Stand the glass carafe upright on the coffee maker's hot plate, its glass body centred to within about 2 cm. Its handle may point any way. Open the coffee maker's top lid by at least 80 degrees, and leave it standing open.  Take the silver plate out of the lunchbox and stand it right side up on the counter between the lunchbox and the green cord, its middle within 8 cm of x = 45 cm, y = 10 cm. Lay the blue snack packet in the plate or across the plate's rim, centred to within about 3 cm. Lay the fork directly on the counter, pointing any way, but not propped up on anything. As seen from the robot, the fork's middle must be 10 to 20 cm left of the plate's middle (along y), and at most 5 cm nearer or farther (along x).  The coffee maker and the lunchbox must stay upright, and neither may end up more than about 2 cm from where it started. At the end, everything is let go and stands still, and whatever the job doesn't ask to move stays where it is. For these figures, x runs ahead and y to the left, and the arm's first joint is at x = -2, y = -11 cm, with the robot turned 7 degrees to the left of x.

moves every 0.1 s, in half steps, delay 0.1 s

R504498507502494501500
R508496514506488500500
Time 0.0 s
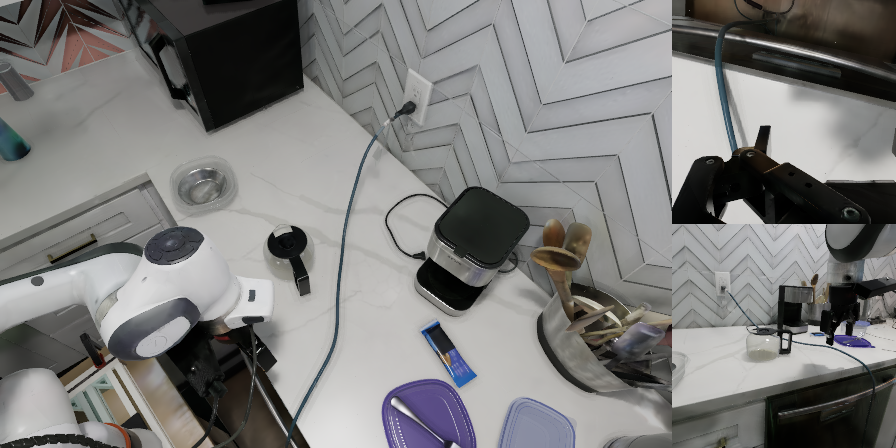C555 R460690303514598489428517567087e358595241

R518490528513474501500
R524486543519464503500
R529484552524456506500
R533480560524452506500
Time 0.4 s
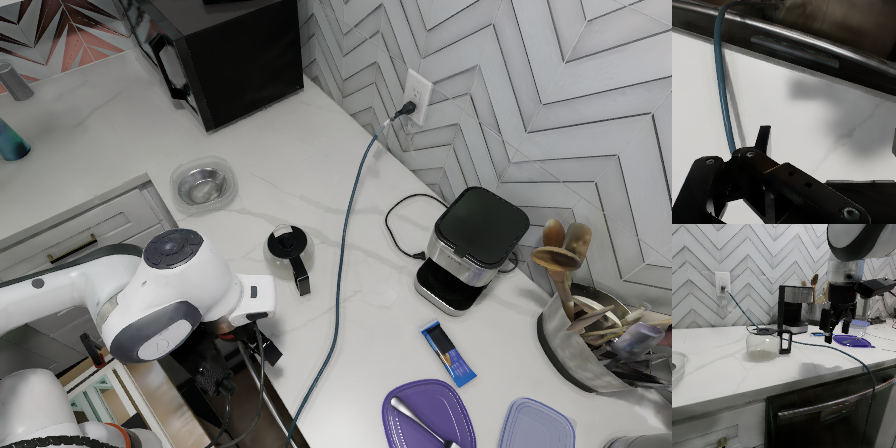C555 R462689306515599495421515560087e360595240

R536480563526450505500
R536478565526450505500
R538480564527450507500
R538478564526448505500
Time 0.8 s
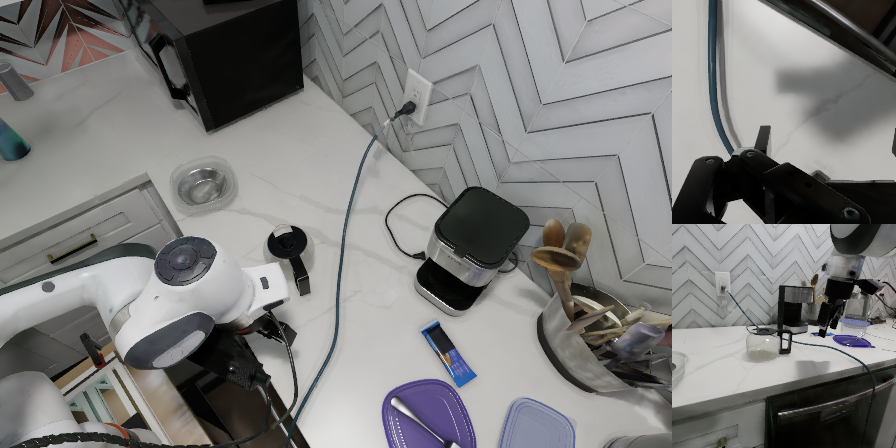C555 R466686314512599510409507541087e366594237

R541478566526448505500
R541478566526448505500
R541478566524448504500
R542478565524450504500
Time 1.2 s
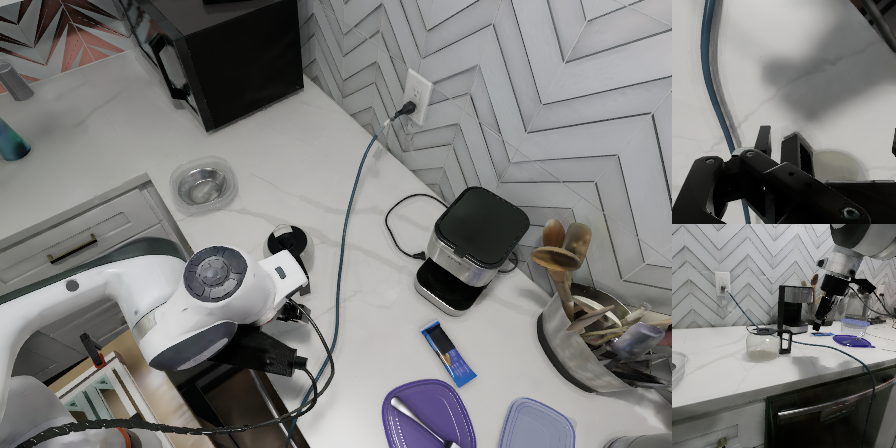C555 R470684320506597523402501520087e373593235

R544478565526450503500
R544478563526450503500
R543482561526448503500
R538484558524448504500
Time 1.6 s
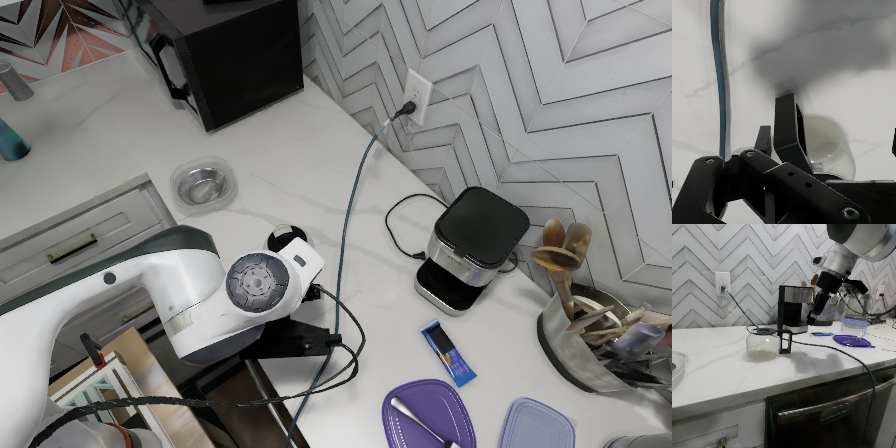C555 R475681329497593536400498496087e384591237

R531490554522448504500
R526492551522448504500
R519504549516460504500
R514514544511474501500
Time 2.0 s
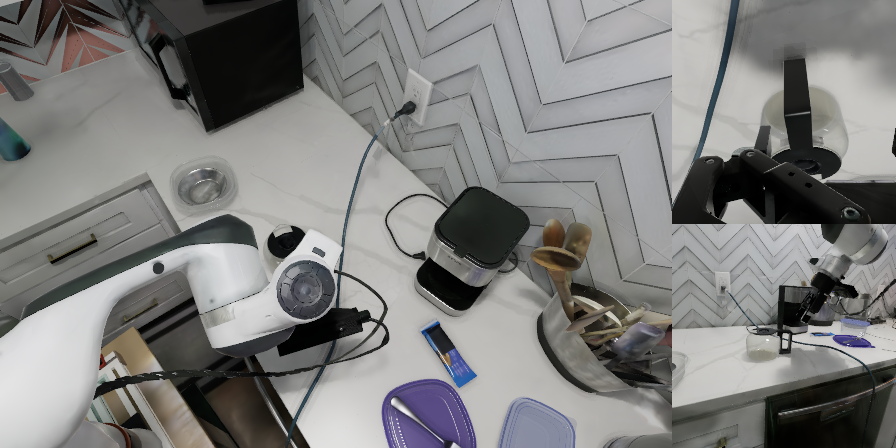C555 R479681337485588546405499470087e394590242

R510520539504484501500
R504518532502490501500
R507514527502494501500
R511510524504496499500
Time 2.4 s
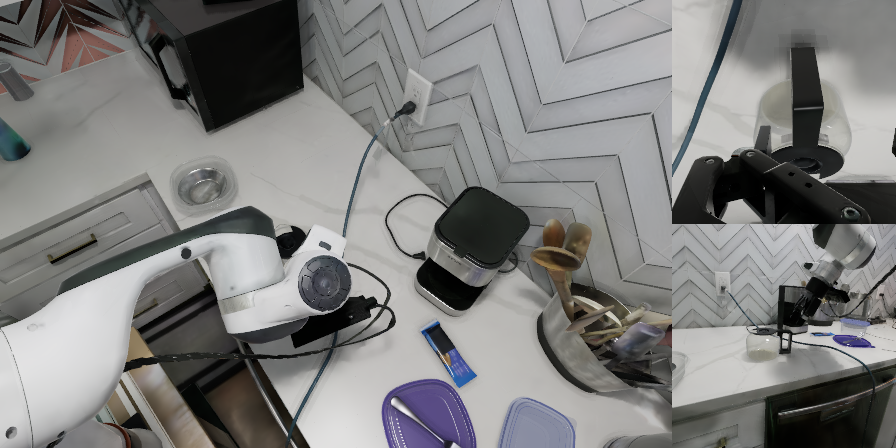C555 R479684342480587546407499462087e398589248

R510508522504496499500
R512508522506496498500
R512508522505498497500
R513506519
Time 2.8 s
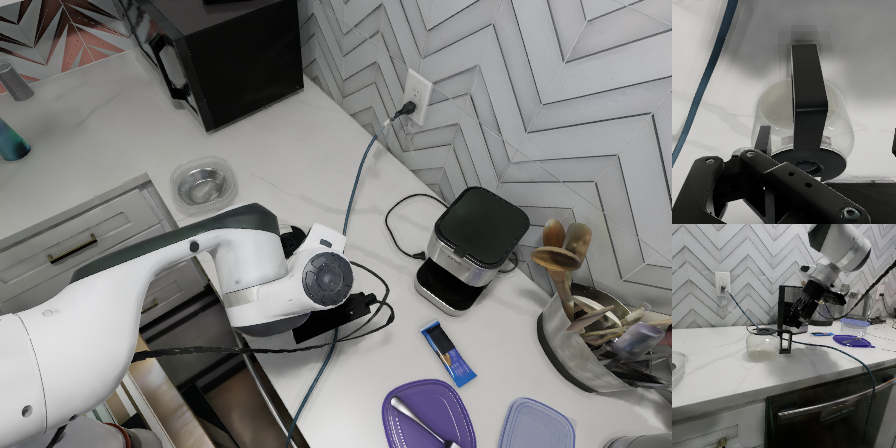C555 R479686344479586546408498461087e399589251

R512502515
R512498513
R511496510
R511496510
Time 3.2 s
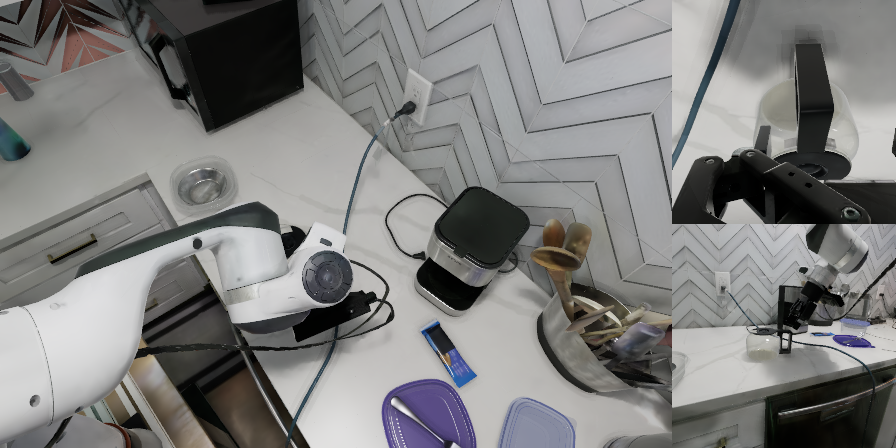C555 R479687345479586546408499461087e400589252

R510496508
R508498506
R505498503
hold
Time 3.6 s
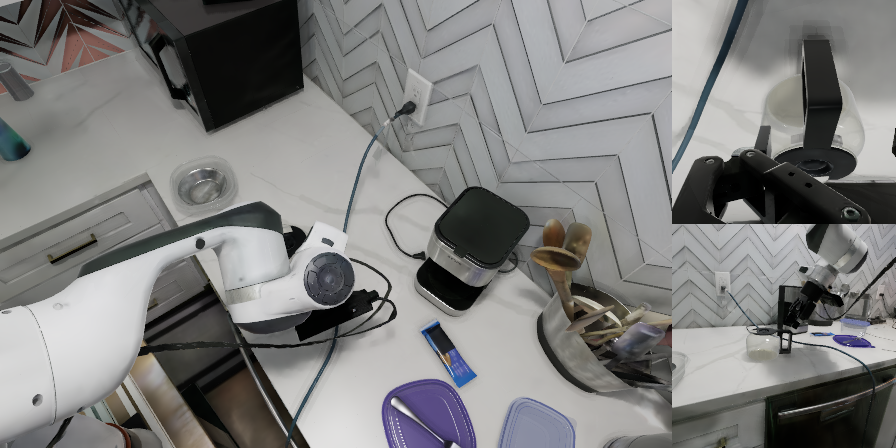C555 R480687346480586548408500461087e400589253

hold
hold
hold
R494514508501500502481
R492528517501500502481
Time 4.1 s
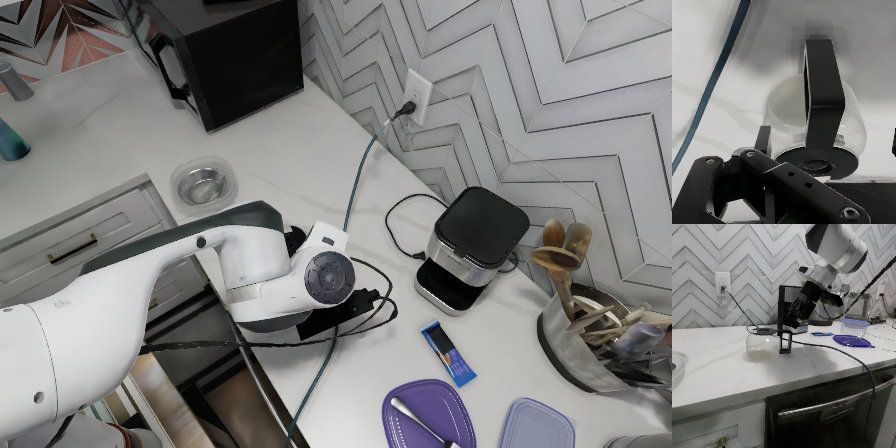C555 R480687346480586548408500461086e401589253

R488548526500500500476
R486564531498500501486
R484562527498500499495
R487554520
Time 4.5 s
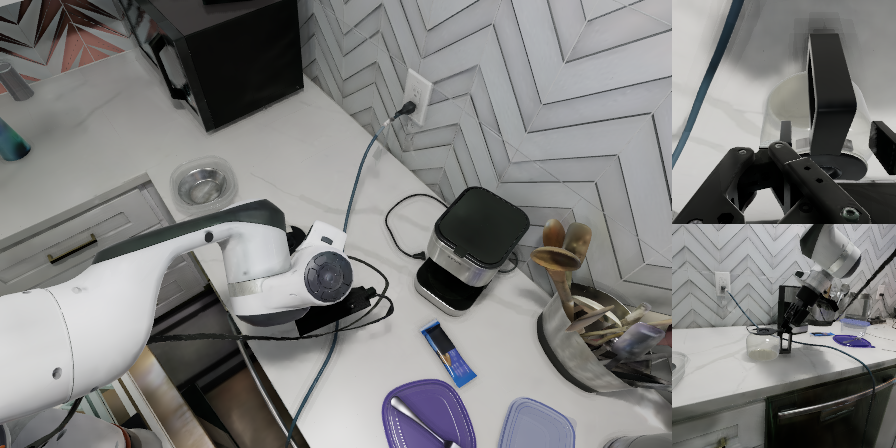C555 R479691349480585549408500461060e402589257

R489542513
R490532509
R492520502
R493512498
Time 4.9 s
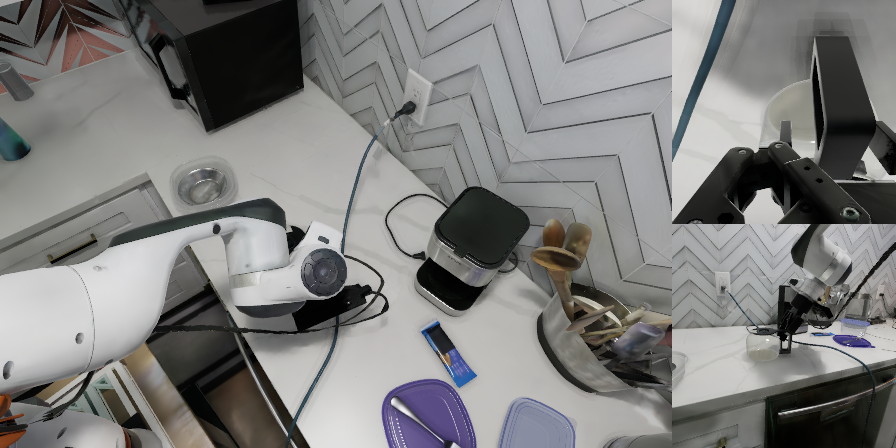C555 R478698353480586547408500461060e403589263

R495508495
R495504495
R493504496501502502460
R493504498501502502460
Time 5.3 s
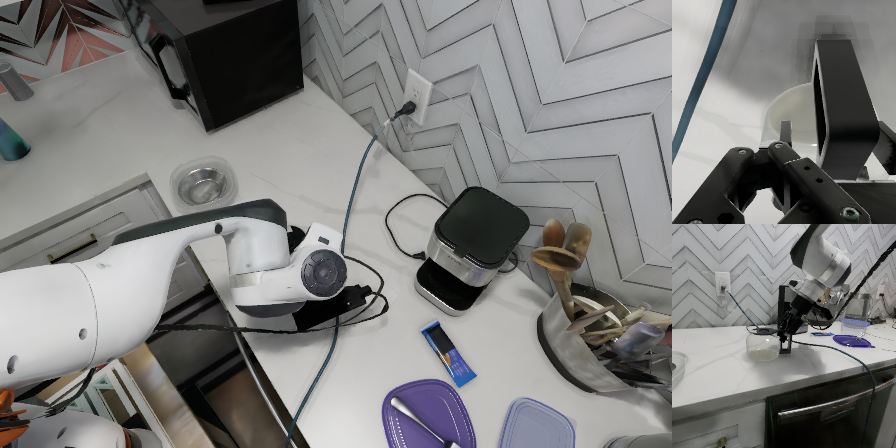C555 R478699353480586547408501461060e403589264

R493502498501500502460
R496500499501500502460
R496498501500500500462
R496496501500500500472
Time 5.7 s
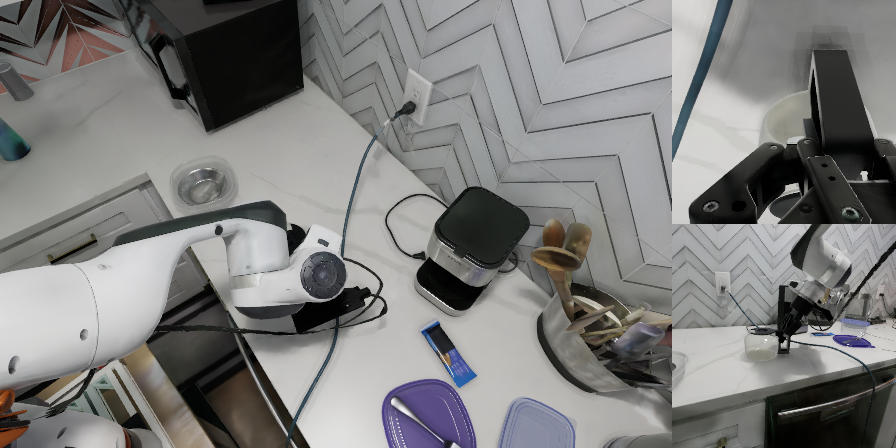C555 R478699353480586547408500461029e403589264

R496496501500500500472
R496496501500500500472
R496496501
R496496501
R496496501
R498496501
R498480501
R500464500
R502428499
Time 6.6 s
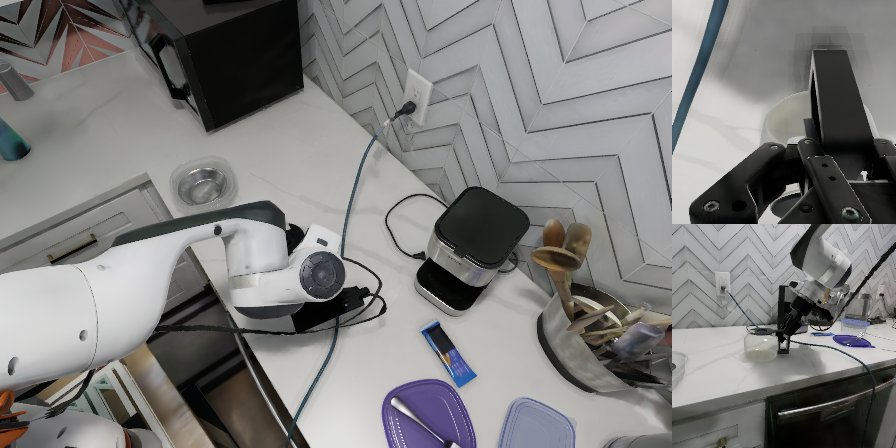C555 R477699353480586547408500461028e403589264

R501396498
R503374497
R502364493
R501384489
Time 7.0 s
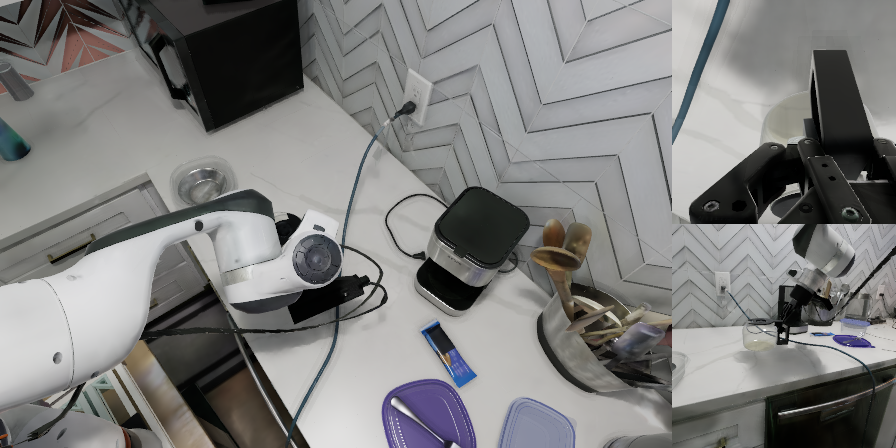C555 R477688354482586547408502461028e401589257

R501408487
R501446487497500505490
R501472489495500505490
R502488491493500504490
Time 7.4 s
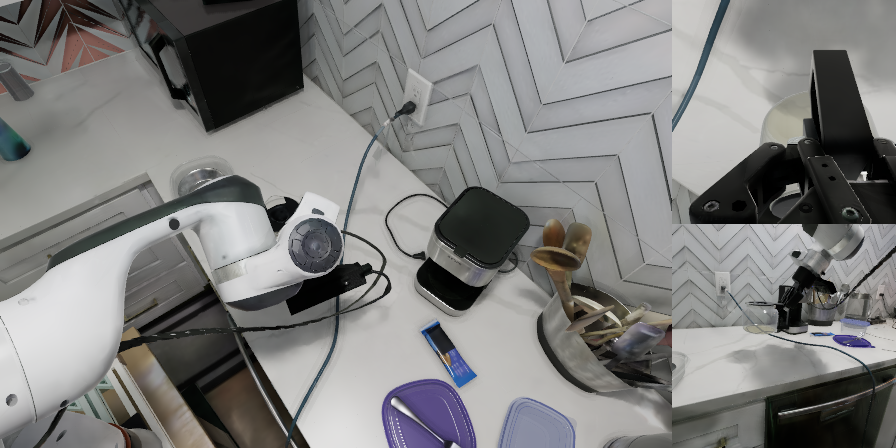C555 R477675354481584550408503461028e399589250

R502494491493500504490
R502494493493500504490
R502494493493500504490
R505494495493500504490
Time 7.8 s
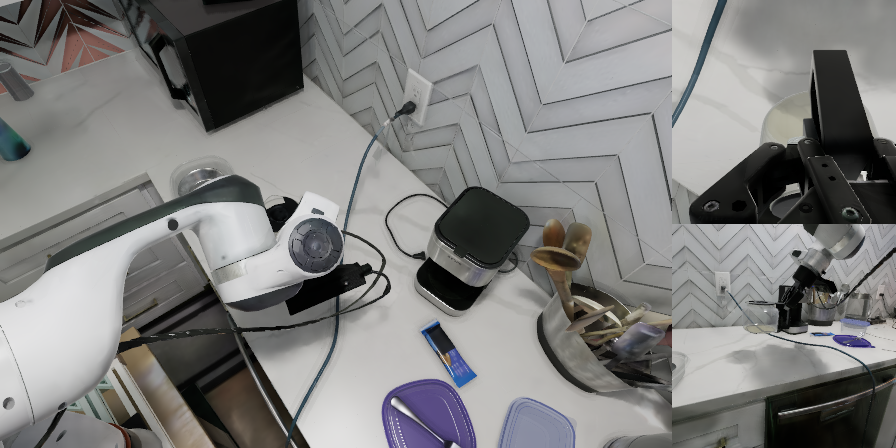C555 R477675354481584550408502461028e399589249

R507496496
R508500500
R506504500
R502506501
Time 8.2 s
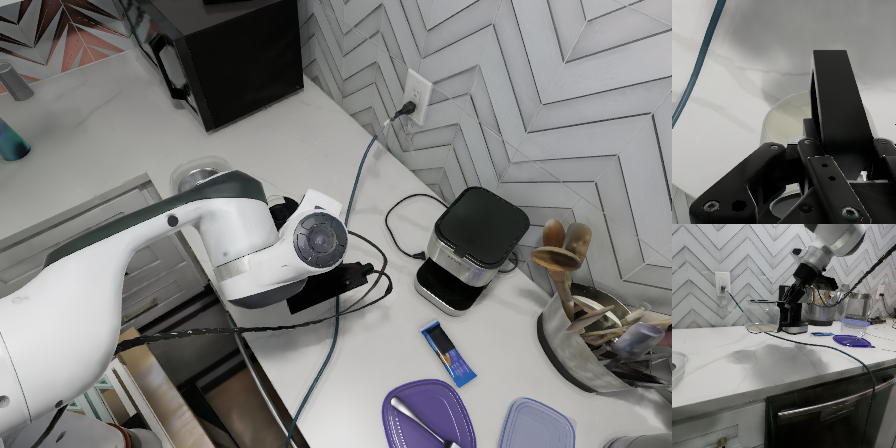C555 R477673353479585548408500461028e399589250

R501504502
hold
hold
hold
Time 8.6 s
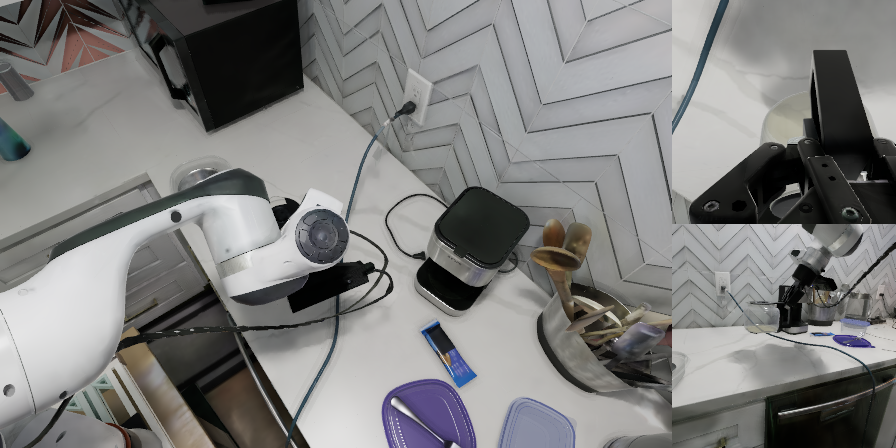C555 R477674353479586547408499461028e399589252

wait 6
R502498493502508499490
R507500488502514499490
R517502477502528499490
R524508467501538498490
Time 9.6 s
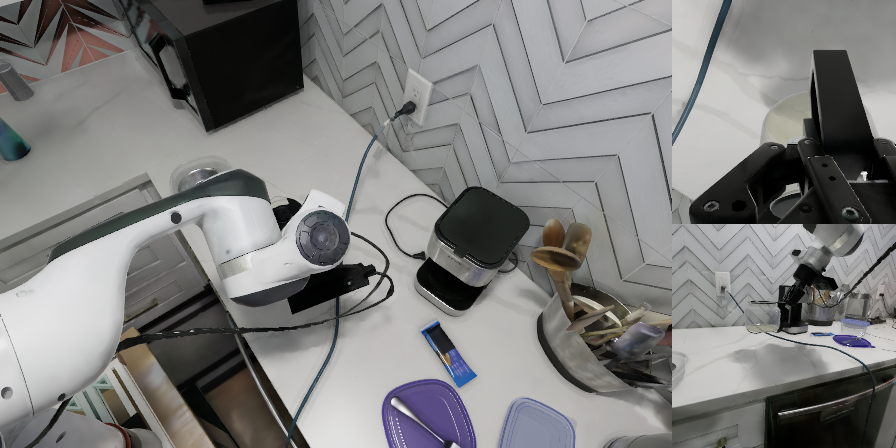C555 R479674352480586547407498464028e399589251

R530512459503546495490
R531514454503550495490
R529514453503552495490
R529514453503554495490
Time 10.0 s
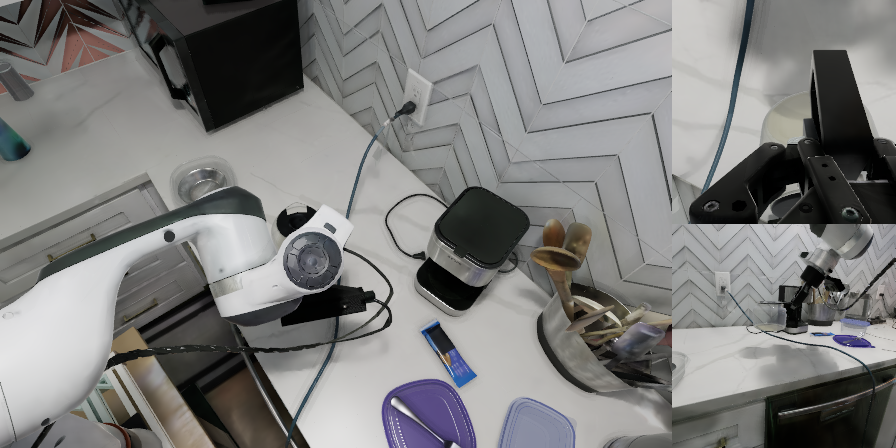C555 R484675346491586550401498486028e396589248

R529514453503554495490
R529514453503554495490
R531514452501554496490
R531514452501554496490
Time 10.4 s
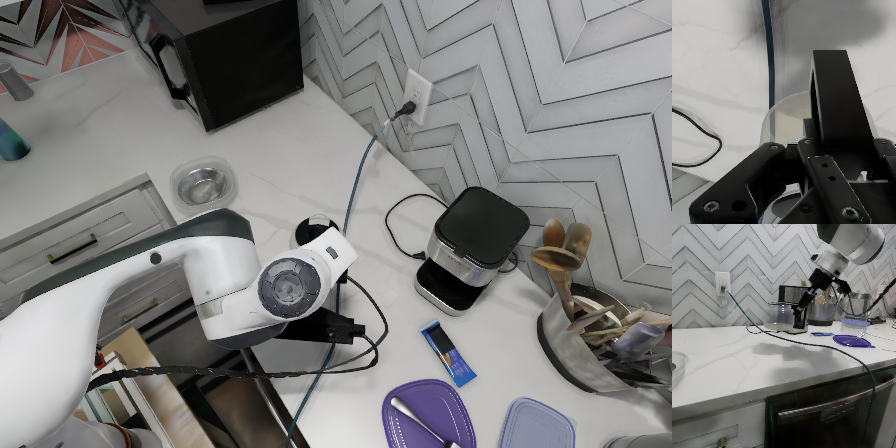C555 R490676340505586550401498513028e391589244

R533514452501554496490
R533514452501552496490
R522512465501538496490
R520510468500534494490
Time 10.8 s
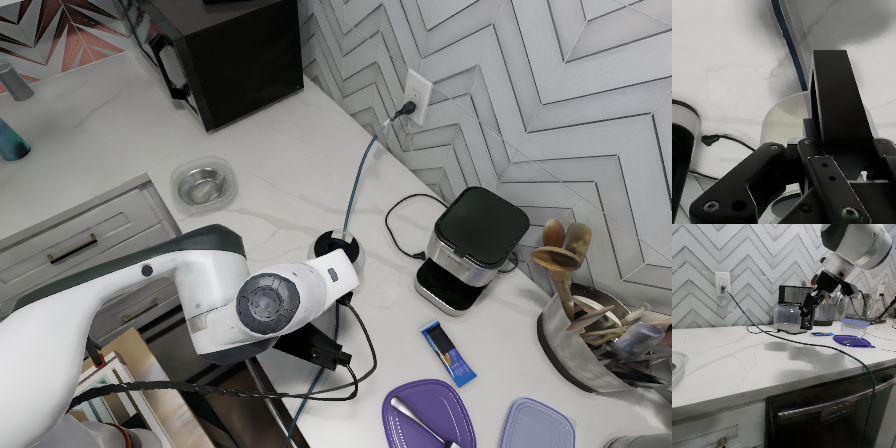C555 R494678334516587547407498536028e387589244

R519510470500532494490
R519510470500532494490
R512508476500524494490
R513508478500520494490
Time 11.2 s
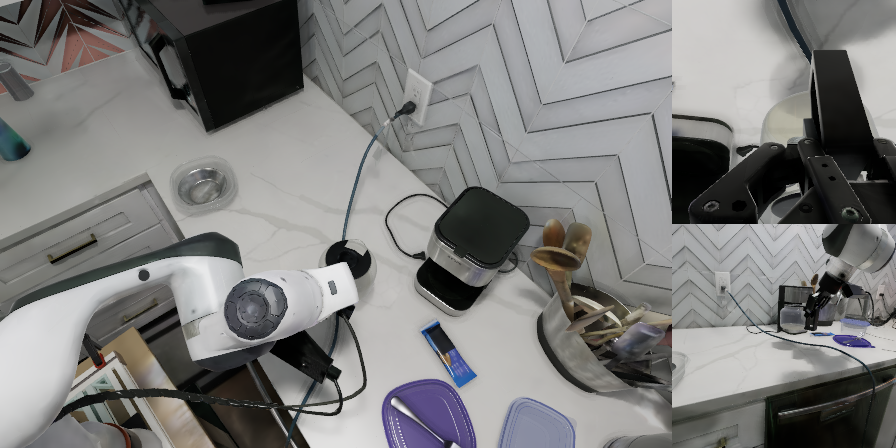C555 R498679329525587543415498552028e385589245

R511508480500518494490
R513508480500518494490
R513508480500518494490
R514510482500518494490
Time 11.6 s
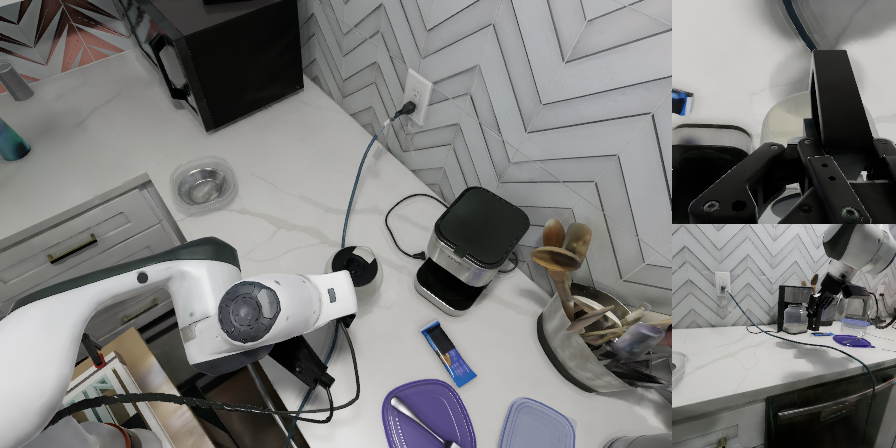C555 R500679326529586541420498560028e384589246

R512510482500518494490
R509510487498512494490
R506508492498508494490
R505508495498504494490
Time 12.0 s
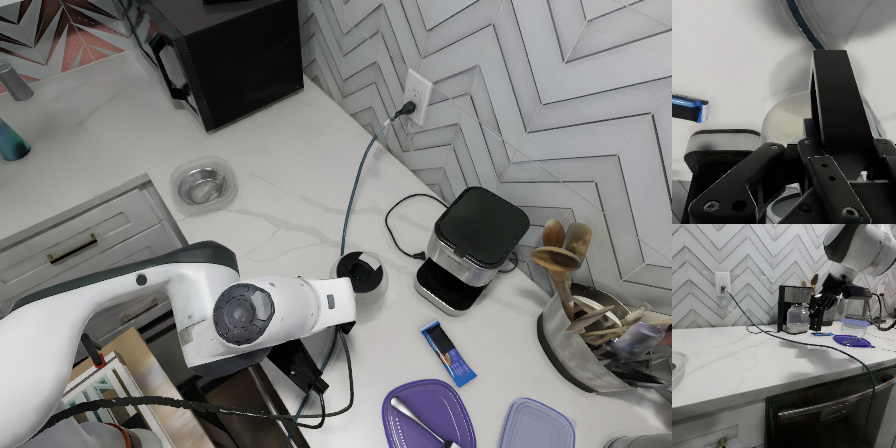C555 R501679325532586539425498566028e383589247

R505508497498502494490
R505508497498502494490
R505508497498502494490
R503508497
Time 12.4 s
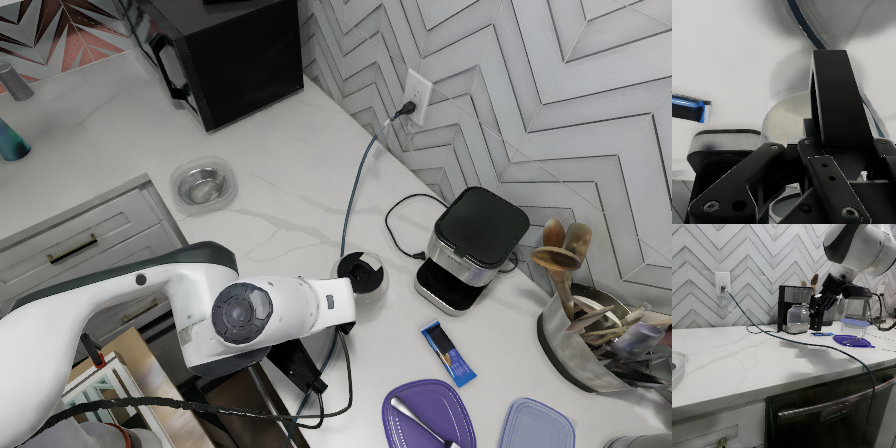C555 R501679324533586539425499567028e382589247

R501506498
R502504499
hold
hold
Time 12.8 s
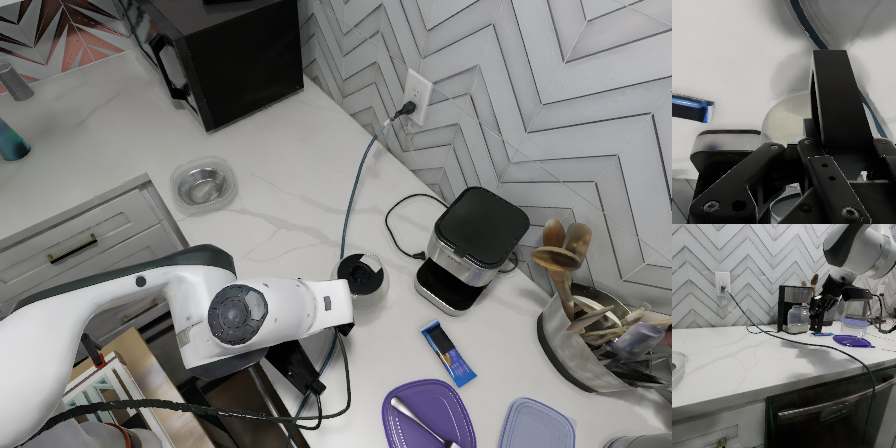C555 R501680324534586538426500567028e382589247

hold
R519502493
R538502486
R564506475
R586506466
R587506470
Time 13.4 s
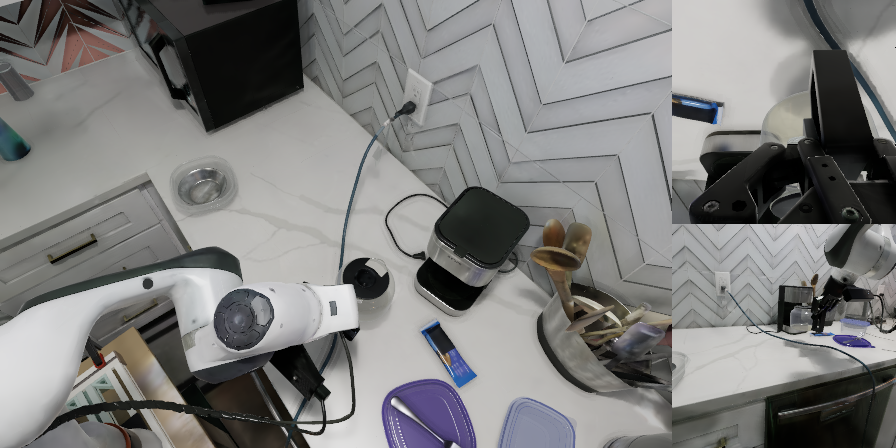C555 R505681321535586537427501568028e384588248

R591506477502494501490
R594508481501492502490
R589506484501490502490
R594508493501490502490
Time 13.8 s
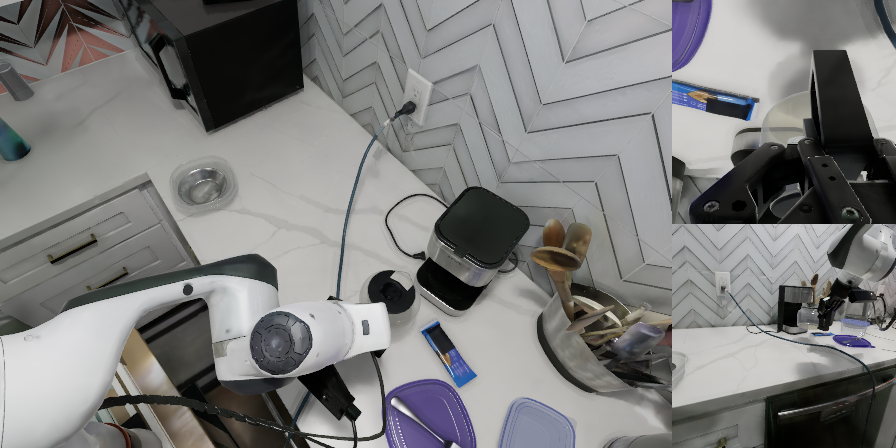C555 R517682315537585537428501569028e392588253

R598506503501490504490
R579504510501492504490
R580504528499492502490
R580504545501492502490
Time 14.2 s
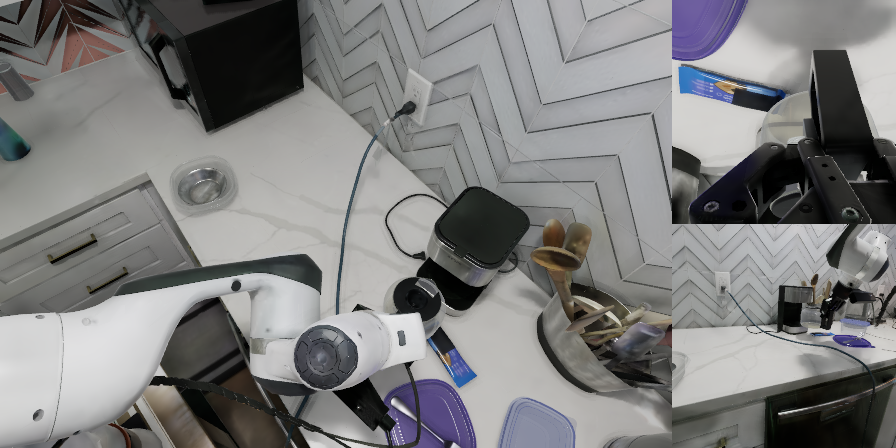C555 R529683312536585537427501569028e401588261

R580504559501490502490
R584504566501492502490
R579502570501492502490
R573500569501492502490
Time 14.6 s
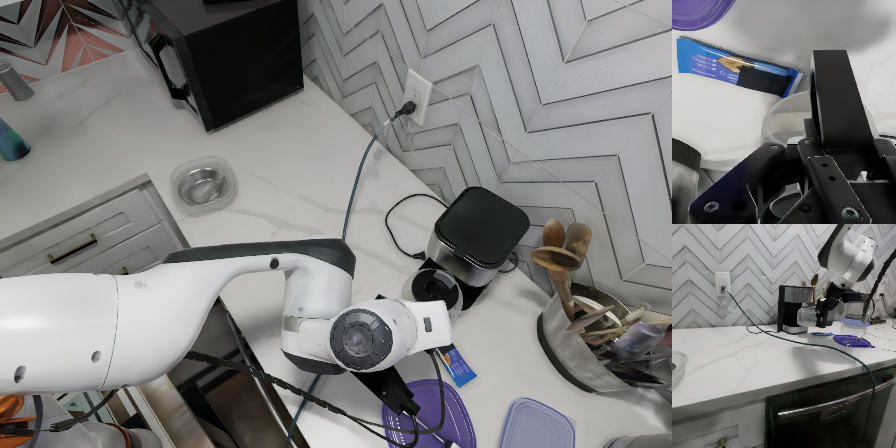C555 R539685318536586537427501569028e408591272

R565498572501492502490
R559496571502490499490
R544494556502492501490
R539494552502492501490
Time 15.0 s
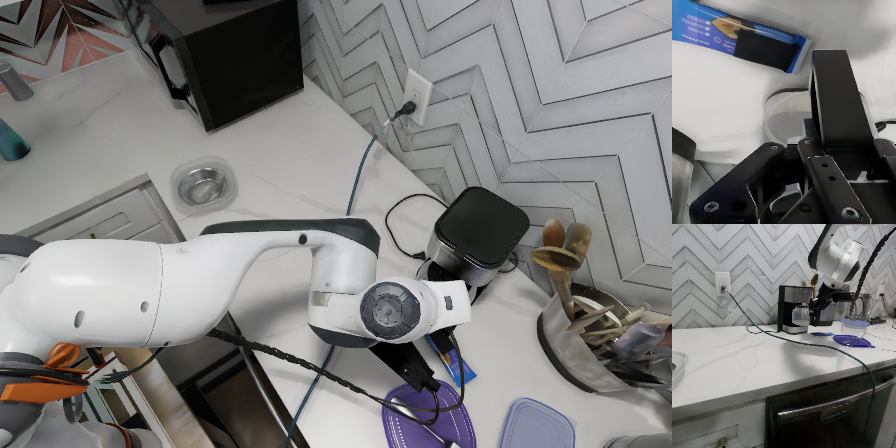C555 R547685325536586536427501568028e414594281

R535494544502492501490
R532492543505494503490
R527492540505494503490
R524492537505494503490
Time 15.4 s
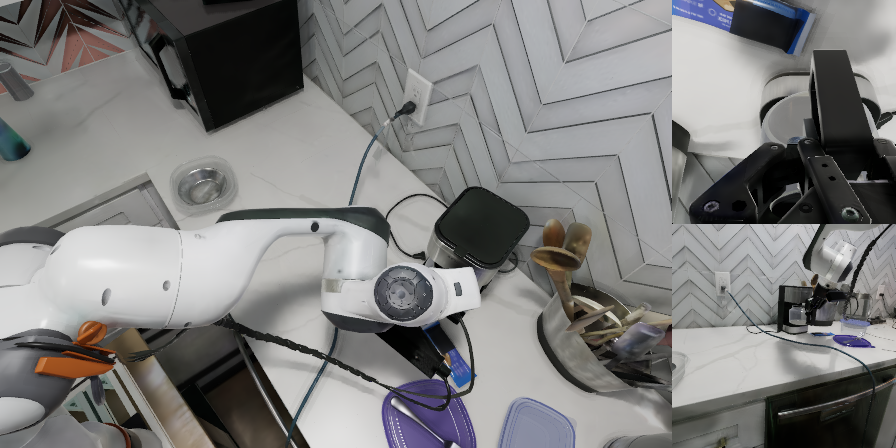C555 R551686330536586536426503568028e418597286

R521492534505494503490
R520492534507496502490
R517492533507496502490
R517492533507496502490
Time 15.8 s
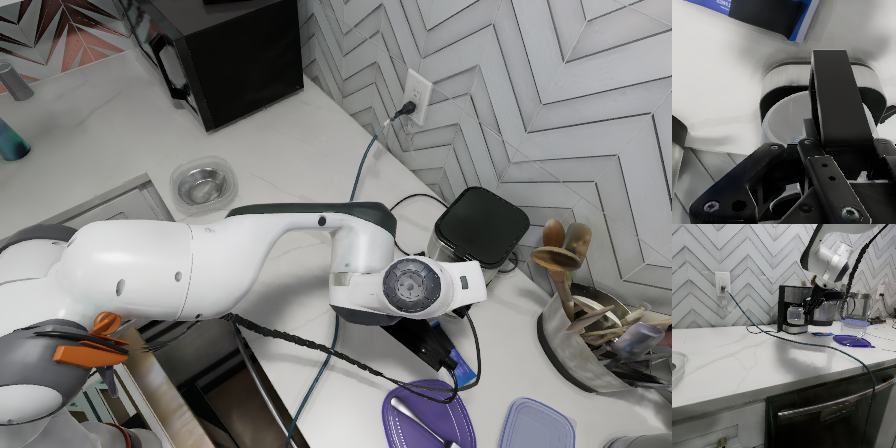C555 R554686333536586536426503567028e420599288

R512492530505496505490
R509492525505496505490
R506492521505496505490
R503492520505496503490
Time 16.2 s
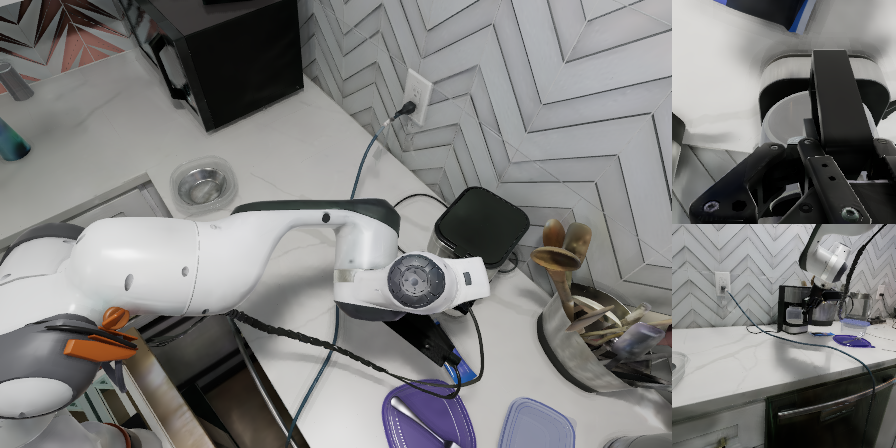C555 R556686335536586536426503567028e422600290

R503492518505496503490
R501492518507496502490
R502492516505496503490
R503494510
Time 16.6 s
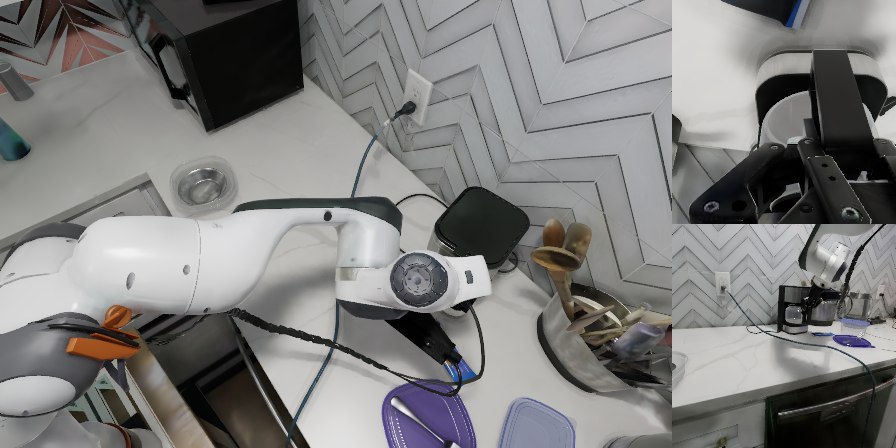C555 R556685336535586537426502567028e422601290

R501498504
hold
hold
hold
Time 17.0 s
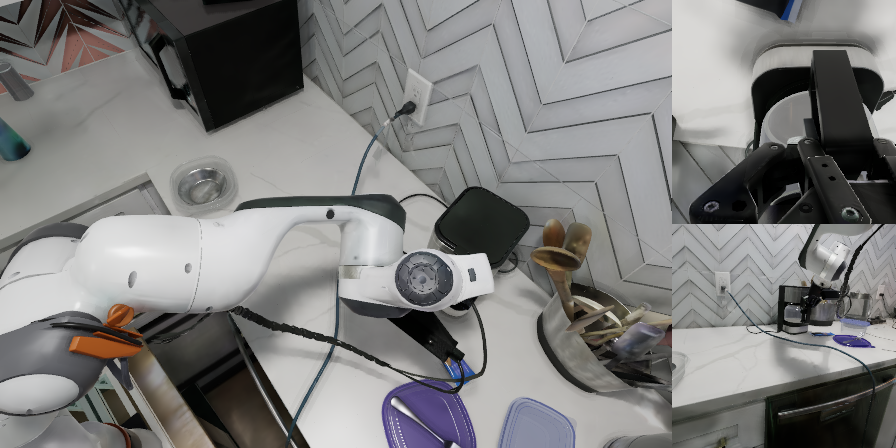C555 R556685337534586538425500566028e423601290

hold
R498504499
R498508499
R498510499
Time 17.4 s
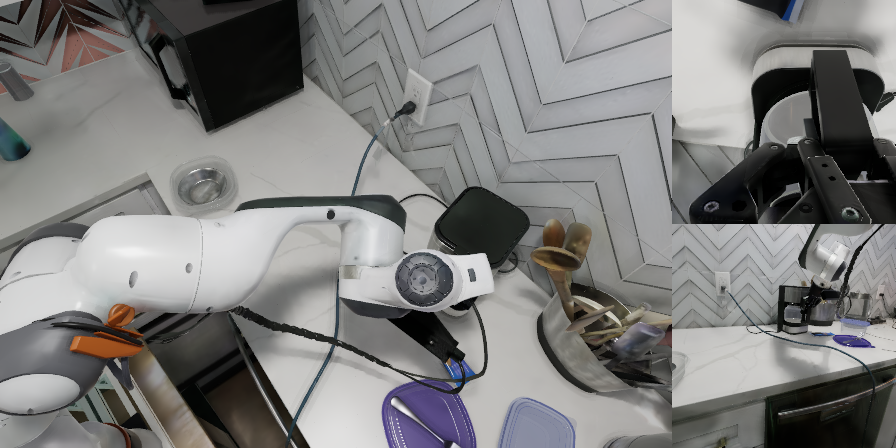C555 R556685337534586539425500566028e423601291

R498514499
R498514499
R498514499
R498510499
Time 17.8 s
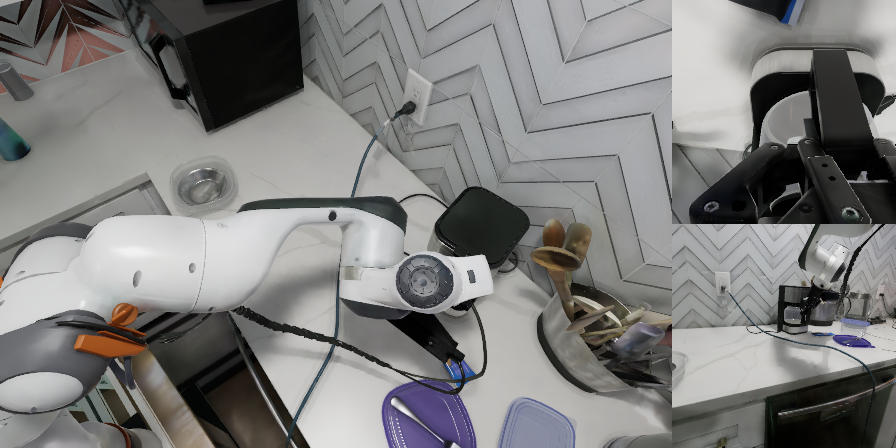C555 R556687337533586539424500565028e423602291

R499506498
R499504498
hold
R499500498501502498528
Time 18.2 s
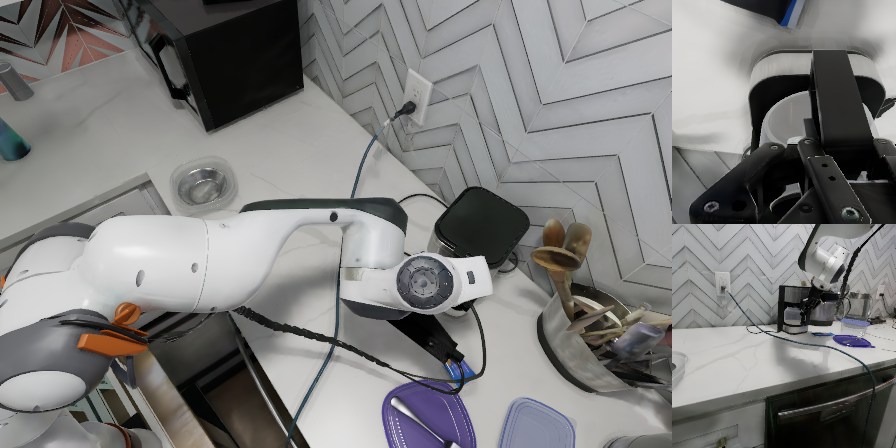C555 R556688338533586539424500565028e423602291

R499500498499502498528
R499500496499502498528
R499502496499502498520
R497504497500502500512
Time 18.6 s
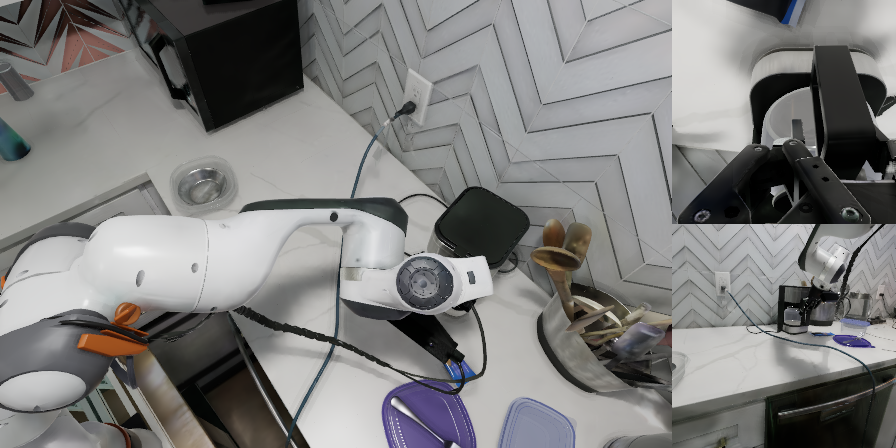C555 R557687338533586539424500565049e423602291

R495504497
R493506498
R493504498
R493504498
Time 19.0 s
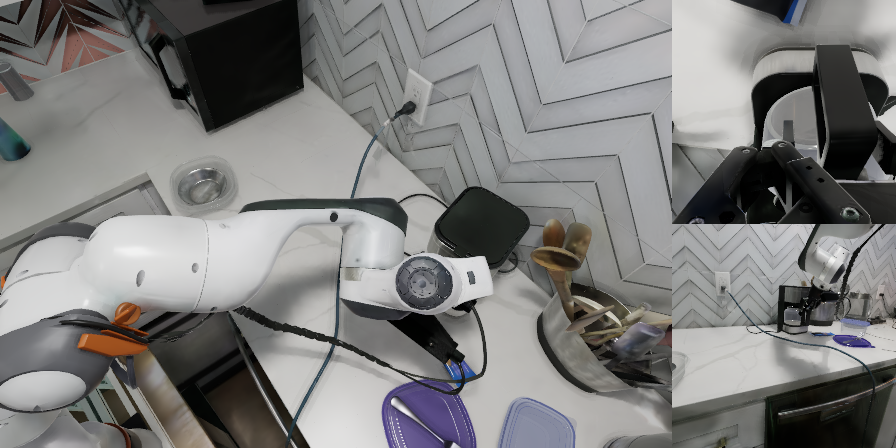C555 R557687337534586539425500566056e423602291

R496500499
R496498499
R498496499
R498496501
R492486494505500497500
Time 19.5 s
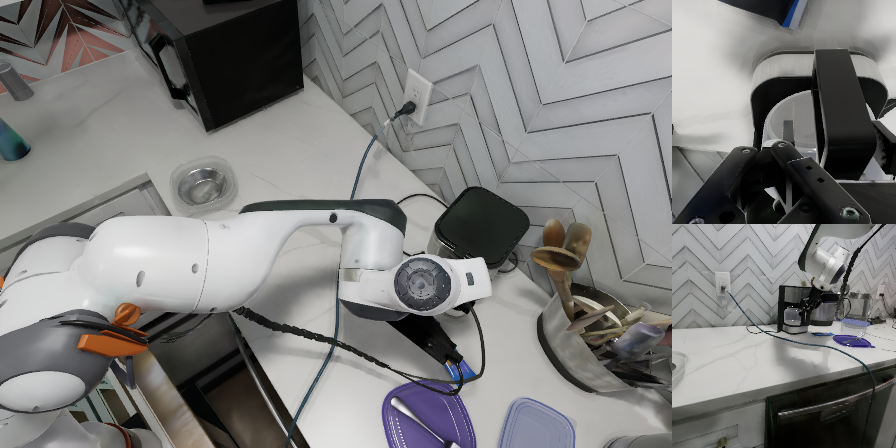C555 R556688337534586539425500566056e423602291

R486478487508500492500
R474458472517500485500
R460440459523498479500
R452420453531496475500
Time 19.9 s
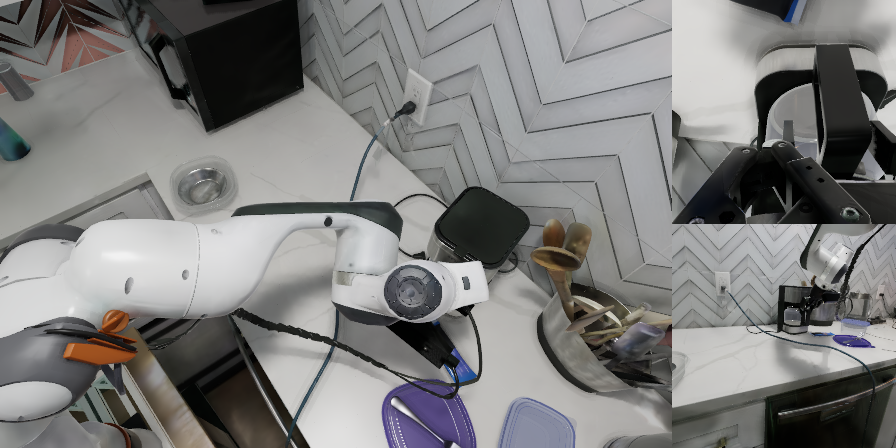C555 R556684335539582542426500567056e420599288

R445406451534494472500
R451398464533494470460
R460398476531494471460
R472416489523496477460
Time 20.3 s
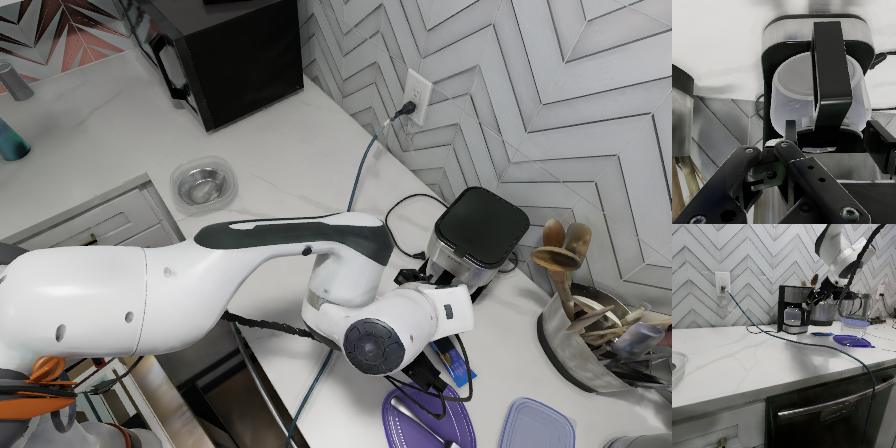C555 R552673330548570553426499567053e413593277

R482436496516496481460
R492466500509496487466
R498486501504498493475
R504500499501498496485
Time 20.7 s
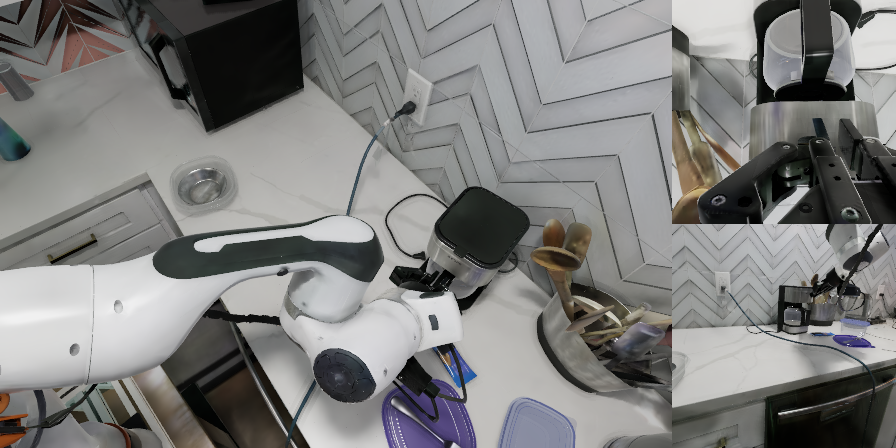C555 R548661328553558562425498566011e406590270

R506504498499498496494
R508502498
R508500498
R508500498
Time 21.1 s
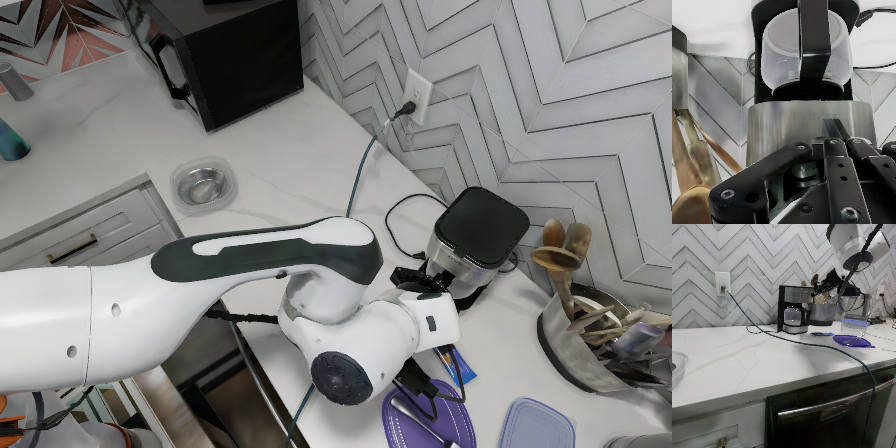C555 R547661329553558562425498566000e406590269

R508500500
R506500500
R506502500
R506502500
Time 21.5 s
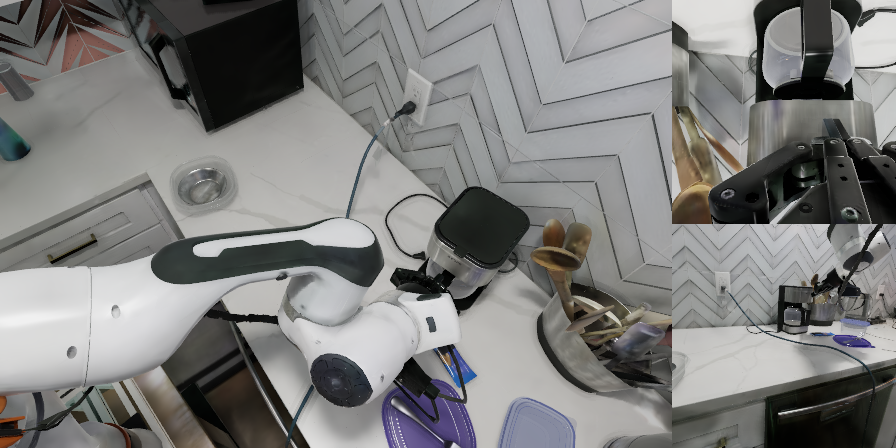C555 R547661328554557562424499566000e406590269

R506502500
R506502500
R519500516498502501500
R531500531
R541498543500504500500
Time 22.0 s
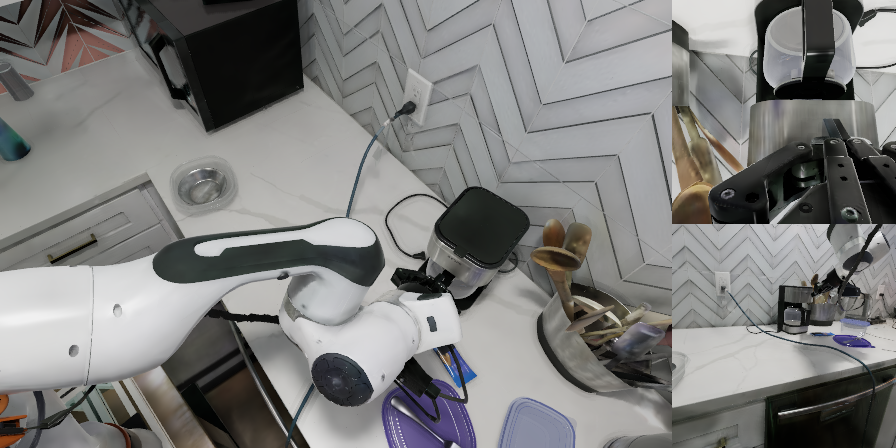C555 R548661329554557562424500565000e407590270

R543500551501506502500
R537496546501506504500
R531490537501506504500
R521478523501506504500
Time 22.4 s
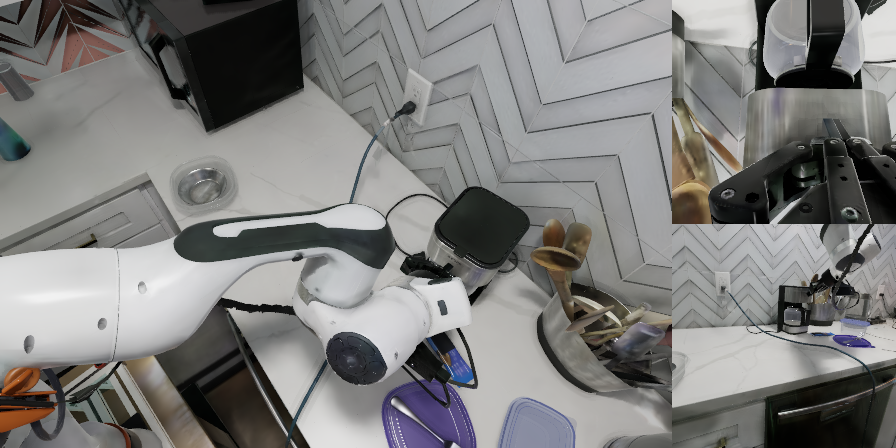C555 R552661333554557562425501566000e410591274

R512468515
R506462509
R502460506
R500448506
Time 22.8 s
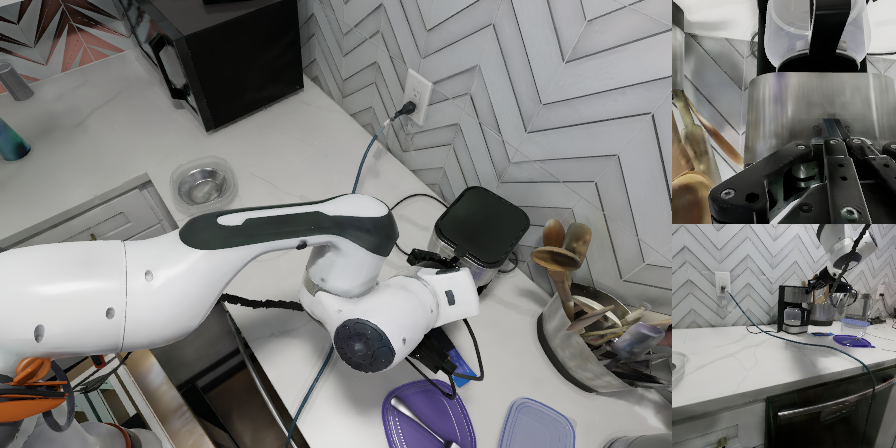C555 R555658336555557561425501567000e411592276

R500436506
R503426512
R505420517
R520410536504500501500
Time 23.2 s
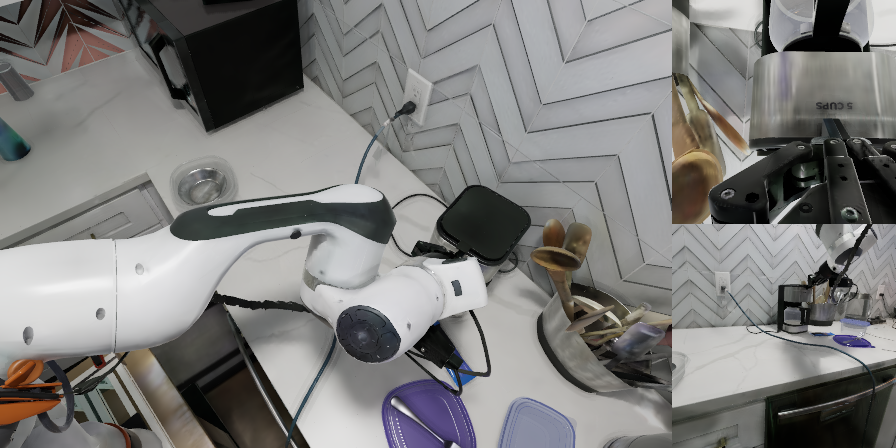C555 R557651336556557560426502568000e411592276

R531406554
R546410572504498501500
R562420583504500501500
R571442586
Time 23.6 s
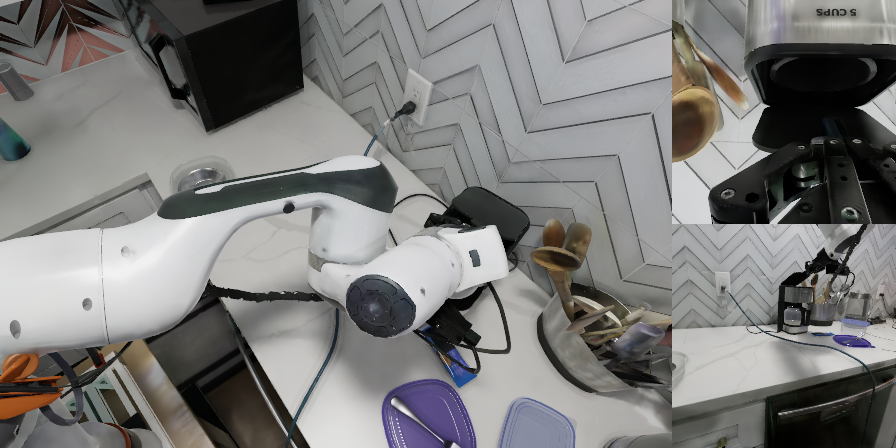C555 R561637342557554562426501567000e412593277

R573460586
R570474574499500504500
R565482563
R557488551
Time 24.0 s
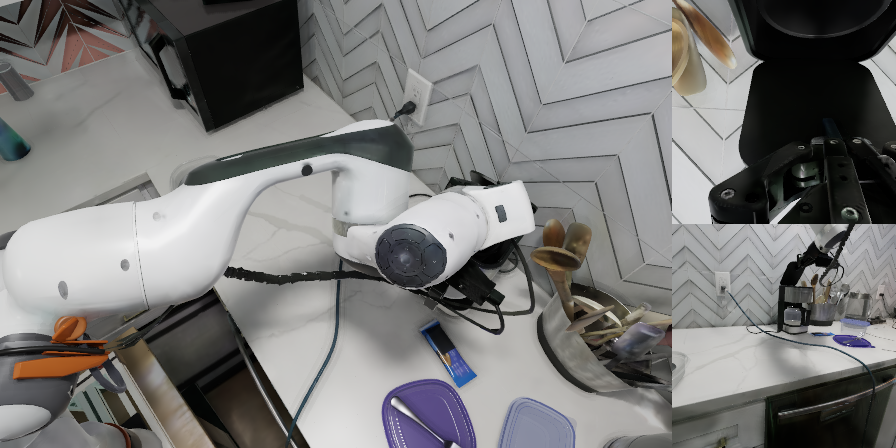C555 R569629354558552563426501567000e419598285

R549490543
R539492537
R531494531
R523496525500502506500
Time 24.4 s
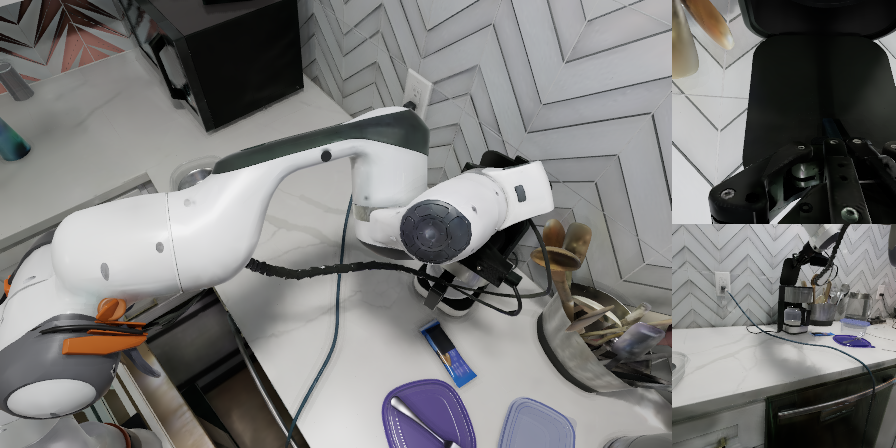C555 R576627360558551563426501567000e426603290

R520498521500502506500
R516500521498500507500
R515500519498500507500
R515500519498500507500
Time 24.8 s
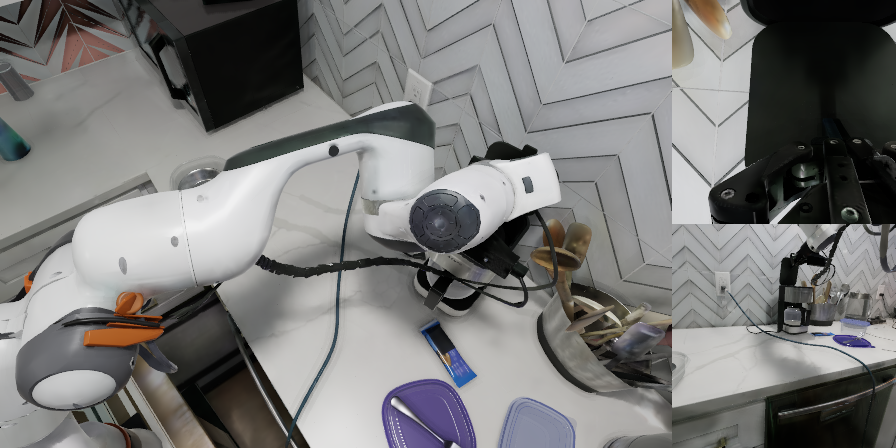C555 R578627362558551563426501567000e429606292

R512502515498500507500
R508502512498500507500
R505502509498500507500
R502502506498500507500
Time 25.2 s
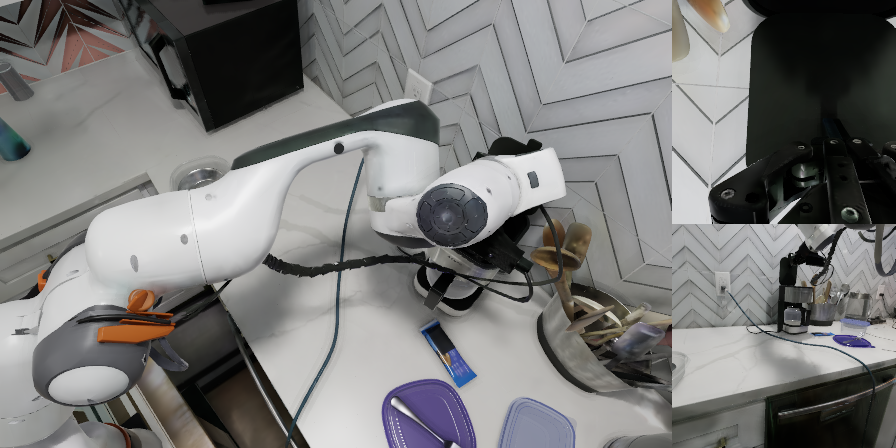C555 R580627364558551564426501567000e431608293

R499504504498502507500
R499504502498502507500
R497504503498502507500
R497502503498500507500
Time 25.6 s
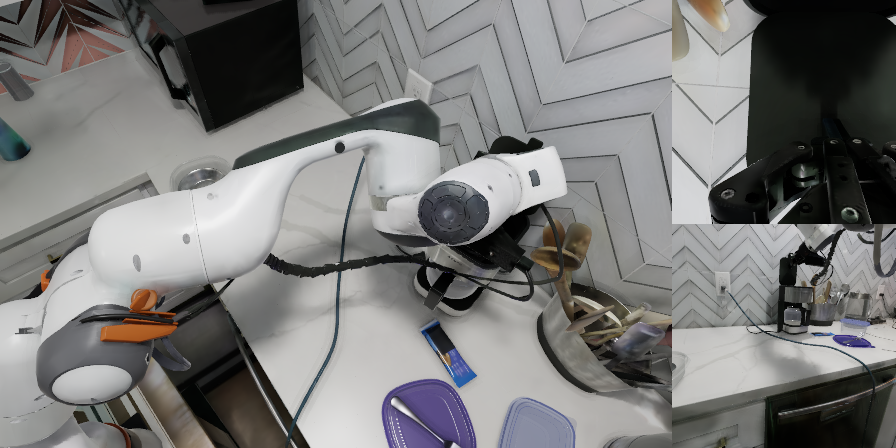C555 R581627364558551563426501567000e431608294

hold
hold
hold
hold
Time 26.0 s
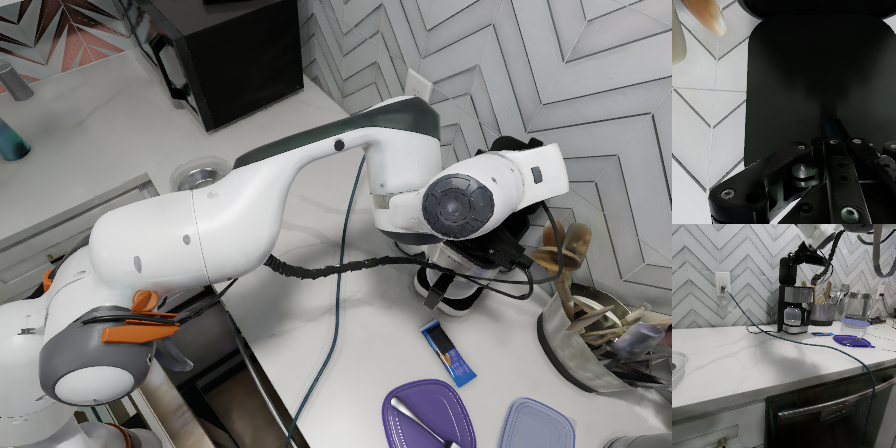C555 R580627365557553563426500567000e432609294

hold
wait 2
R488504485501506504500
R476508471500512508500
R455512450500520515500
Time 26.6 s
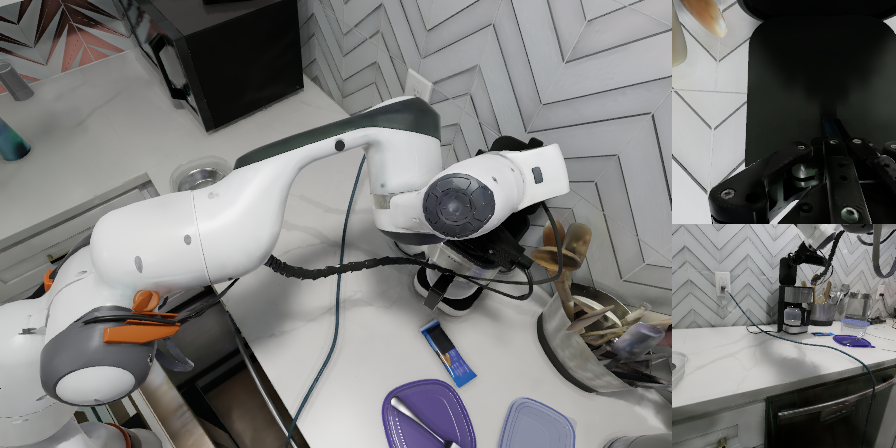C555 R580627364557554562427499568000e432608293

R436514430499526519500
R426510427499526519500
R415512422501528520500
R407516417502528522500
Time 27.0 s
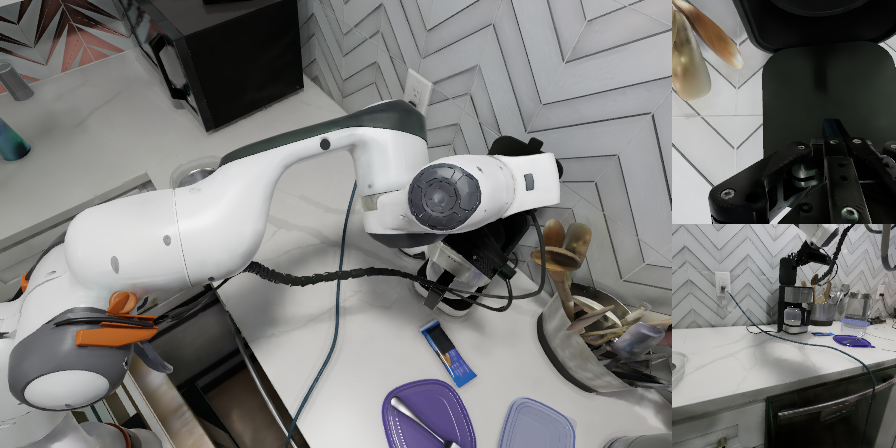C555 R577629359558560555434495575000e428605292

R407522415502528522500
R406528413502530524500
R406532413504530524500
R410532419506528521500
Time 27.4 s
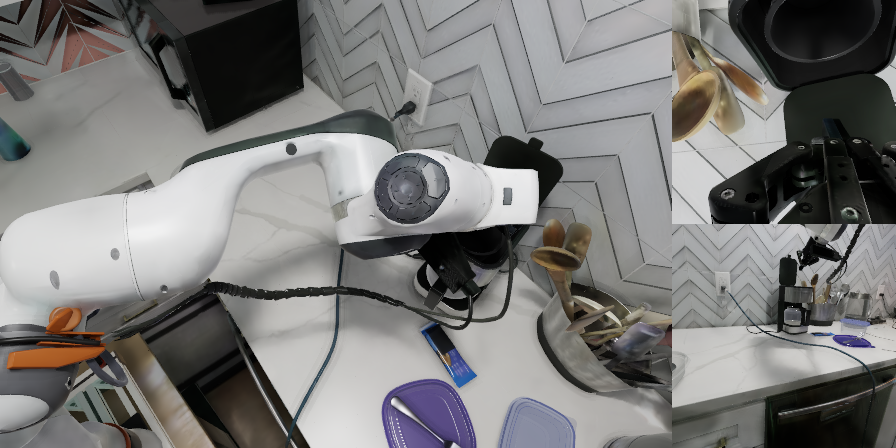C555 R567630347559568544448490585000e417597285

R413540422506528523500
R415546422507528525500
R421546430506526523500
R425554431507526525540
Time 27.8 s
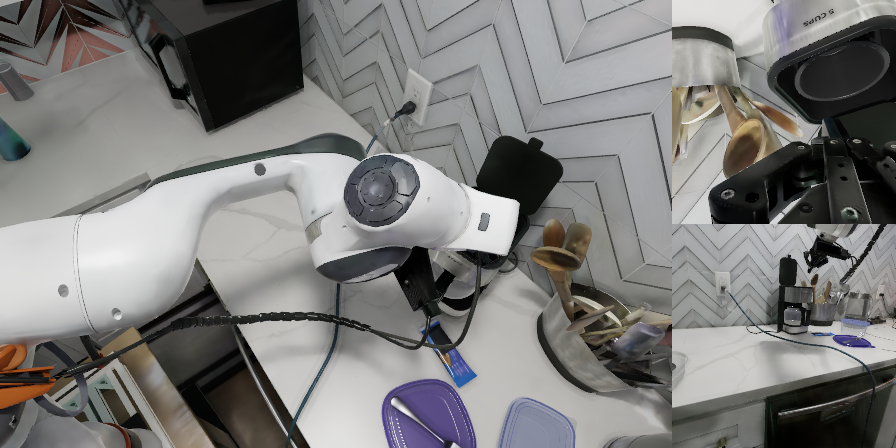C555 R560634335558575533465486593000e411592277

R425560431505526528540
R431560438505522526540
R438566438505524526538
R444572437505524528529
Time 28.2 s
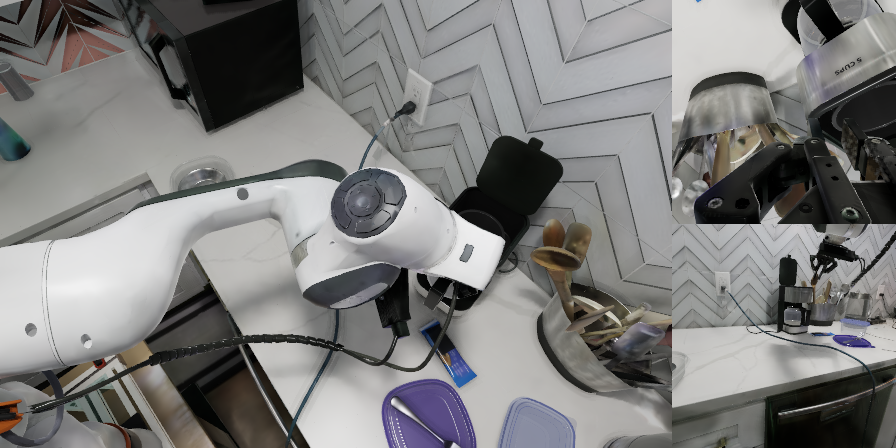C555 R554640325554581524481484597026e407590271

R448572439505524526520
R456576437505524526511
R459578439503524526500
R462580442503524526500
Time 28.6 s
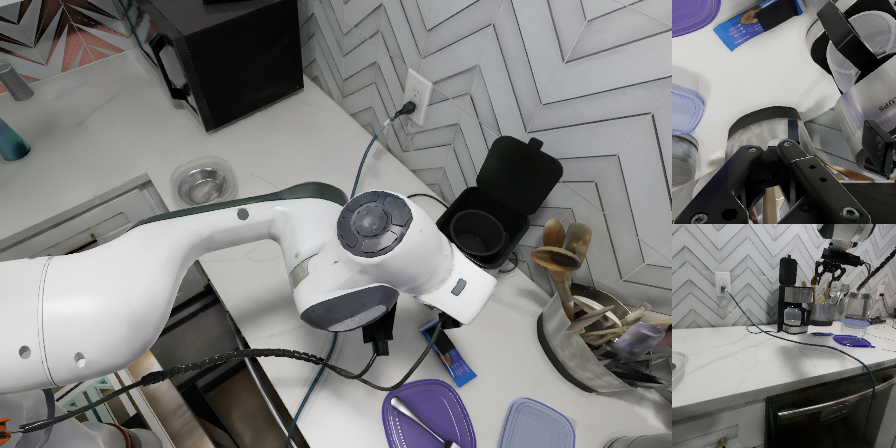C555 R550650315547587517497482598050e406590268

R465582441503526526500
R469584440503528526500
R474584441500526525500
R476586442500526525500
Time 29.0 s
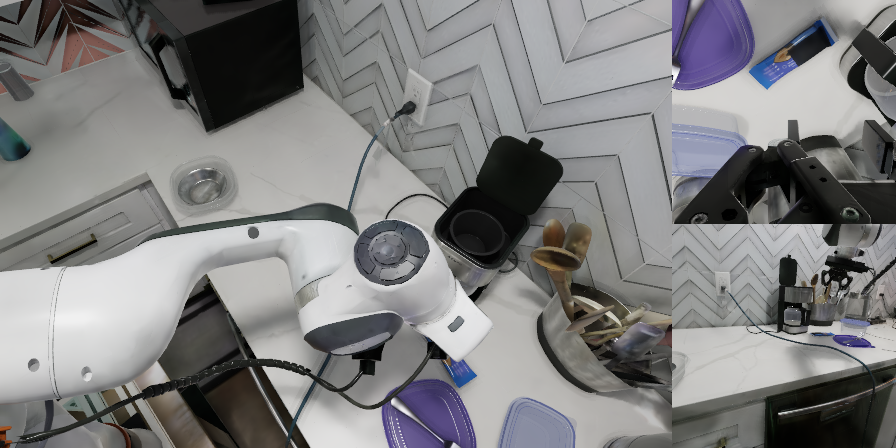C555 R547660306538592511513483598050e407590268

R477588444500528525500
R478586448502528524500
R478586450505528526500
R478586450505528526500
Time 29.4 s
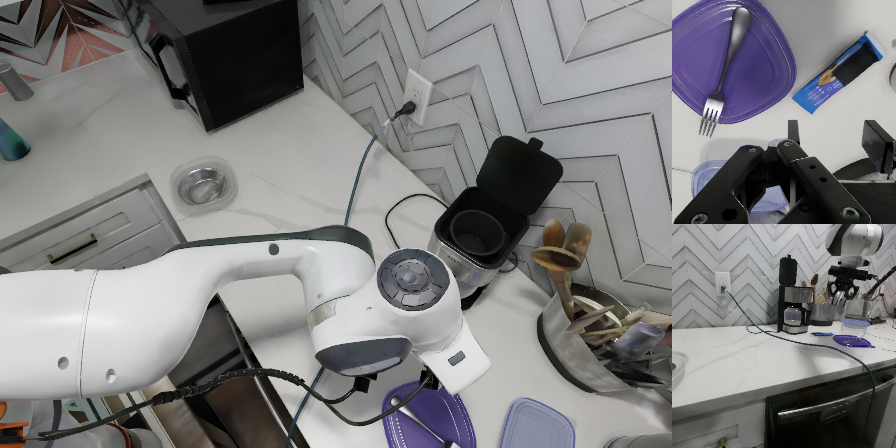C555 R545671296529596504528488595050e410591271

R478582450505528526500
R480580449505528526500
R483578453504528524500
R486570456504528522500
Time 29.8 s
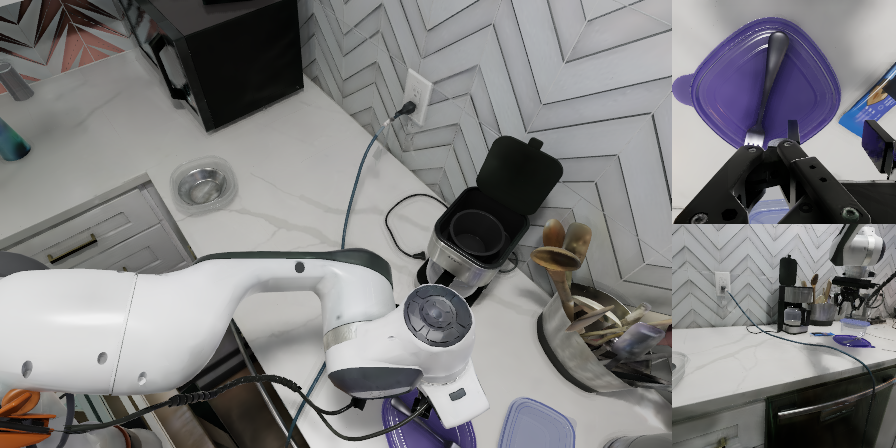C555 R543682287519598500541492591050e414593274

R490552472505520517500
R492544479506518515500
R494536485506516513500
R492532486505514511500
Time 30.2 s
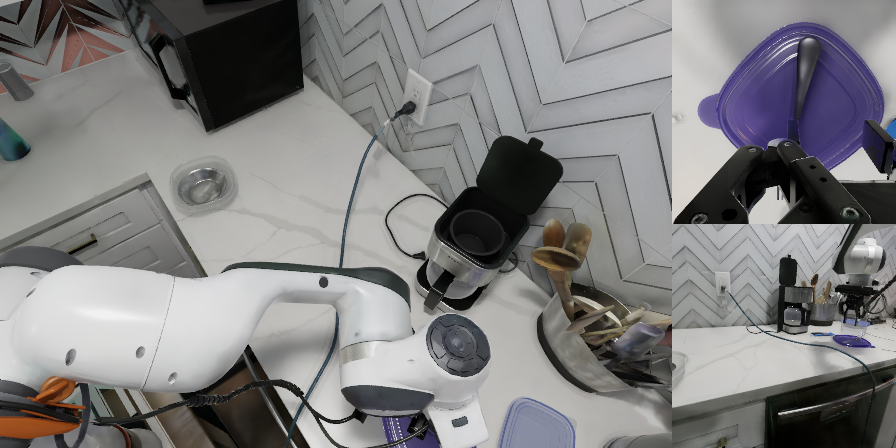C555 R541692280509600498553497585050e419596278

R492528488505512511500
R494524491506512509500
R495520495506510509500
R495516497506508507500
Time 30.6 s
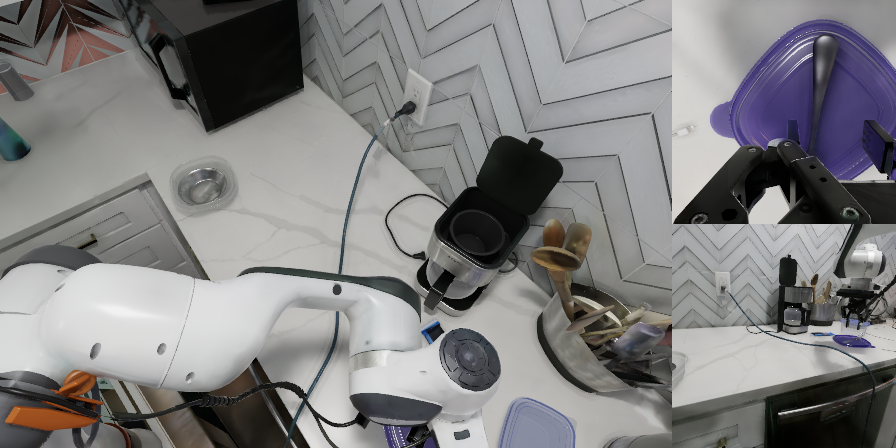C555 R541696276504600497558500581050e423598280

R494516500506508507500
R494516500508508506500
R494514502507508504500
R495508503507506504500
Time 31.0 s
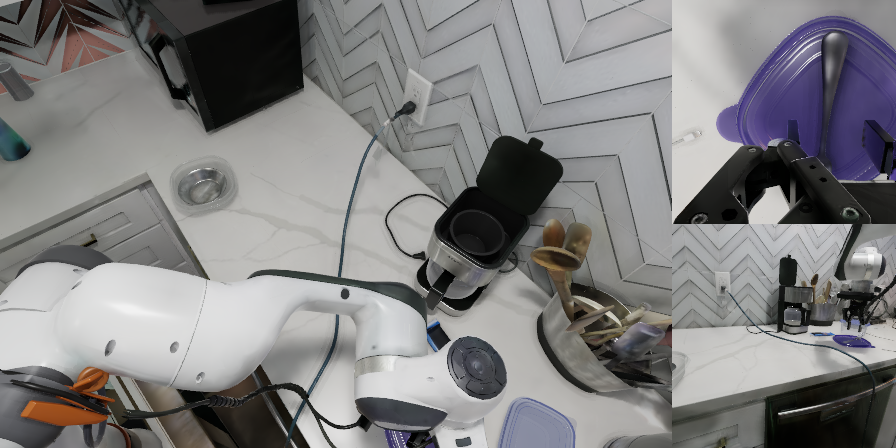C555 R541698274501600496560502580050e424599281

R494504508507504502500
R495500512507502502500
R495500512509502502500
R493500512509502502500
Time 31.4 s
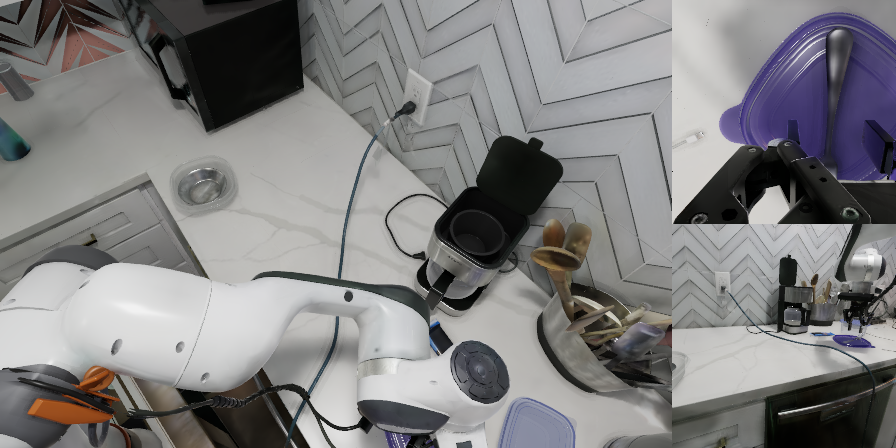C555 R541700274500600496562503579050e425600281

R494500508506500500500
R497500503
R497500503
R497500503
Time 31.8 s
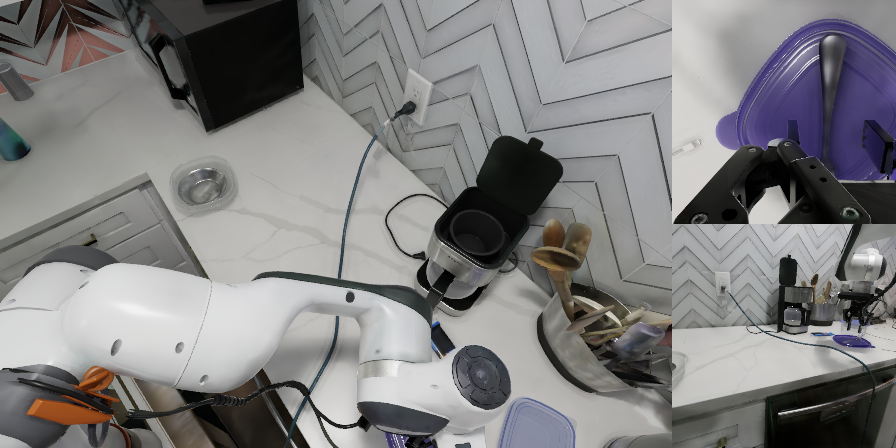C555 R540700275500600499563501577050e425600281

R497500503
R496500501
hold
hold
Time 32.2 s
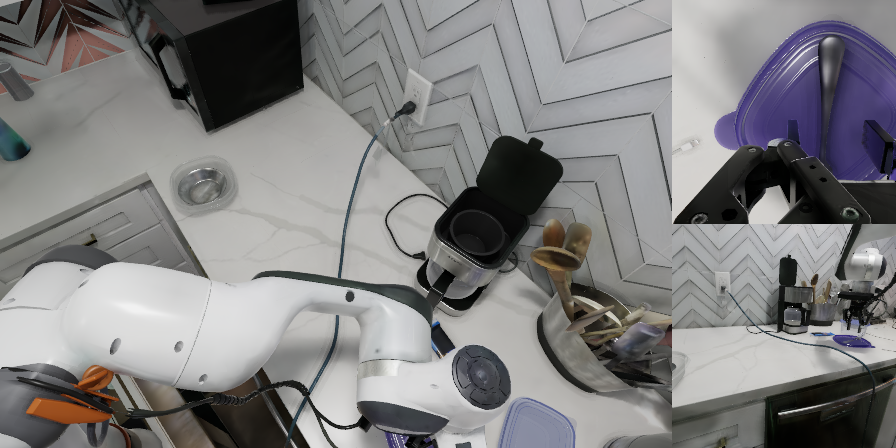C555 R540699275500600499562501578050e425600281

R496502499
hold
hold
hold
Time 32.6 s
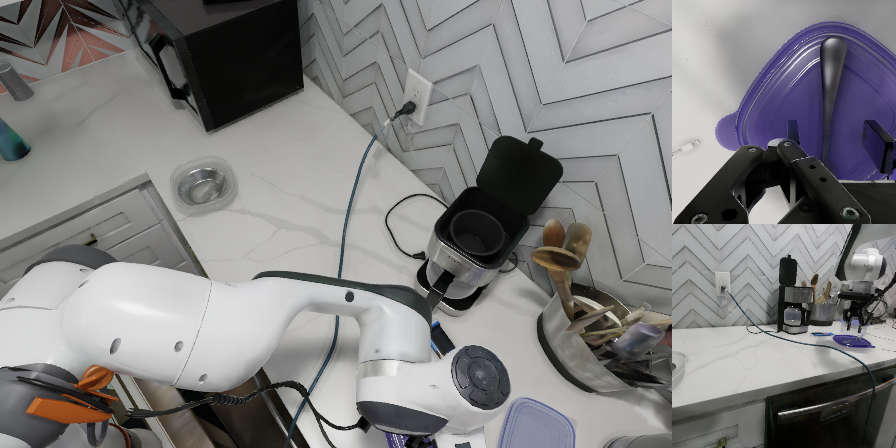C555 R540700275499600499562501579050e425599281

hold
hold
R511512501500502500480
R519524501500504500480
R523548500500504500483
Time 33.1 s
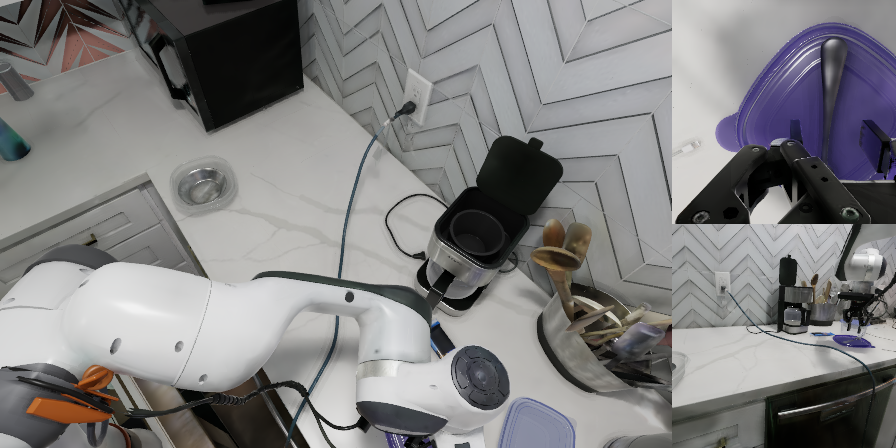C555 R540700275499600499562501578047e425599281

R528568497499504498493
R528568495
R526562495
R522550496
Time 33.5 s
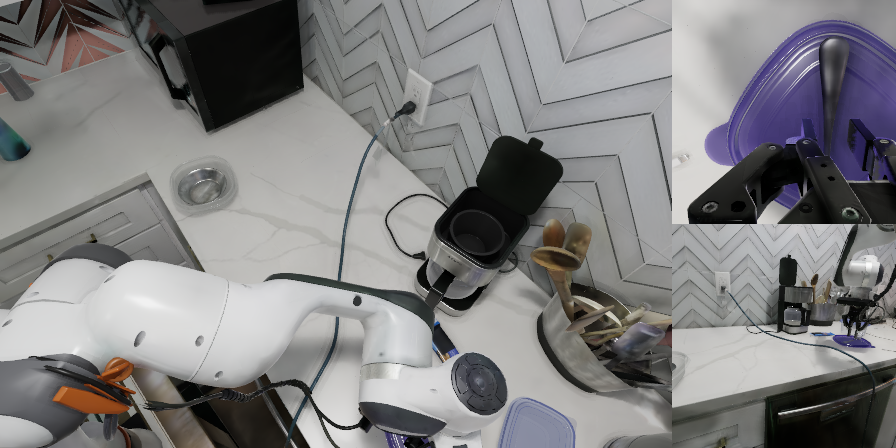C555 R541707275499600500564501577030e428602284

R518542499
R518528499
R516520498
R516514498
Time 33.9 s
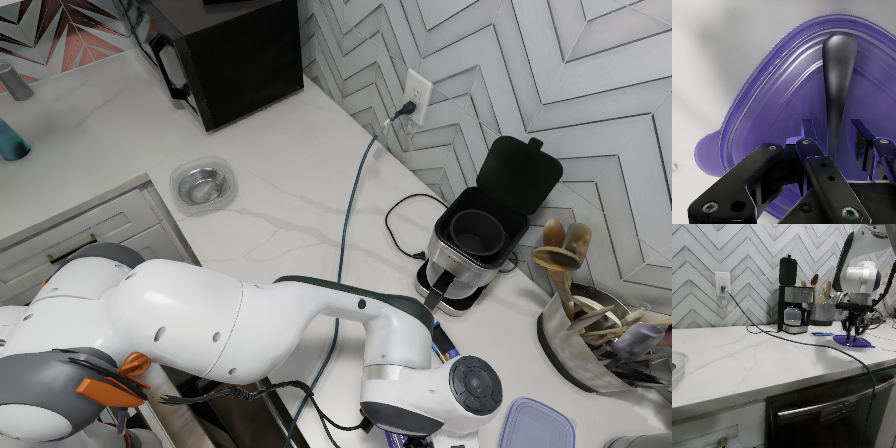C555 R541711275498600499564501577030e430604285

R516512498
R516510500501500498470
R515510500499500498470
R512510499499500498474
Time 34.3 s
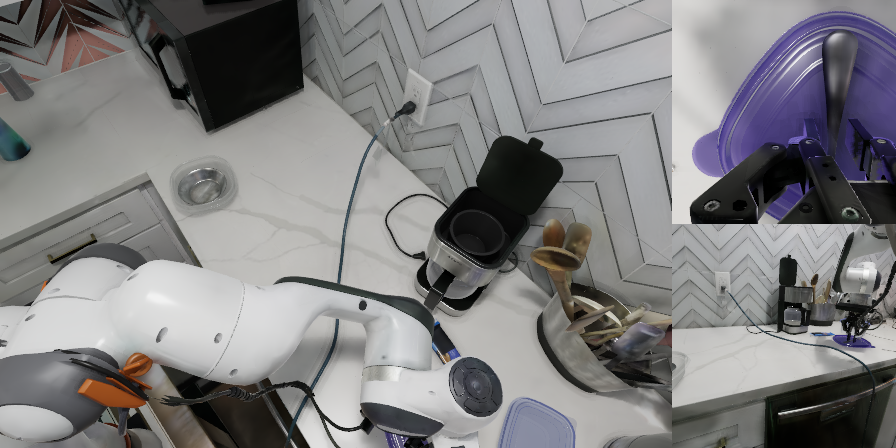C555 R542712275499600500564501577022e431604285

R512506499499500498483
R508504500499500498490
R506504498498500501490
R504504499498500501490
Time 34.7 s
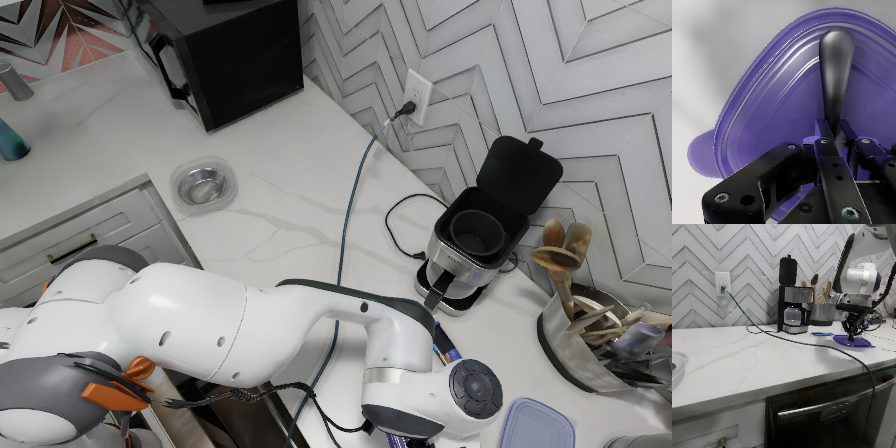C555 R543713275500600500564500577010e431604285

R502504499
R500504500
R498504499
R498504499
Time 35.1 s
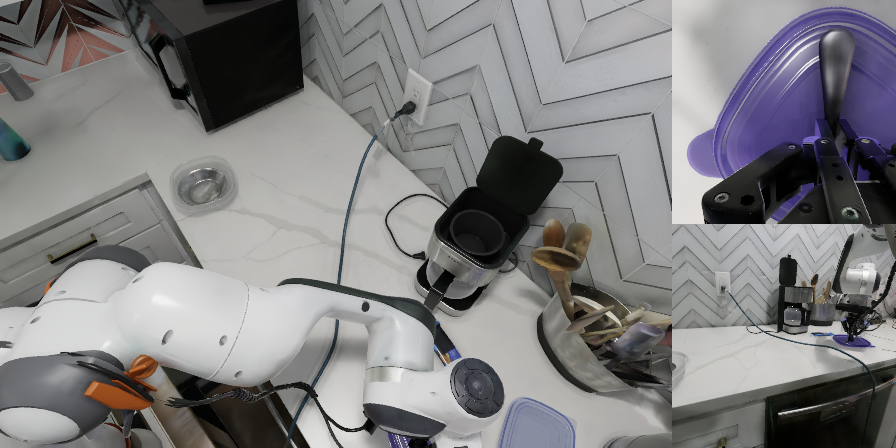C555 R544712275500600500563500577010e431605285

R498486499
R498468499
R496436499
R496406499
R491396496
R484396496
R479420493
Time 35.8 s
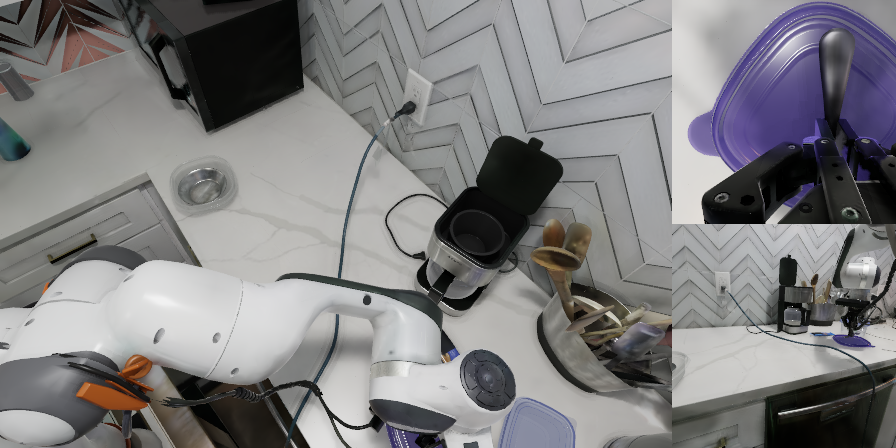C555 R546707276501600499562500578010e431604284

R478444494
R476462494
R476472494
R478472494
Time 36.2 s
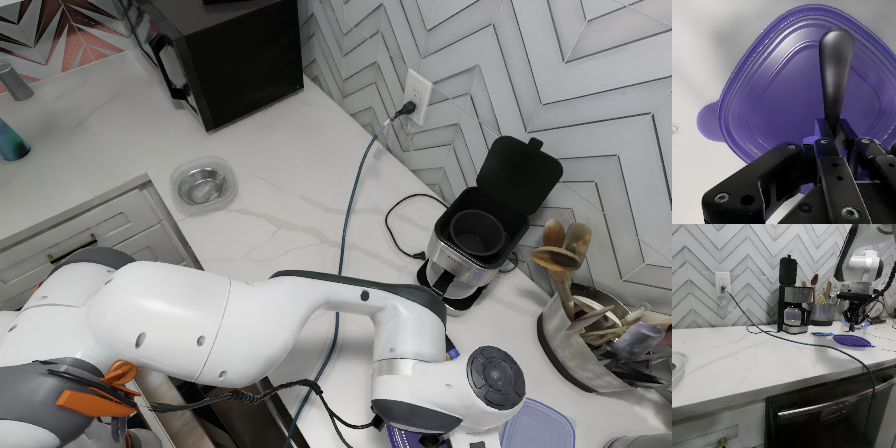C555 R546700276501600500562499578010e429602283

R478472494
R481474497
R485478500
R490486503
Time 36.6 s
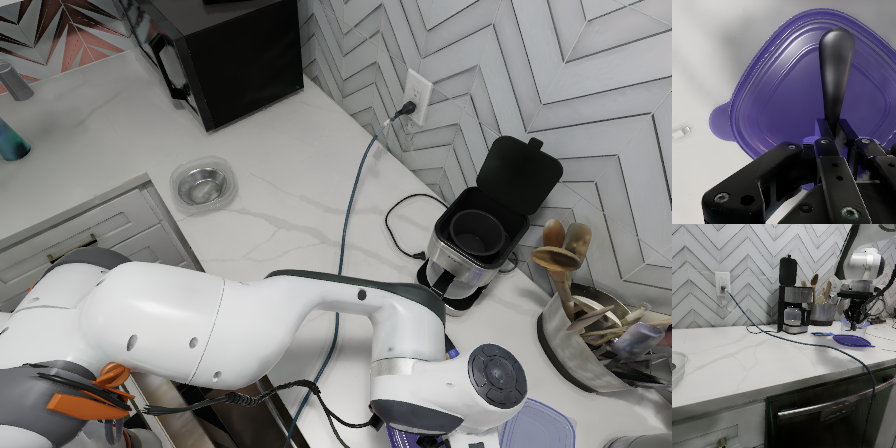C555 R545698275500600499563501577010e429602282

R492498502
R496506501
R498510501
R500508500
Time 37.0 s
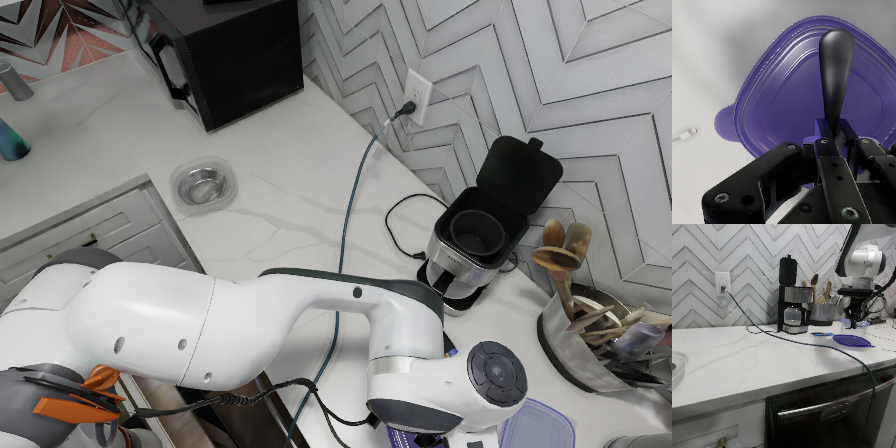C555 R543696275499600499564501577010e427601281

R502504499
R506502498
R506500498
R506500498
R506500498
R506500498
R506500500
R504500499
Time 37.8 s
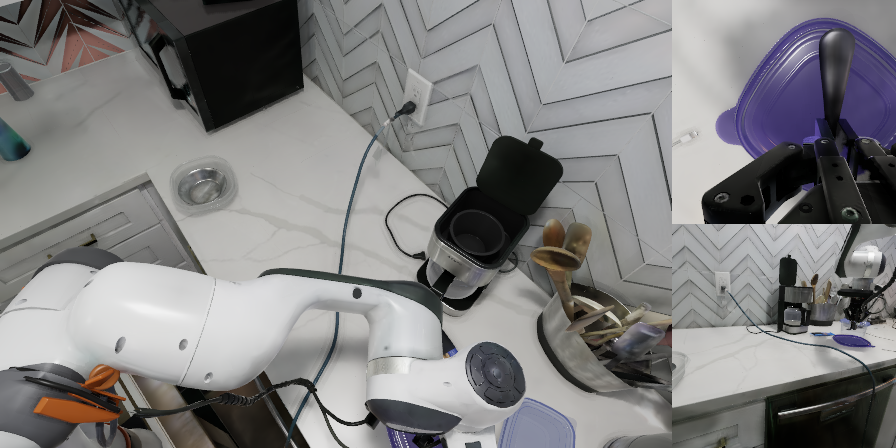C555 R543697275499600499564501577010e427601281

hold
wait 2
R488502516500496500490
R473502532500494500490
R454500554500490500490
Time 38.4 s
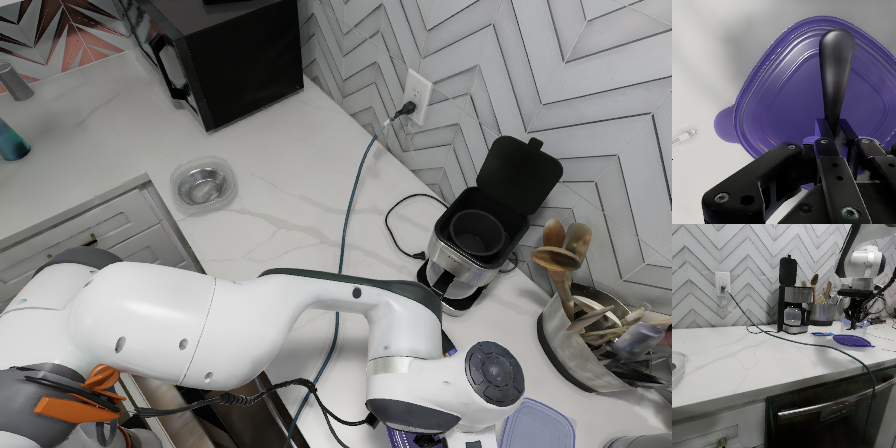C555 R543697275500600499563501577010e426600281

R438496571502488499490
R430492577504488499490
R424490579504486499490
R421490577504486501490
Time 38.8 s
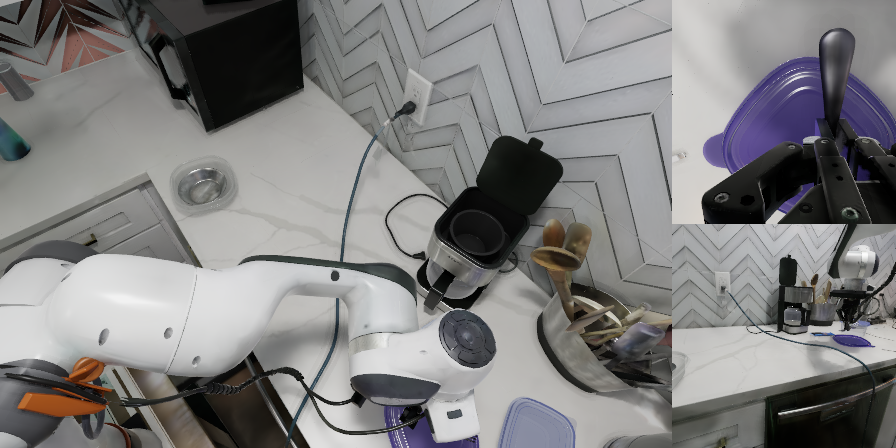C555 R537698285500600497558502581010e422598281

R419490578504488501490
R437490558506492500490
R437490558506492498490
R436490561504490499490
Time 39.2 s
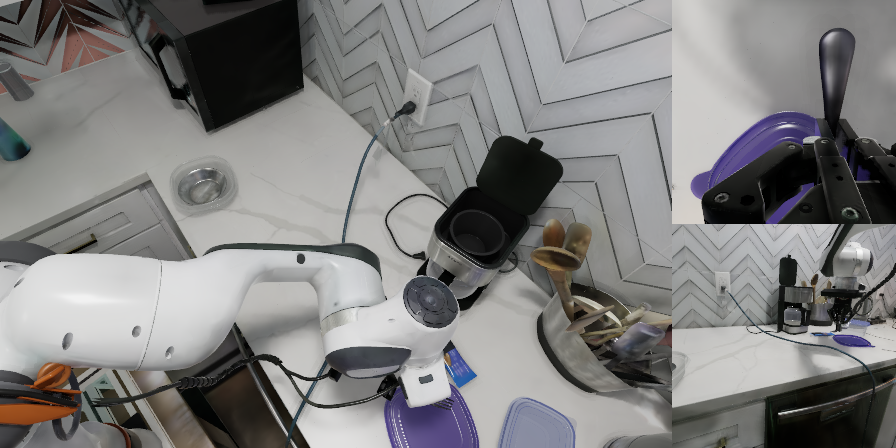C555 R528697294499600497553503585010e416594279

R429490569504488499490
R441490557504490499490
R441490559504492499490
R439490558504490499490
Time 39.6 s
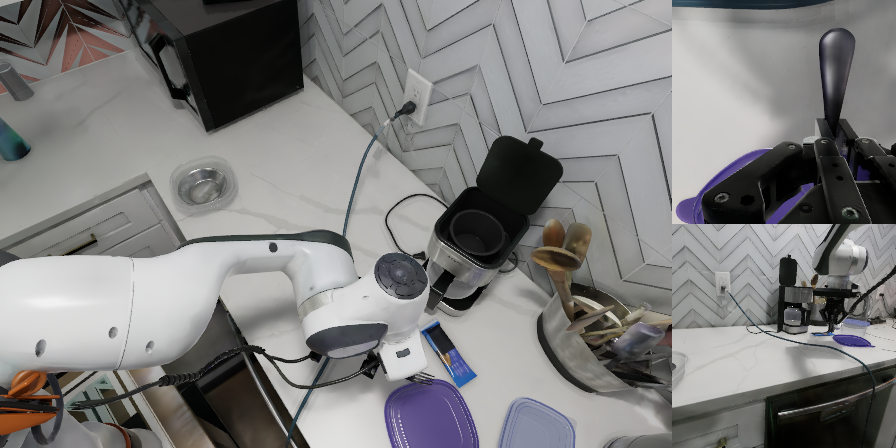C555 R520697304500600498547502588010e410592275

R433490566504490499490
R444490554502492499490
R442490555502492499490
R441490557502490499490
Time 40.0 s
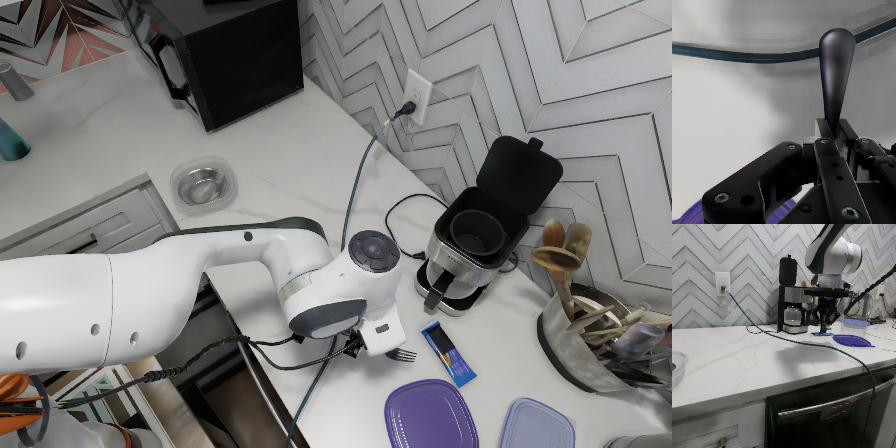C555 R512697312500600498542502591010e407590272

R435490565502490499490
R446492552502492499490
R444490554502492499490
R442490555502492499490
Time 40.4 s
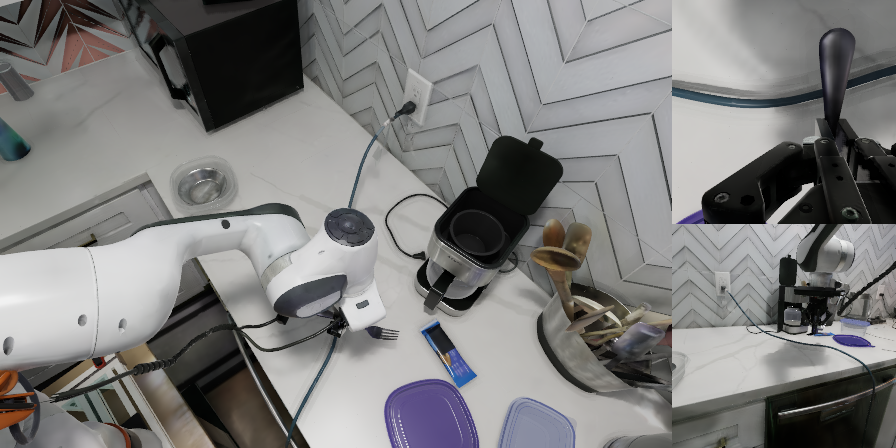C555 R505696322500600498537502593010e404590271

R436490563502490499490
R447492549502492499490
R446492552502492499490
R444492554502492499490
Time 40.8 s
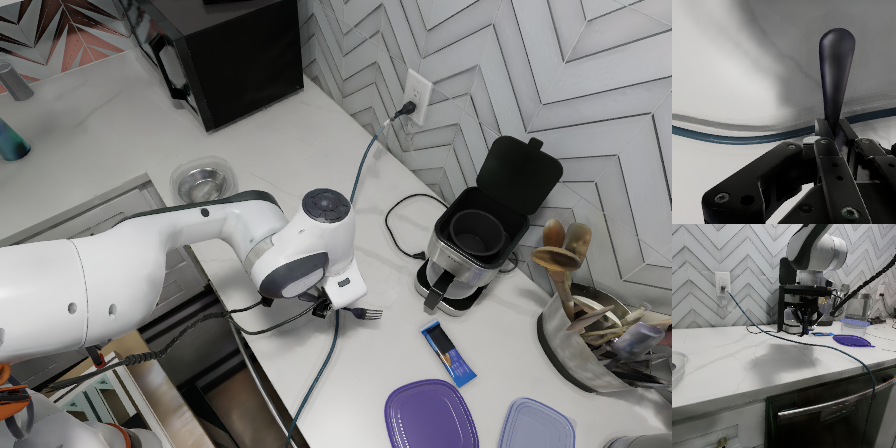C555 R496696332500600499531501595010e402589270

R438490562502490499490
R451492548502492499490
R450492551502492499490
R448492553500492500490
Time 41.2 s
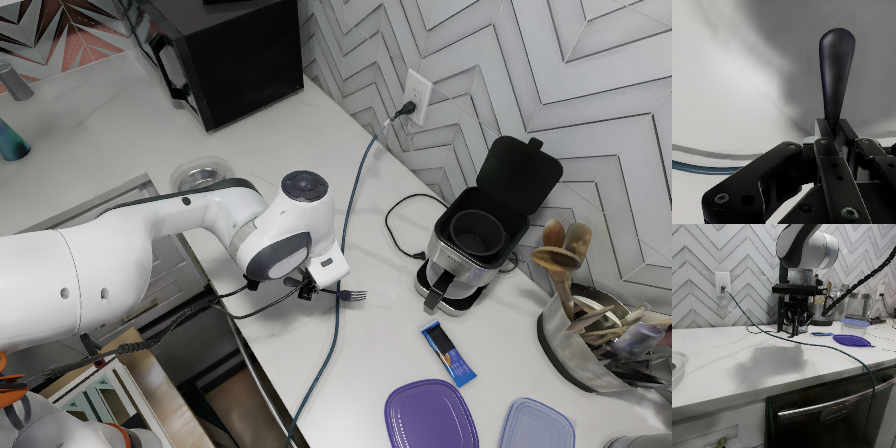C555 R489696340500600499526501597010e401589270

R440492562500490500490
R450492551500492500490
R448492551500492500490
R446492554500492500490
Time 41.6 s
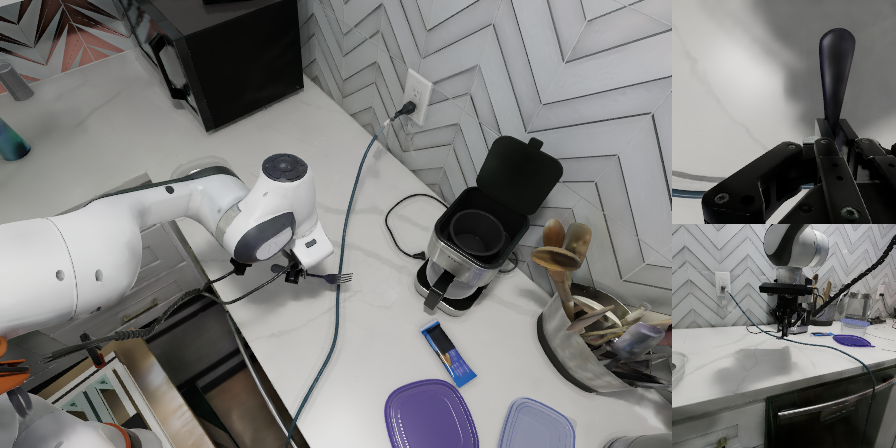C555 R481695349500600499520501598010e399589271

R440492562500490500490
R451492550500492500490
R451490555500492500490
R452490559501492502490
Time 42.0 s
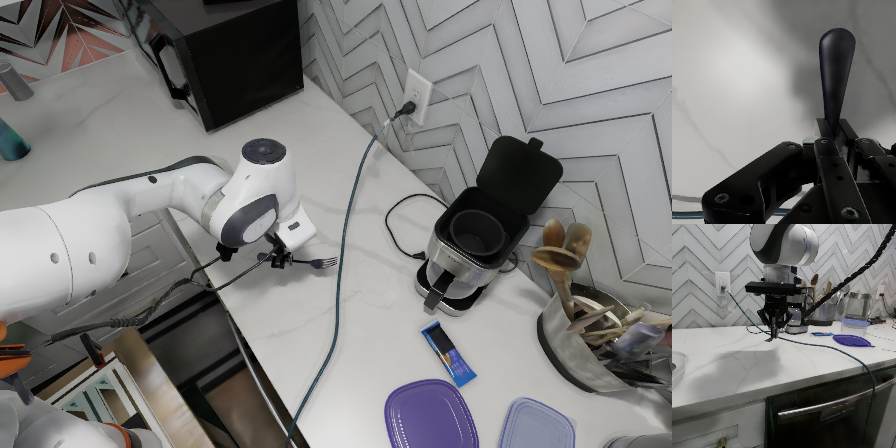C555 R472695358500600499513501599010e398589272

R446490568501492502490
R457492557501494502490
R455494562501494502490
R454498566499492502490
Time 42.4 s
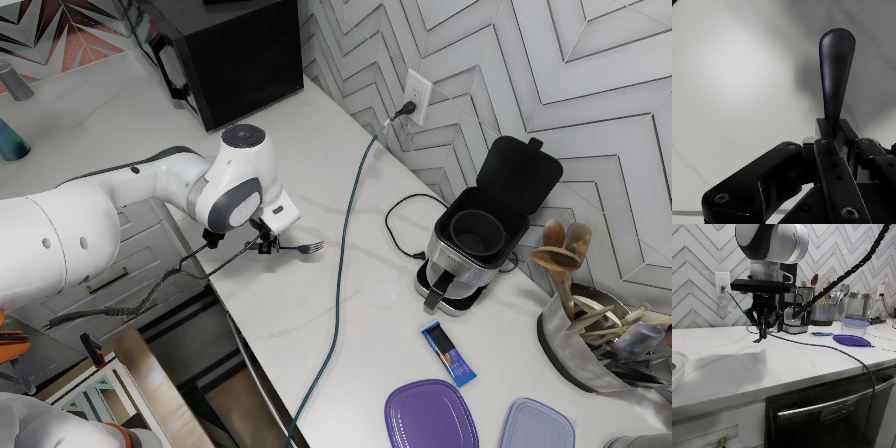C555 R464694366501600500507500600010e397589273

R448498576499492502490
R458502567499494504490
R455502570497494505490
R453502573497494505490
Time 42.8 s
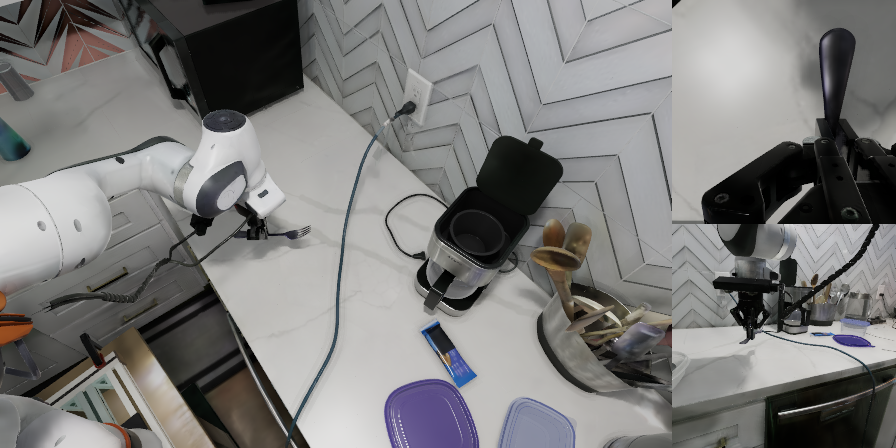C555 R457693373502600500502500600010e396589276

R445502579498492507490
R452502567498494507490
R450506567498494507490
R448512570496492507490
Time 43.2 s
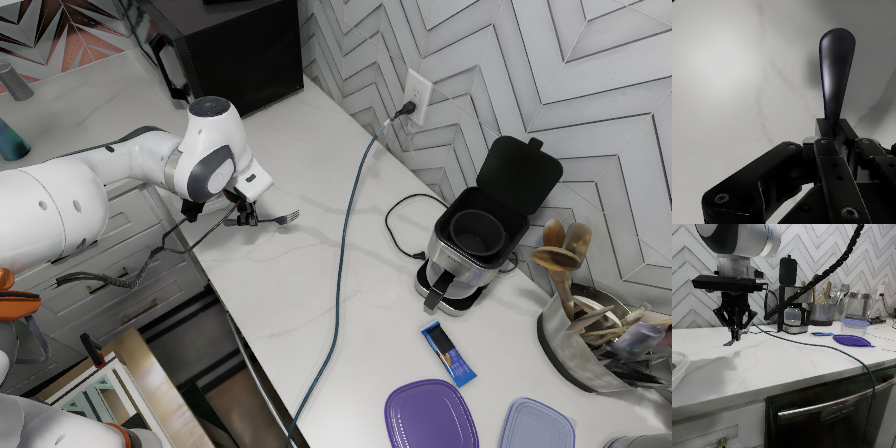C555 R450693384503600501495499600010e396590281

R443514573496490507490
R450540567496494507490
R457566557496498507490
R476560540496502507490
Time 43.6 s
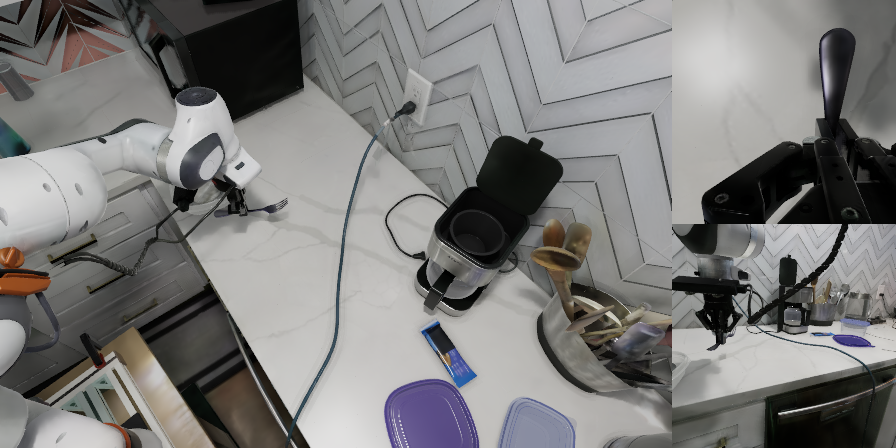C555 R442695392503600501489500599010e396591286

R489568528498502507490
R496570522500504506490
R497562519500504506490
R494558516500504506490
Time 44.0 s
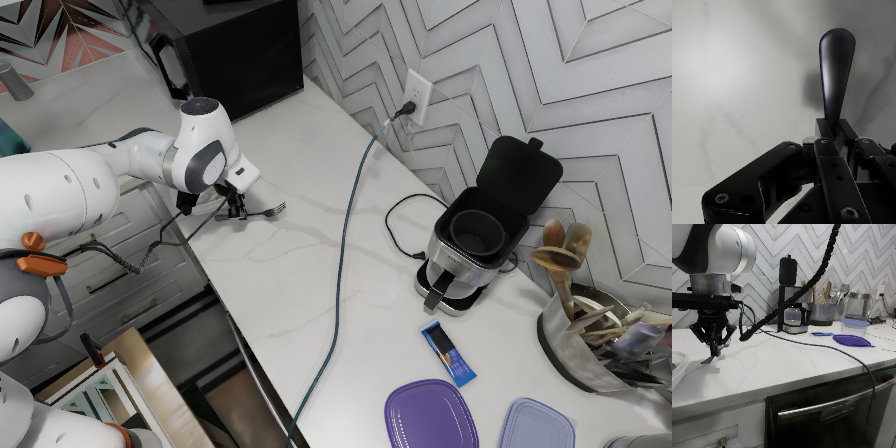C555 R440703394503600499489501599010e397593291

R493550512500504506490
R491544513502504506490
R490532511502504506490
R492520508502504506490
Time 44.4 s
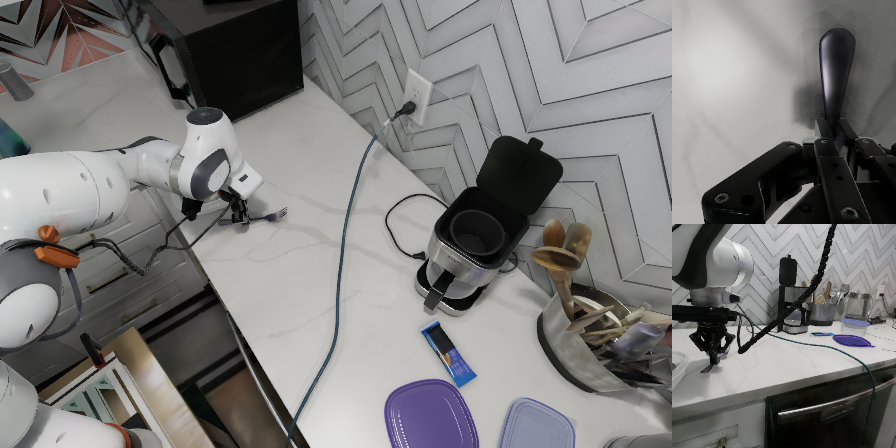C555 R440710396503600499489501599010e398595295

R491512506500504506490
R491508506500504506490
R491508506500504508514
R493508506500504506511
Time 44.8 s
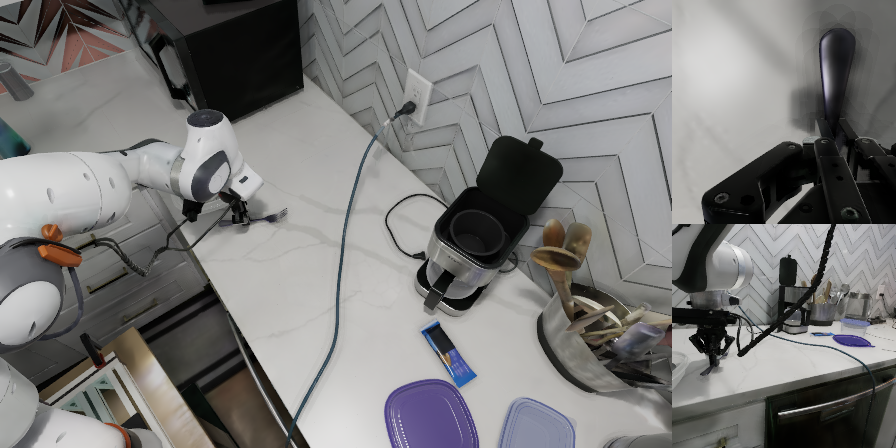C555 R440712396503600499489501599010e398595296

R495508503500504506511
R499506502
R501504504
R503502503
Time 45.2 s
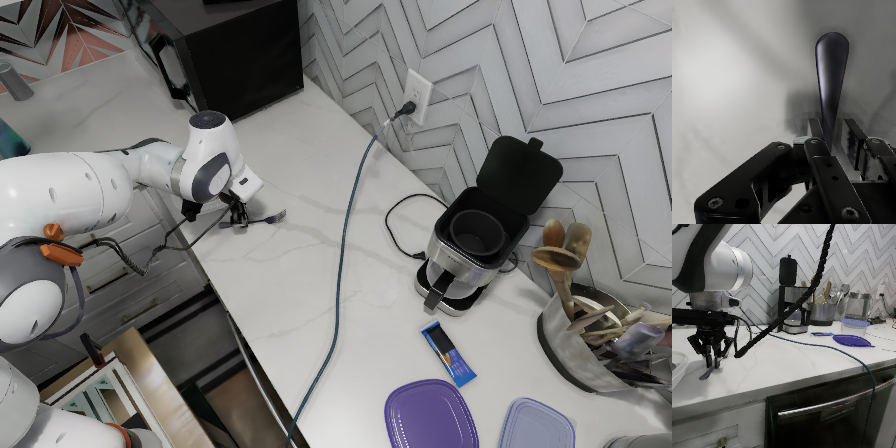C555 R439713396501600500491500600021e398596296

hold
hold
hold
R499498496
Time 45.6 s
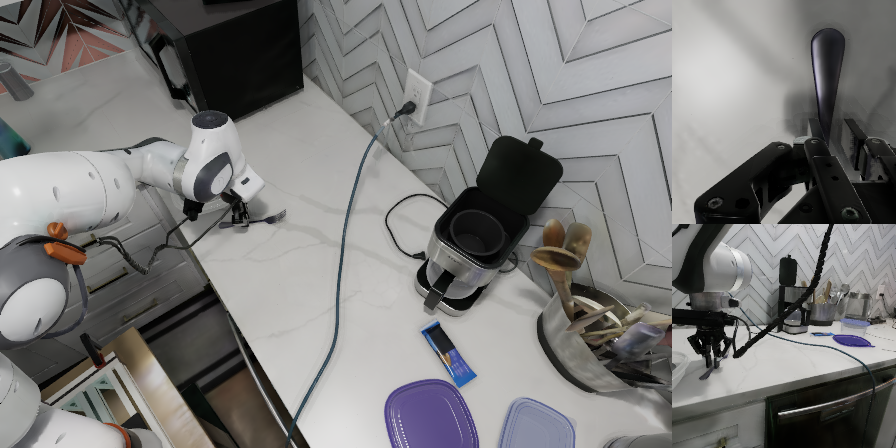C555 R440713397500600500491500600021e398596297

R499498496
R499476496
R499456496
R499418496
R498386494
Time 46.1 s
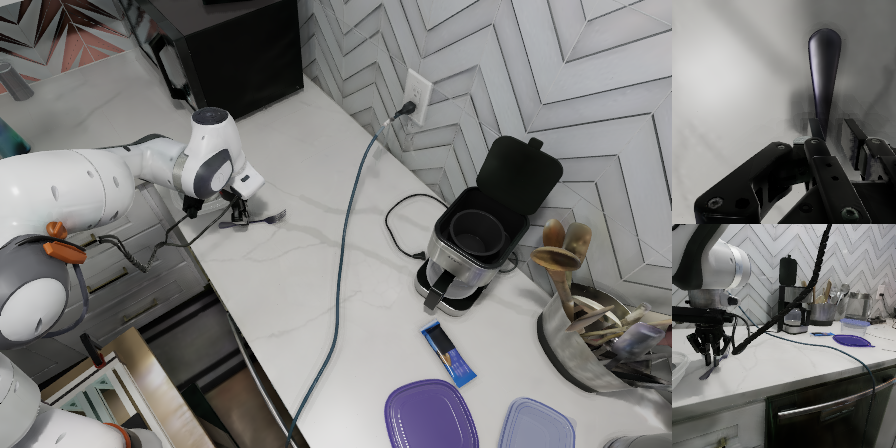C555 R439712397500600499491501600021e398596297

R499384490
R499396488
R500434485
R501466487
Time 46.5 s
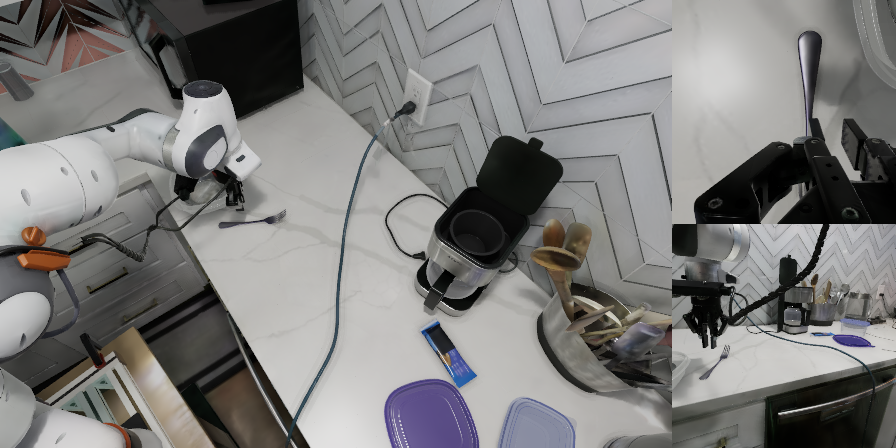C555 R439696398499600500491500600021e397594292

R503490487
R503498489
R503498489
R503498489
R504498491
R504498491
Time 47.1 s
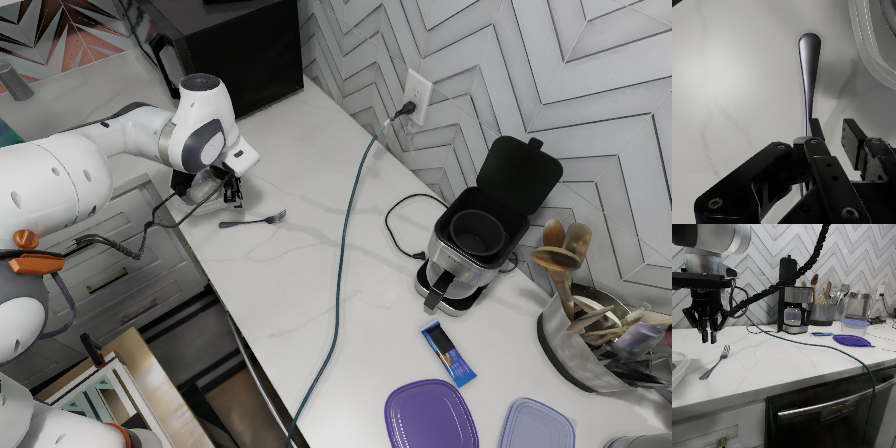C555 R439693398499600500491500600021e397593291

R502498491
R500498492
R498498494
R499498496
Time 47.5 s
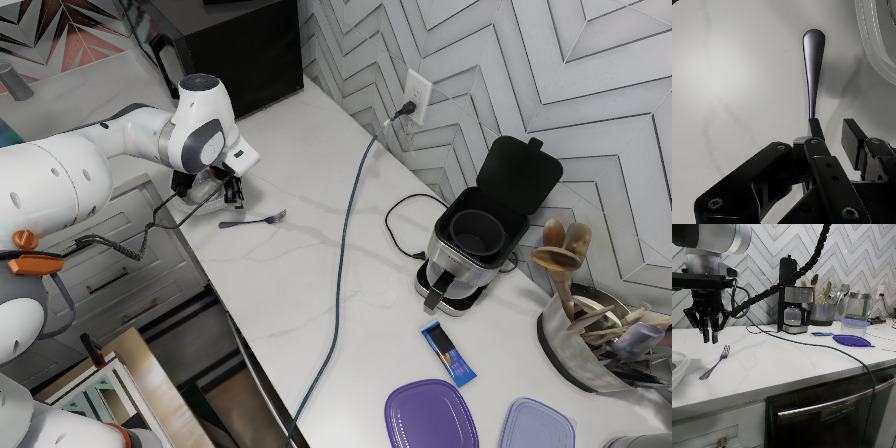C555 R440693397500600499490501600021e397593291

hold
hold
hold
hold
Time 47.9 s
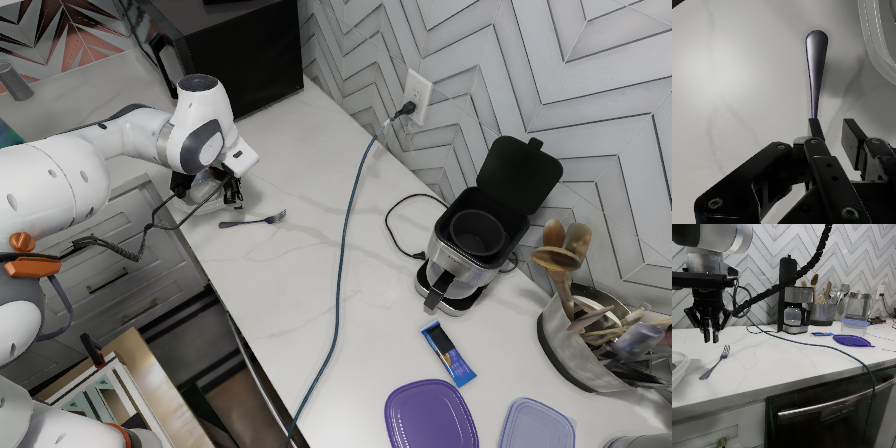C555 R439693397500600499490501600021e397593290

hold
R482502509502506499500
R463504516502512499500
R436504525502520499500
R418504533501526498500
R412502534501528498500
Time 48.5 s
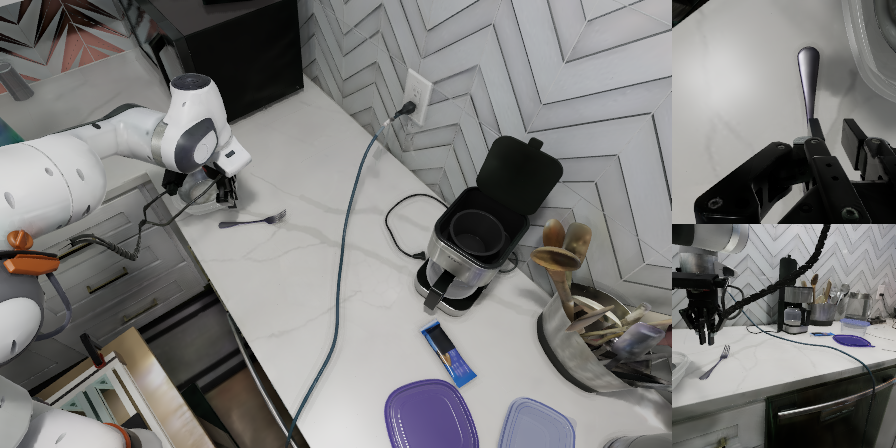C555 R436693398499600499495501600021e396593290

R410502537501530498500
R412504536502530499500
R419504536502530499500
R440504531502524499500
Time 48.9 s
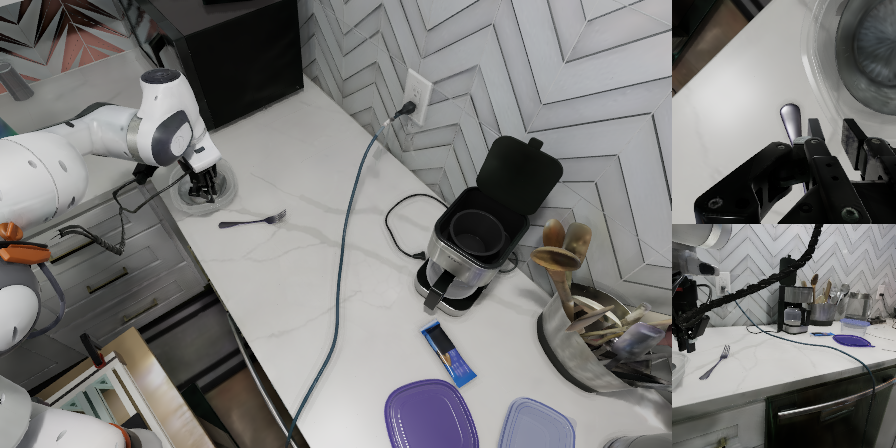C555 R420693402500600499511501599021e393593291

R448504531502520499500
R456504530502518499500
R461506531502516499500
R465506532502514499500
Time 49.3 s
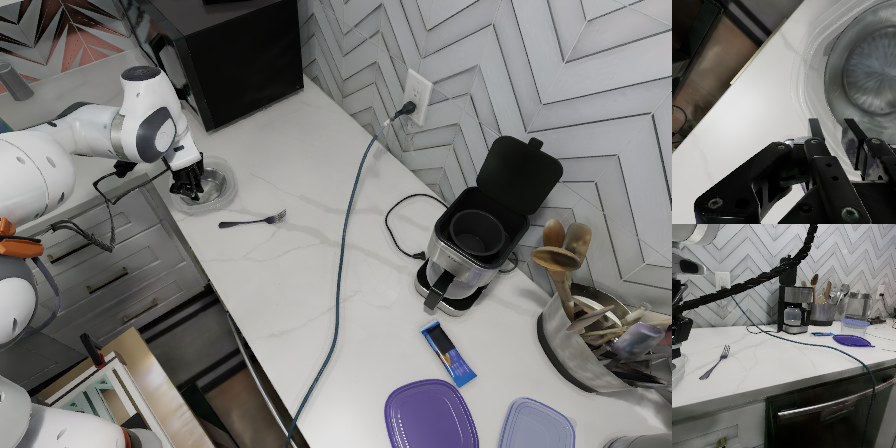C555 R412693404500600499520501598021e392593291

R471506533502512499500
R477506531502510499500
R480506532502510499500
R482508532501508498500
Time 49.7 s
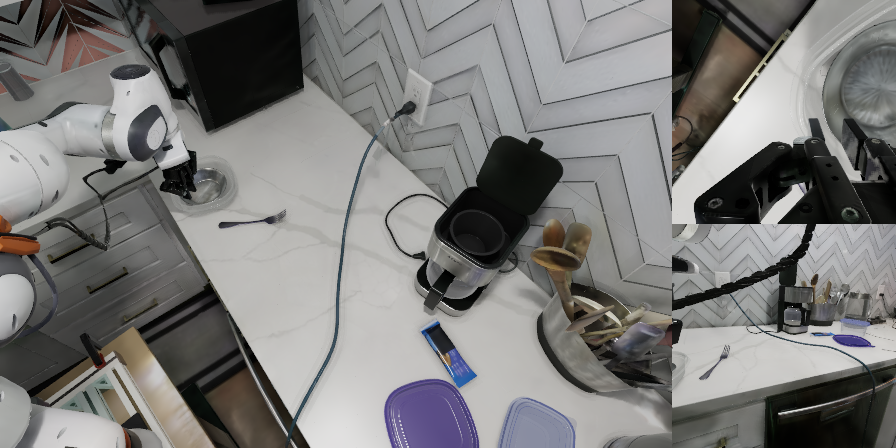C555 R407693405499600499527501596021e391593291

R482508532501508498500
R480510532502508499500
R486510531
R491508529
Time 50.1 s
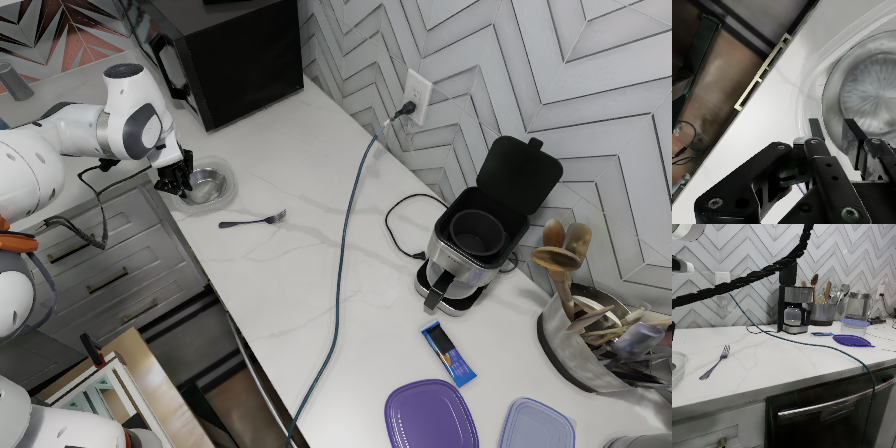C555 R404693406500600499530501595021e391593292

R495508528
R497508528
R497508528
R497508528
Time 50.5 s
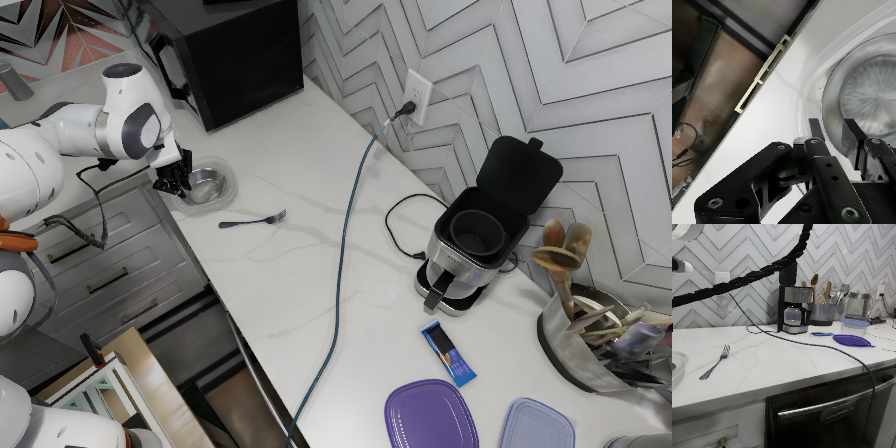C555 R404693406500600499532501595021e390593292

R499508525
R499508519
R501504510
R501500504
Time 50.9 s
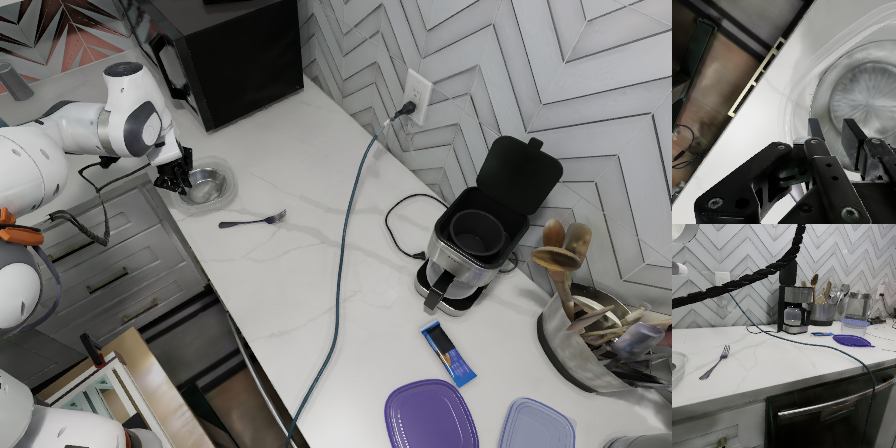C555 R403694409500600499532500595021e390594294

hold
R501496498
R499498496
R498498494
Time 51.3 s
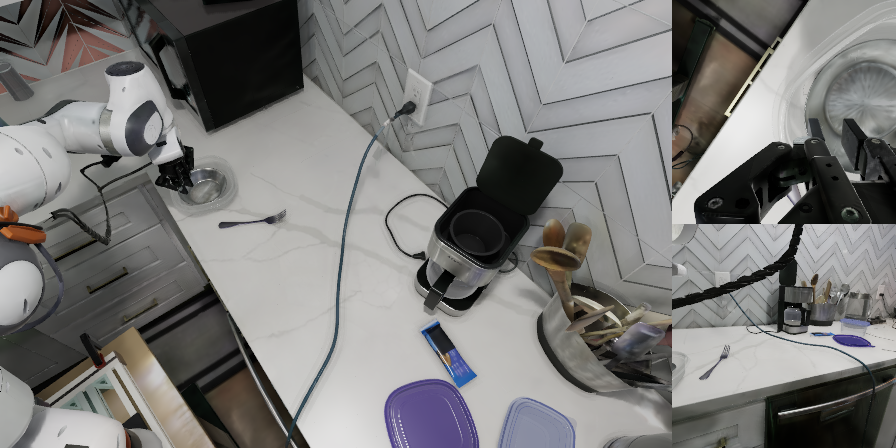C555 R404694410500600500532500595021e390594295

R497498495
R497498495
R497498495
R498498494
R498498494
R498504492
R499508490
R499514490498502501500
R502518491
R502526493
R501534498
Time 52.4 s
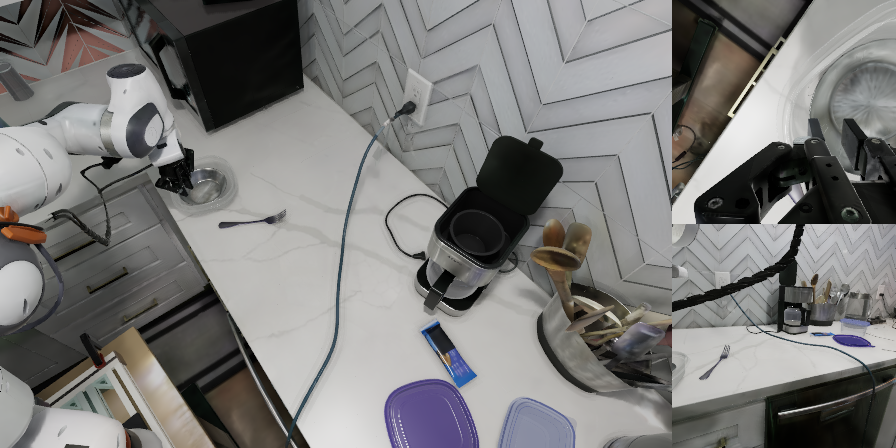C555 R403696409500600499532501595021e390594295

R499538496
R499540496
R499538496
R497536495
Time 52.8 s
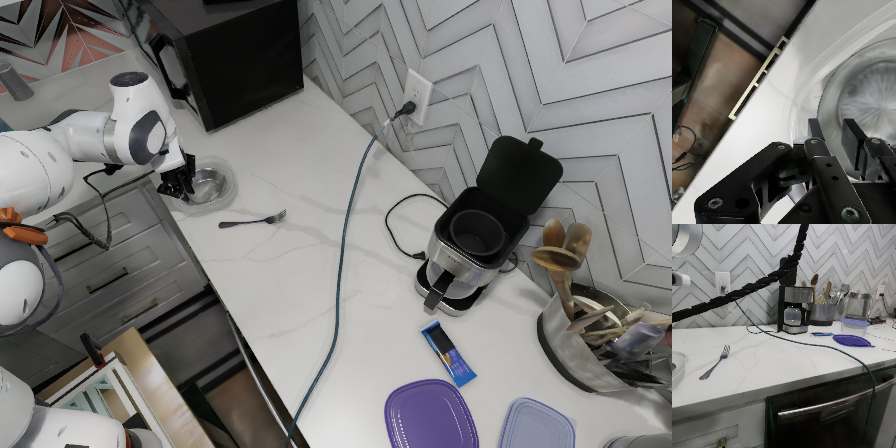C555 R403700408500600499532501595021e391594295

R498534499
R498532501
R499534502
R499534504
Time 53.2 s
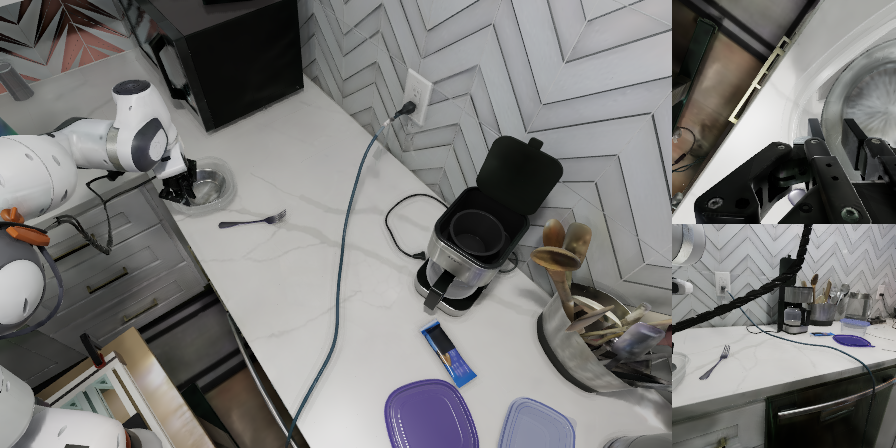C555 R403703407500600499532501595021e391594296

R500534508
R501532510
R500526508
R500520508
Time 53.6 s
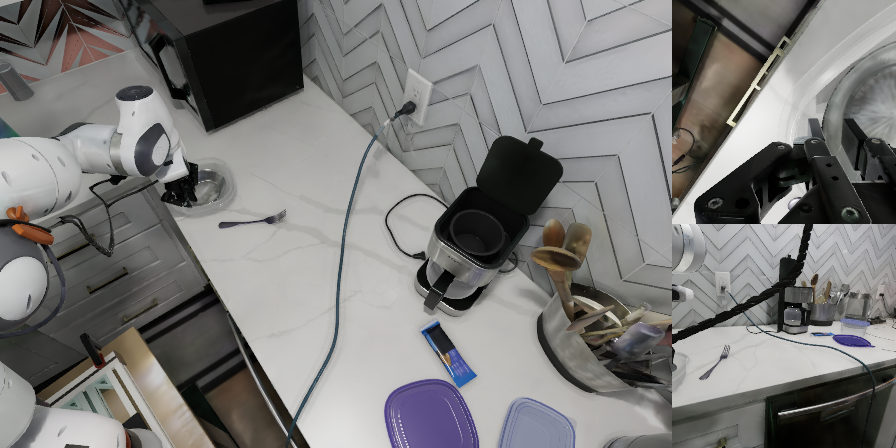C555 R403706407500600499532501595021e391595297

R500514506
R500510506
R500510506502502499479
R500510506502502499479
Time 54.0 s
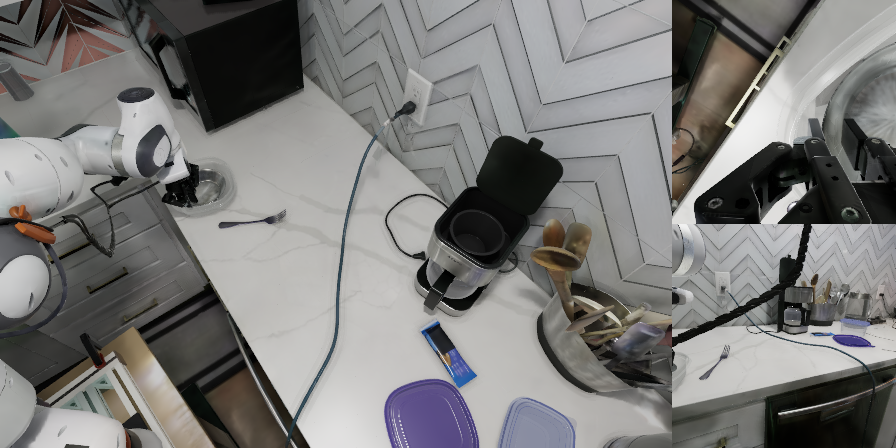C555 R403707407500600499532501595021e391595298

R499508504500502500483
R499508502500500500491
R499508498498500501492
R499508498498500501492
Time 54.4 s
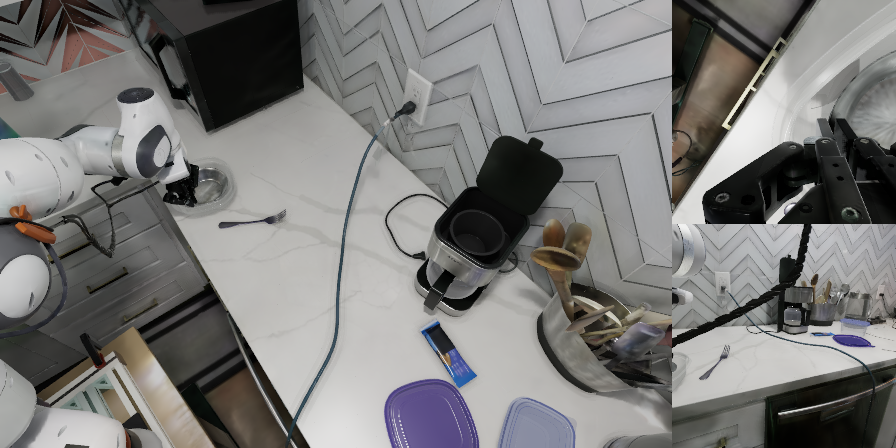C555 R403707408500600500533500594009e391595298

R499508498
R500508500
R500508500
R500508500
R500492500
R500476500
R500456500
R500438500
R499428498502500499492
R501422498506500498492
R500424494519500493493
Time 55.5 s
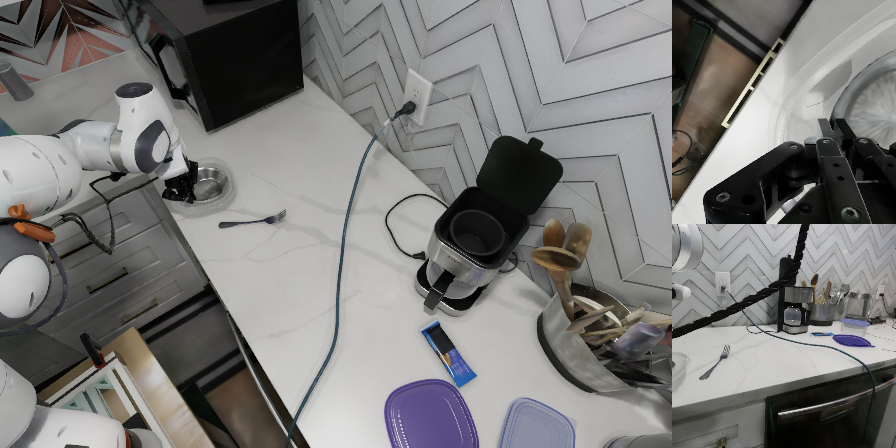C555 R403704409500600500533500594007e391595297

R501426489528500488493
R503430487541498483494
R503434481547498481495
R501436475550498478500
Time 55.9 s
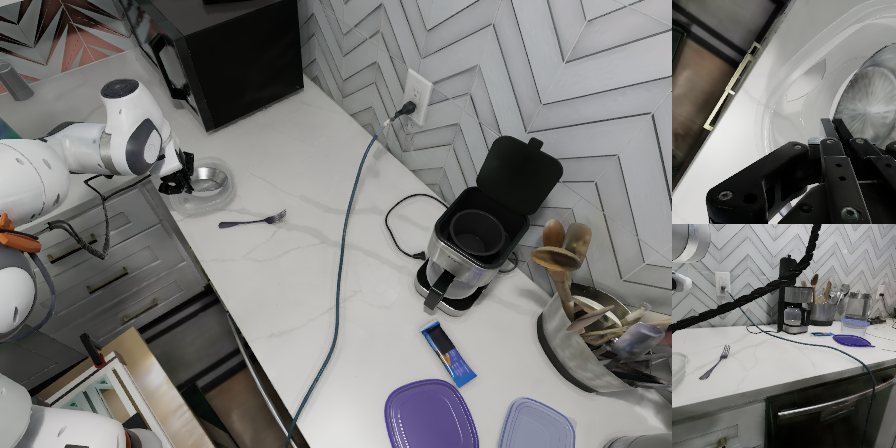C555 R403698412504599514534486593003e390593291

R501434473552498478500
R501432473553498480500
R501432473551498480500
R503438474541498485498
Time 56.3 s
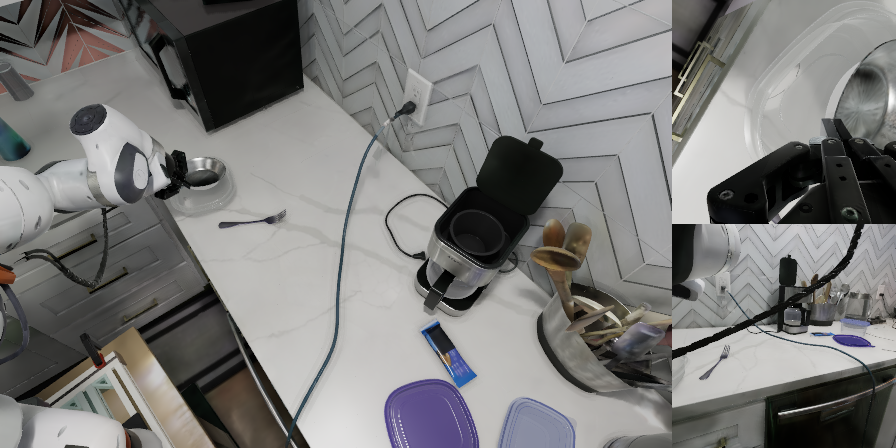C555 R403693412513592537532461586002e389589281

R502444477532498487498
R503452481522498490498
R502458485514498492498
R503460489509498494498
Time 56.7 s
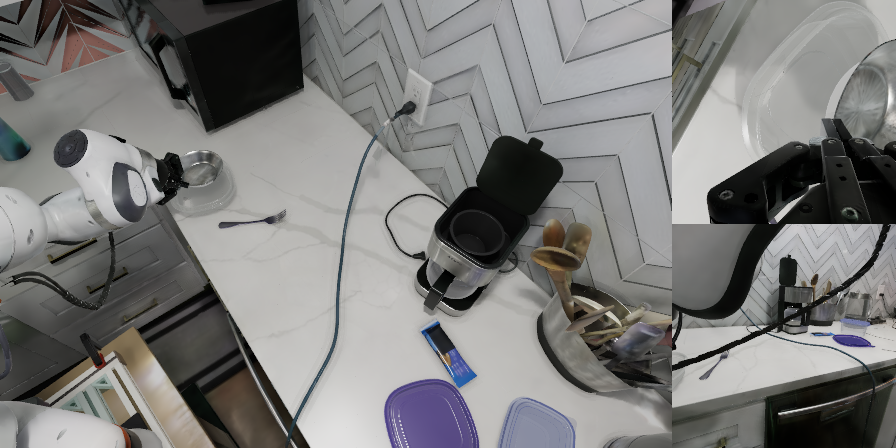C555 R403691410517586549530448580002e388588275

R504462491507498494498
R504462493507498494498
R504462493507498494498
R502466491507498496498
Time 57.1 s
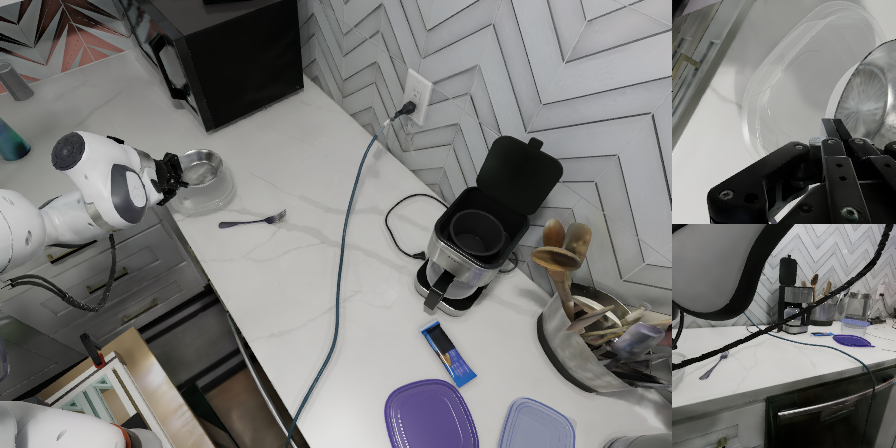C555 R403689410517585550529447580002e388588274

R502476491
R500488494
hold
R500504500
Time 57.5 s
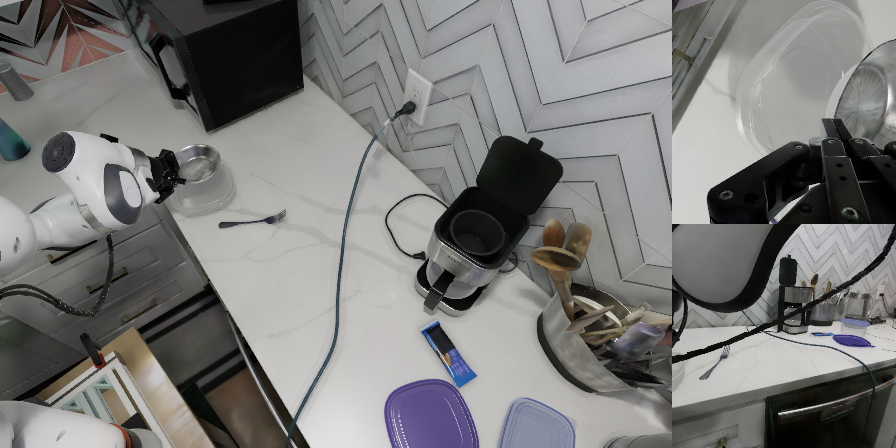C555 R404685409518583553528444578002e387587270

R501506504
R502506506
R500504506
R500504506
R500504506
R500504506
R500504506
R500502506
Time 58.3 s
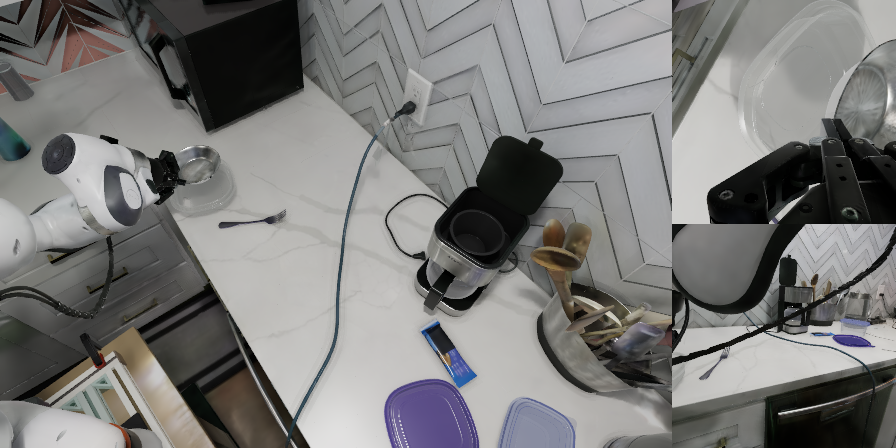C555 R404686408518583553528444578002e387587270

R500500506
R502498506
R501496504
R501498504
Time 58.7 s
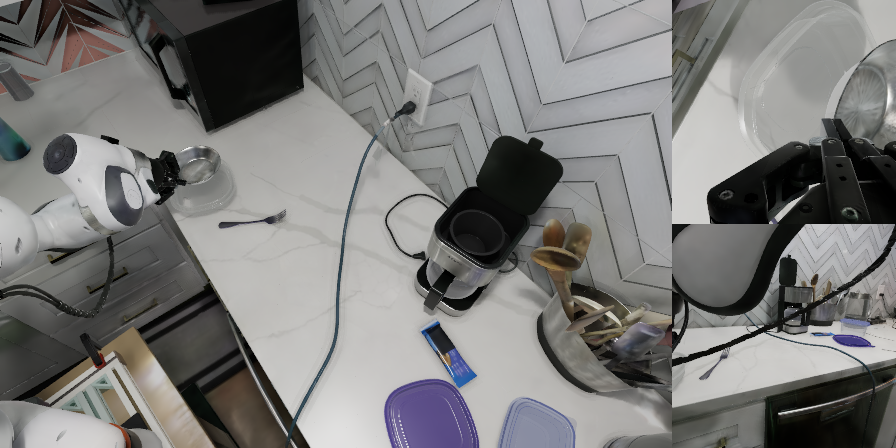C555 R404686409518583553528444578002e387587270

hold
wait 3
R512500484
R528500472
R544500449
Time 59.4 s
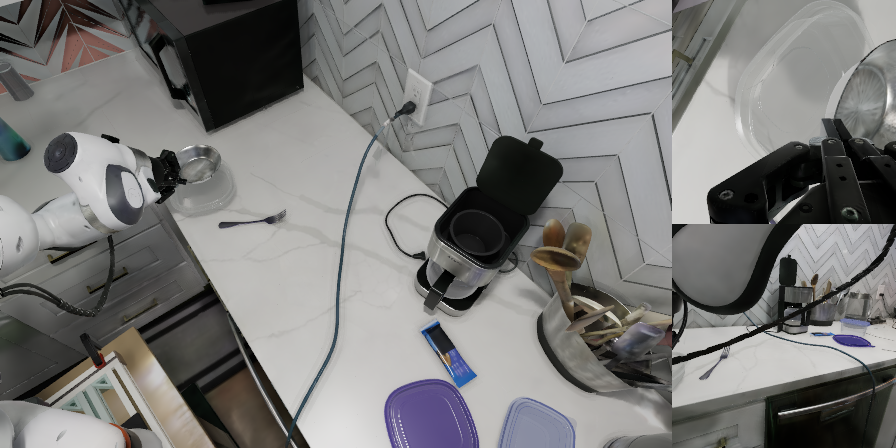C555 R404686409518583553528444578002e387588271

R559500428
R560498415
R559494405
R556494402
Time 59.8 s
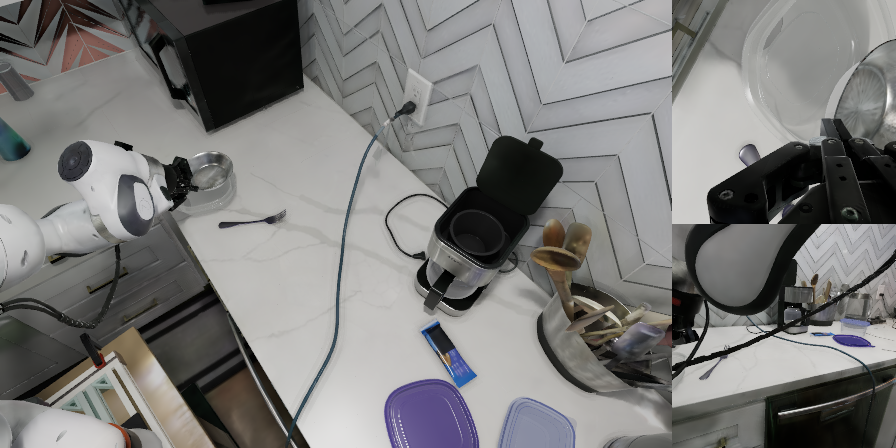C555 R413687403519583552529445578002e388587267

R555494398501496504498
R536494418501496504498
R532494421503494503498
R530496419503494505498
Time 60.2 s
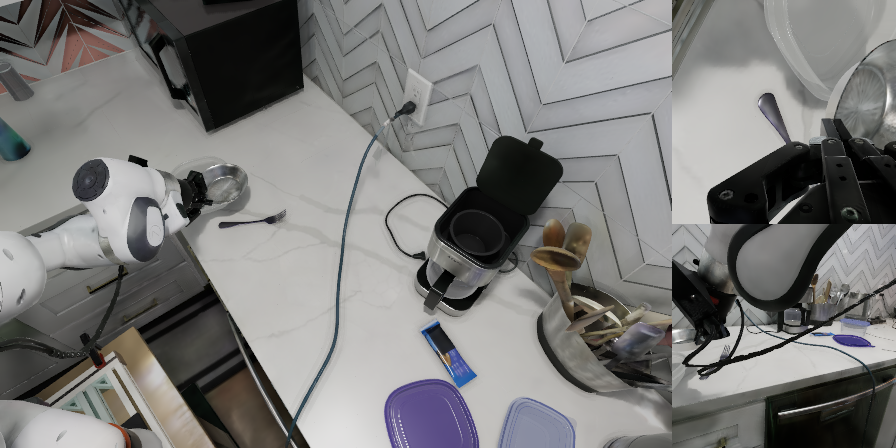C555 R423687393520584551530445578002e389587258

R539498413503494505498
R524498427503494505498
R526498427503494505498
R525498425503494505498
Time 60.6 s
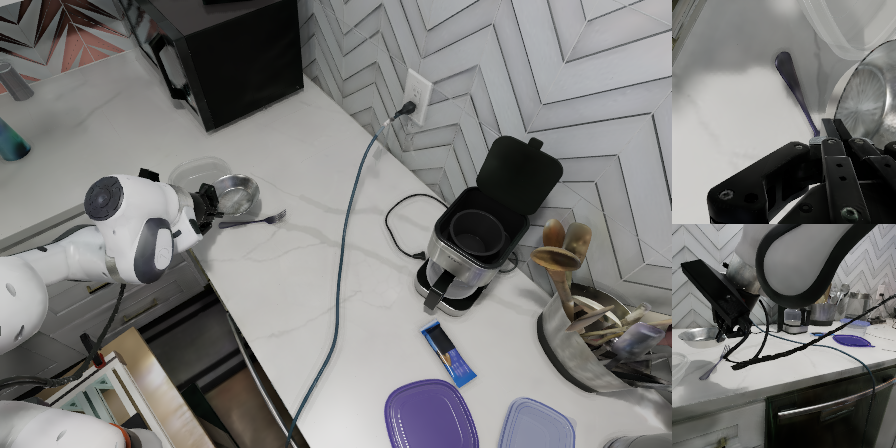C555 R431687384520584551530445578002e389588251

R533500416503494505498
R521498430503492505498
R524498427503492505498
R527500424502492506498
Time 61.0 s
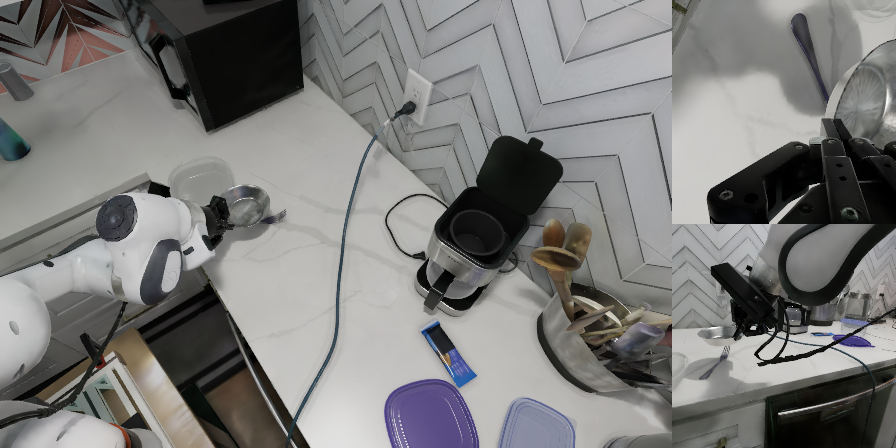C555 R439687375520583552530445578002e390589243

R535502416502494506498
R522502430502494506498
R521506426500494506498
R523508423500494508498
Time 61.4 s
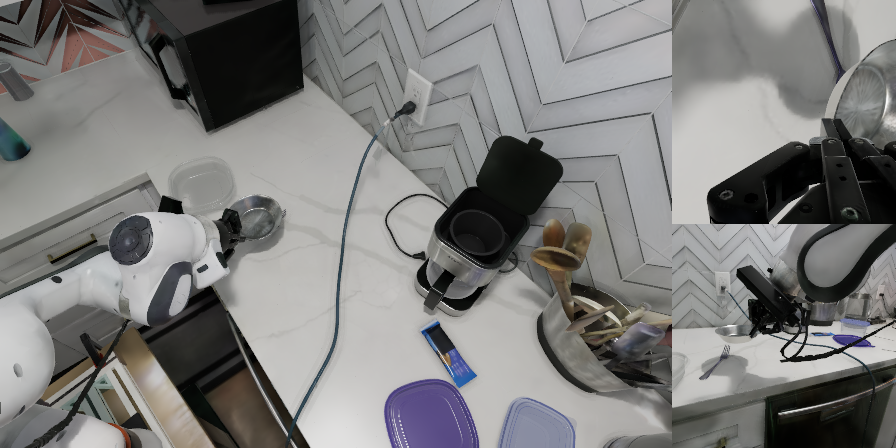C555 R447687367520583552530444577002e391591237

R530512417500492508498
R525534425502492508498
R515556434502492508498
R496578455502492506498
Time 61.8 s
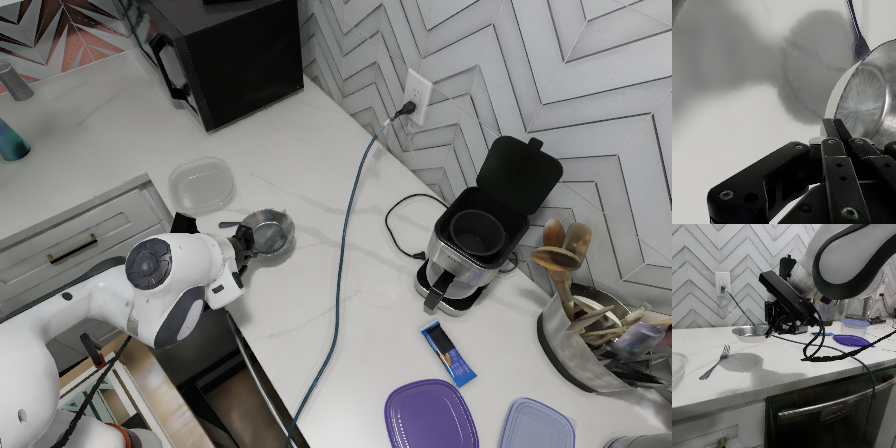C555 R455689357520583552531445578002e391593231

R486590477503492505498
R481582493503494503498
R484572500503494503498
R486556504
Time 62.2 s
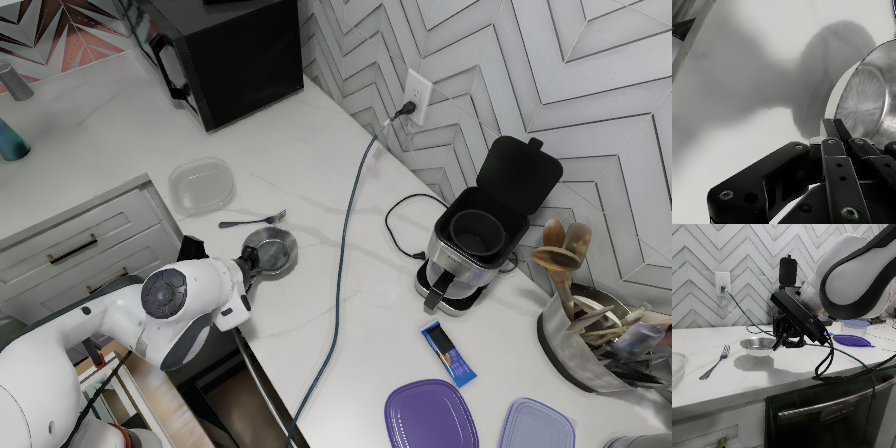C555 R455699352518583552531445577002e394593232

R490546503
R490532503
R490520501
R487512499
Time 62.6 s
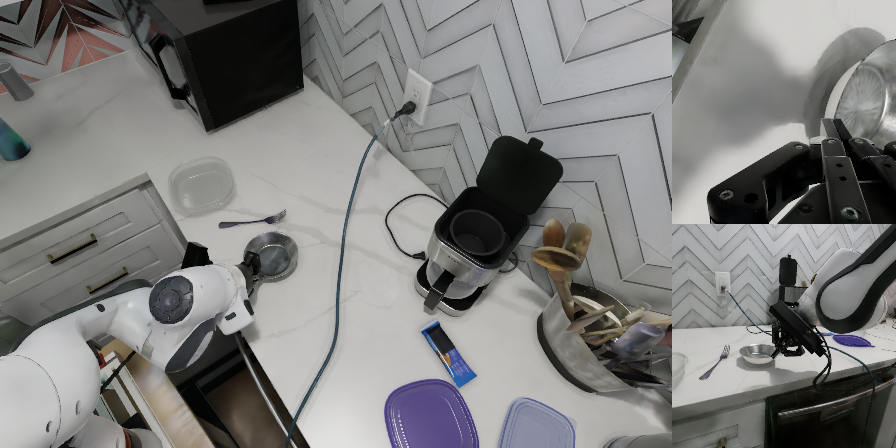C555 R455706353518583552530445578002e398591239

R487508499
R487506499502496501518
R487506499502496501518
R489506499502496501516
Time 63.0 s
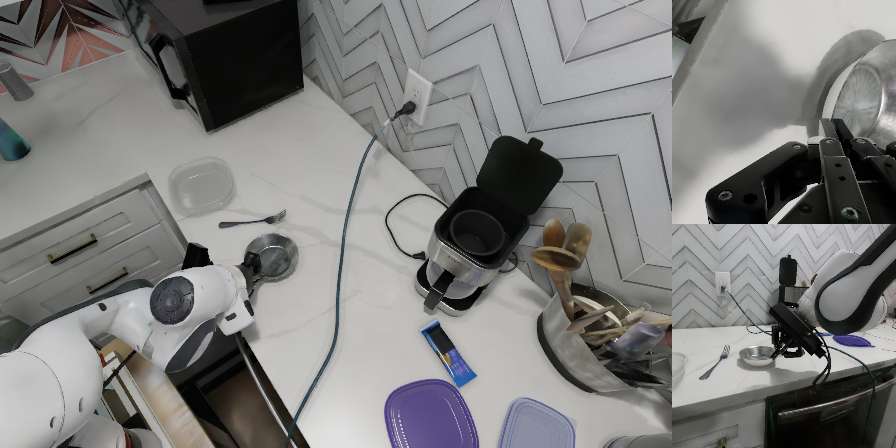C555 R455706353517583552530445578009e398591240

R491504498501496502507
R493502498
R496498499
R496498499
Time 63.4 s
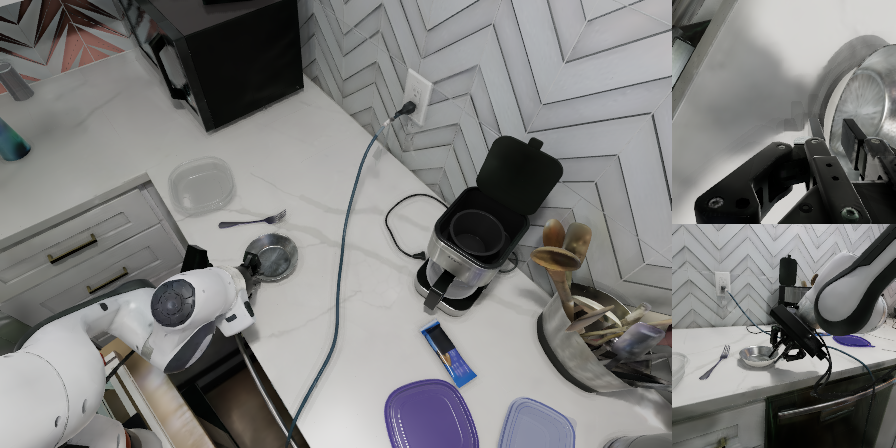C555 R454707353516583553529445578020e399591240

R496496499
R498496499
R498496499
hold
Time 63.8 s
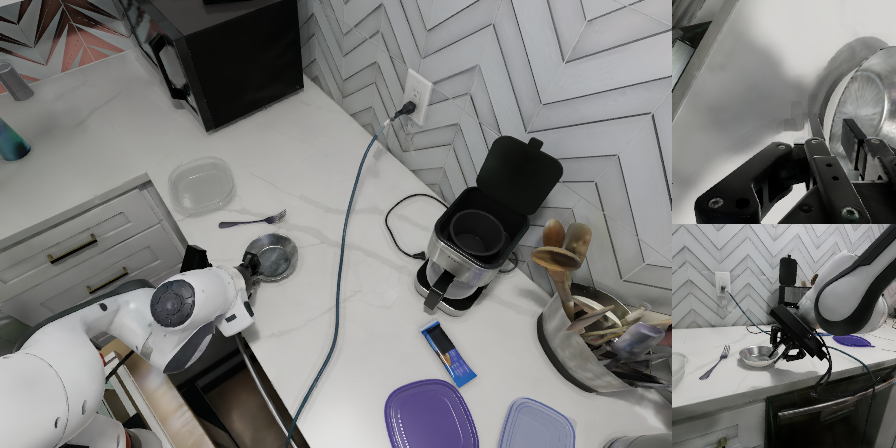C555 R454707353516583553529444578020e399591239

R494482487
R493466475
R491430465
R489400459
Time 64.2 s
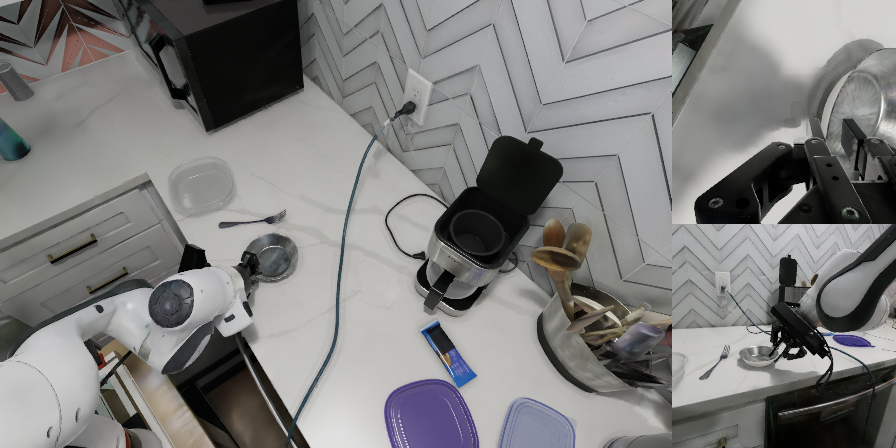C555 R453705352515583553529445578020e397593235

R490396463e425554375
R494404469e440554392
R498436478
R501466487498506499500
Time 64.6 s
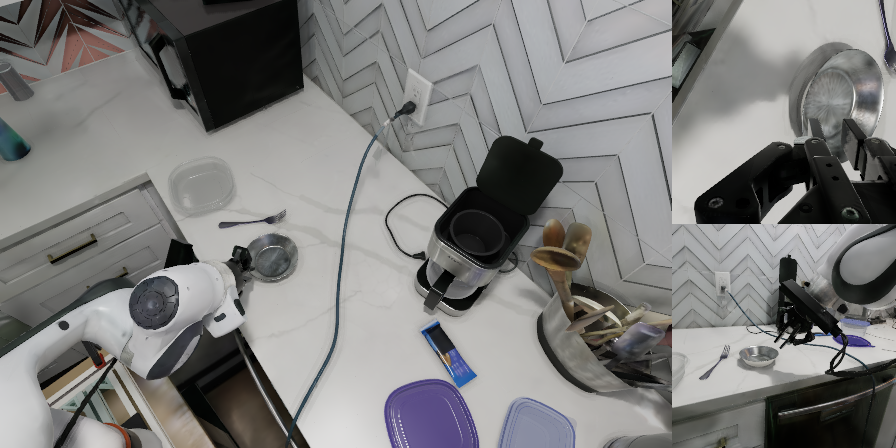C555 R451692348514582555528444578020e389598221

R506488492495506497500
R509500494493508498500
R509506494491508498500
R509506494491508498500
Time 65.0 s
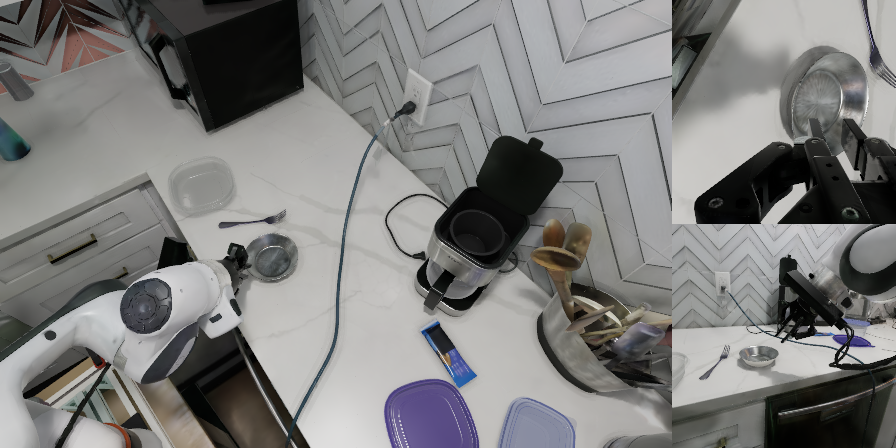C555 R451688348513581557527442577020e387601216

R509504494493508498500
R511504495496506499500
R510504497
R506504500
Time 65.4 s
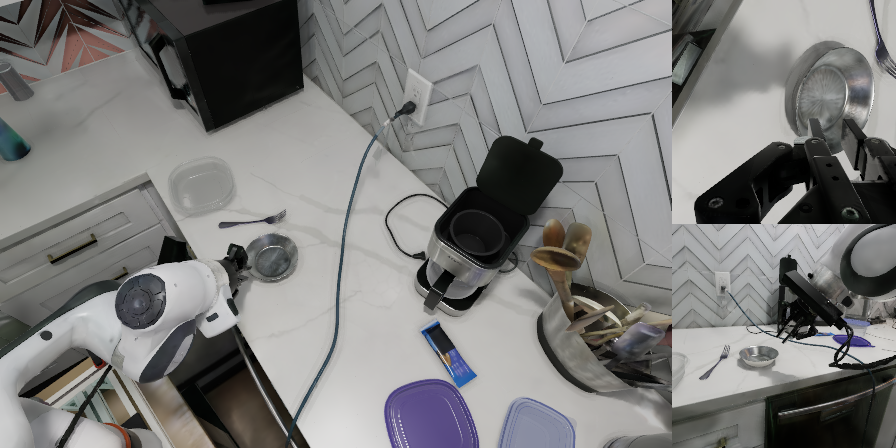C555 R451689346516583554529444578020e386601216

R505502503
R503500503
R501498504
R499498502
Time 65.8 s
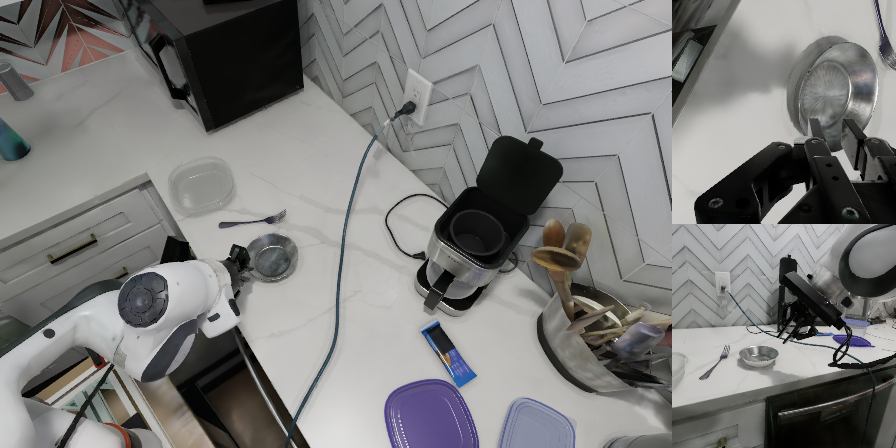C555 R452689346516583553530445578020e386600217

R497498503
R497498503
R497498503
R497498503
R497498503
R497498503
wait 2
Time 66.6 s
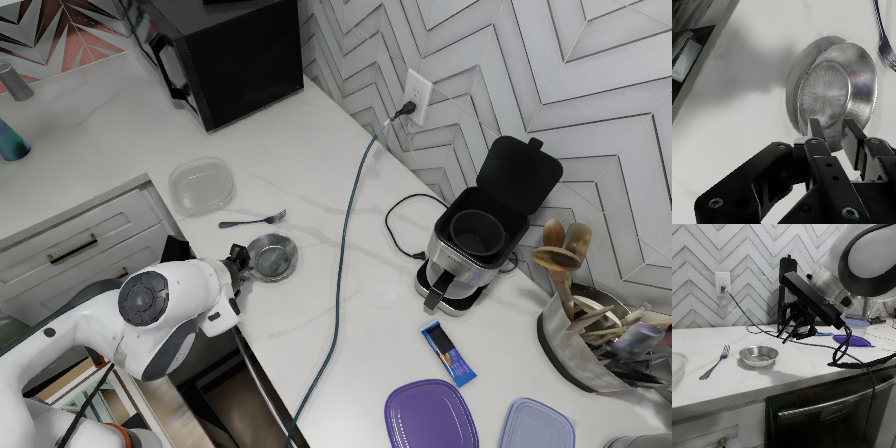C555 R452689347516583553530445578020e386600217

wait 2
R511484495501502502500
R524470489499504504500
R549440481497508511500
R567416472496512516500
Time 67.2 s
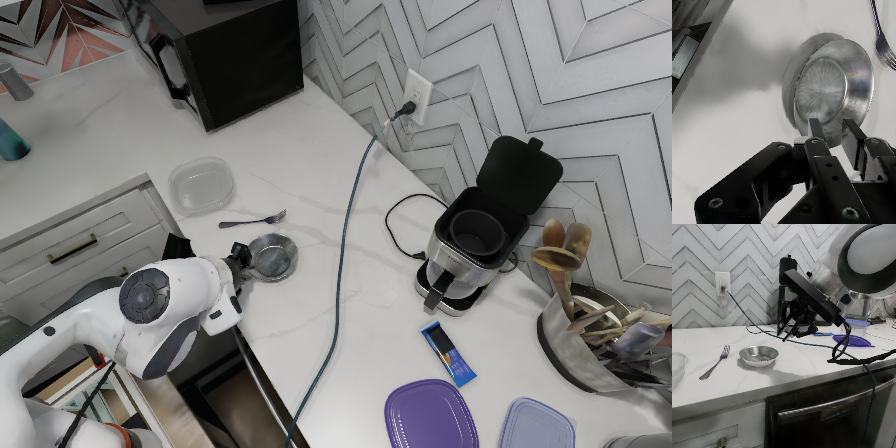C555 R453688347516584553530445578020e386600217

R582396465497516519500
R588386464497516521500
R590384465497516521500
R591386467496514522500
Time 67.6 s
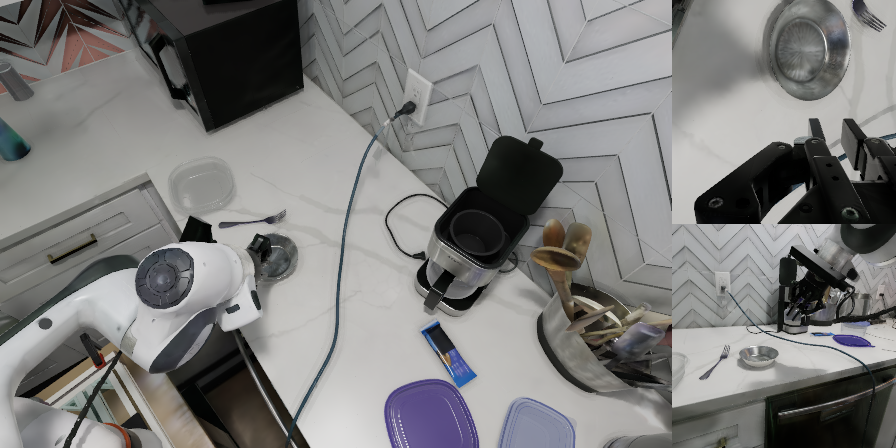C555 R466672341515586548541450577020e386602215

R597396470496514524500
R606406471494514524500
R607434475493512521500e544456577
R606458480493510519500e544454586
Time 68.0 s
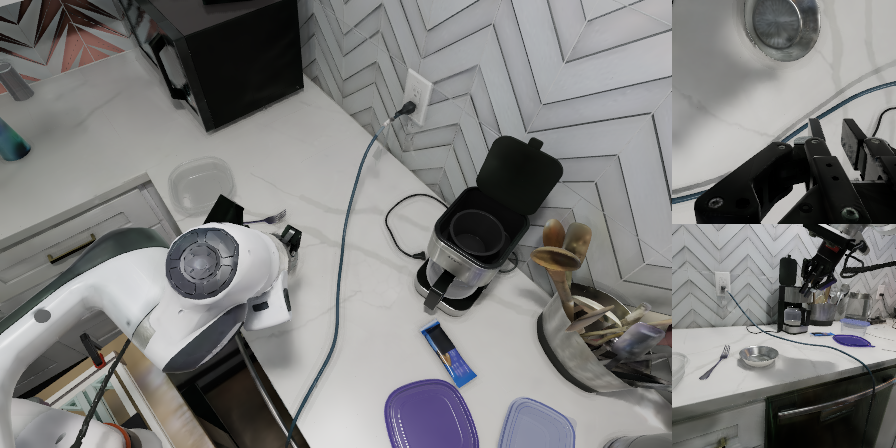C555 R478657335511588547551455573020e389601216

R602476481492508517500
R577490492493504512500
R578498489492504510500
R581504486494504510500
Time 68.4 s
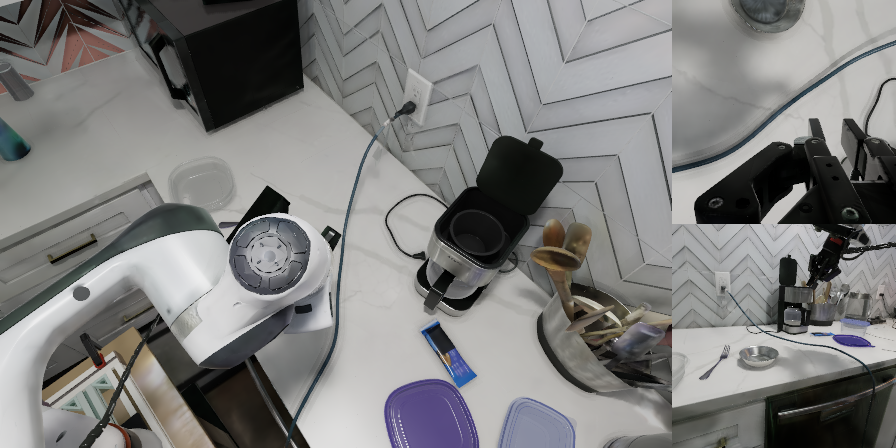C555 R493650330506590544561462570020e395596226

R592506479495504512500
R574506484496502509500
R578506483496502509500
R582506482496504509500
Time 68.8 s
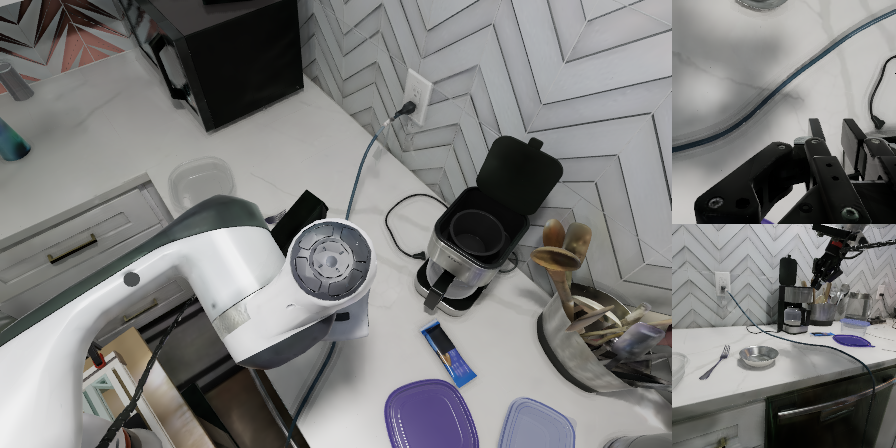C555 R502651327503591542565466568020e399594232

R594506479494506510500
R576504484495504505500
R580508483493504506500
R576516484494504508500e528486650
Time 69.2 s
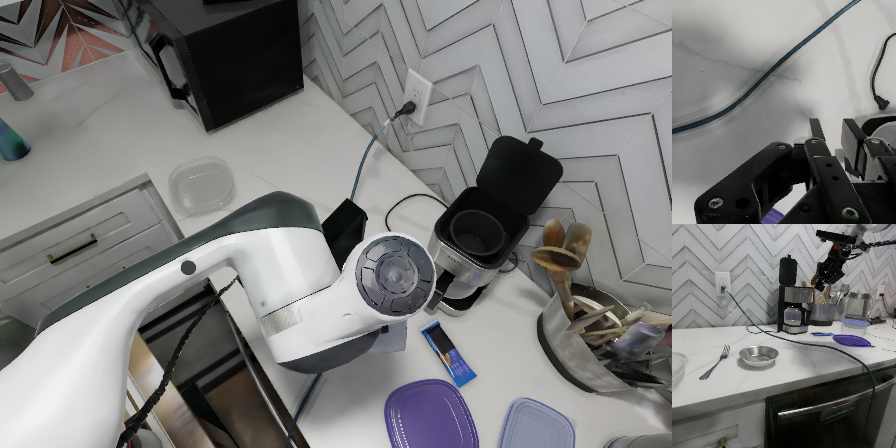C555 R513653323500591541570471565020e405592241

R567510486495502503500e520488642
R568500482493502498500
R558498486491502496500
R544496492493500498500e536512505
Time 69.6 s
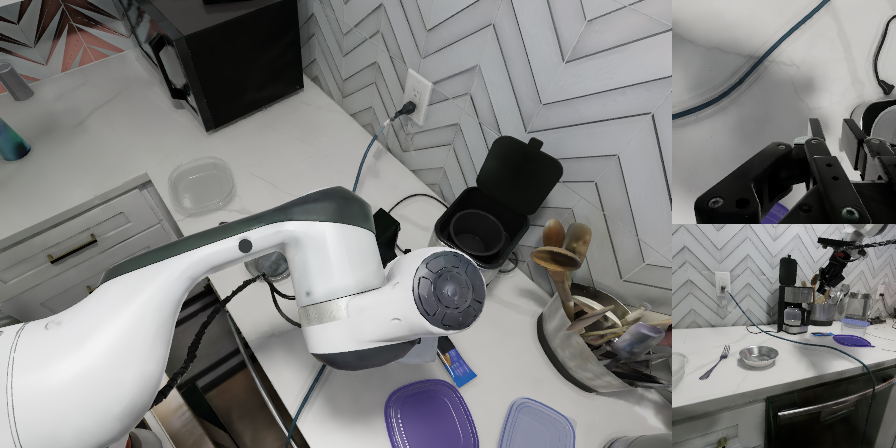C555 R522656320496592540573476563020e410591256

R548514487497502503540
R560532476498506509540
R574546474504510514540
R560540486508508512540
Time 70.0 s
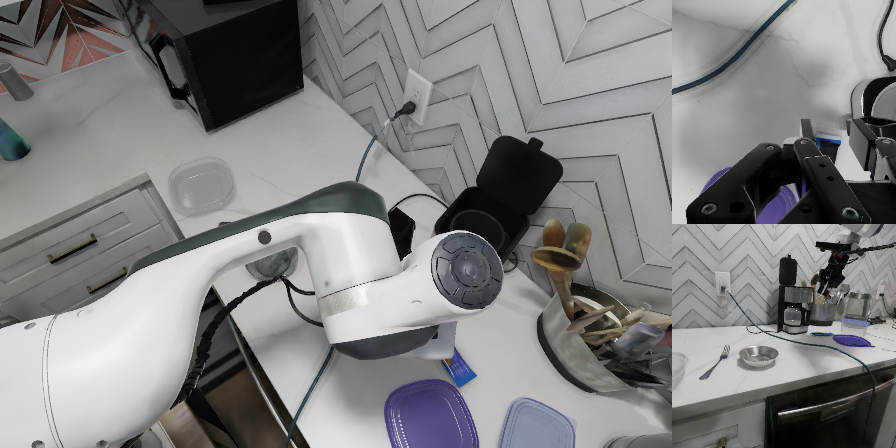C555 R528658318498594533575480563037e416593256

R561550490510508514539
R564556491508508512530
R570560489504510514521
R557544495505506509513
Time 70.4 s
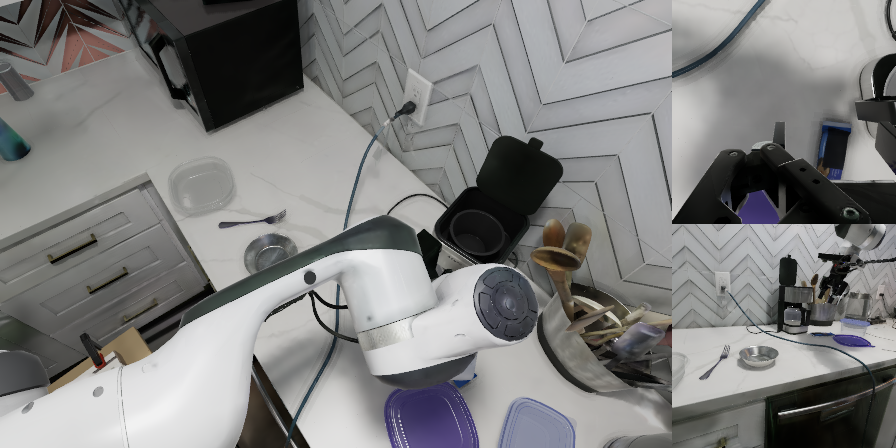C555 R536667314493594533579485560072e427599250

R559546495505508509500
R564548491503508510500
R571556485501510510500
R562542492502508508500
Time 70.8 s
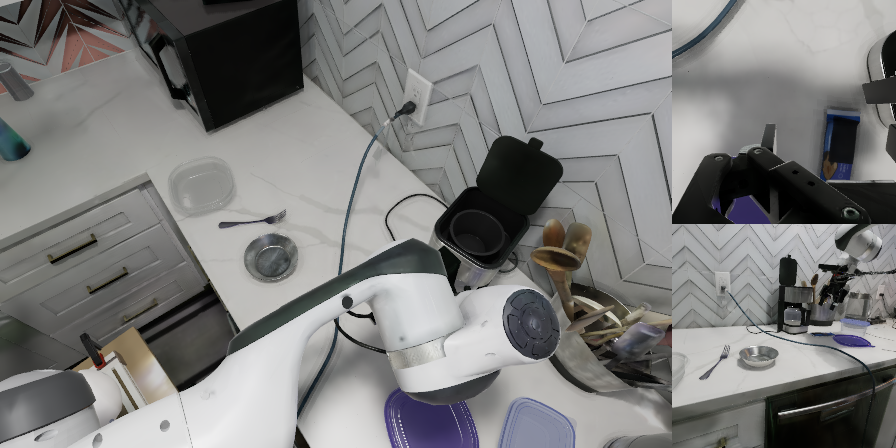C555 R542677312489594533582490557080e436606247

R564546493504510507500
R568550490502510508500
R572552485500510508500e573582501
R563542489502508506500e563574502
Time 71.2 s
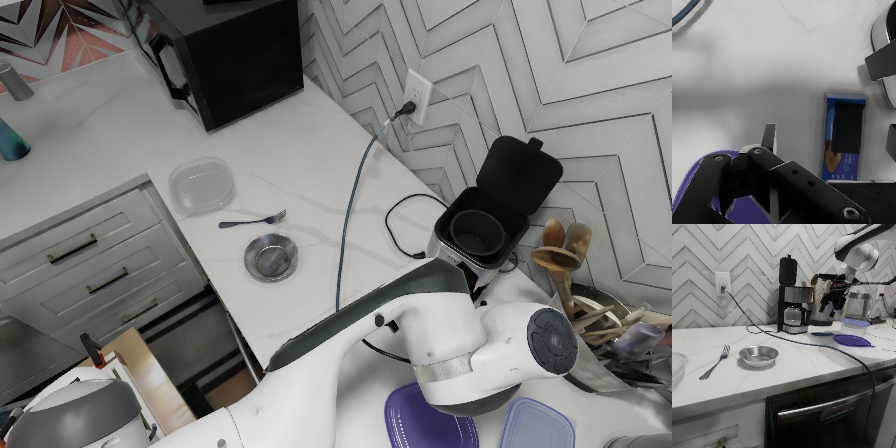C555 R548686310486594532584495554080e444613247

R562536492503508505500
R558530493503508505500
R554522492503508503500
R550516493502508501500
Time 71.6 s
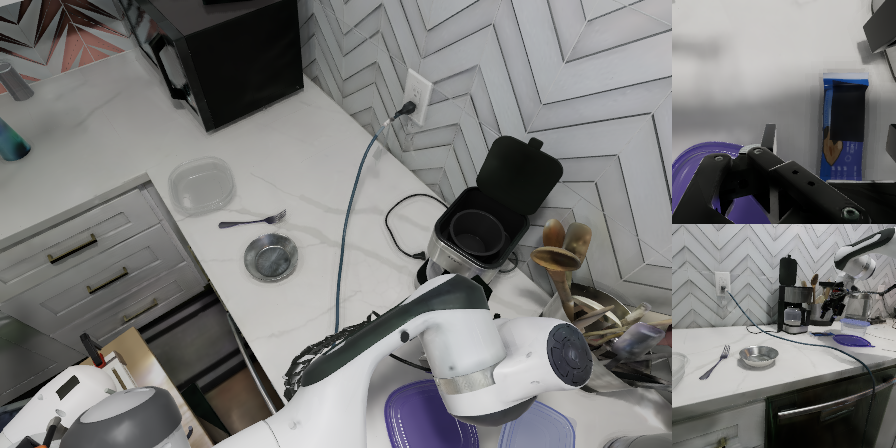C555 R552693308483593532586498551080e451620247

R546512494502506501500
R542506493
R540502493502504499500
R538502494
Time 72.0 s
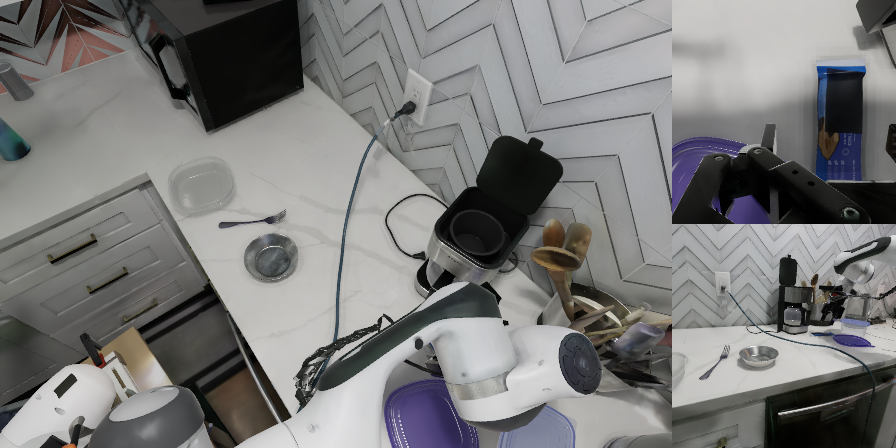C555 R556698308481593532587501549080e455626248

R536502494501506498500
R536502494
R532496496
R528492497
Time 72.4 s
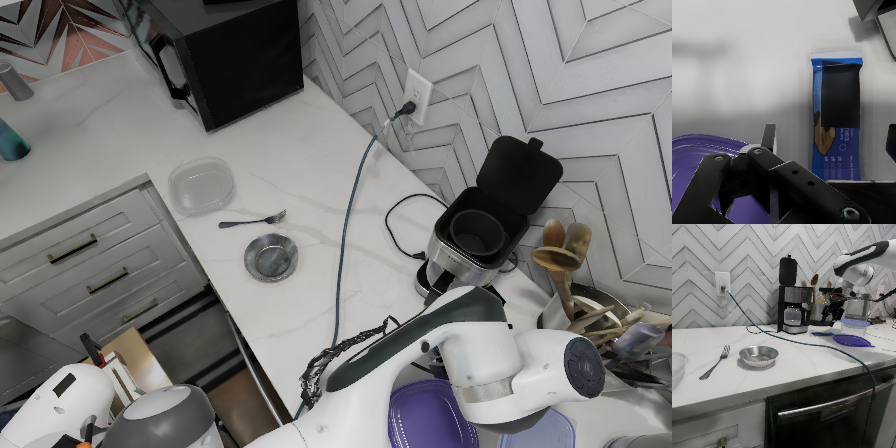C555 R558700307480593532588502548080e457629249

R526488497
R524486496
R524486496
R524486496
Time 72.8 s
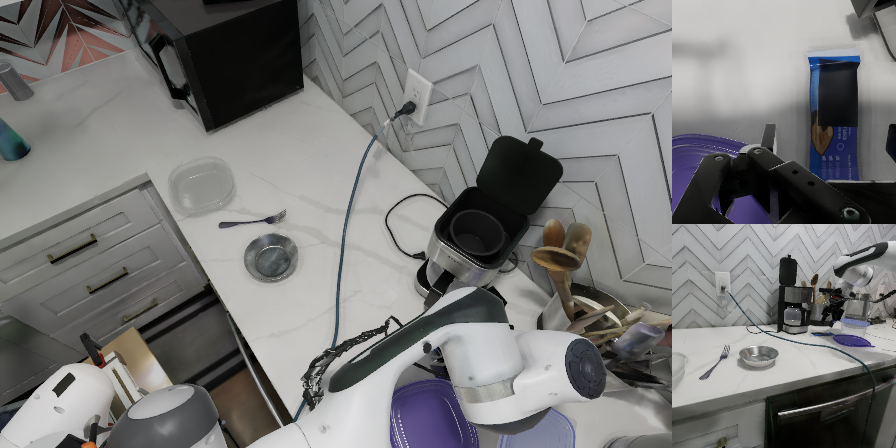C555 R559701307481593532588502547080e457630250

R520488497
R514492498
R506498500
R502500499
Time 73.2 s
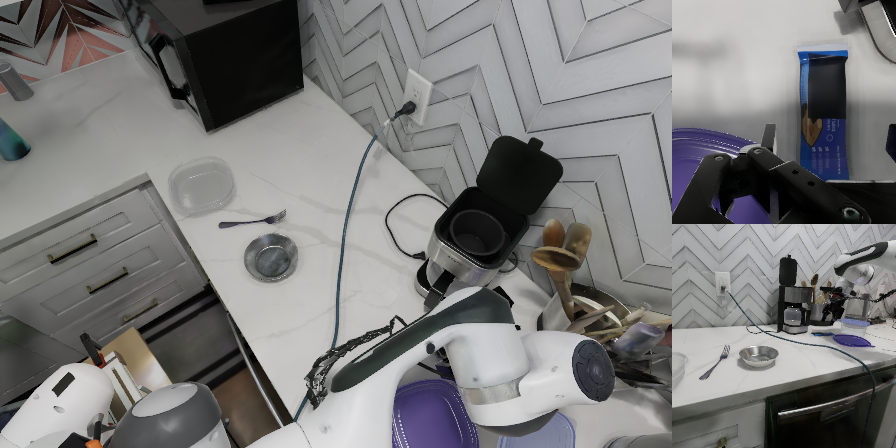C555 R561699307482593533589500546080e458630250

hold
hold
hold
hold
R498514507500498500486
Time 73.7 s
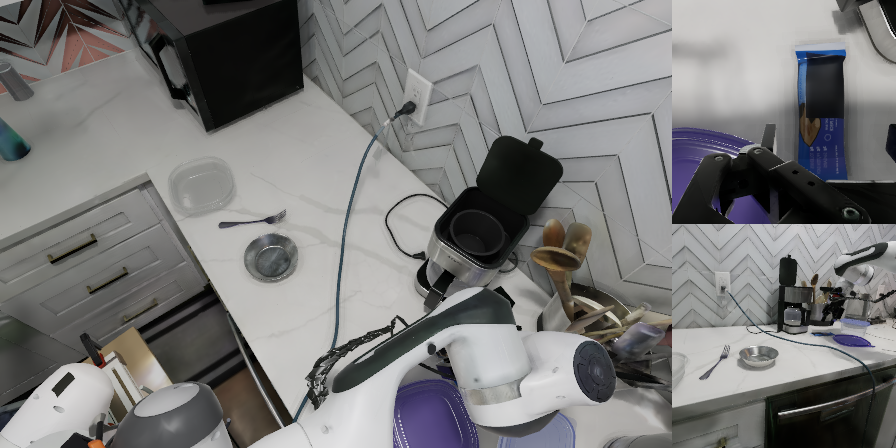C555 R562699307482593533589500546080e458631250

R497528513500498500486
R498550515500498500489
R498568517
R501566512
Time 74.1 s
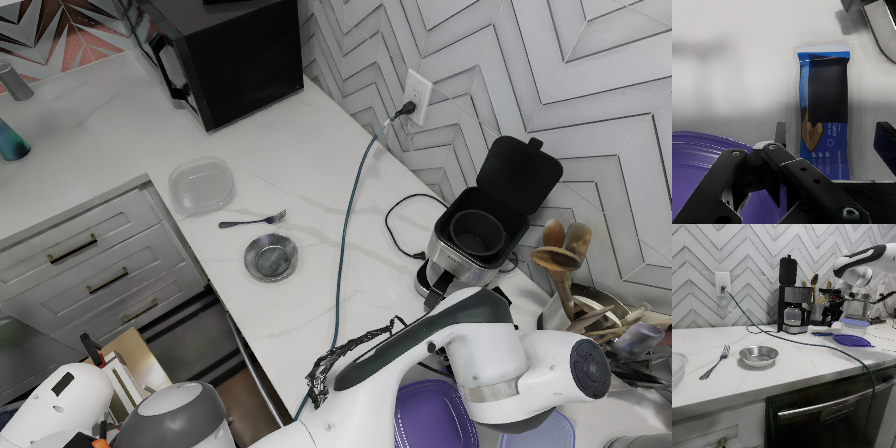C555 R561703308481593532588502547066e459632251

R505556509
R505542505
R507532502
R505522503
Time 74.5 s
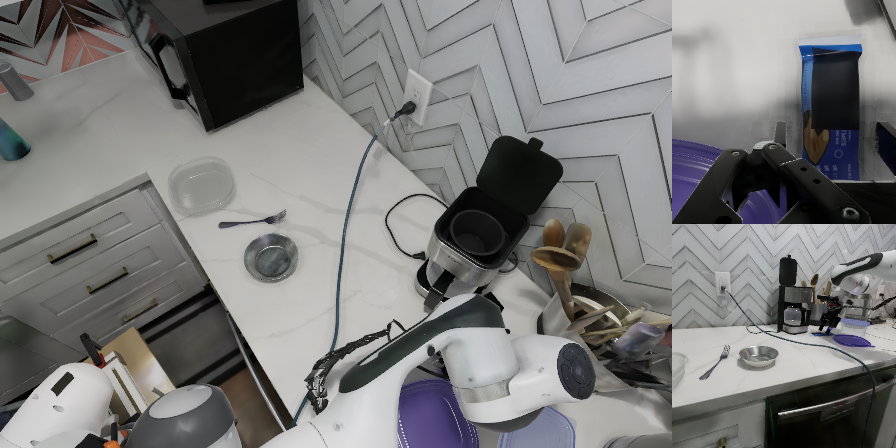C555 R561710309480592532588503547066e460635251

R505514503
R505508503
R505506503
R505504503501500496460
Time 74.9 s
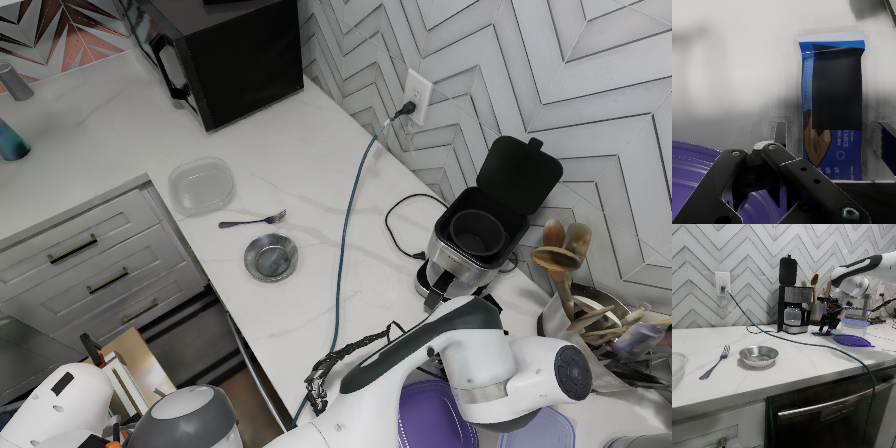C555 R561712309480592532588503547066e460635250

R505504503501500496460
R502504501501500496460
R502504499499500498460
R499502496499498498460
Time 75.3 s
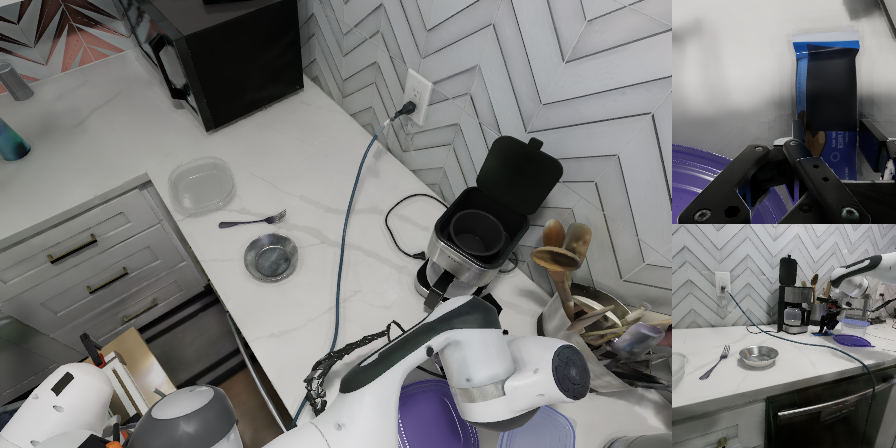C555 R562713310481593533588501547041e460635250

R497500495500498500463
R497500495500498500463
R497500495500500500463
R497500495
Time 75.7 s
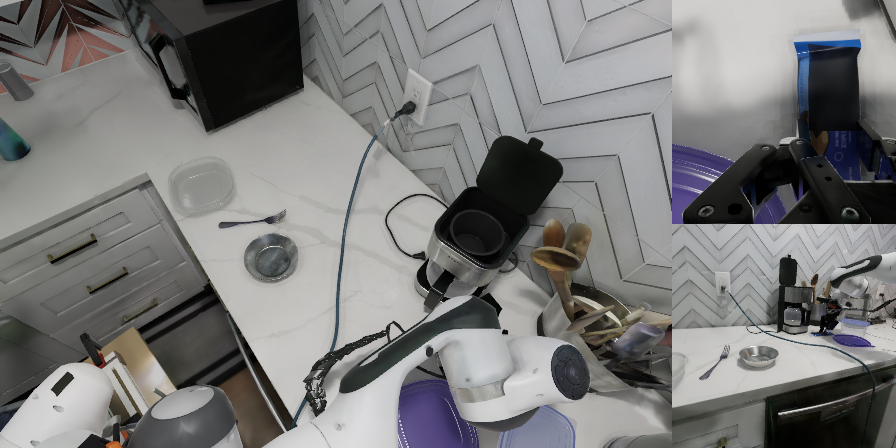C555 R562713310482593533588501547037e460635250

R497500497
R496500499
hold
R496486501
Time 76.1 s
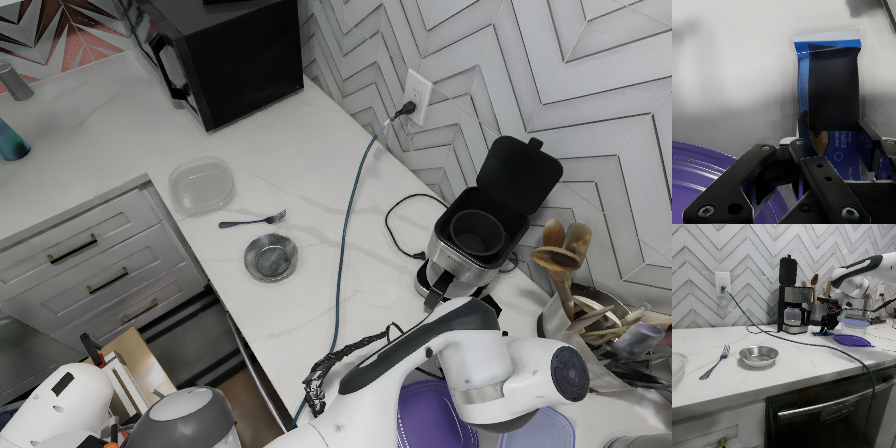C555 R562713309482593533588500547037e460635250

R497472503
R491442496
R481416493
R466400482
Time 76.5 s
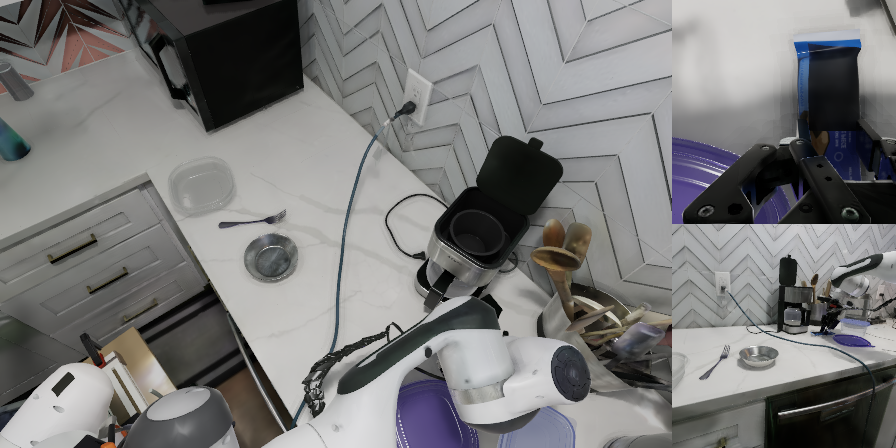C555 R562711308483593532588500547037e459633249

R449394479
R447410481
R450428484502500506490
R462454496502498506490
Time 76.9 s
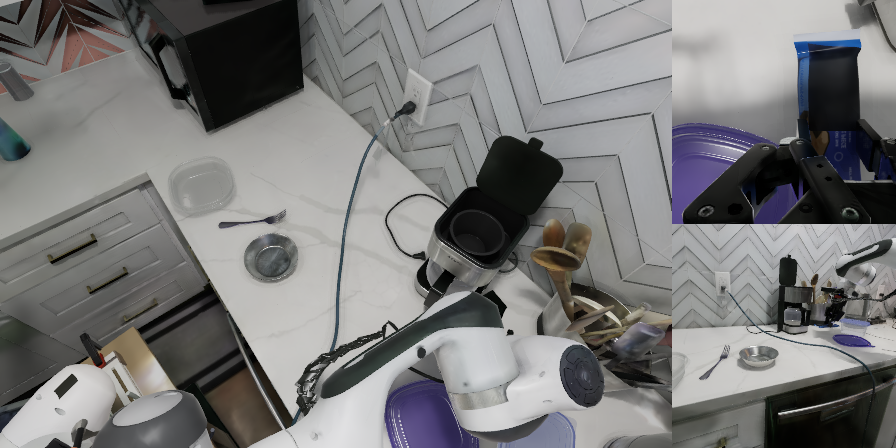C555 R559699304484594532589499547037e455626247

R471470506503498505490e490488486
R478480512504498507490e497500490
R483484513506498507490
R490484509503500505490
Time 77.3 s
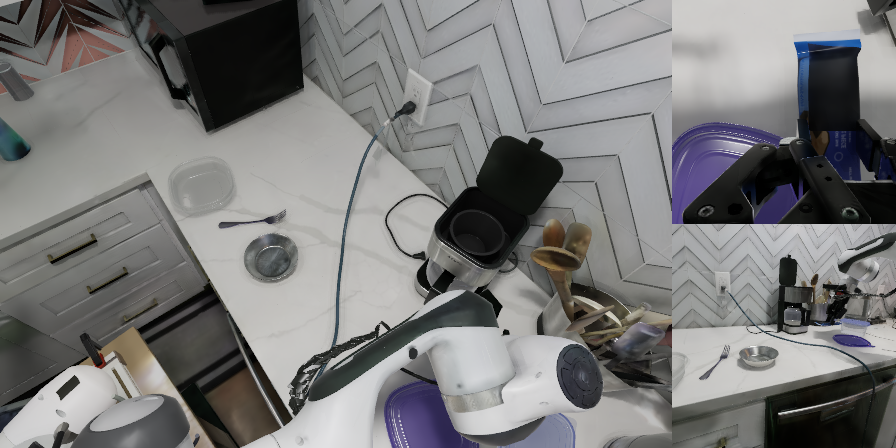C555 R555696303484594531588500547037e452623245

R492484510
R494486510
R500490506
R503494503
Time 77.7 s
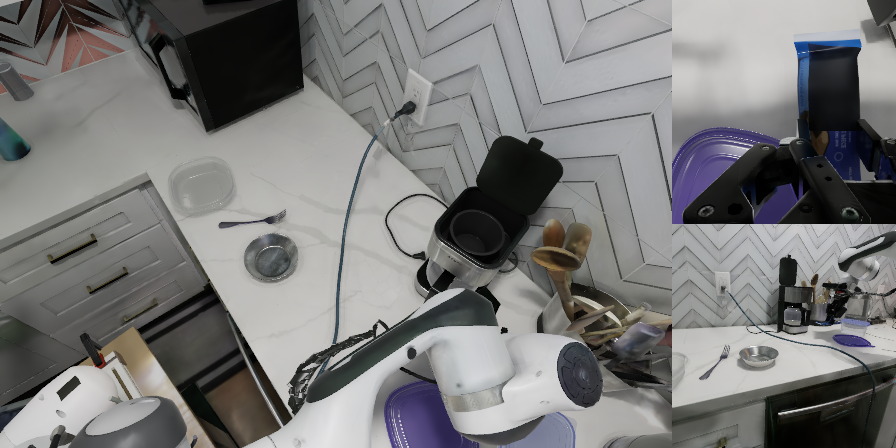C555 R554695304482593532588500548037e451622245

R505498503
R507500502
R505502503
R505504503
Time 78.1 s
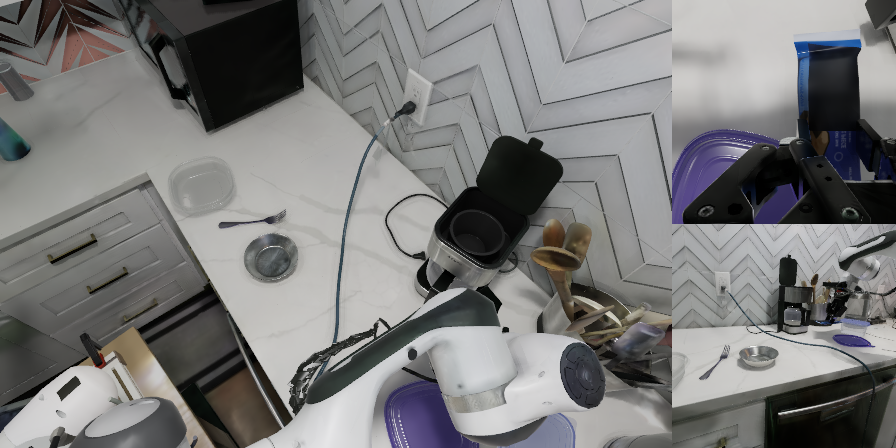C555 R554694304482593532588501548037e452622245

R502502501
R502502501
hold
hold
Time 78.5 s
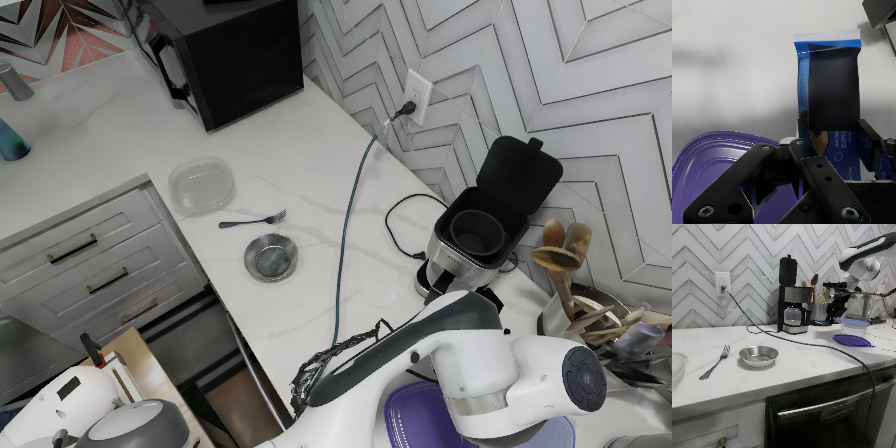C555 R554694304482592533588501547037e452623244

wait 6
R484500510
R468498521
R443498536
R423496546
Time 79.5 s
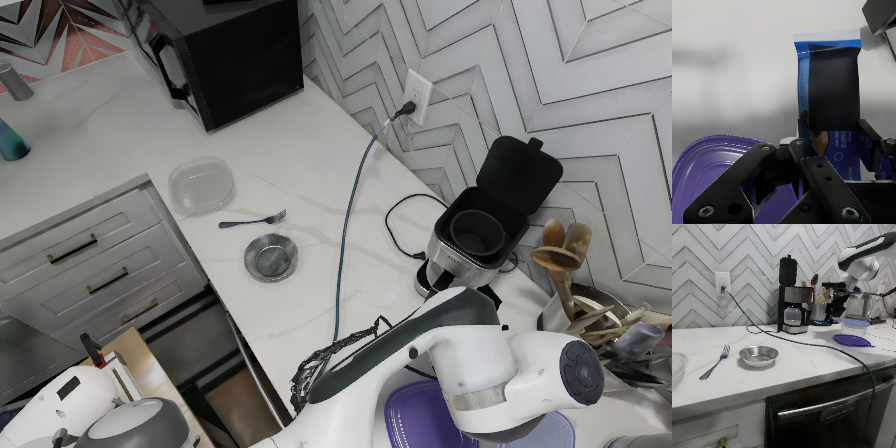C555 R553694306481592533588501548037e452623245

R417496545
R406496544
R402500543
R397504542
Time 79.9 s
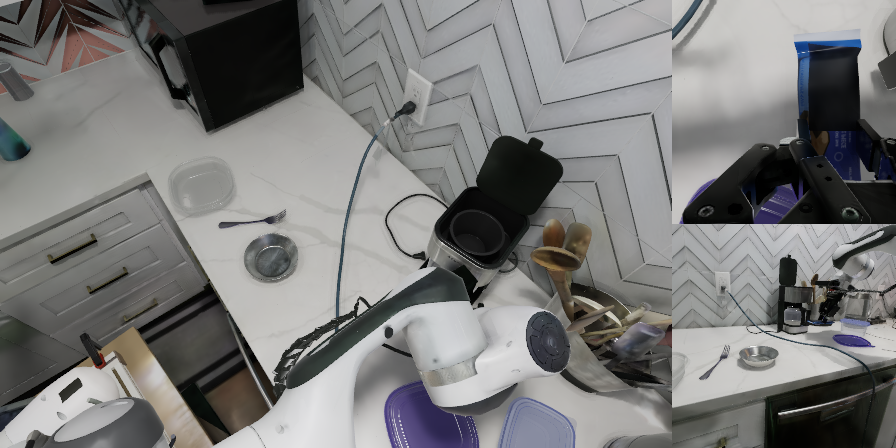C555 R545693314480592533587501549037e448618244

R419508524497504497490
R419512524497506497490e437442496
R416512527498506499490e437446498
R408514535500506500490
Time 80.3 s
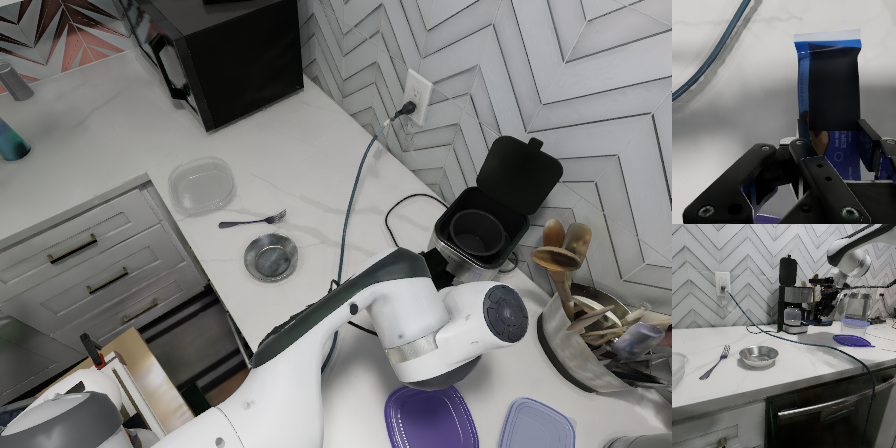C555 R533691322481593532587501549037e441611244

R426516524500506500490
R424518525499506498490
R420518528499506498490
R410520535498506499490
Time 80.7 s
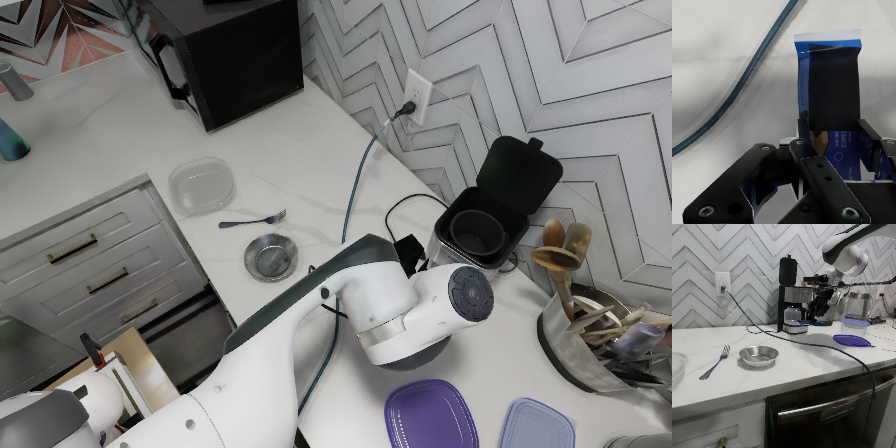C555 R524690328480592533587501550037e436606244

R427522522498508499490
R425526520496508499490
R421528523496508499490
R413528530498508499490
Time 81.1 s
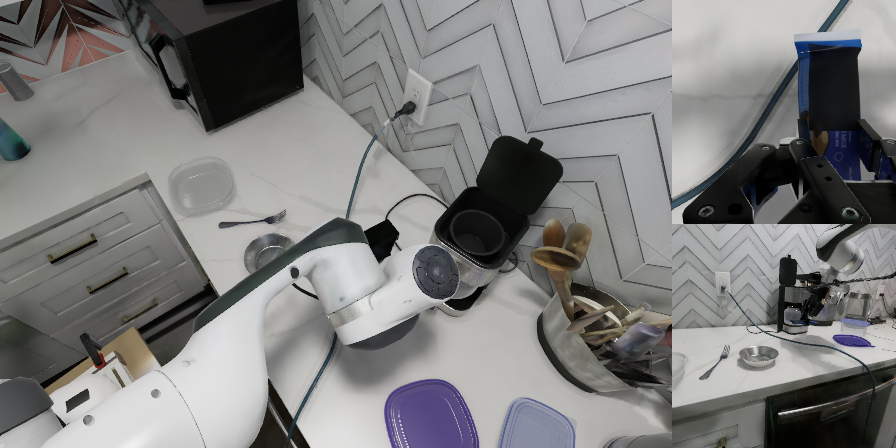C555 R515688334481592533587500550037e430602245

R430530517498508499490
R430534517496508499490
R426536518496508501490
R416536527496508501490
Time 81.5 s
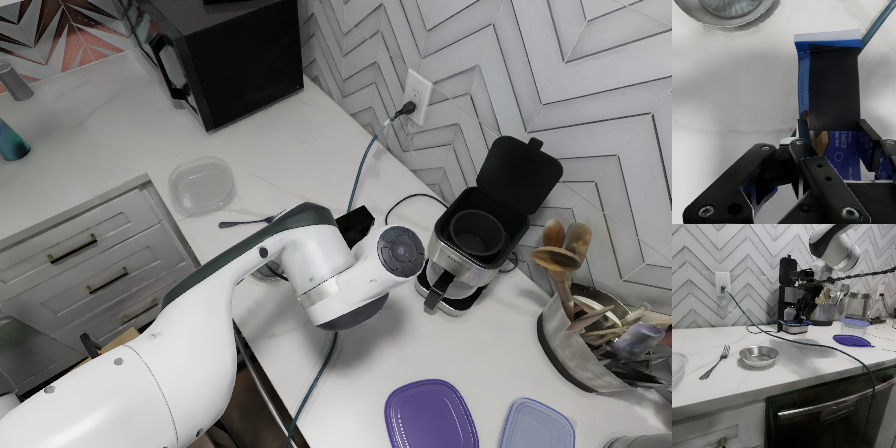C555 R504687342481592533586500550037e424597248

R434538516496508501490
R432542516496510501490
R429544519496510501490
R418542526499510502490
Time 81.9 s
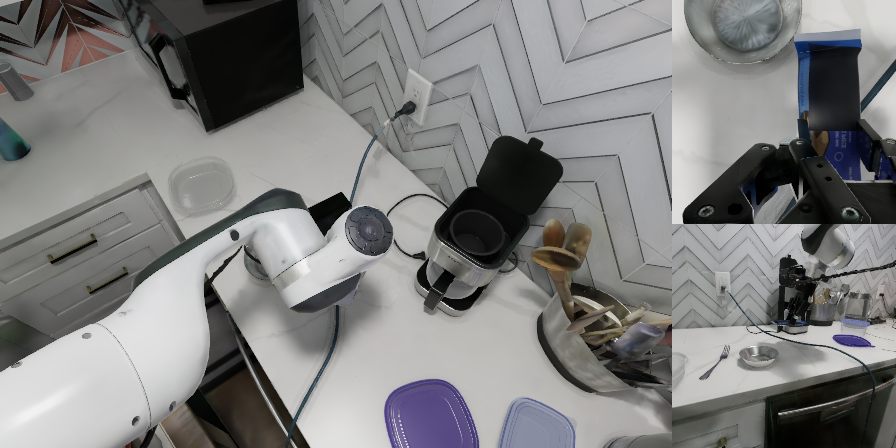C555 R495686347481593533586499551037e419595250

R434544516499508502490
R432546518499508502490
R429546519499508504490
R416544527499510504490
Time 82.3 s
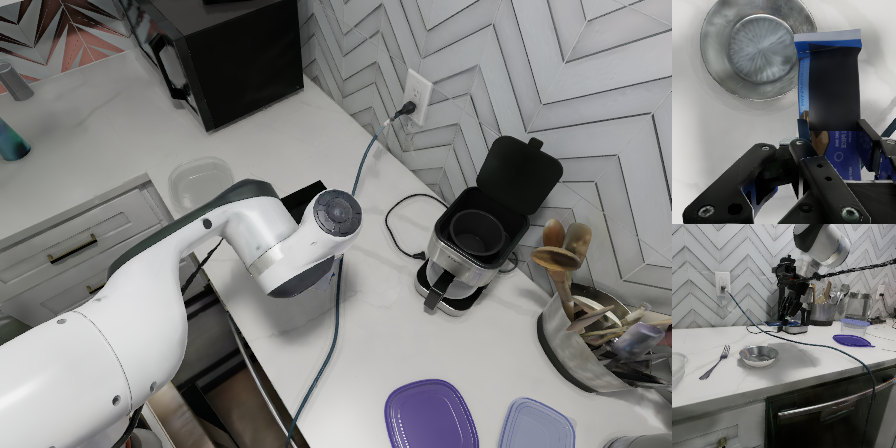C555 R486685354482593532586499551037e415593250

R432544516499508504490
R428546517499508504490
R426548518500508506490
R422548519500508506490
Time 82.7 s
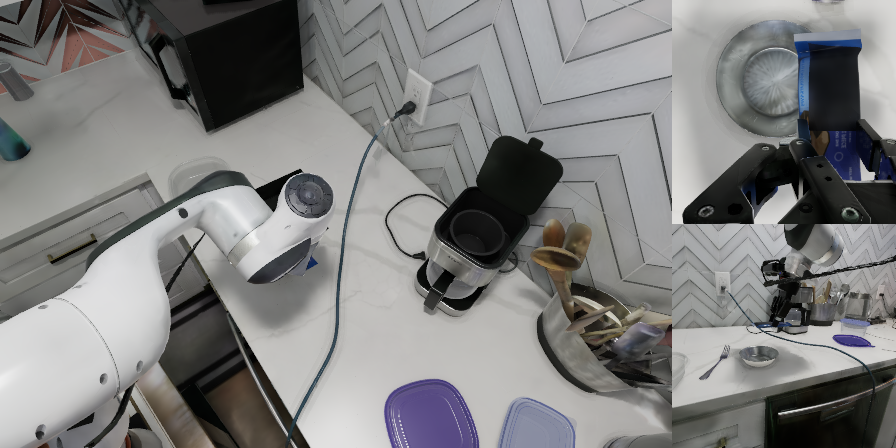C555 R476685361483593532586499550037e413592250

R431548512500508506490
R443560505502508506490e485494506
R457572495502508506490e487494512
R467578486500508506490
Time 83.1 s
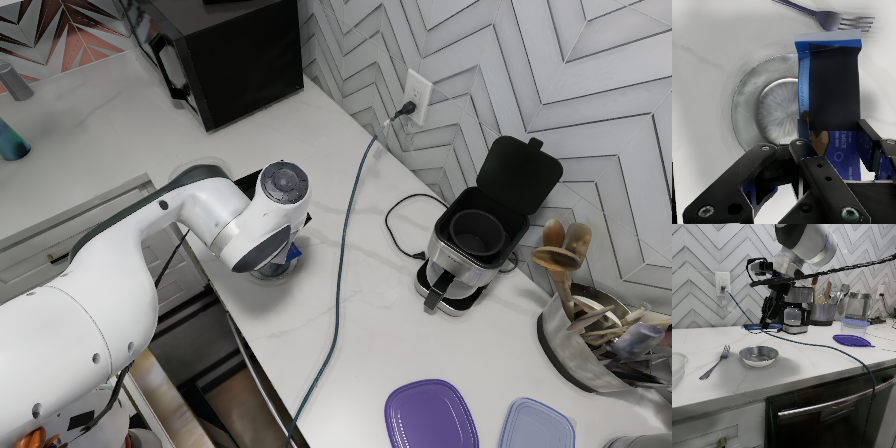C555 R467686367483593532587498550037e412592251

R474582482497508505490
R479578483497506503490
R481574484497506503490
R481572484499504502490
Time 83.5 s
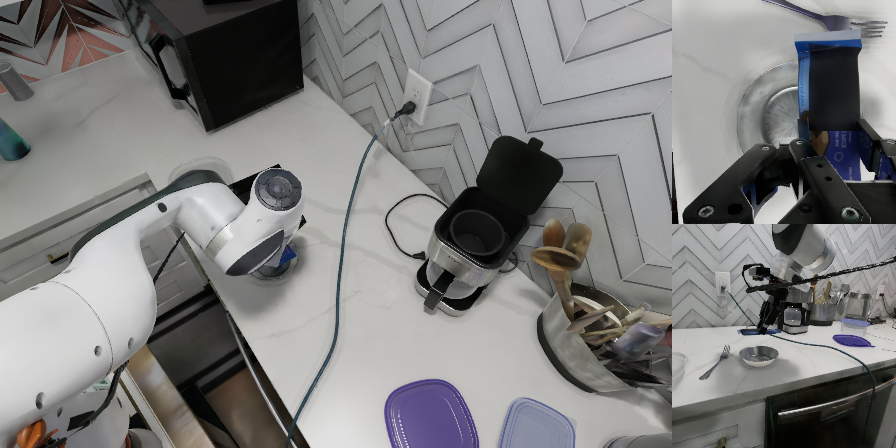C555 R465689368483593533587499549037e411592252

R481570484
R481570484
R483568482499504504490
R488564480
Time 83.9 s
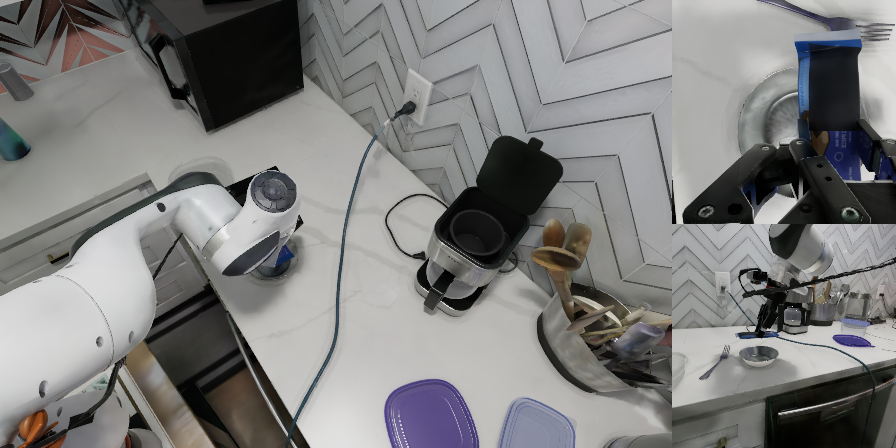C555 R463692369483593533587499549037e411591254

R492560477
R495556474
R495556474
R495556474
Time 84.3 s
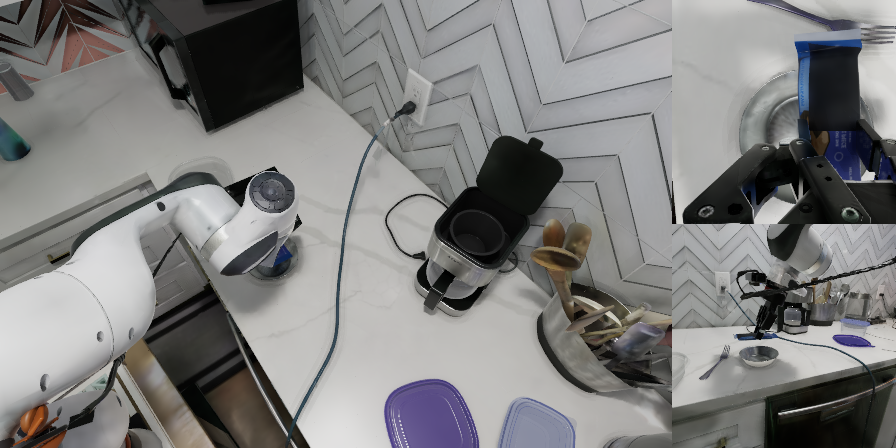C555 R462693370483593533588499548037e411591255

R495556474
R496550476
R495534483
R496516493
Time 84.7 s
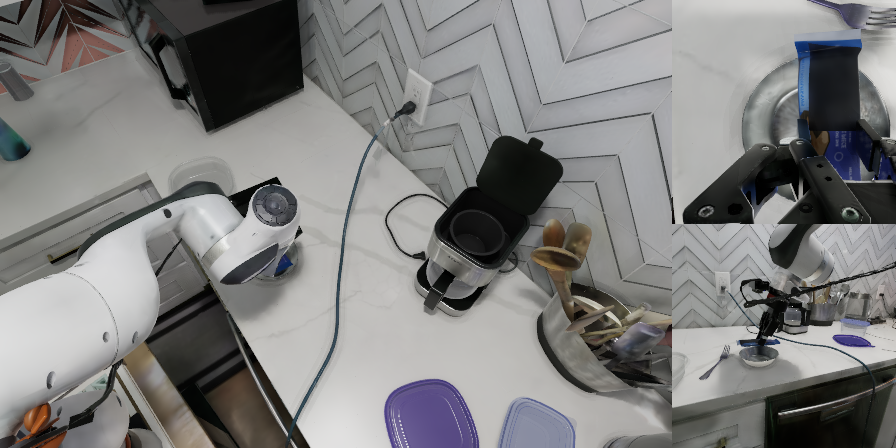C555 R462698367482593533588500547037e411591255

hold
R501494502
R501494502
R501494502
R501494502
R501494502
R501494502
R501494502
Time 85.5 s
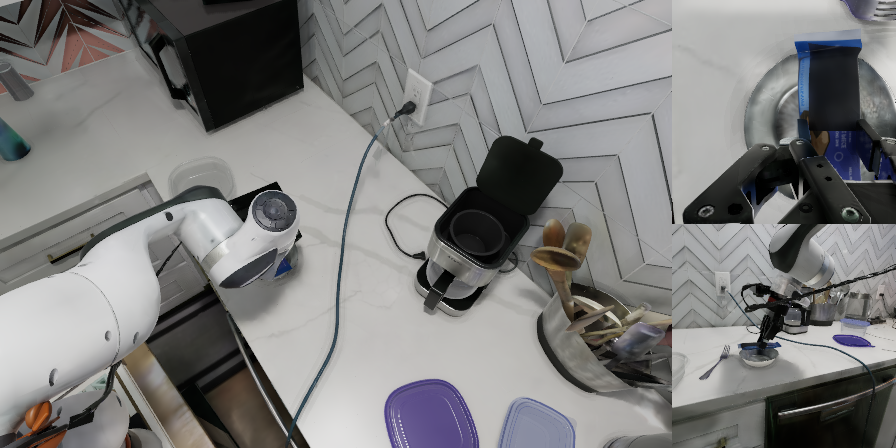C555 R462700366482593533588500547037e411591256

R500496500
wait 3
R495510497
R495520495
R495528495
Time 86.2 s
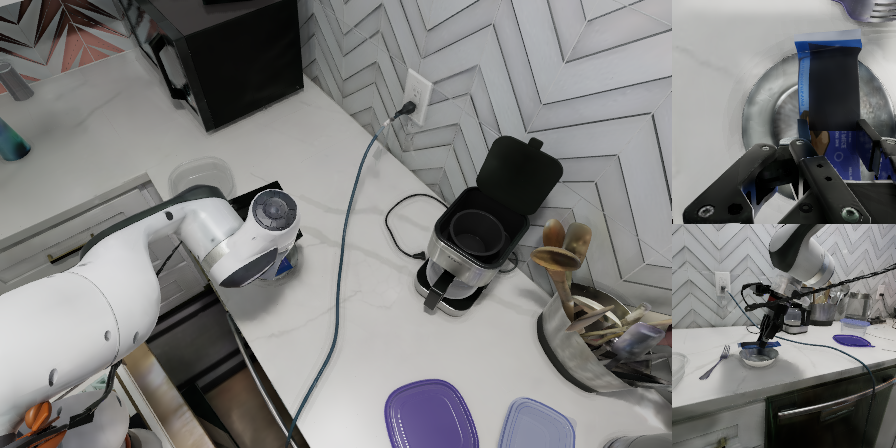C555 R462700366482593533588500547037e411591256

R497536495
R501540496
R505540497
R508534498
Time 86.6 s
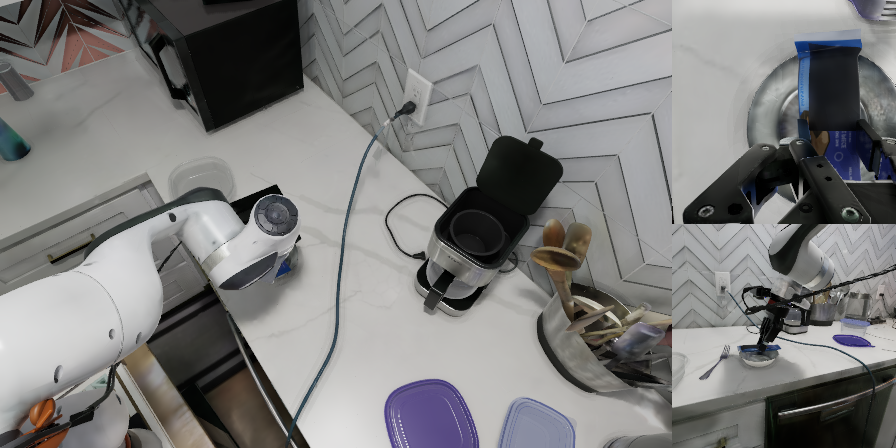C555 R461702366480592533588501548037e411591257

R508526498
R508518498
R508514498
R508512498499502496519
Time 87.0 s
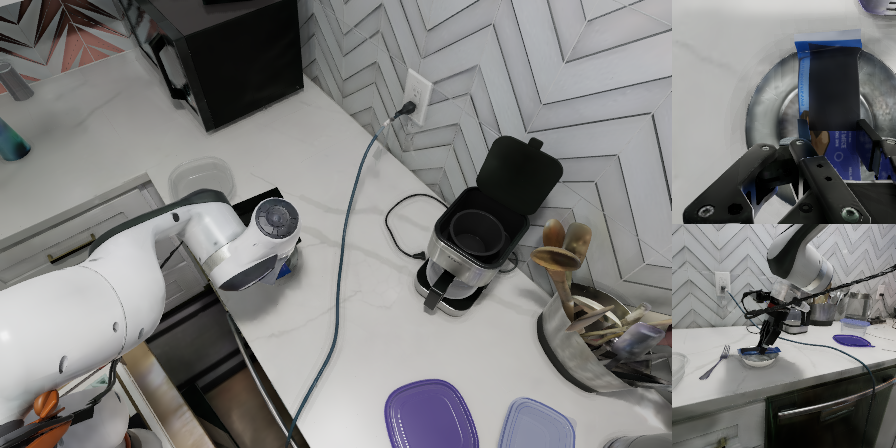C555 R461705366480592533588501548037e411591259

R508512498499502496519
R505512497499502498519
R503510497498500499512
R501506498
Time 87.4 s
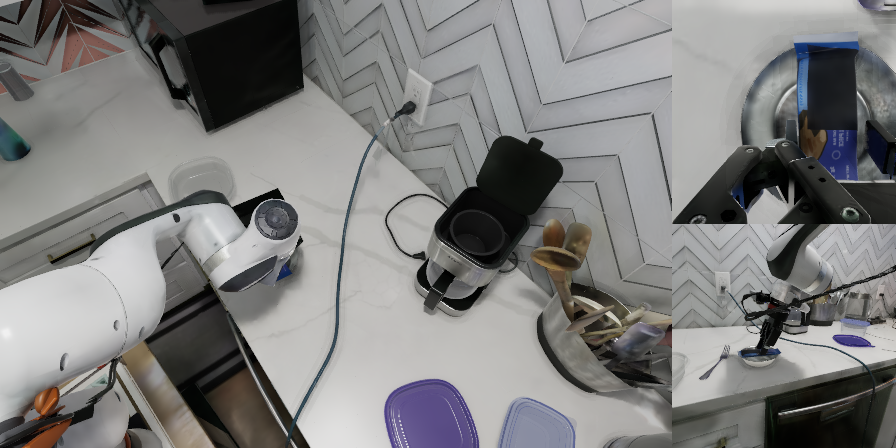C555 R461706366482593533588501547055e411591259

hold
hold
hold
hold
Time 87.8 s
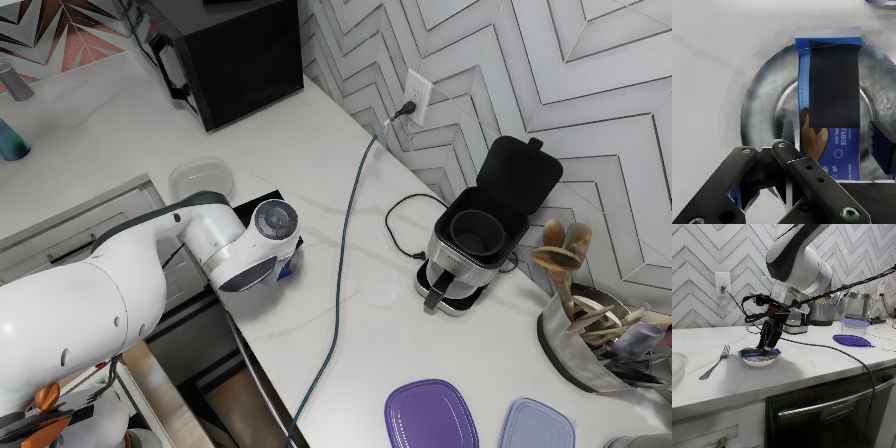C555 R462706366482593532588501547056e410591260

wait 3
R501480502
R501464502
R498430501
R495402495
R493380489499502502531
R492370488499502504531
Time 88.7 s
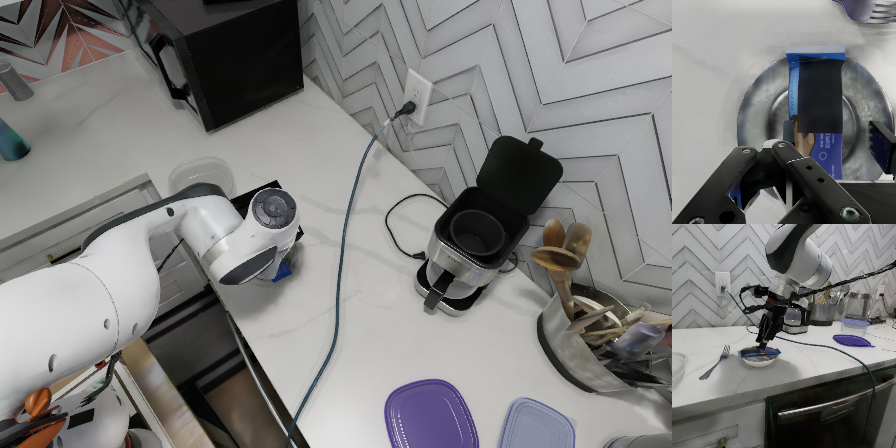C555 R462699368483593533588499548058e410591258

R493388481499502504528e490506432
R492412479497502503519e490504447
R492448477494504502510
R490474480492504502500
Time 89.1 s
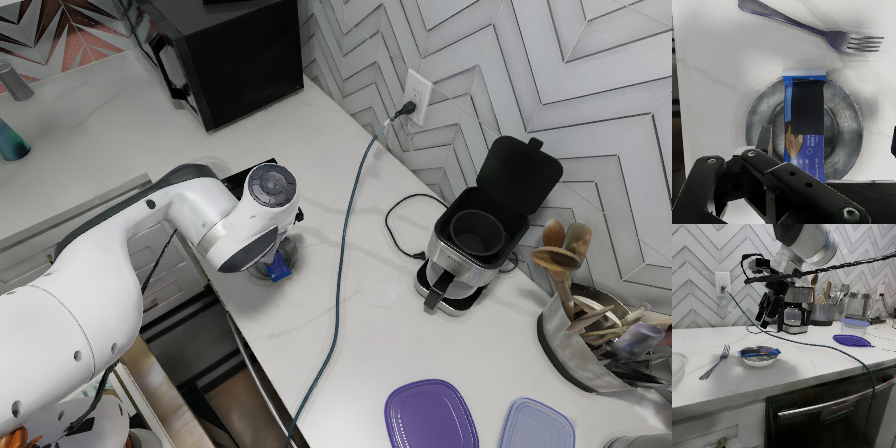C555 R463683368482592535587499548087e409591250

R490490480492504500500
R492496479492502500500
R493496481492502500500
R493496481492502500500
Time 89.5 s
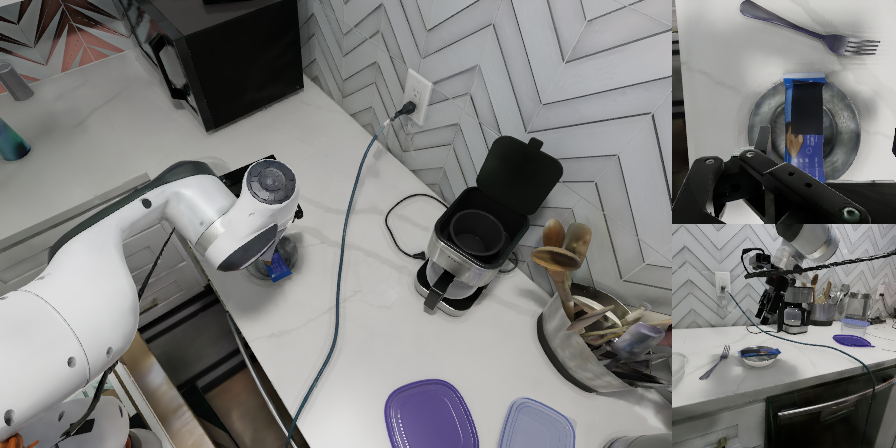C555 R462682368482592535588499548087e409591249

R493494483494504500500
R495494489
R496496493
R497500497
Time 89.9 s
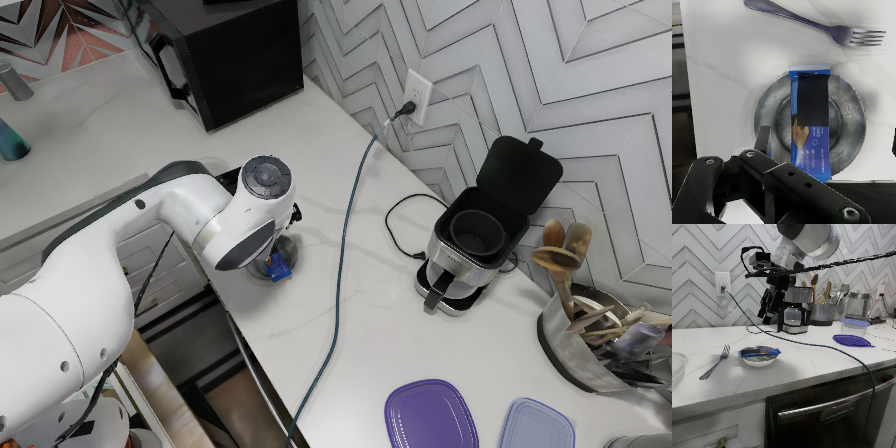C555 R462681366483593533588500547087e408591248

R498502499
R498504501
R498506501
R498504501
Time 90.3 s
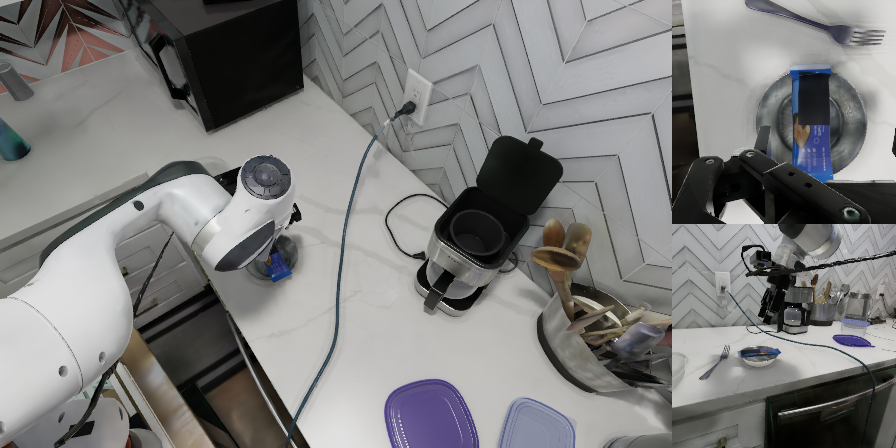C555 R462681366482593533588500547087e408591247

hold
hold
hold
hold
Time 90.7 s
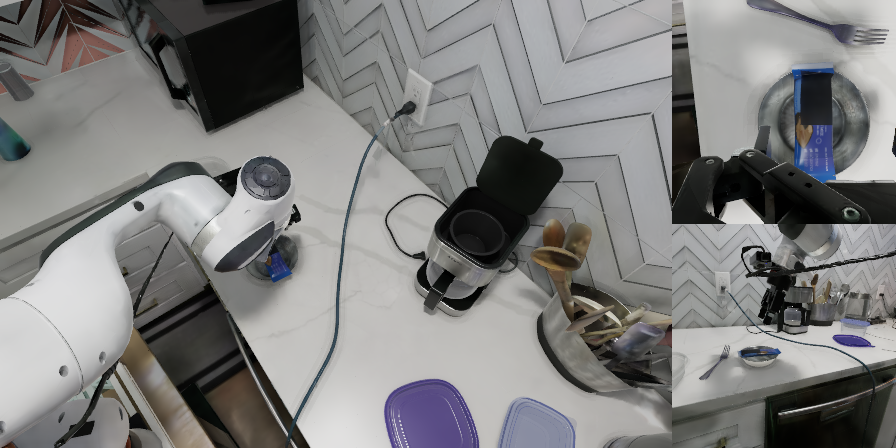C555 R461681365482593532588501547087e408591247

hold
hold
hold
hold
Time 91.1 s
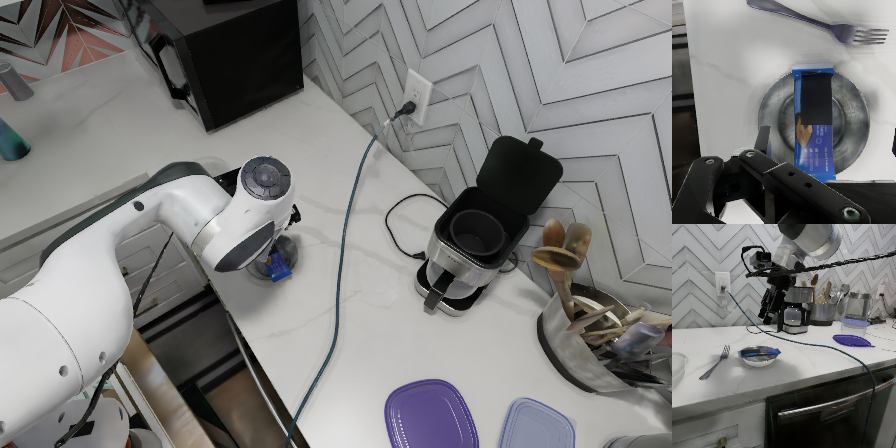C555 R461681365482593532588501547087e408591247

hold
hold
hold
hold
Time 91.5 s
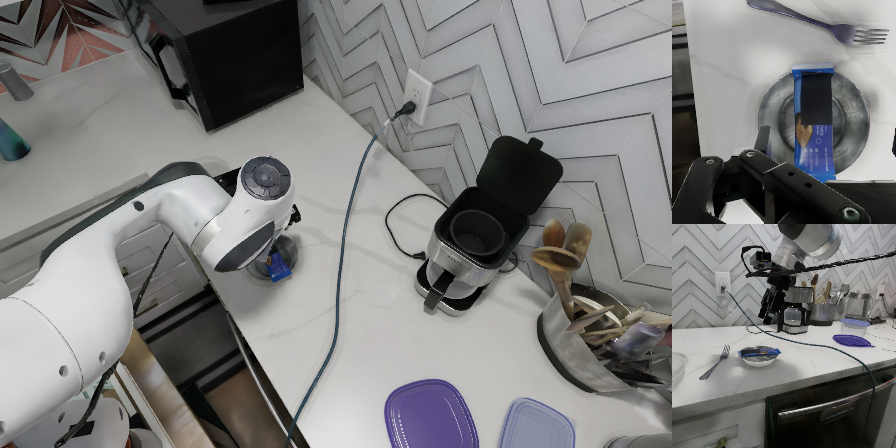C555 R461681365482593532588501547087e408591247

hold
hold
hold
hold
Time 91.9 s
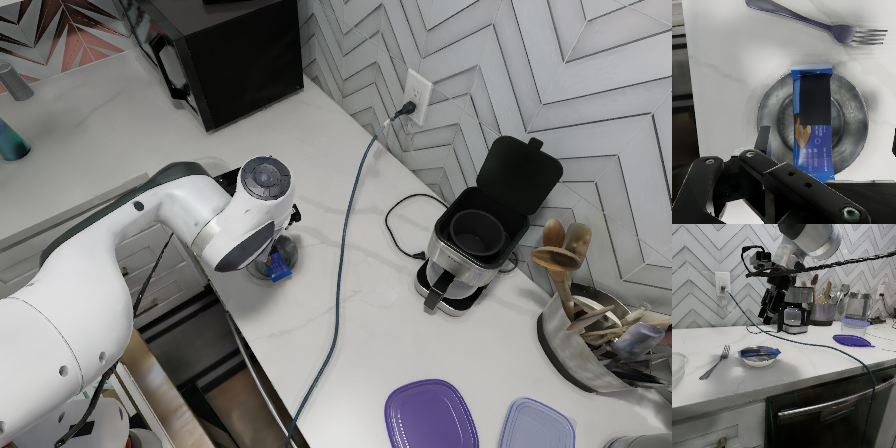C555 R461681366482593532588500547087e408591247

done
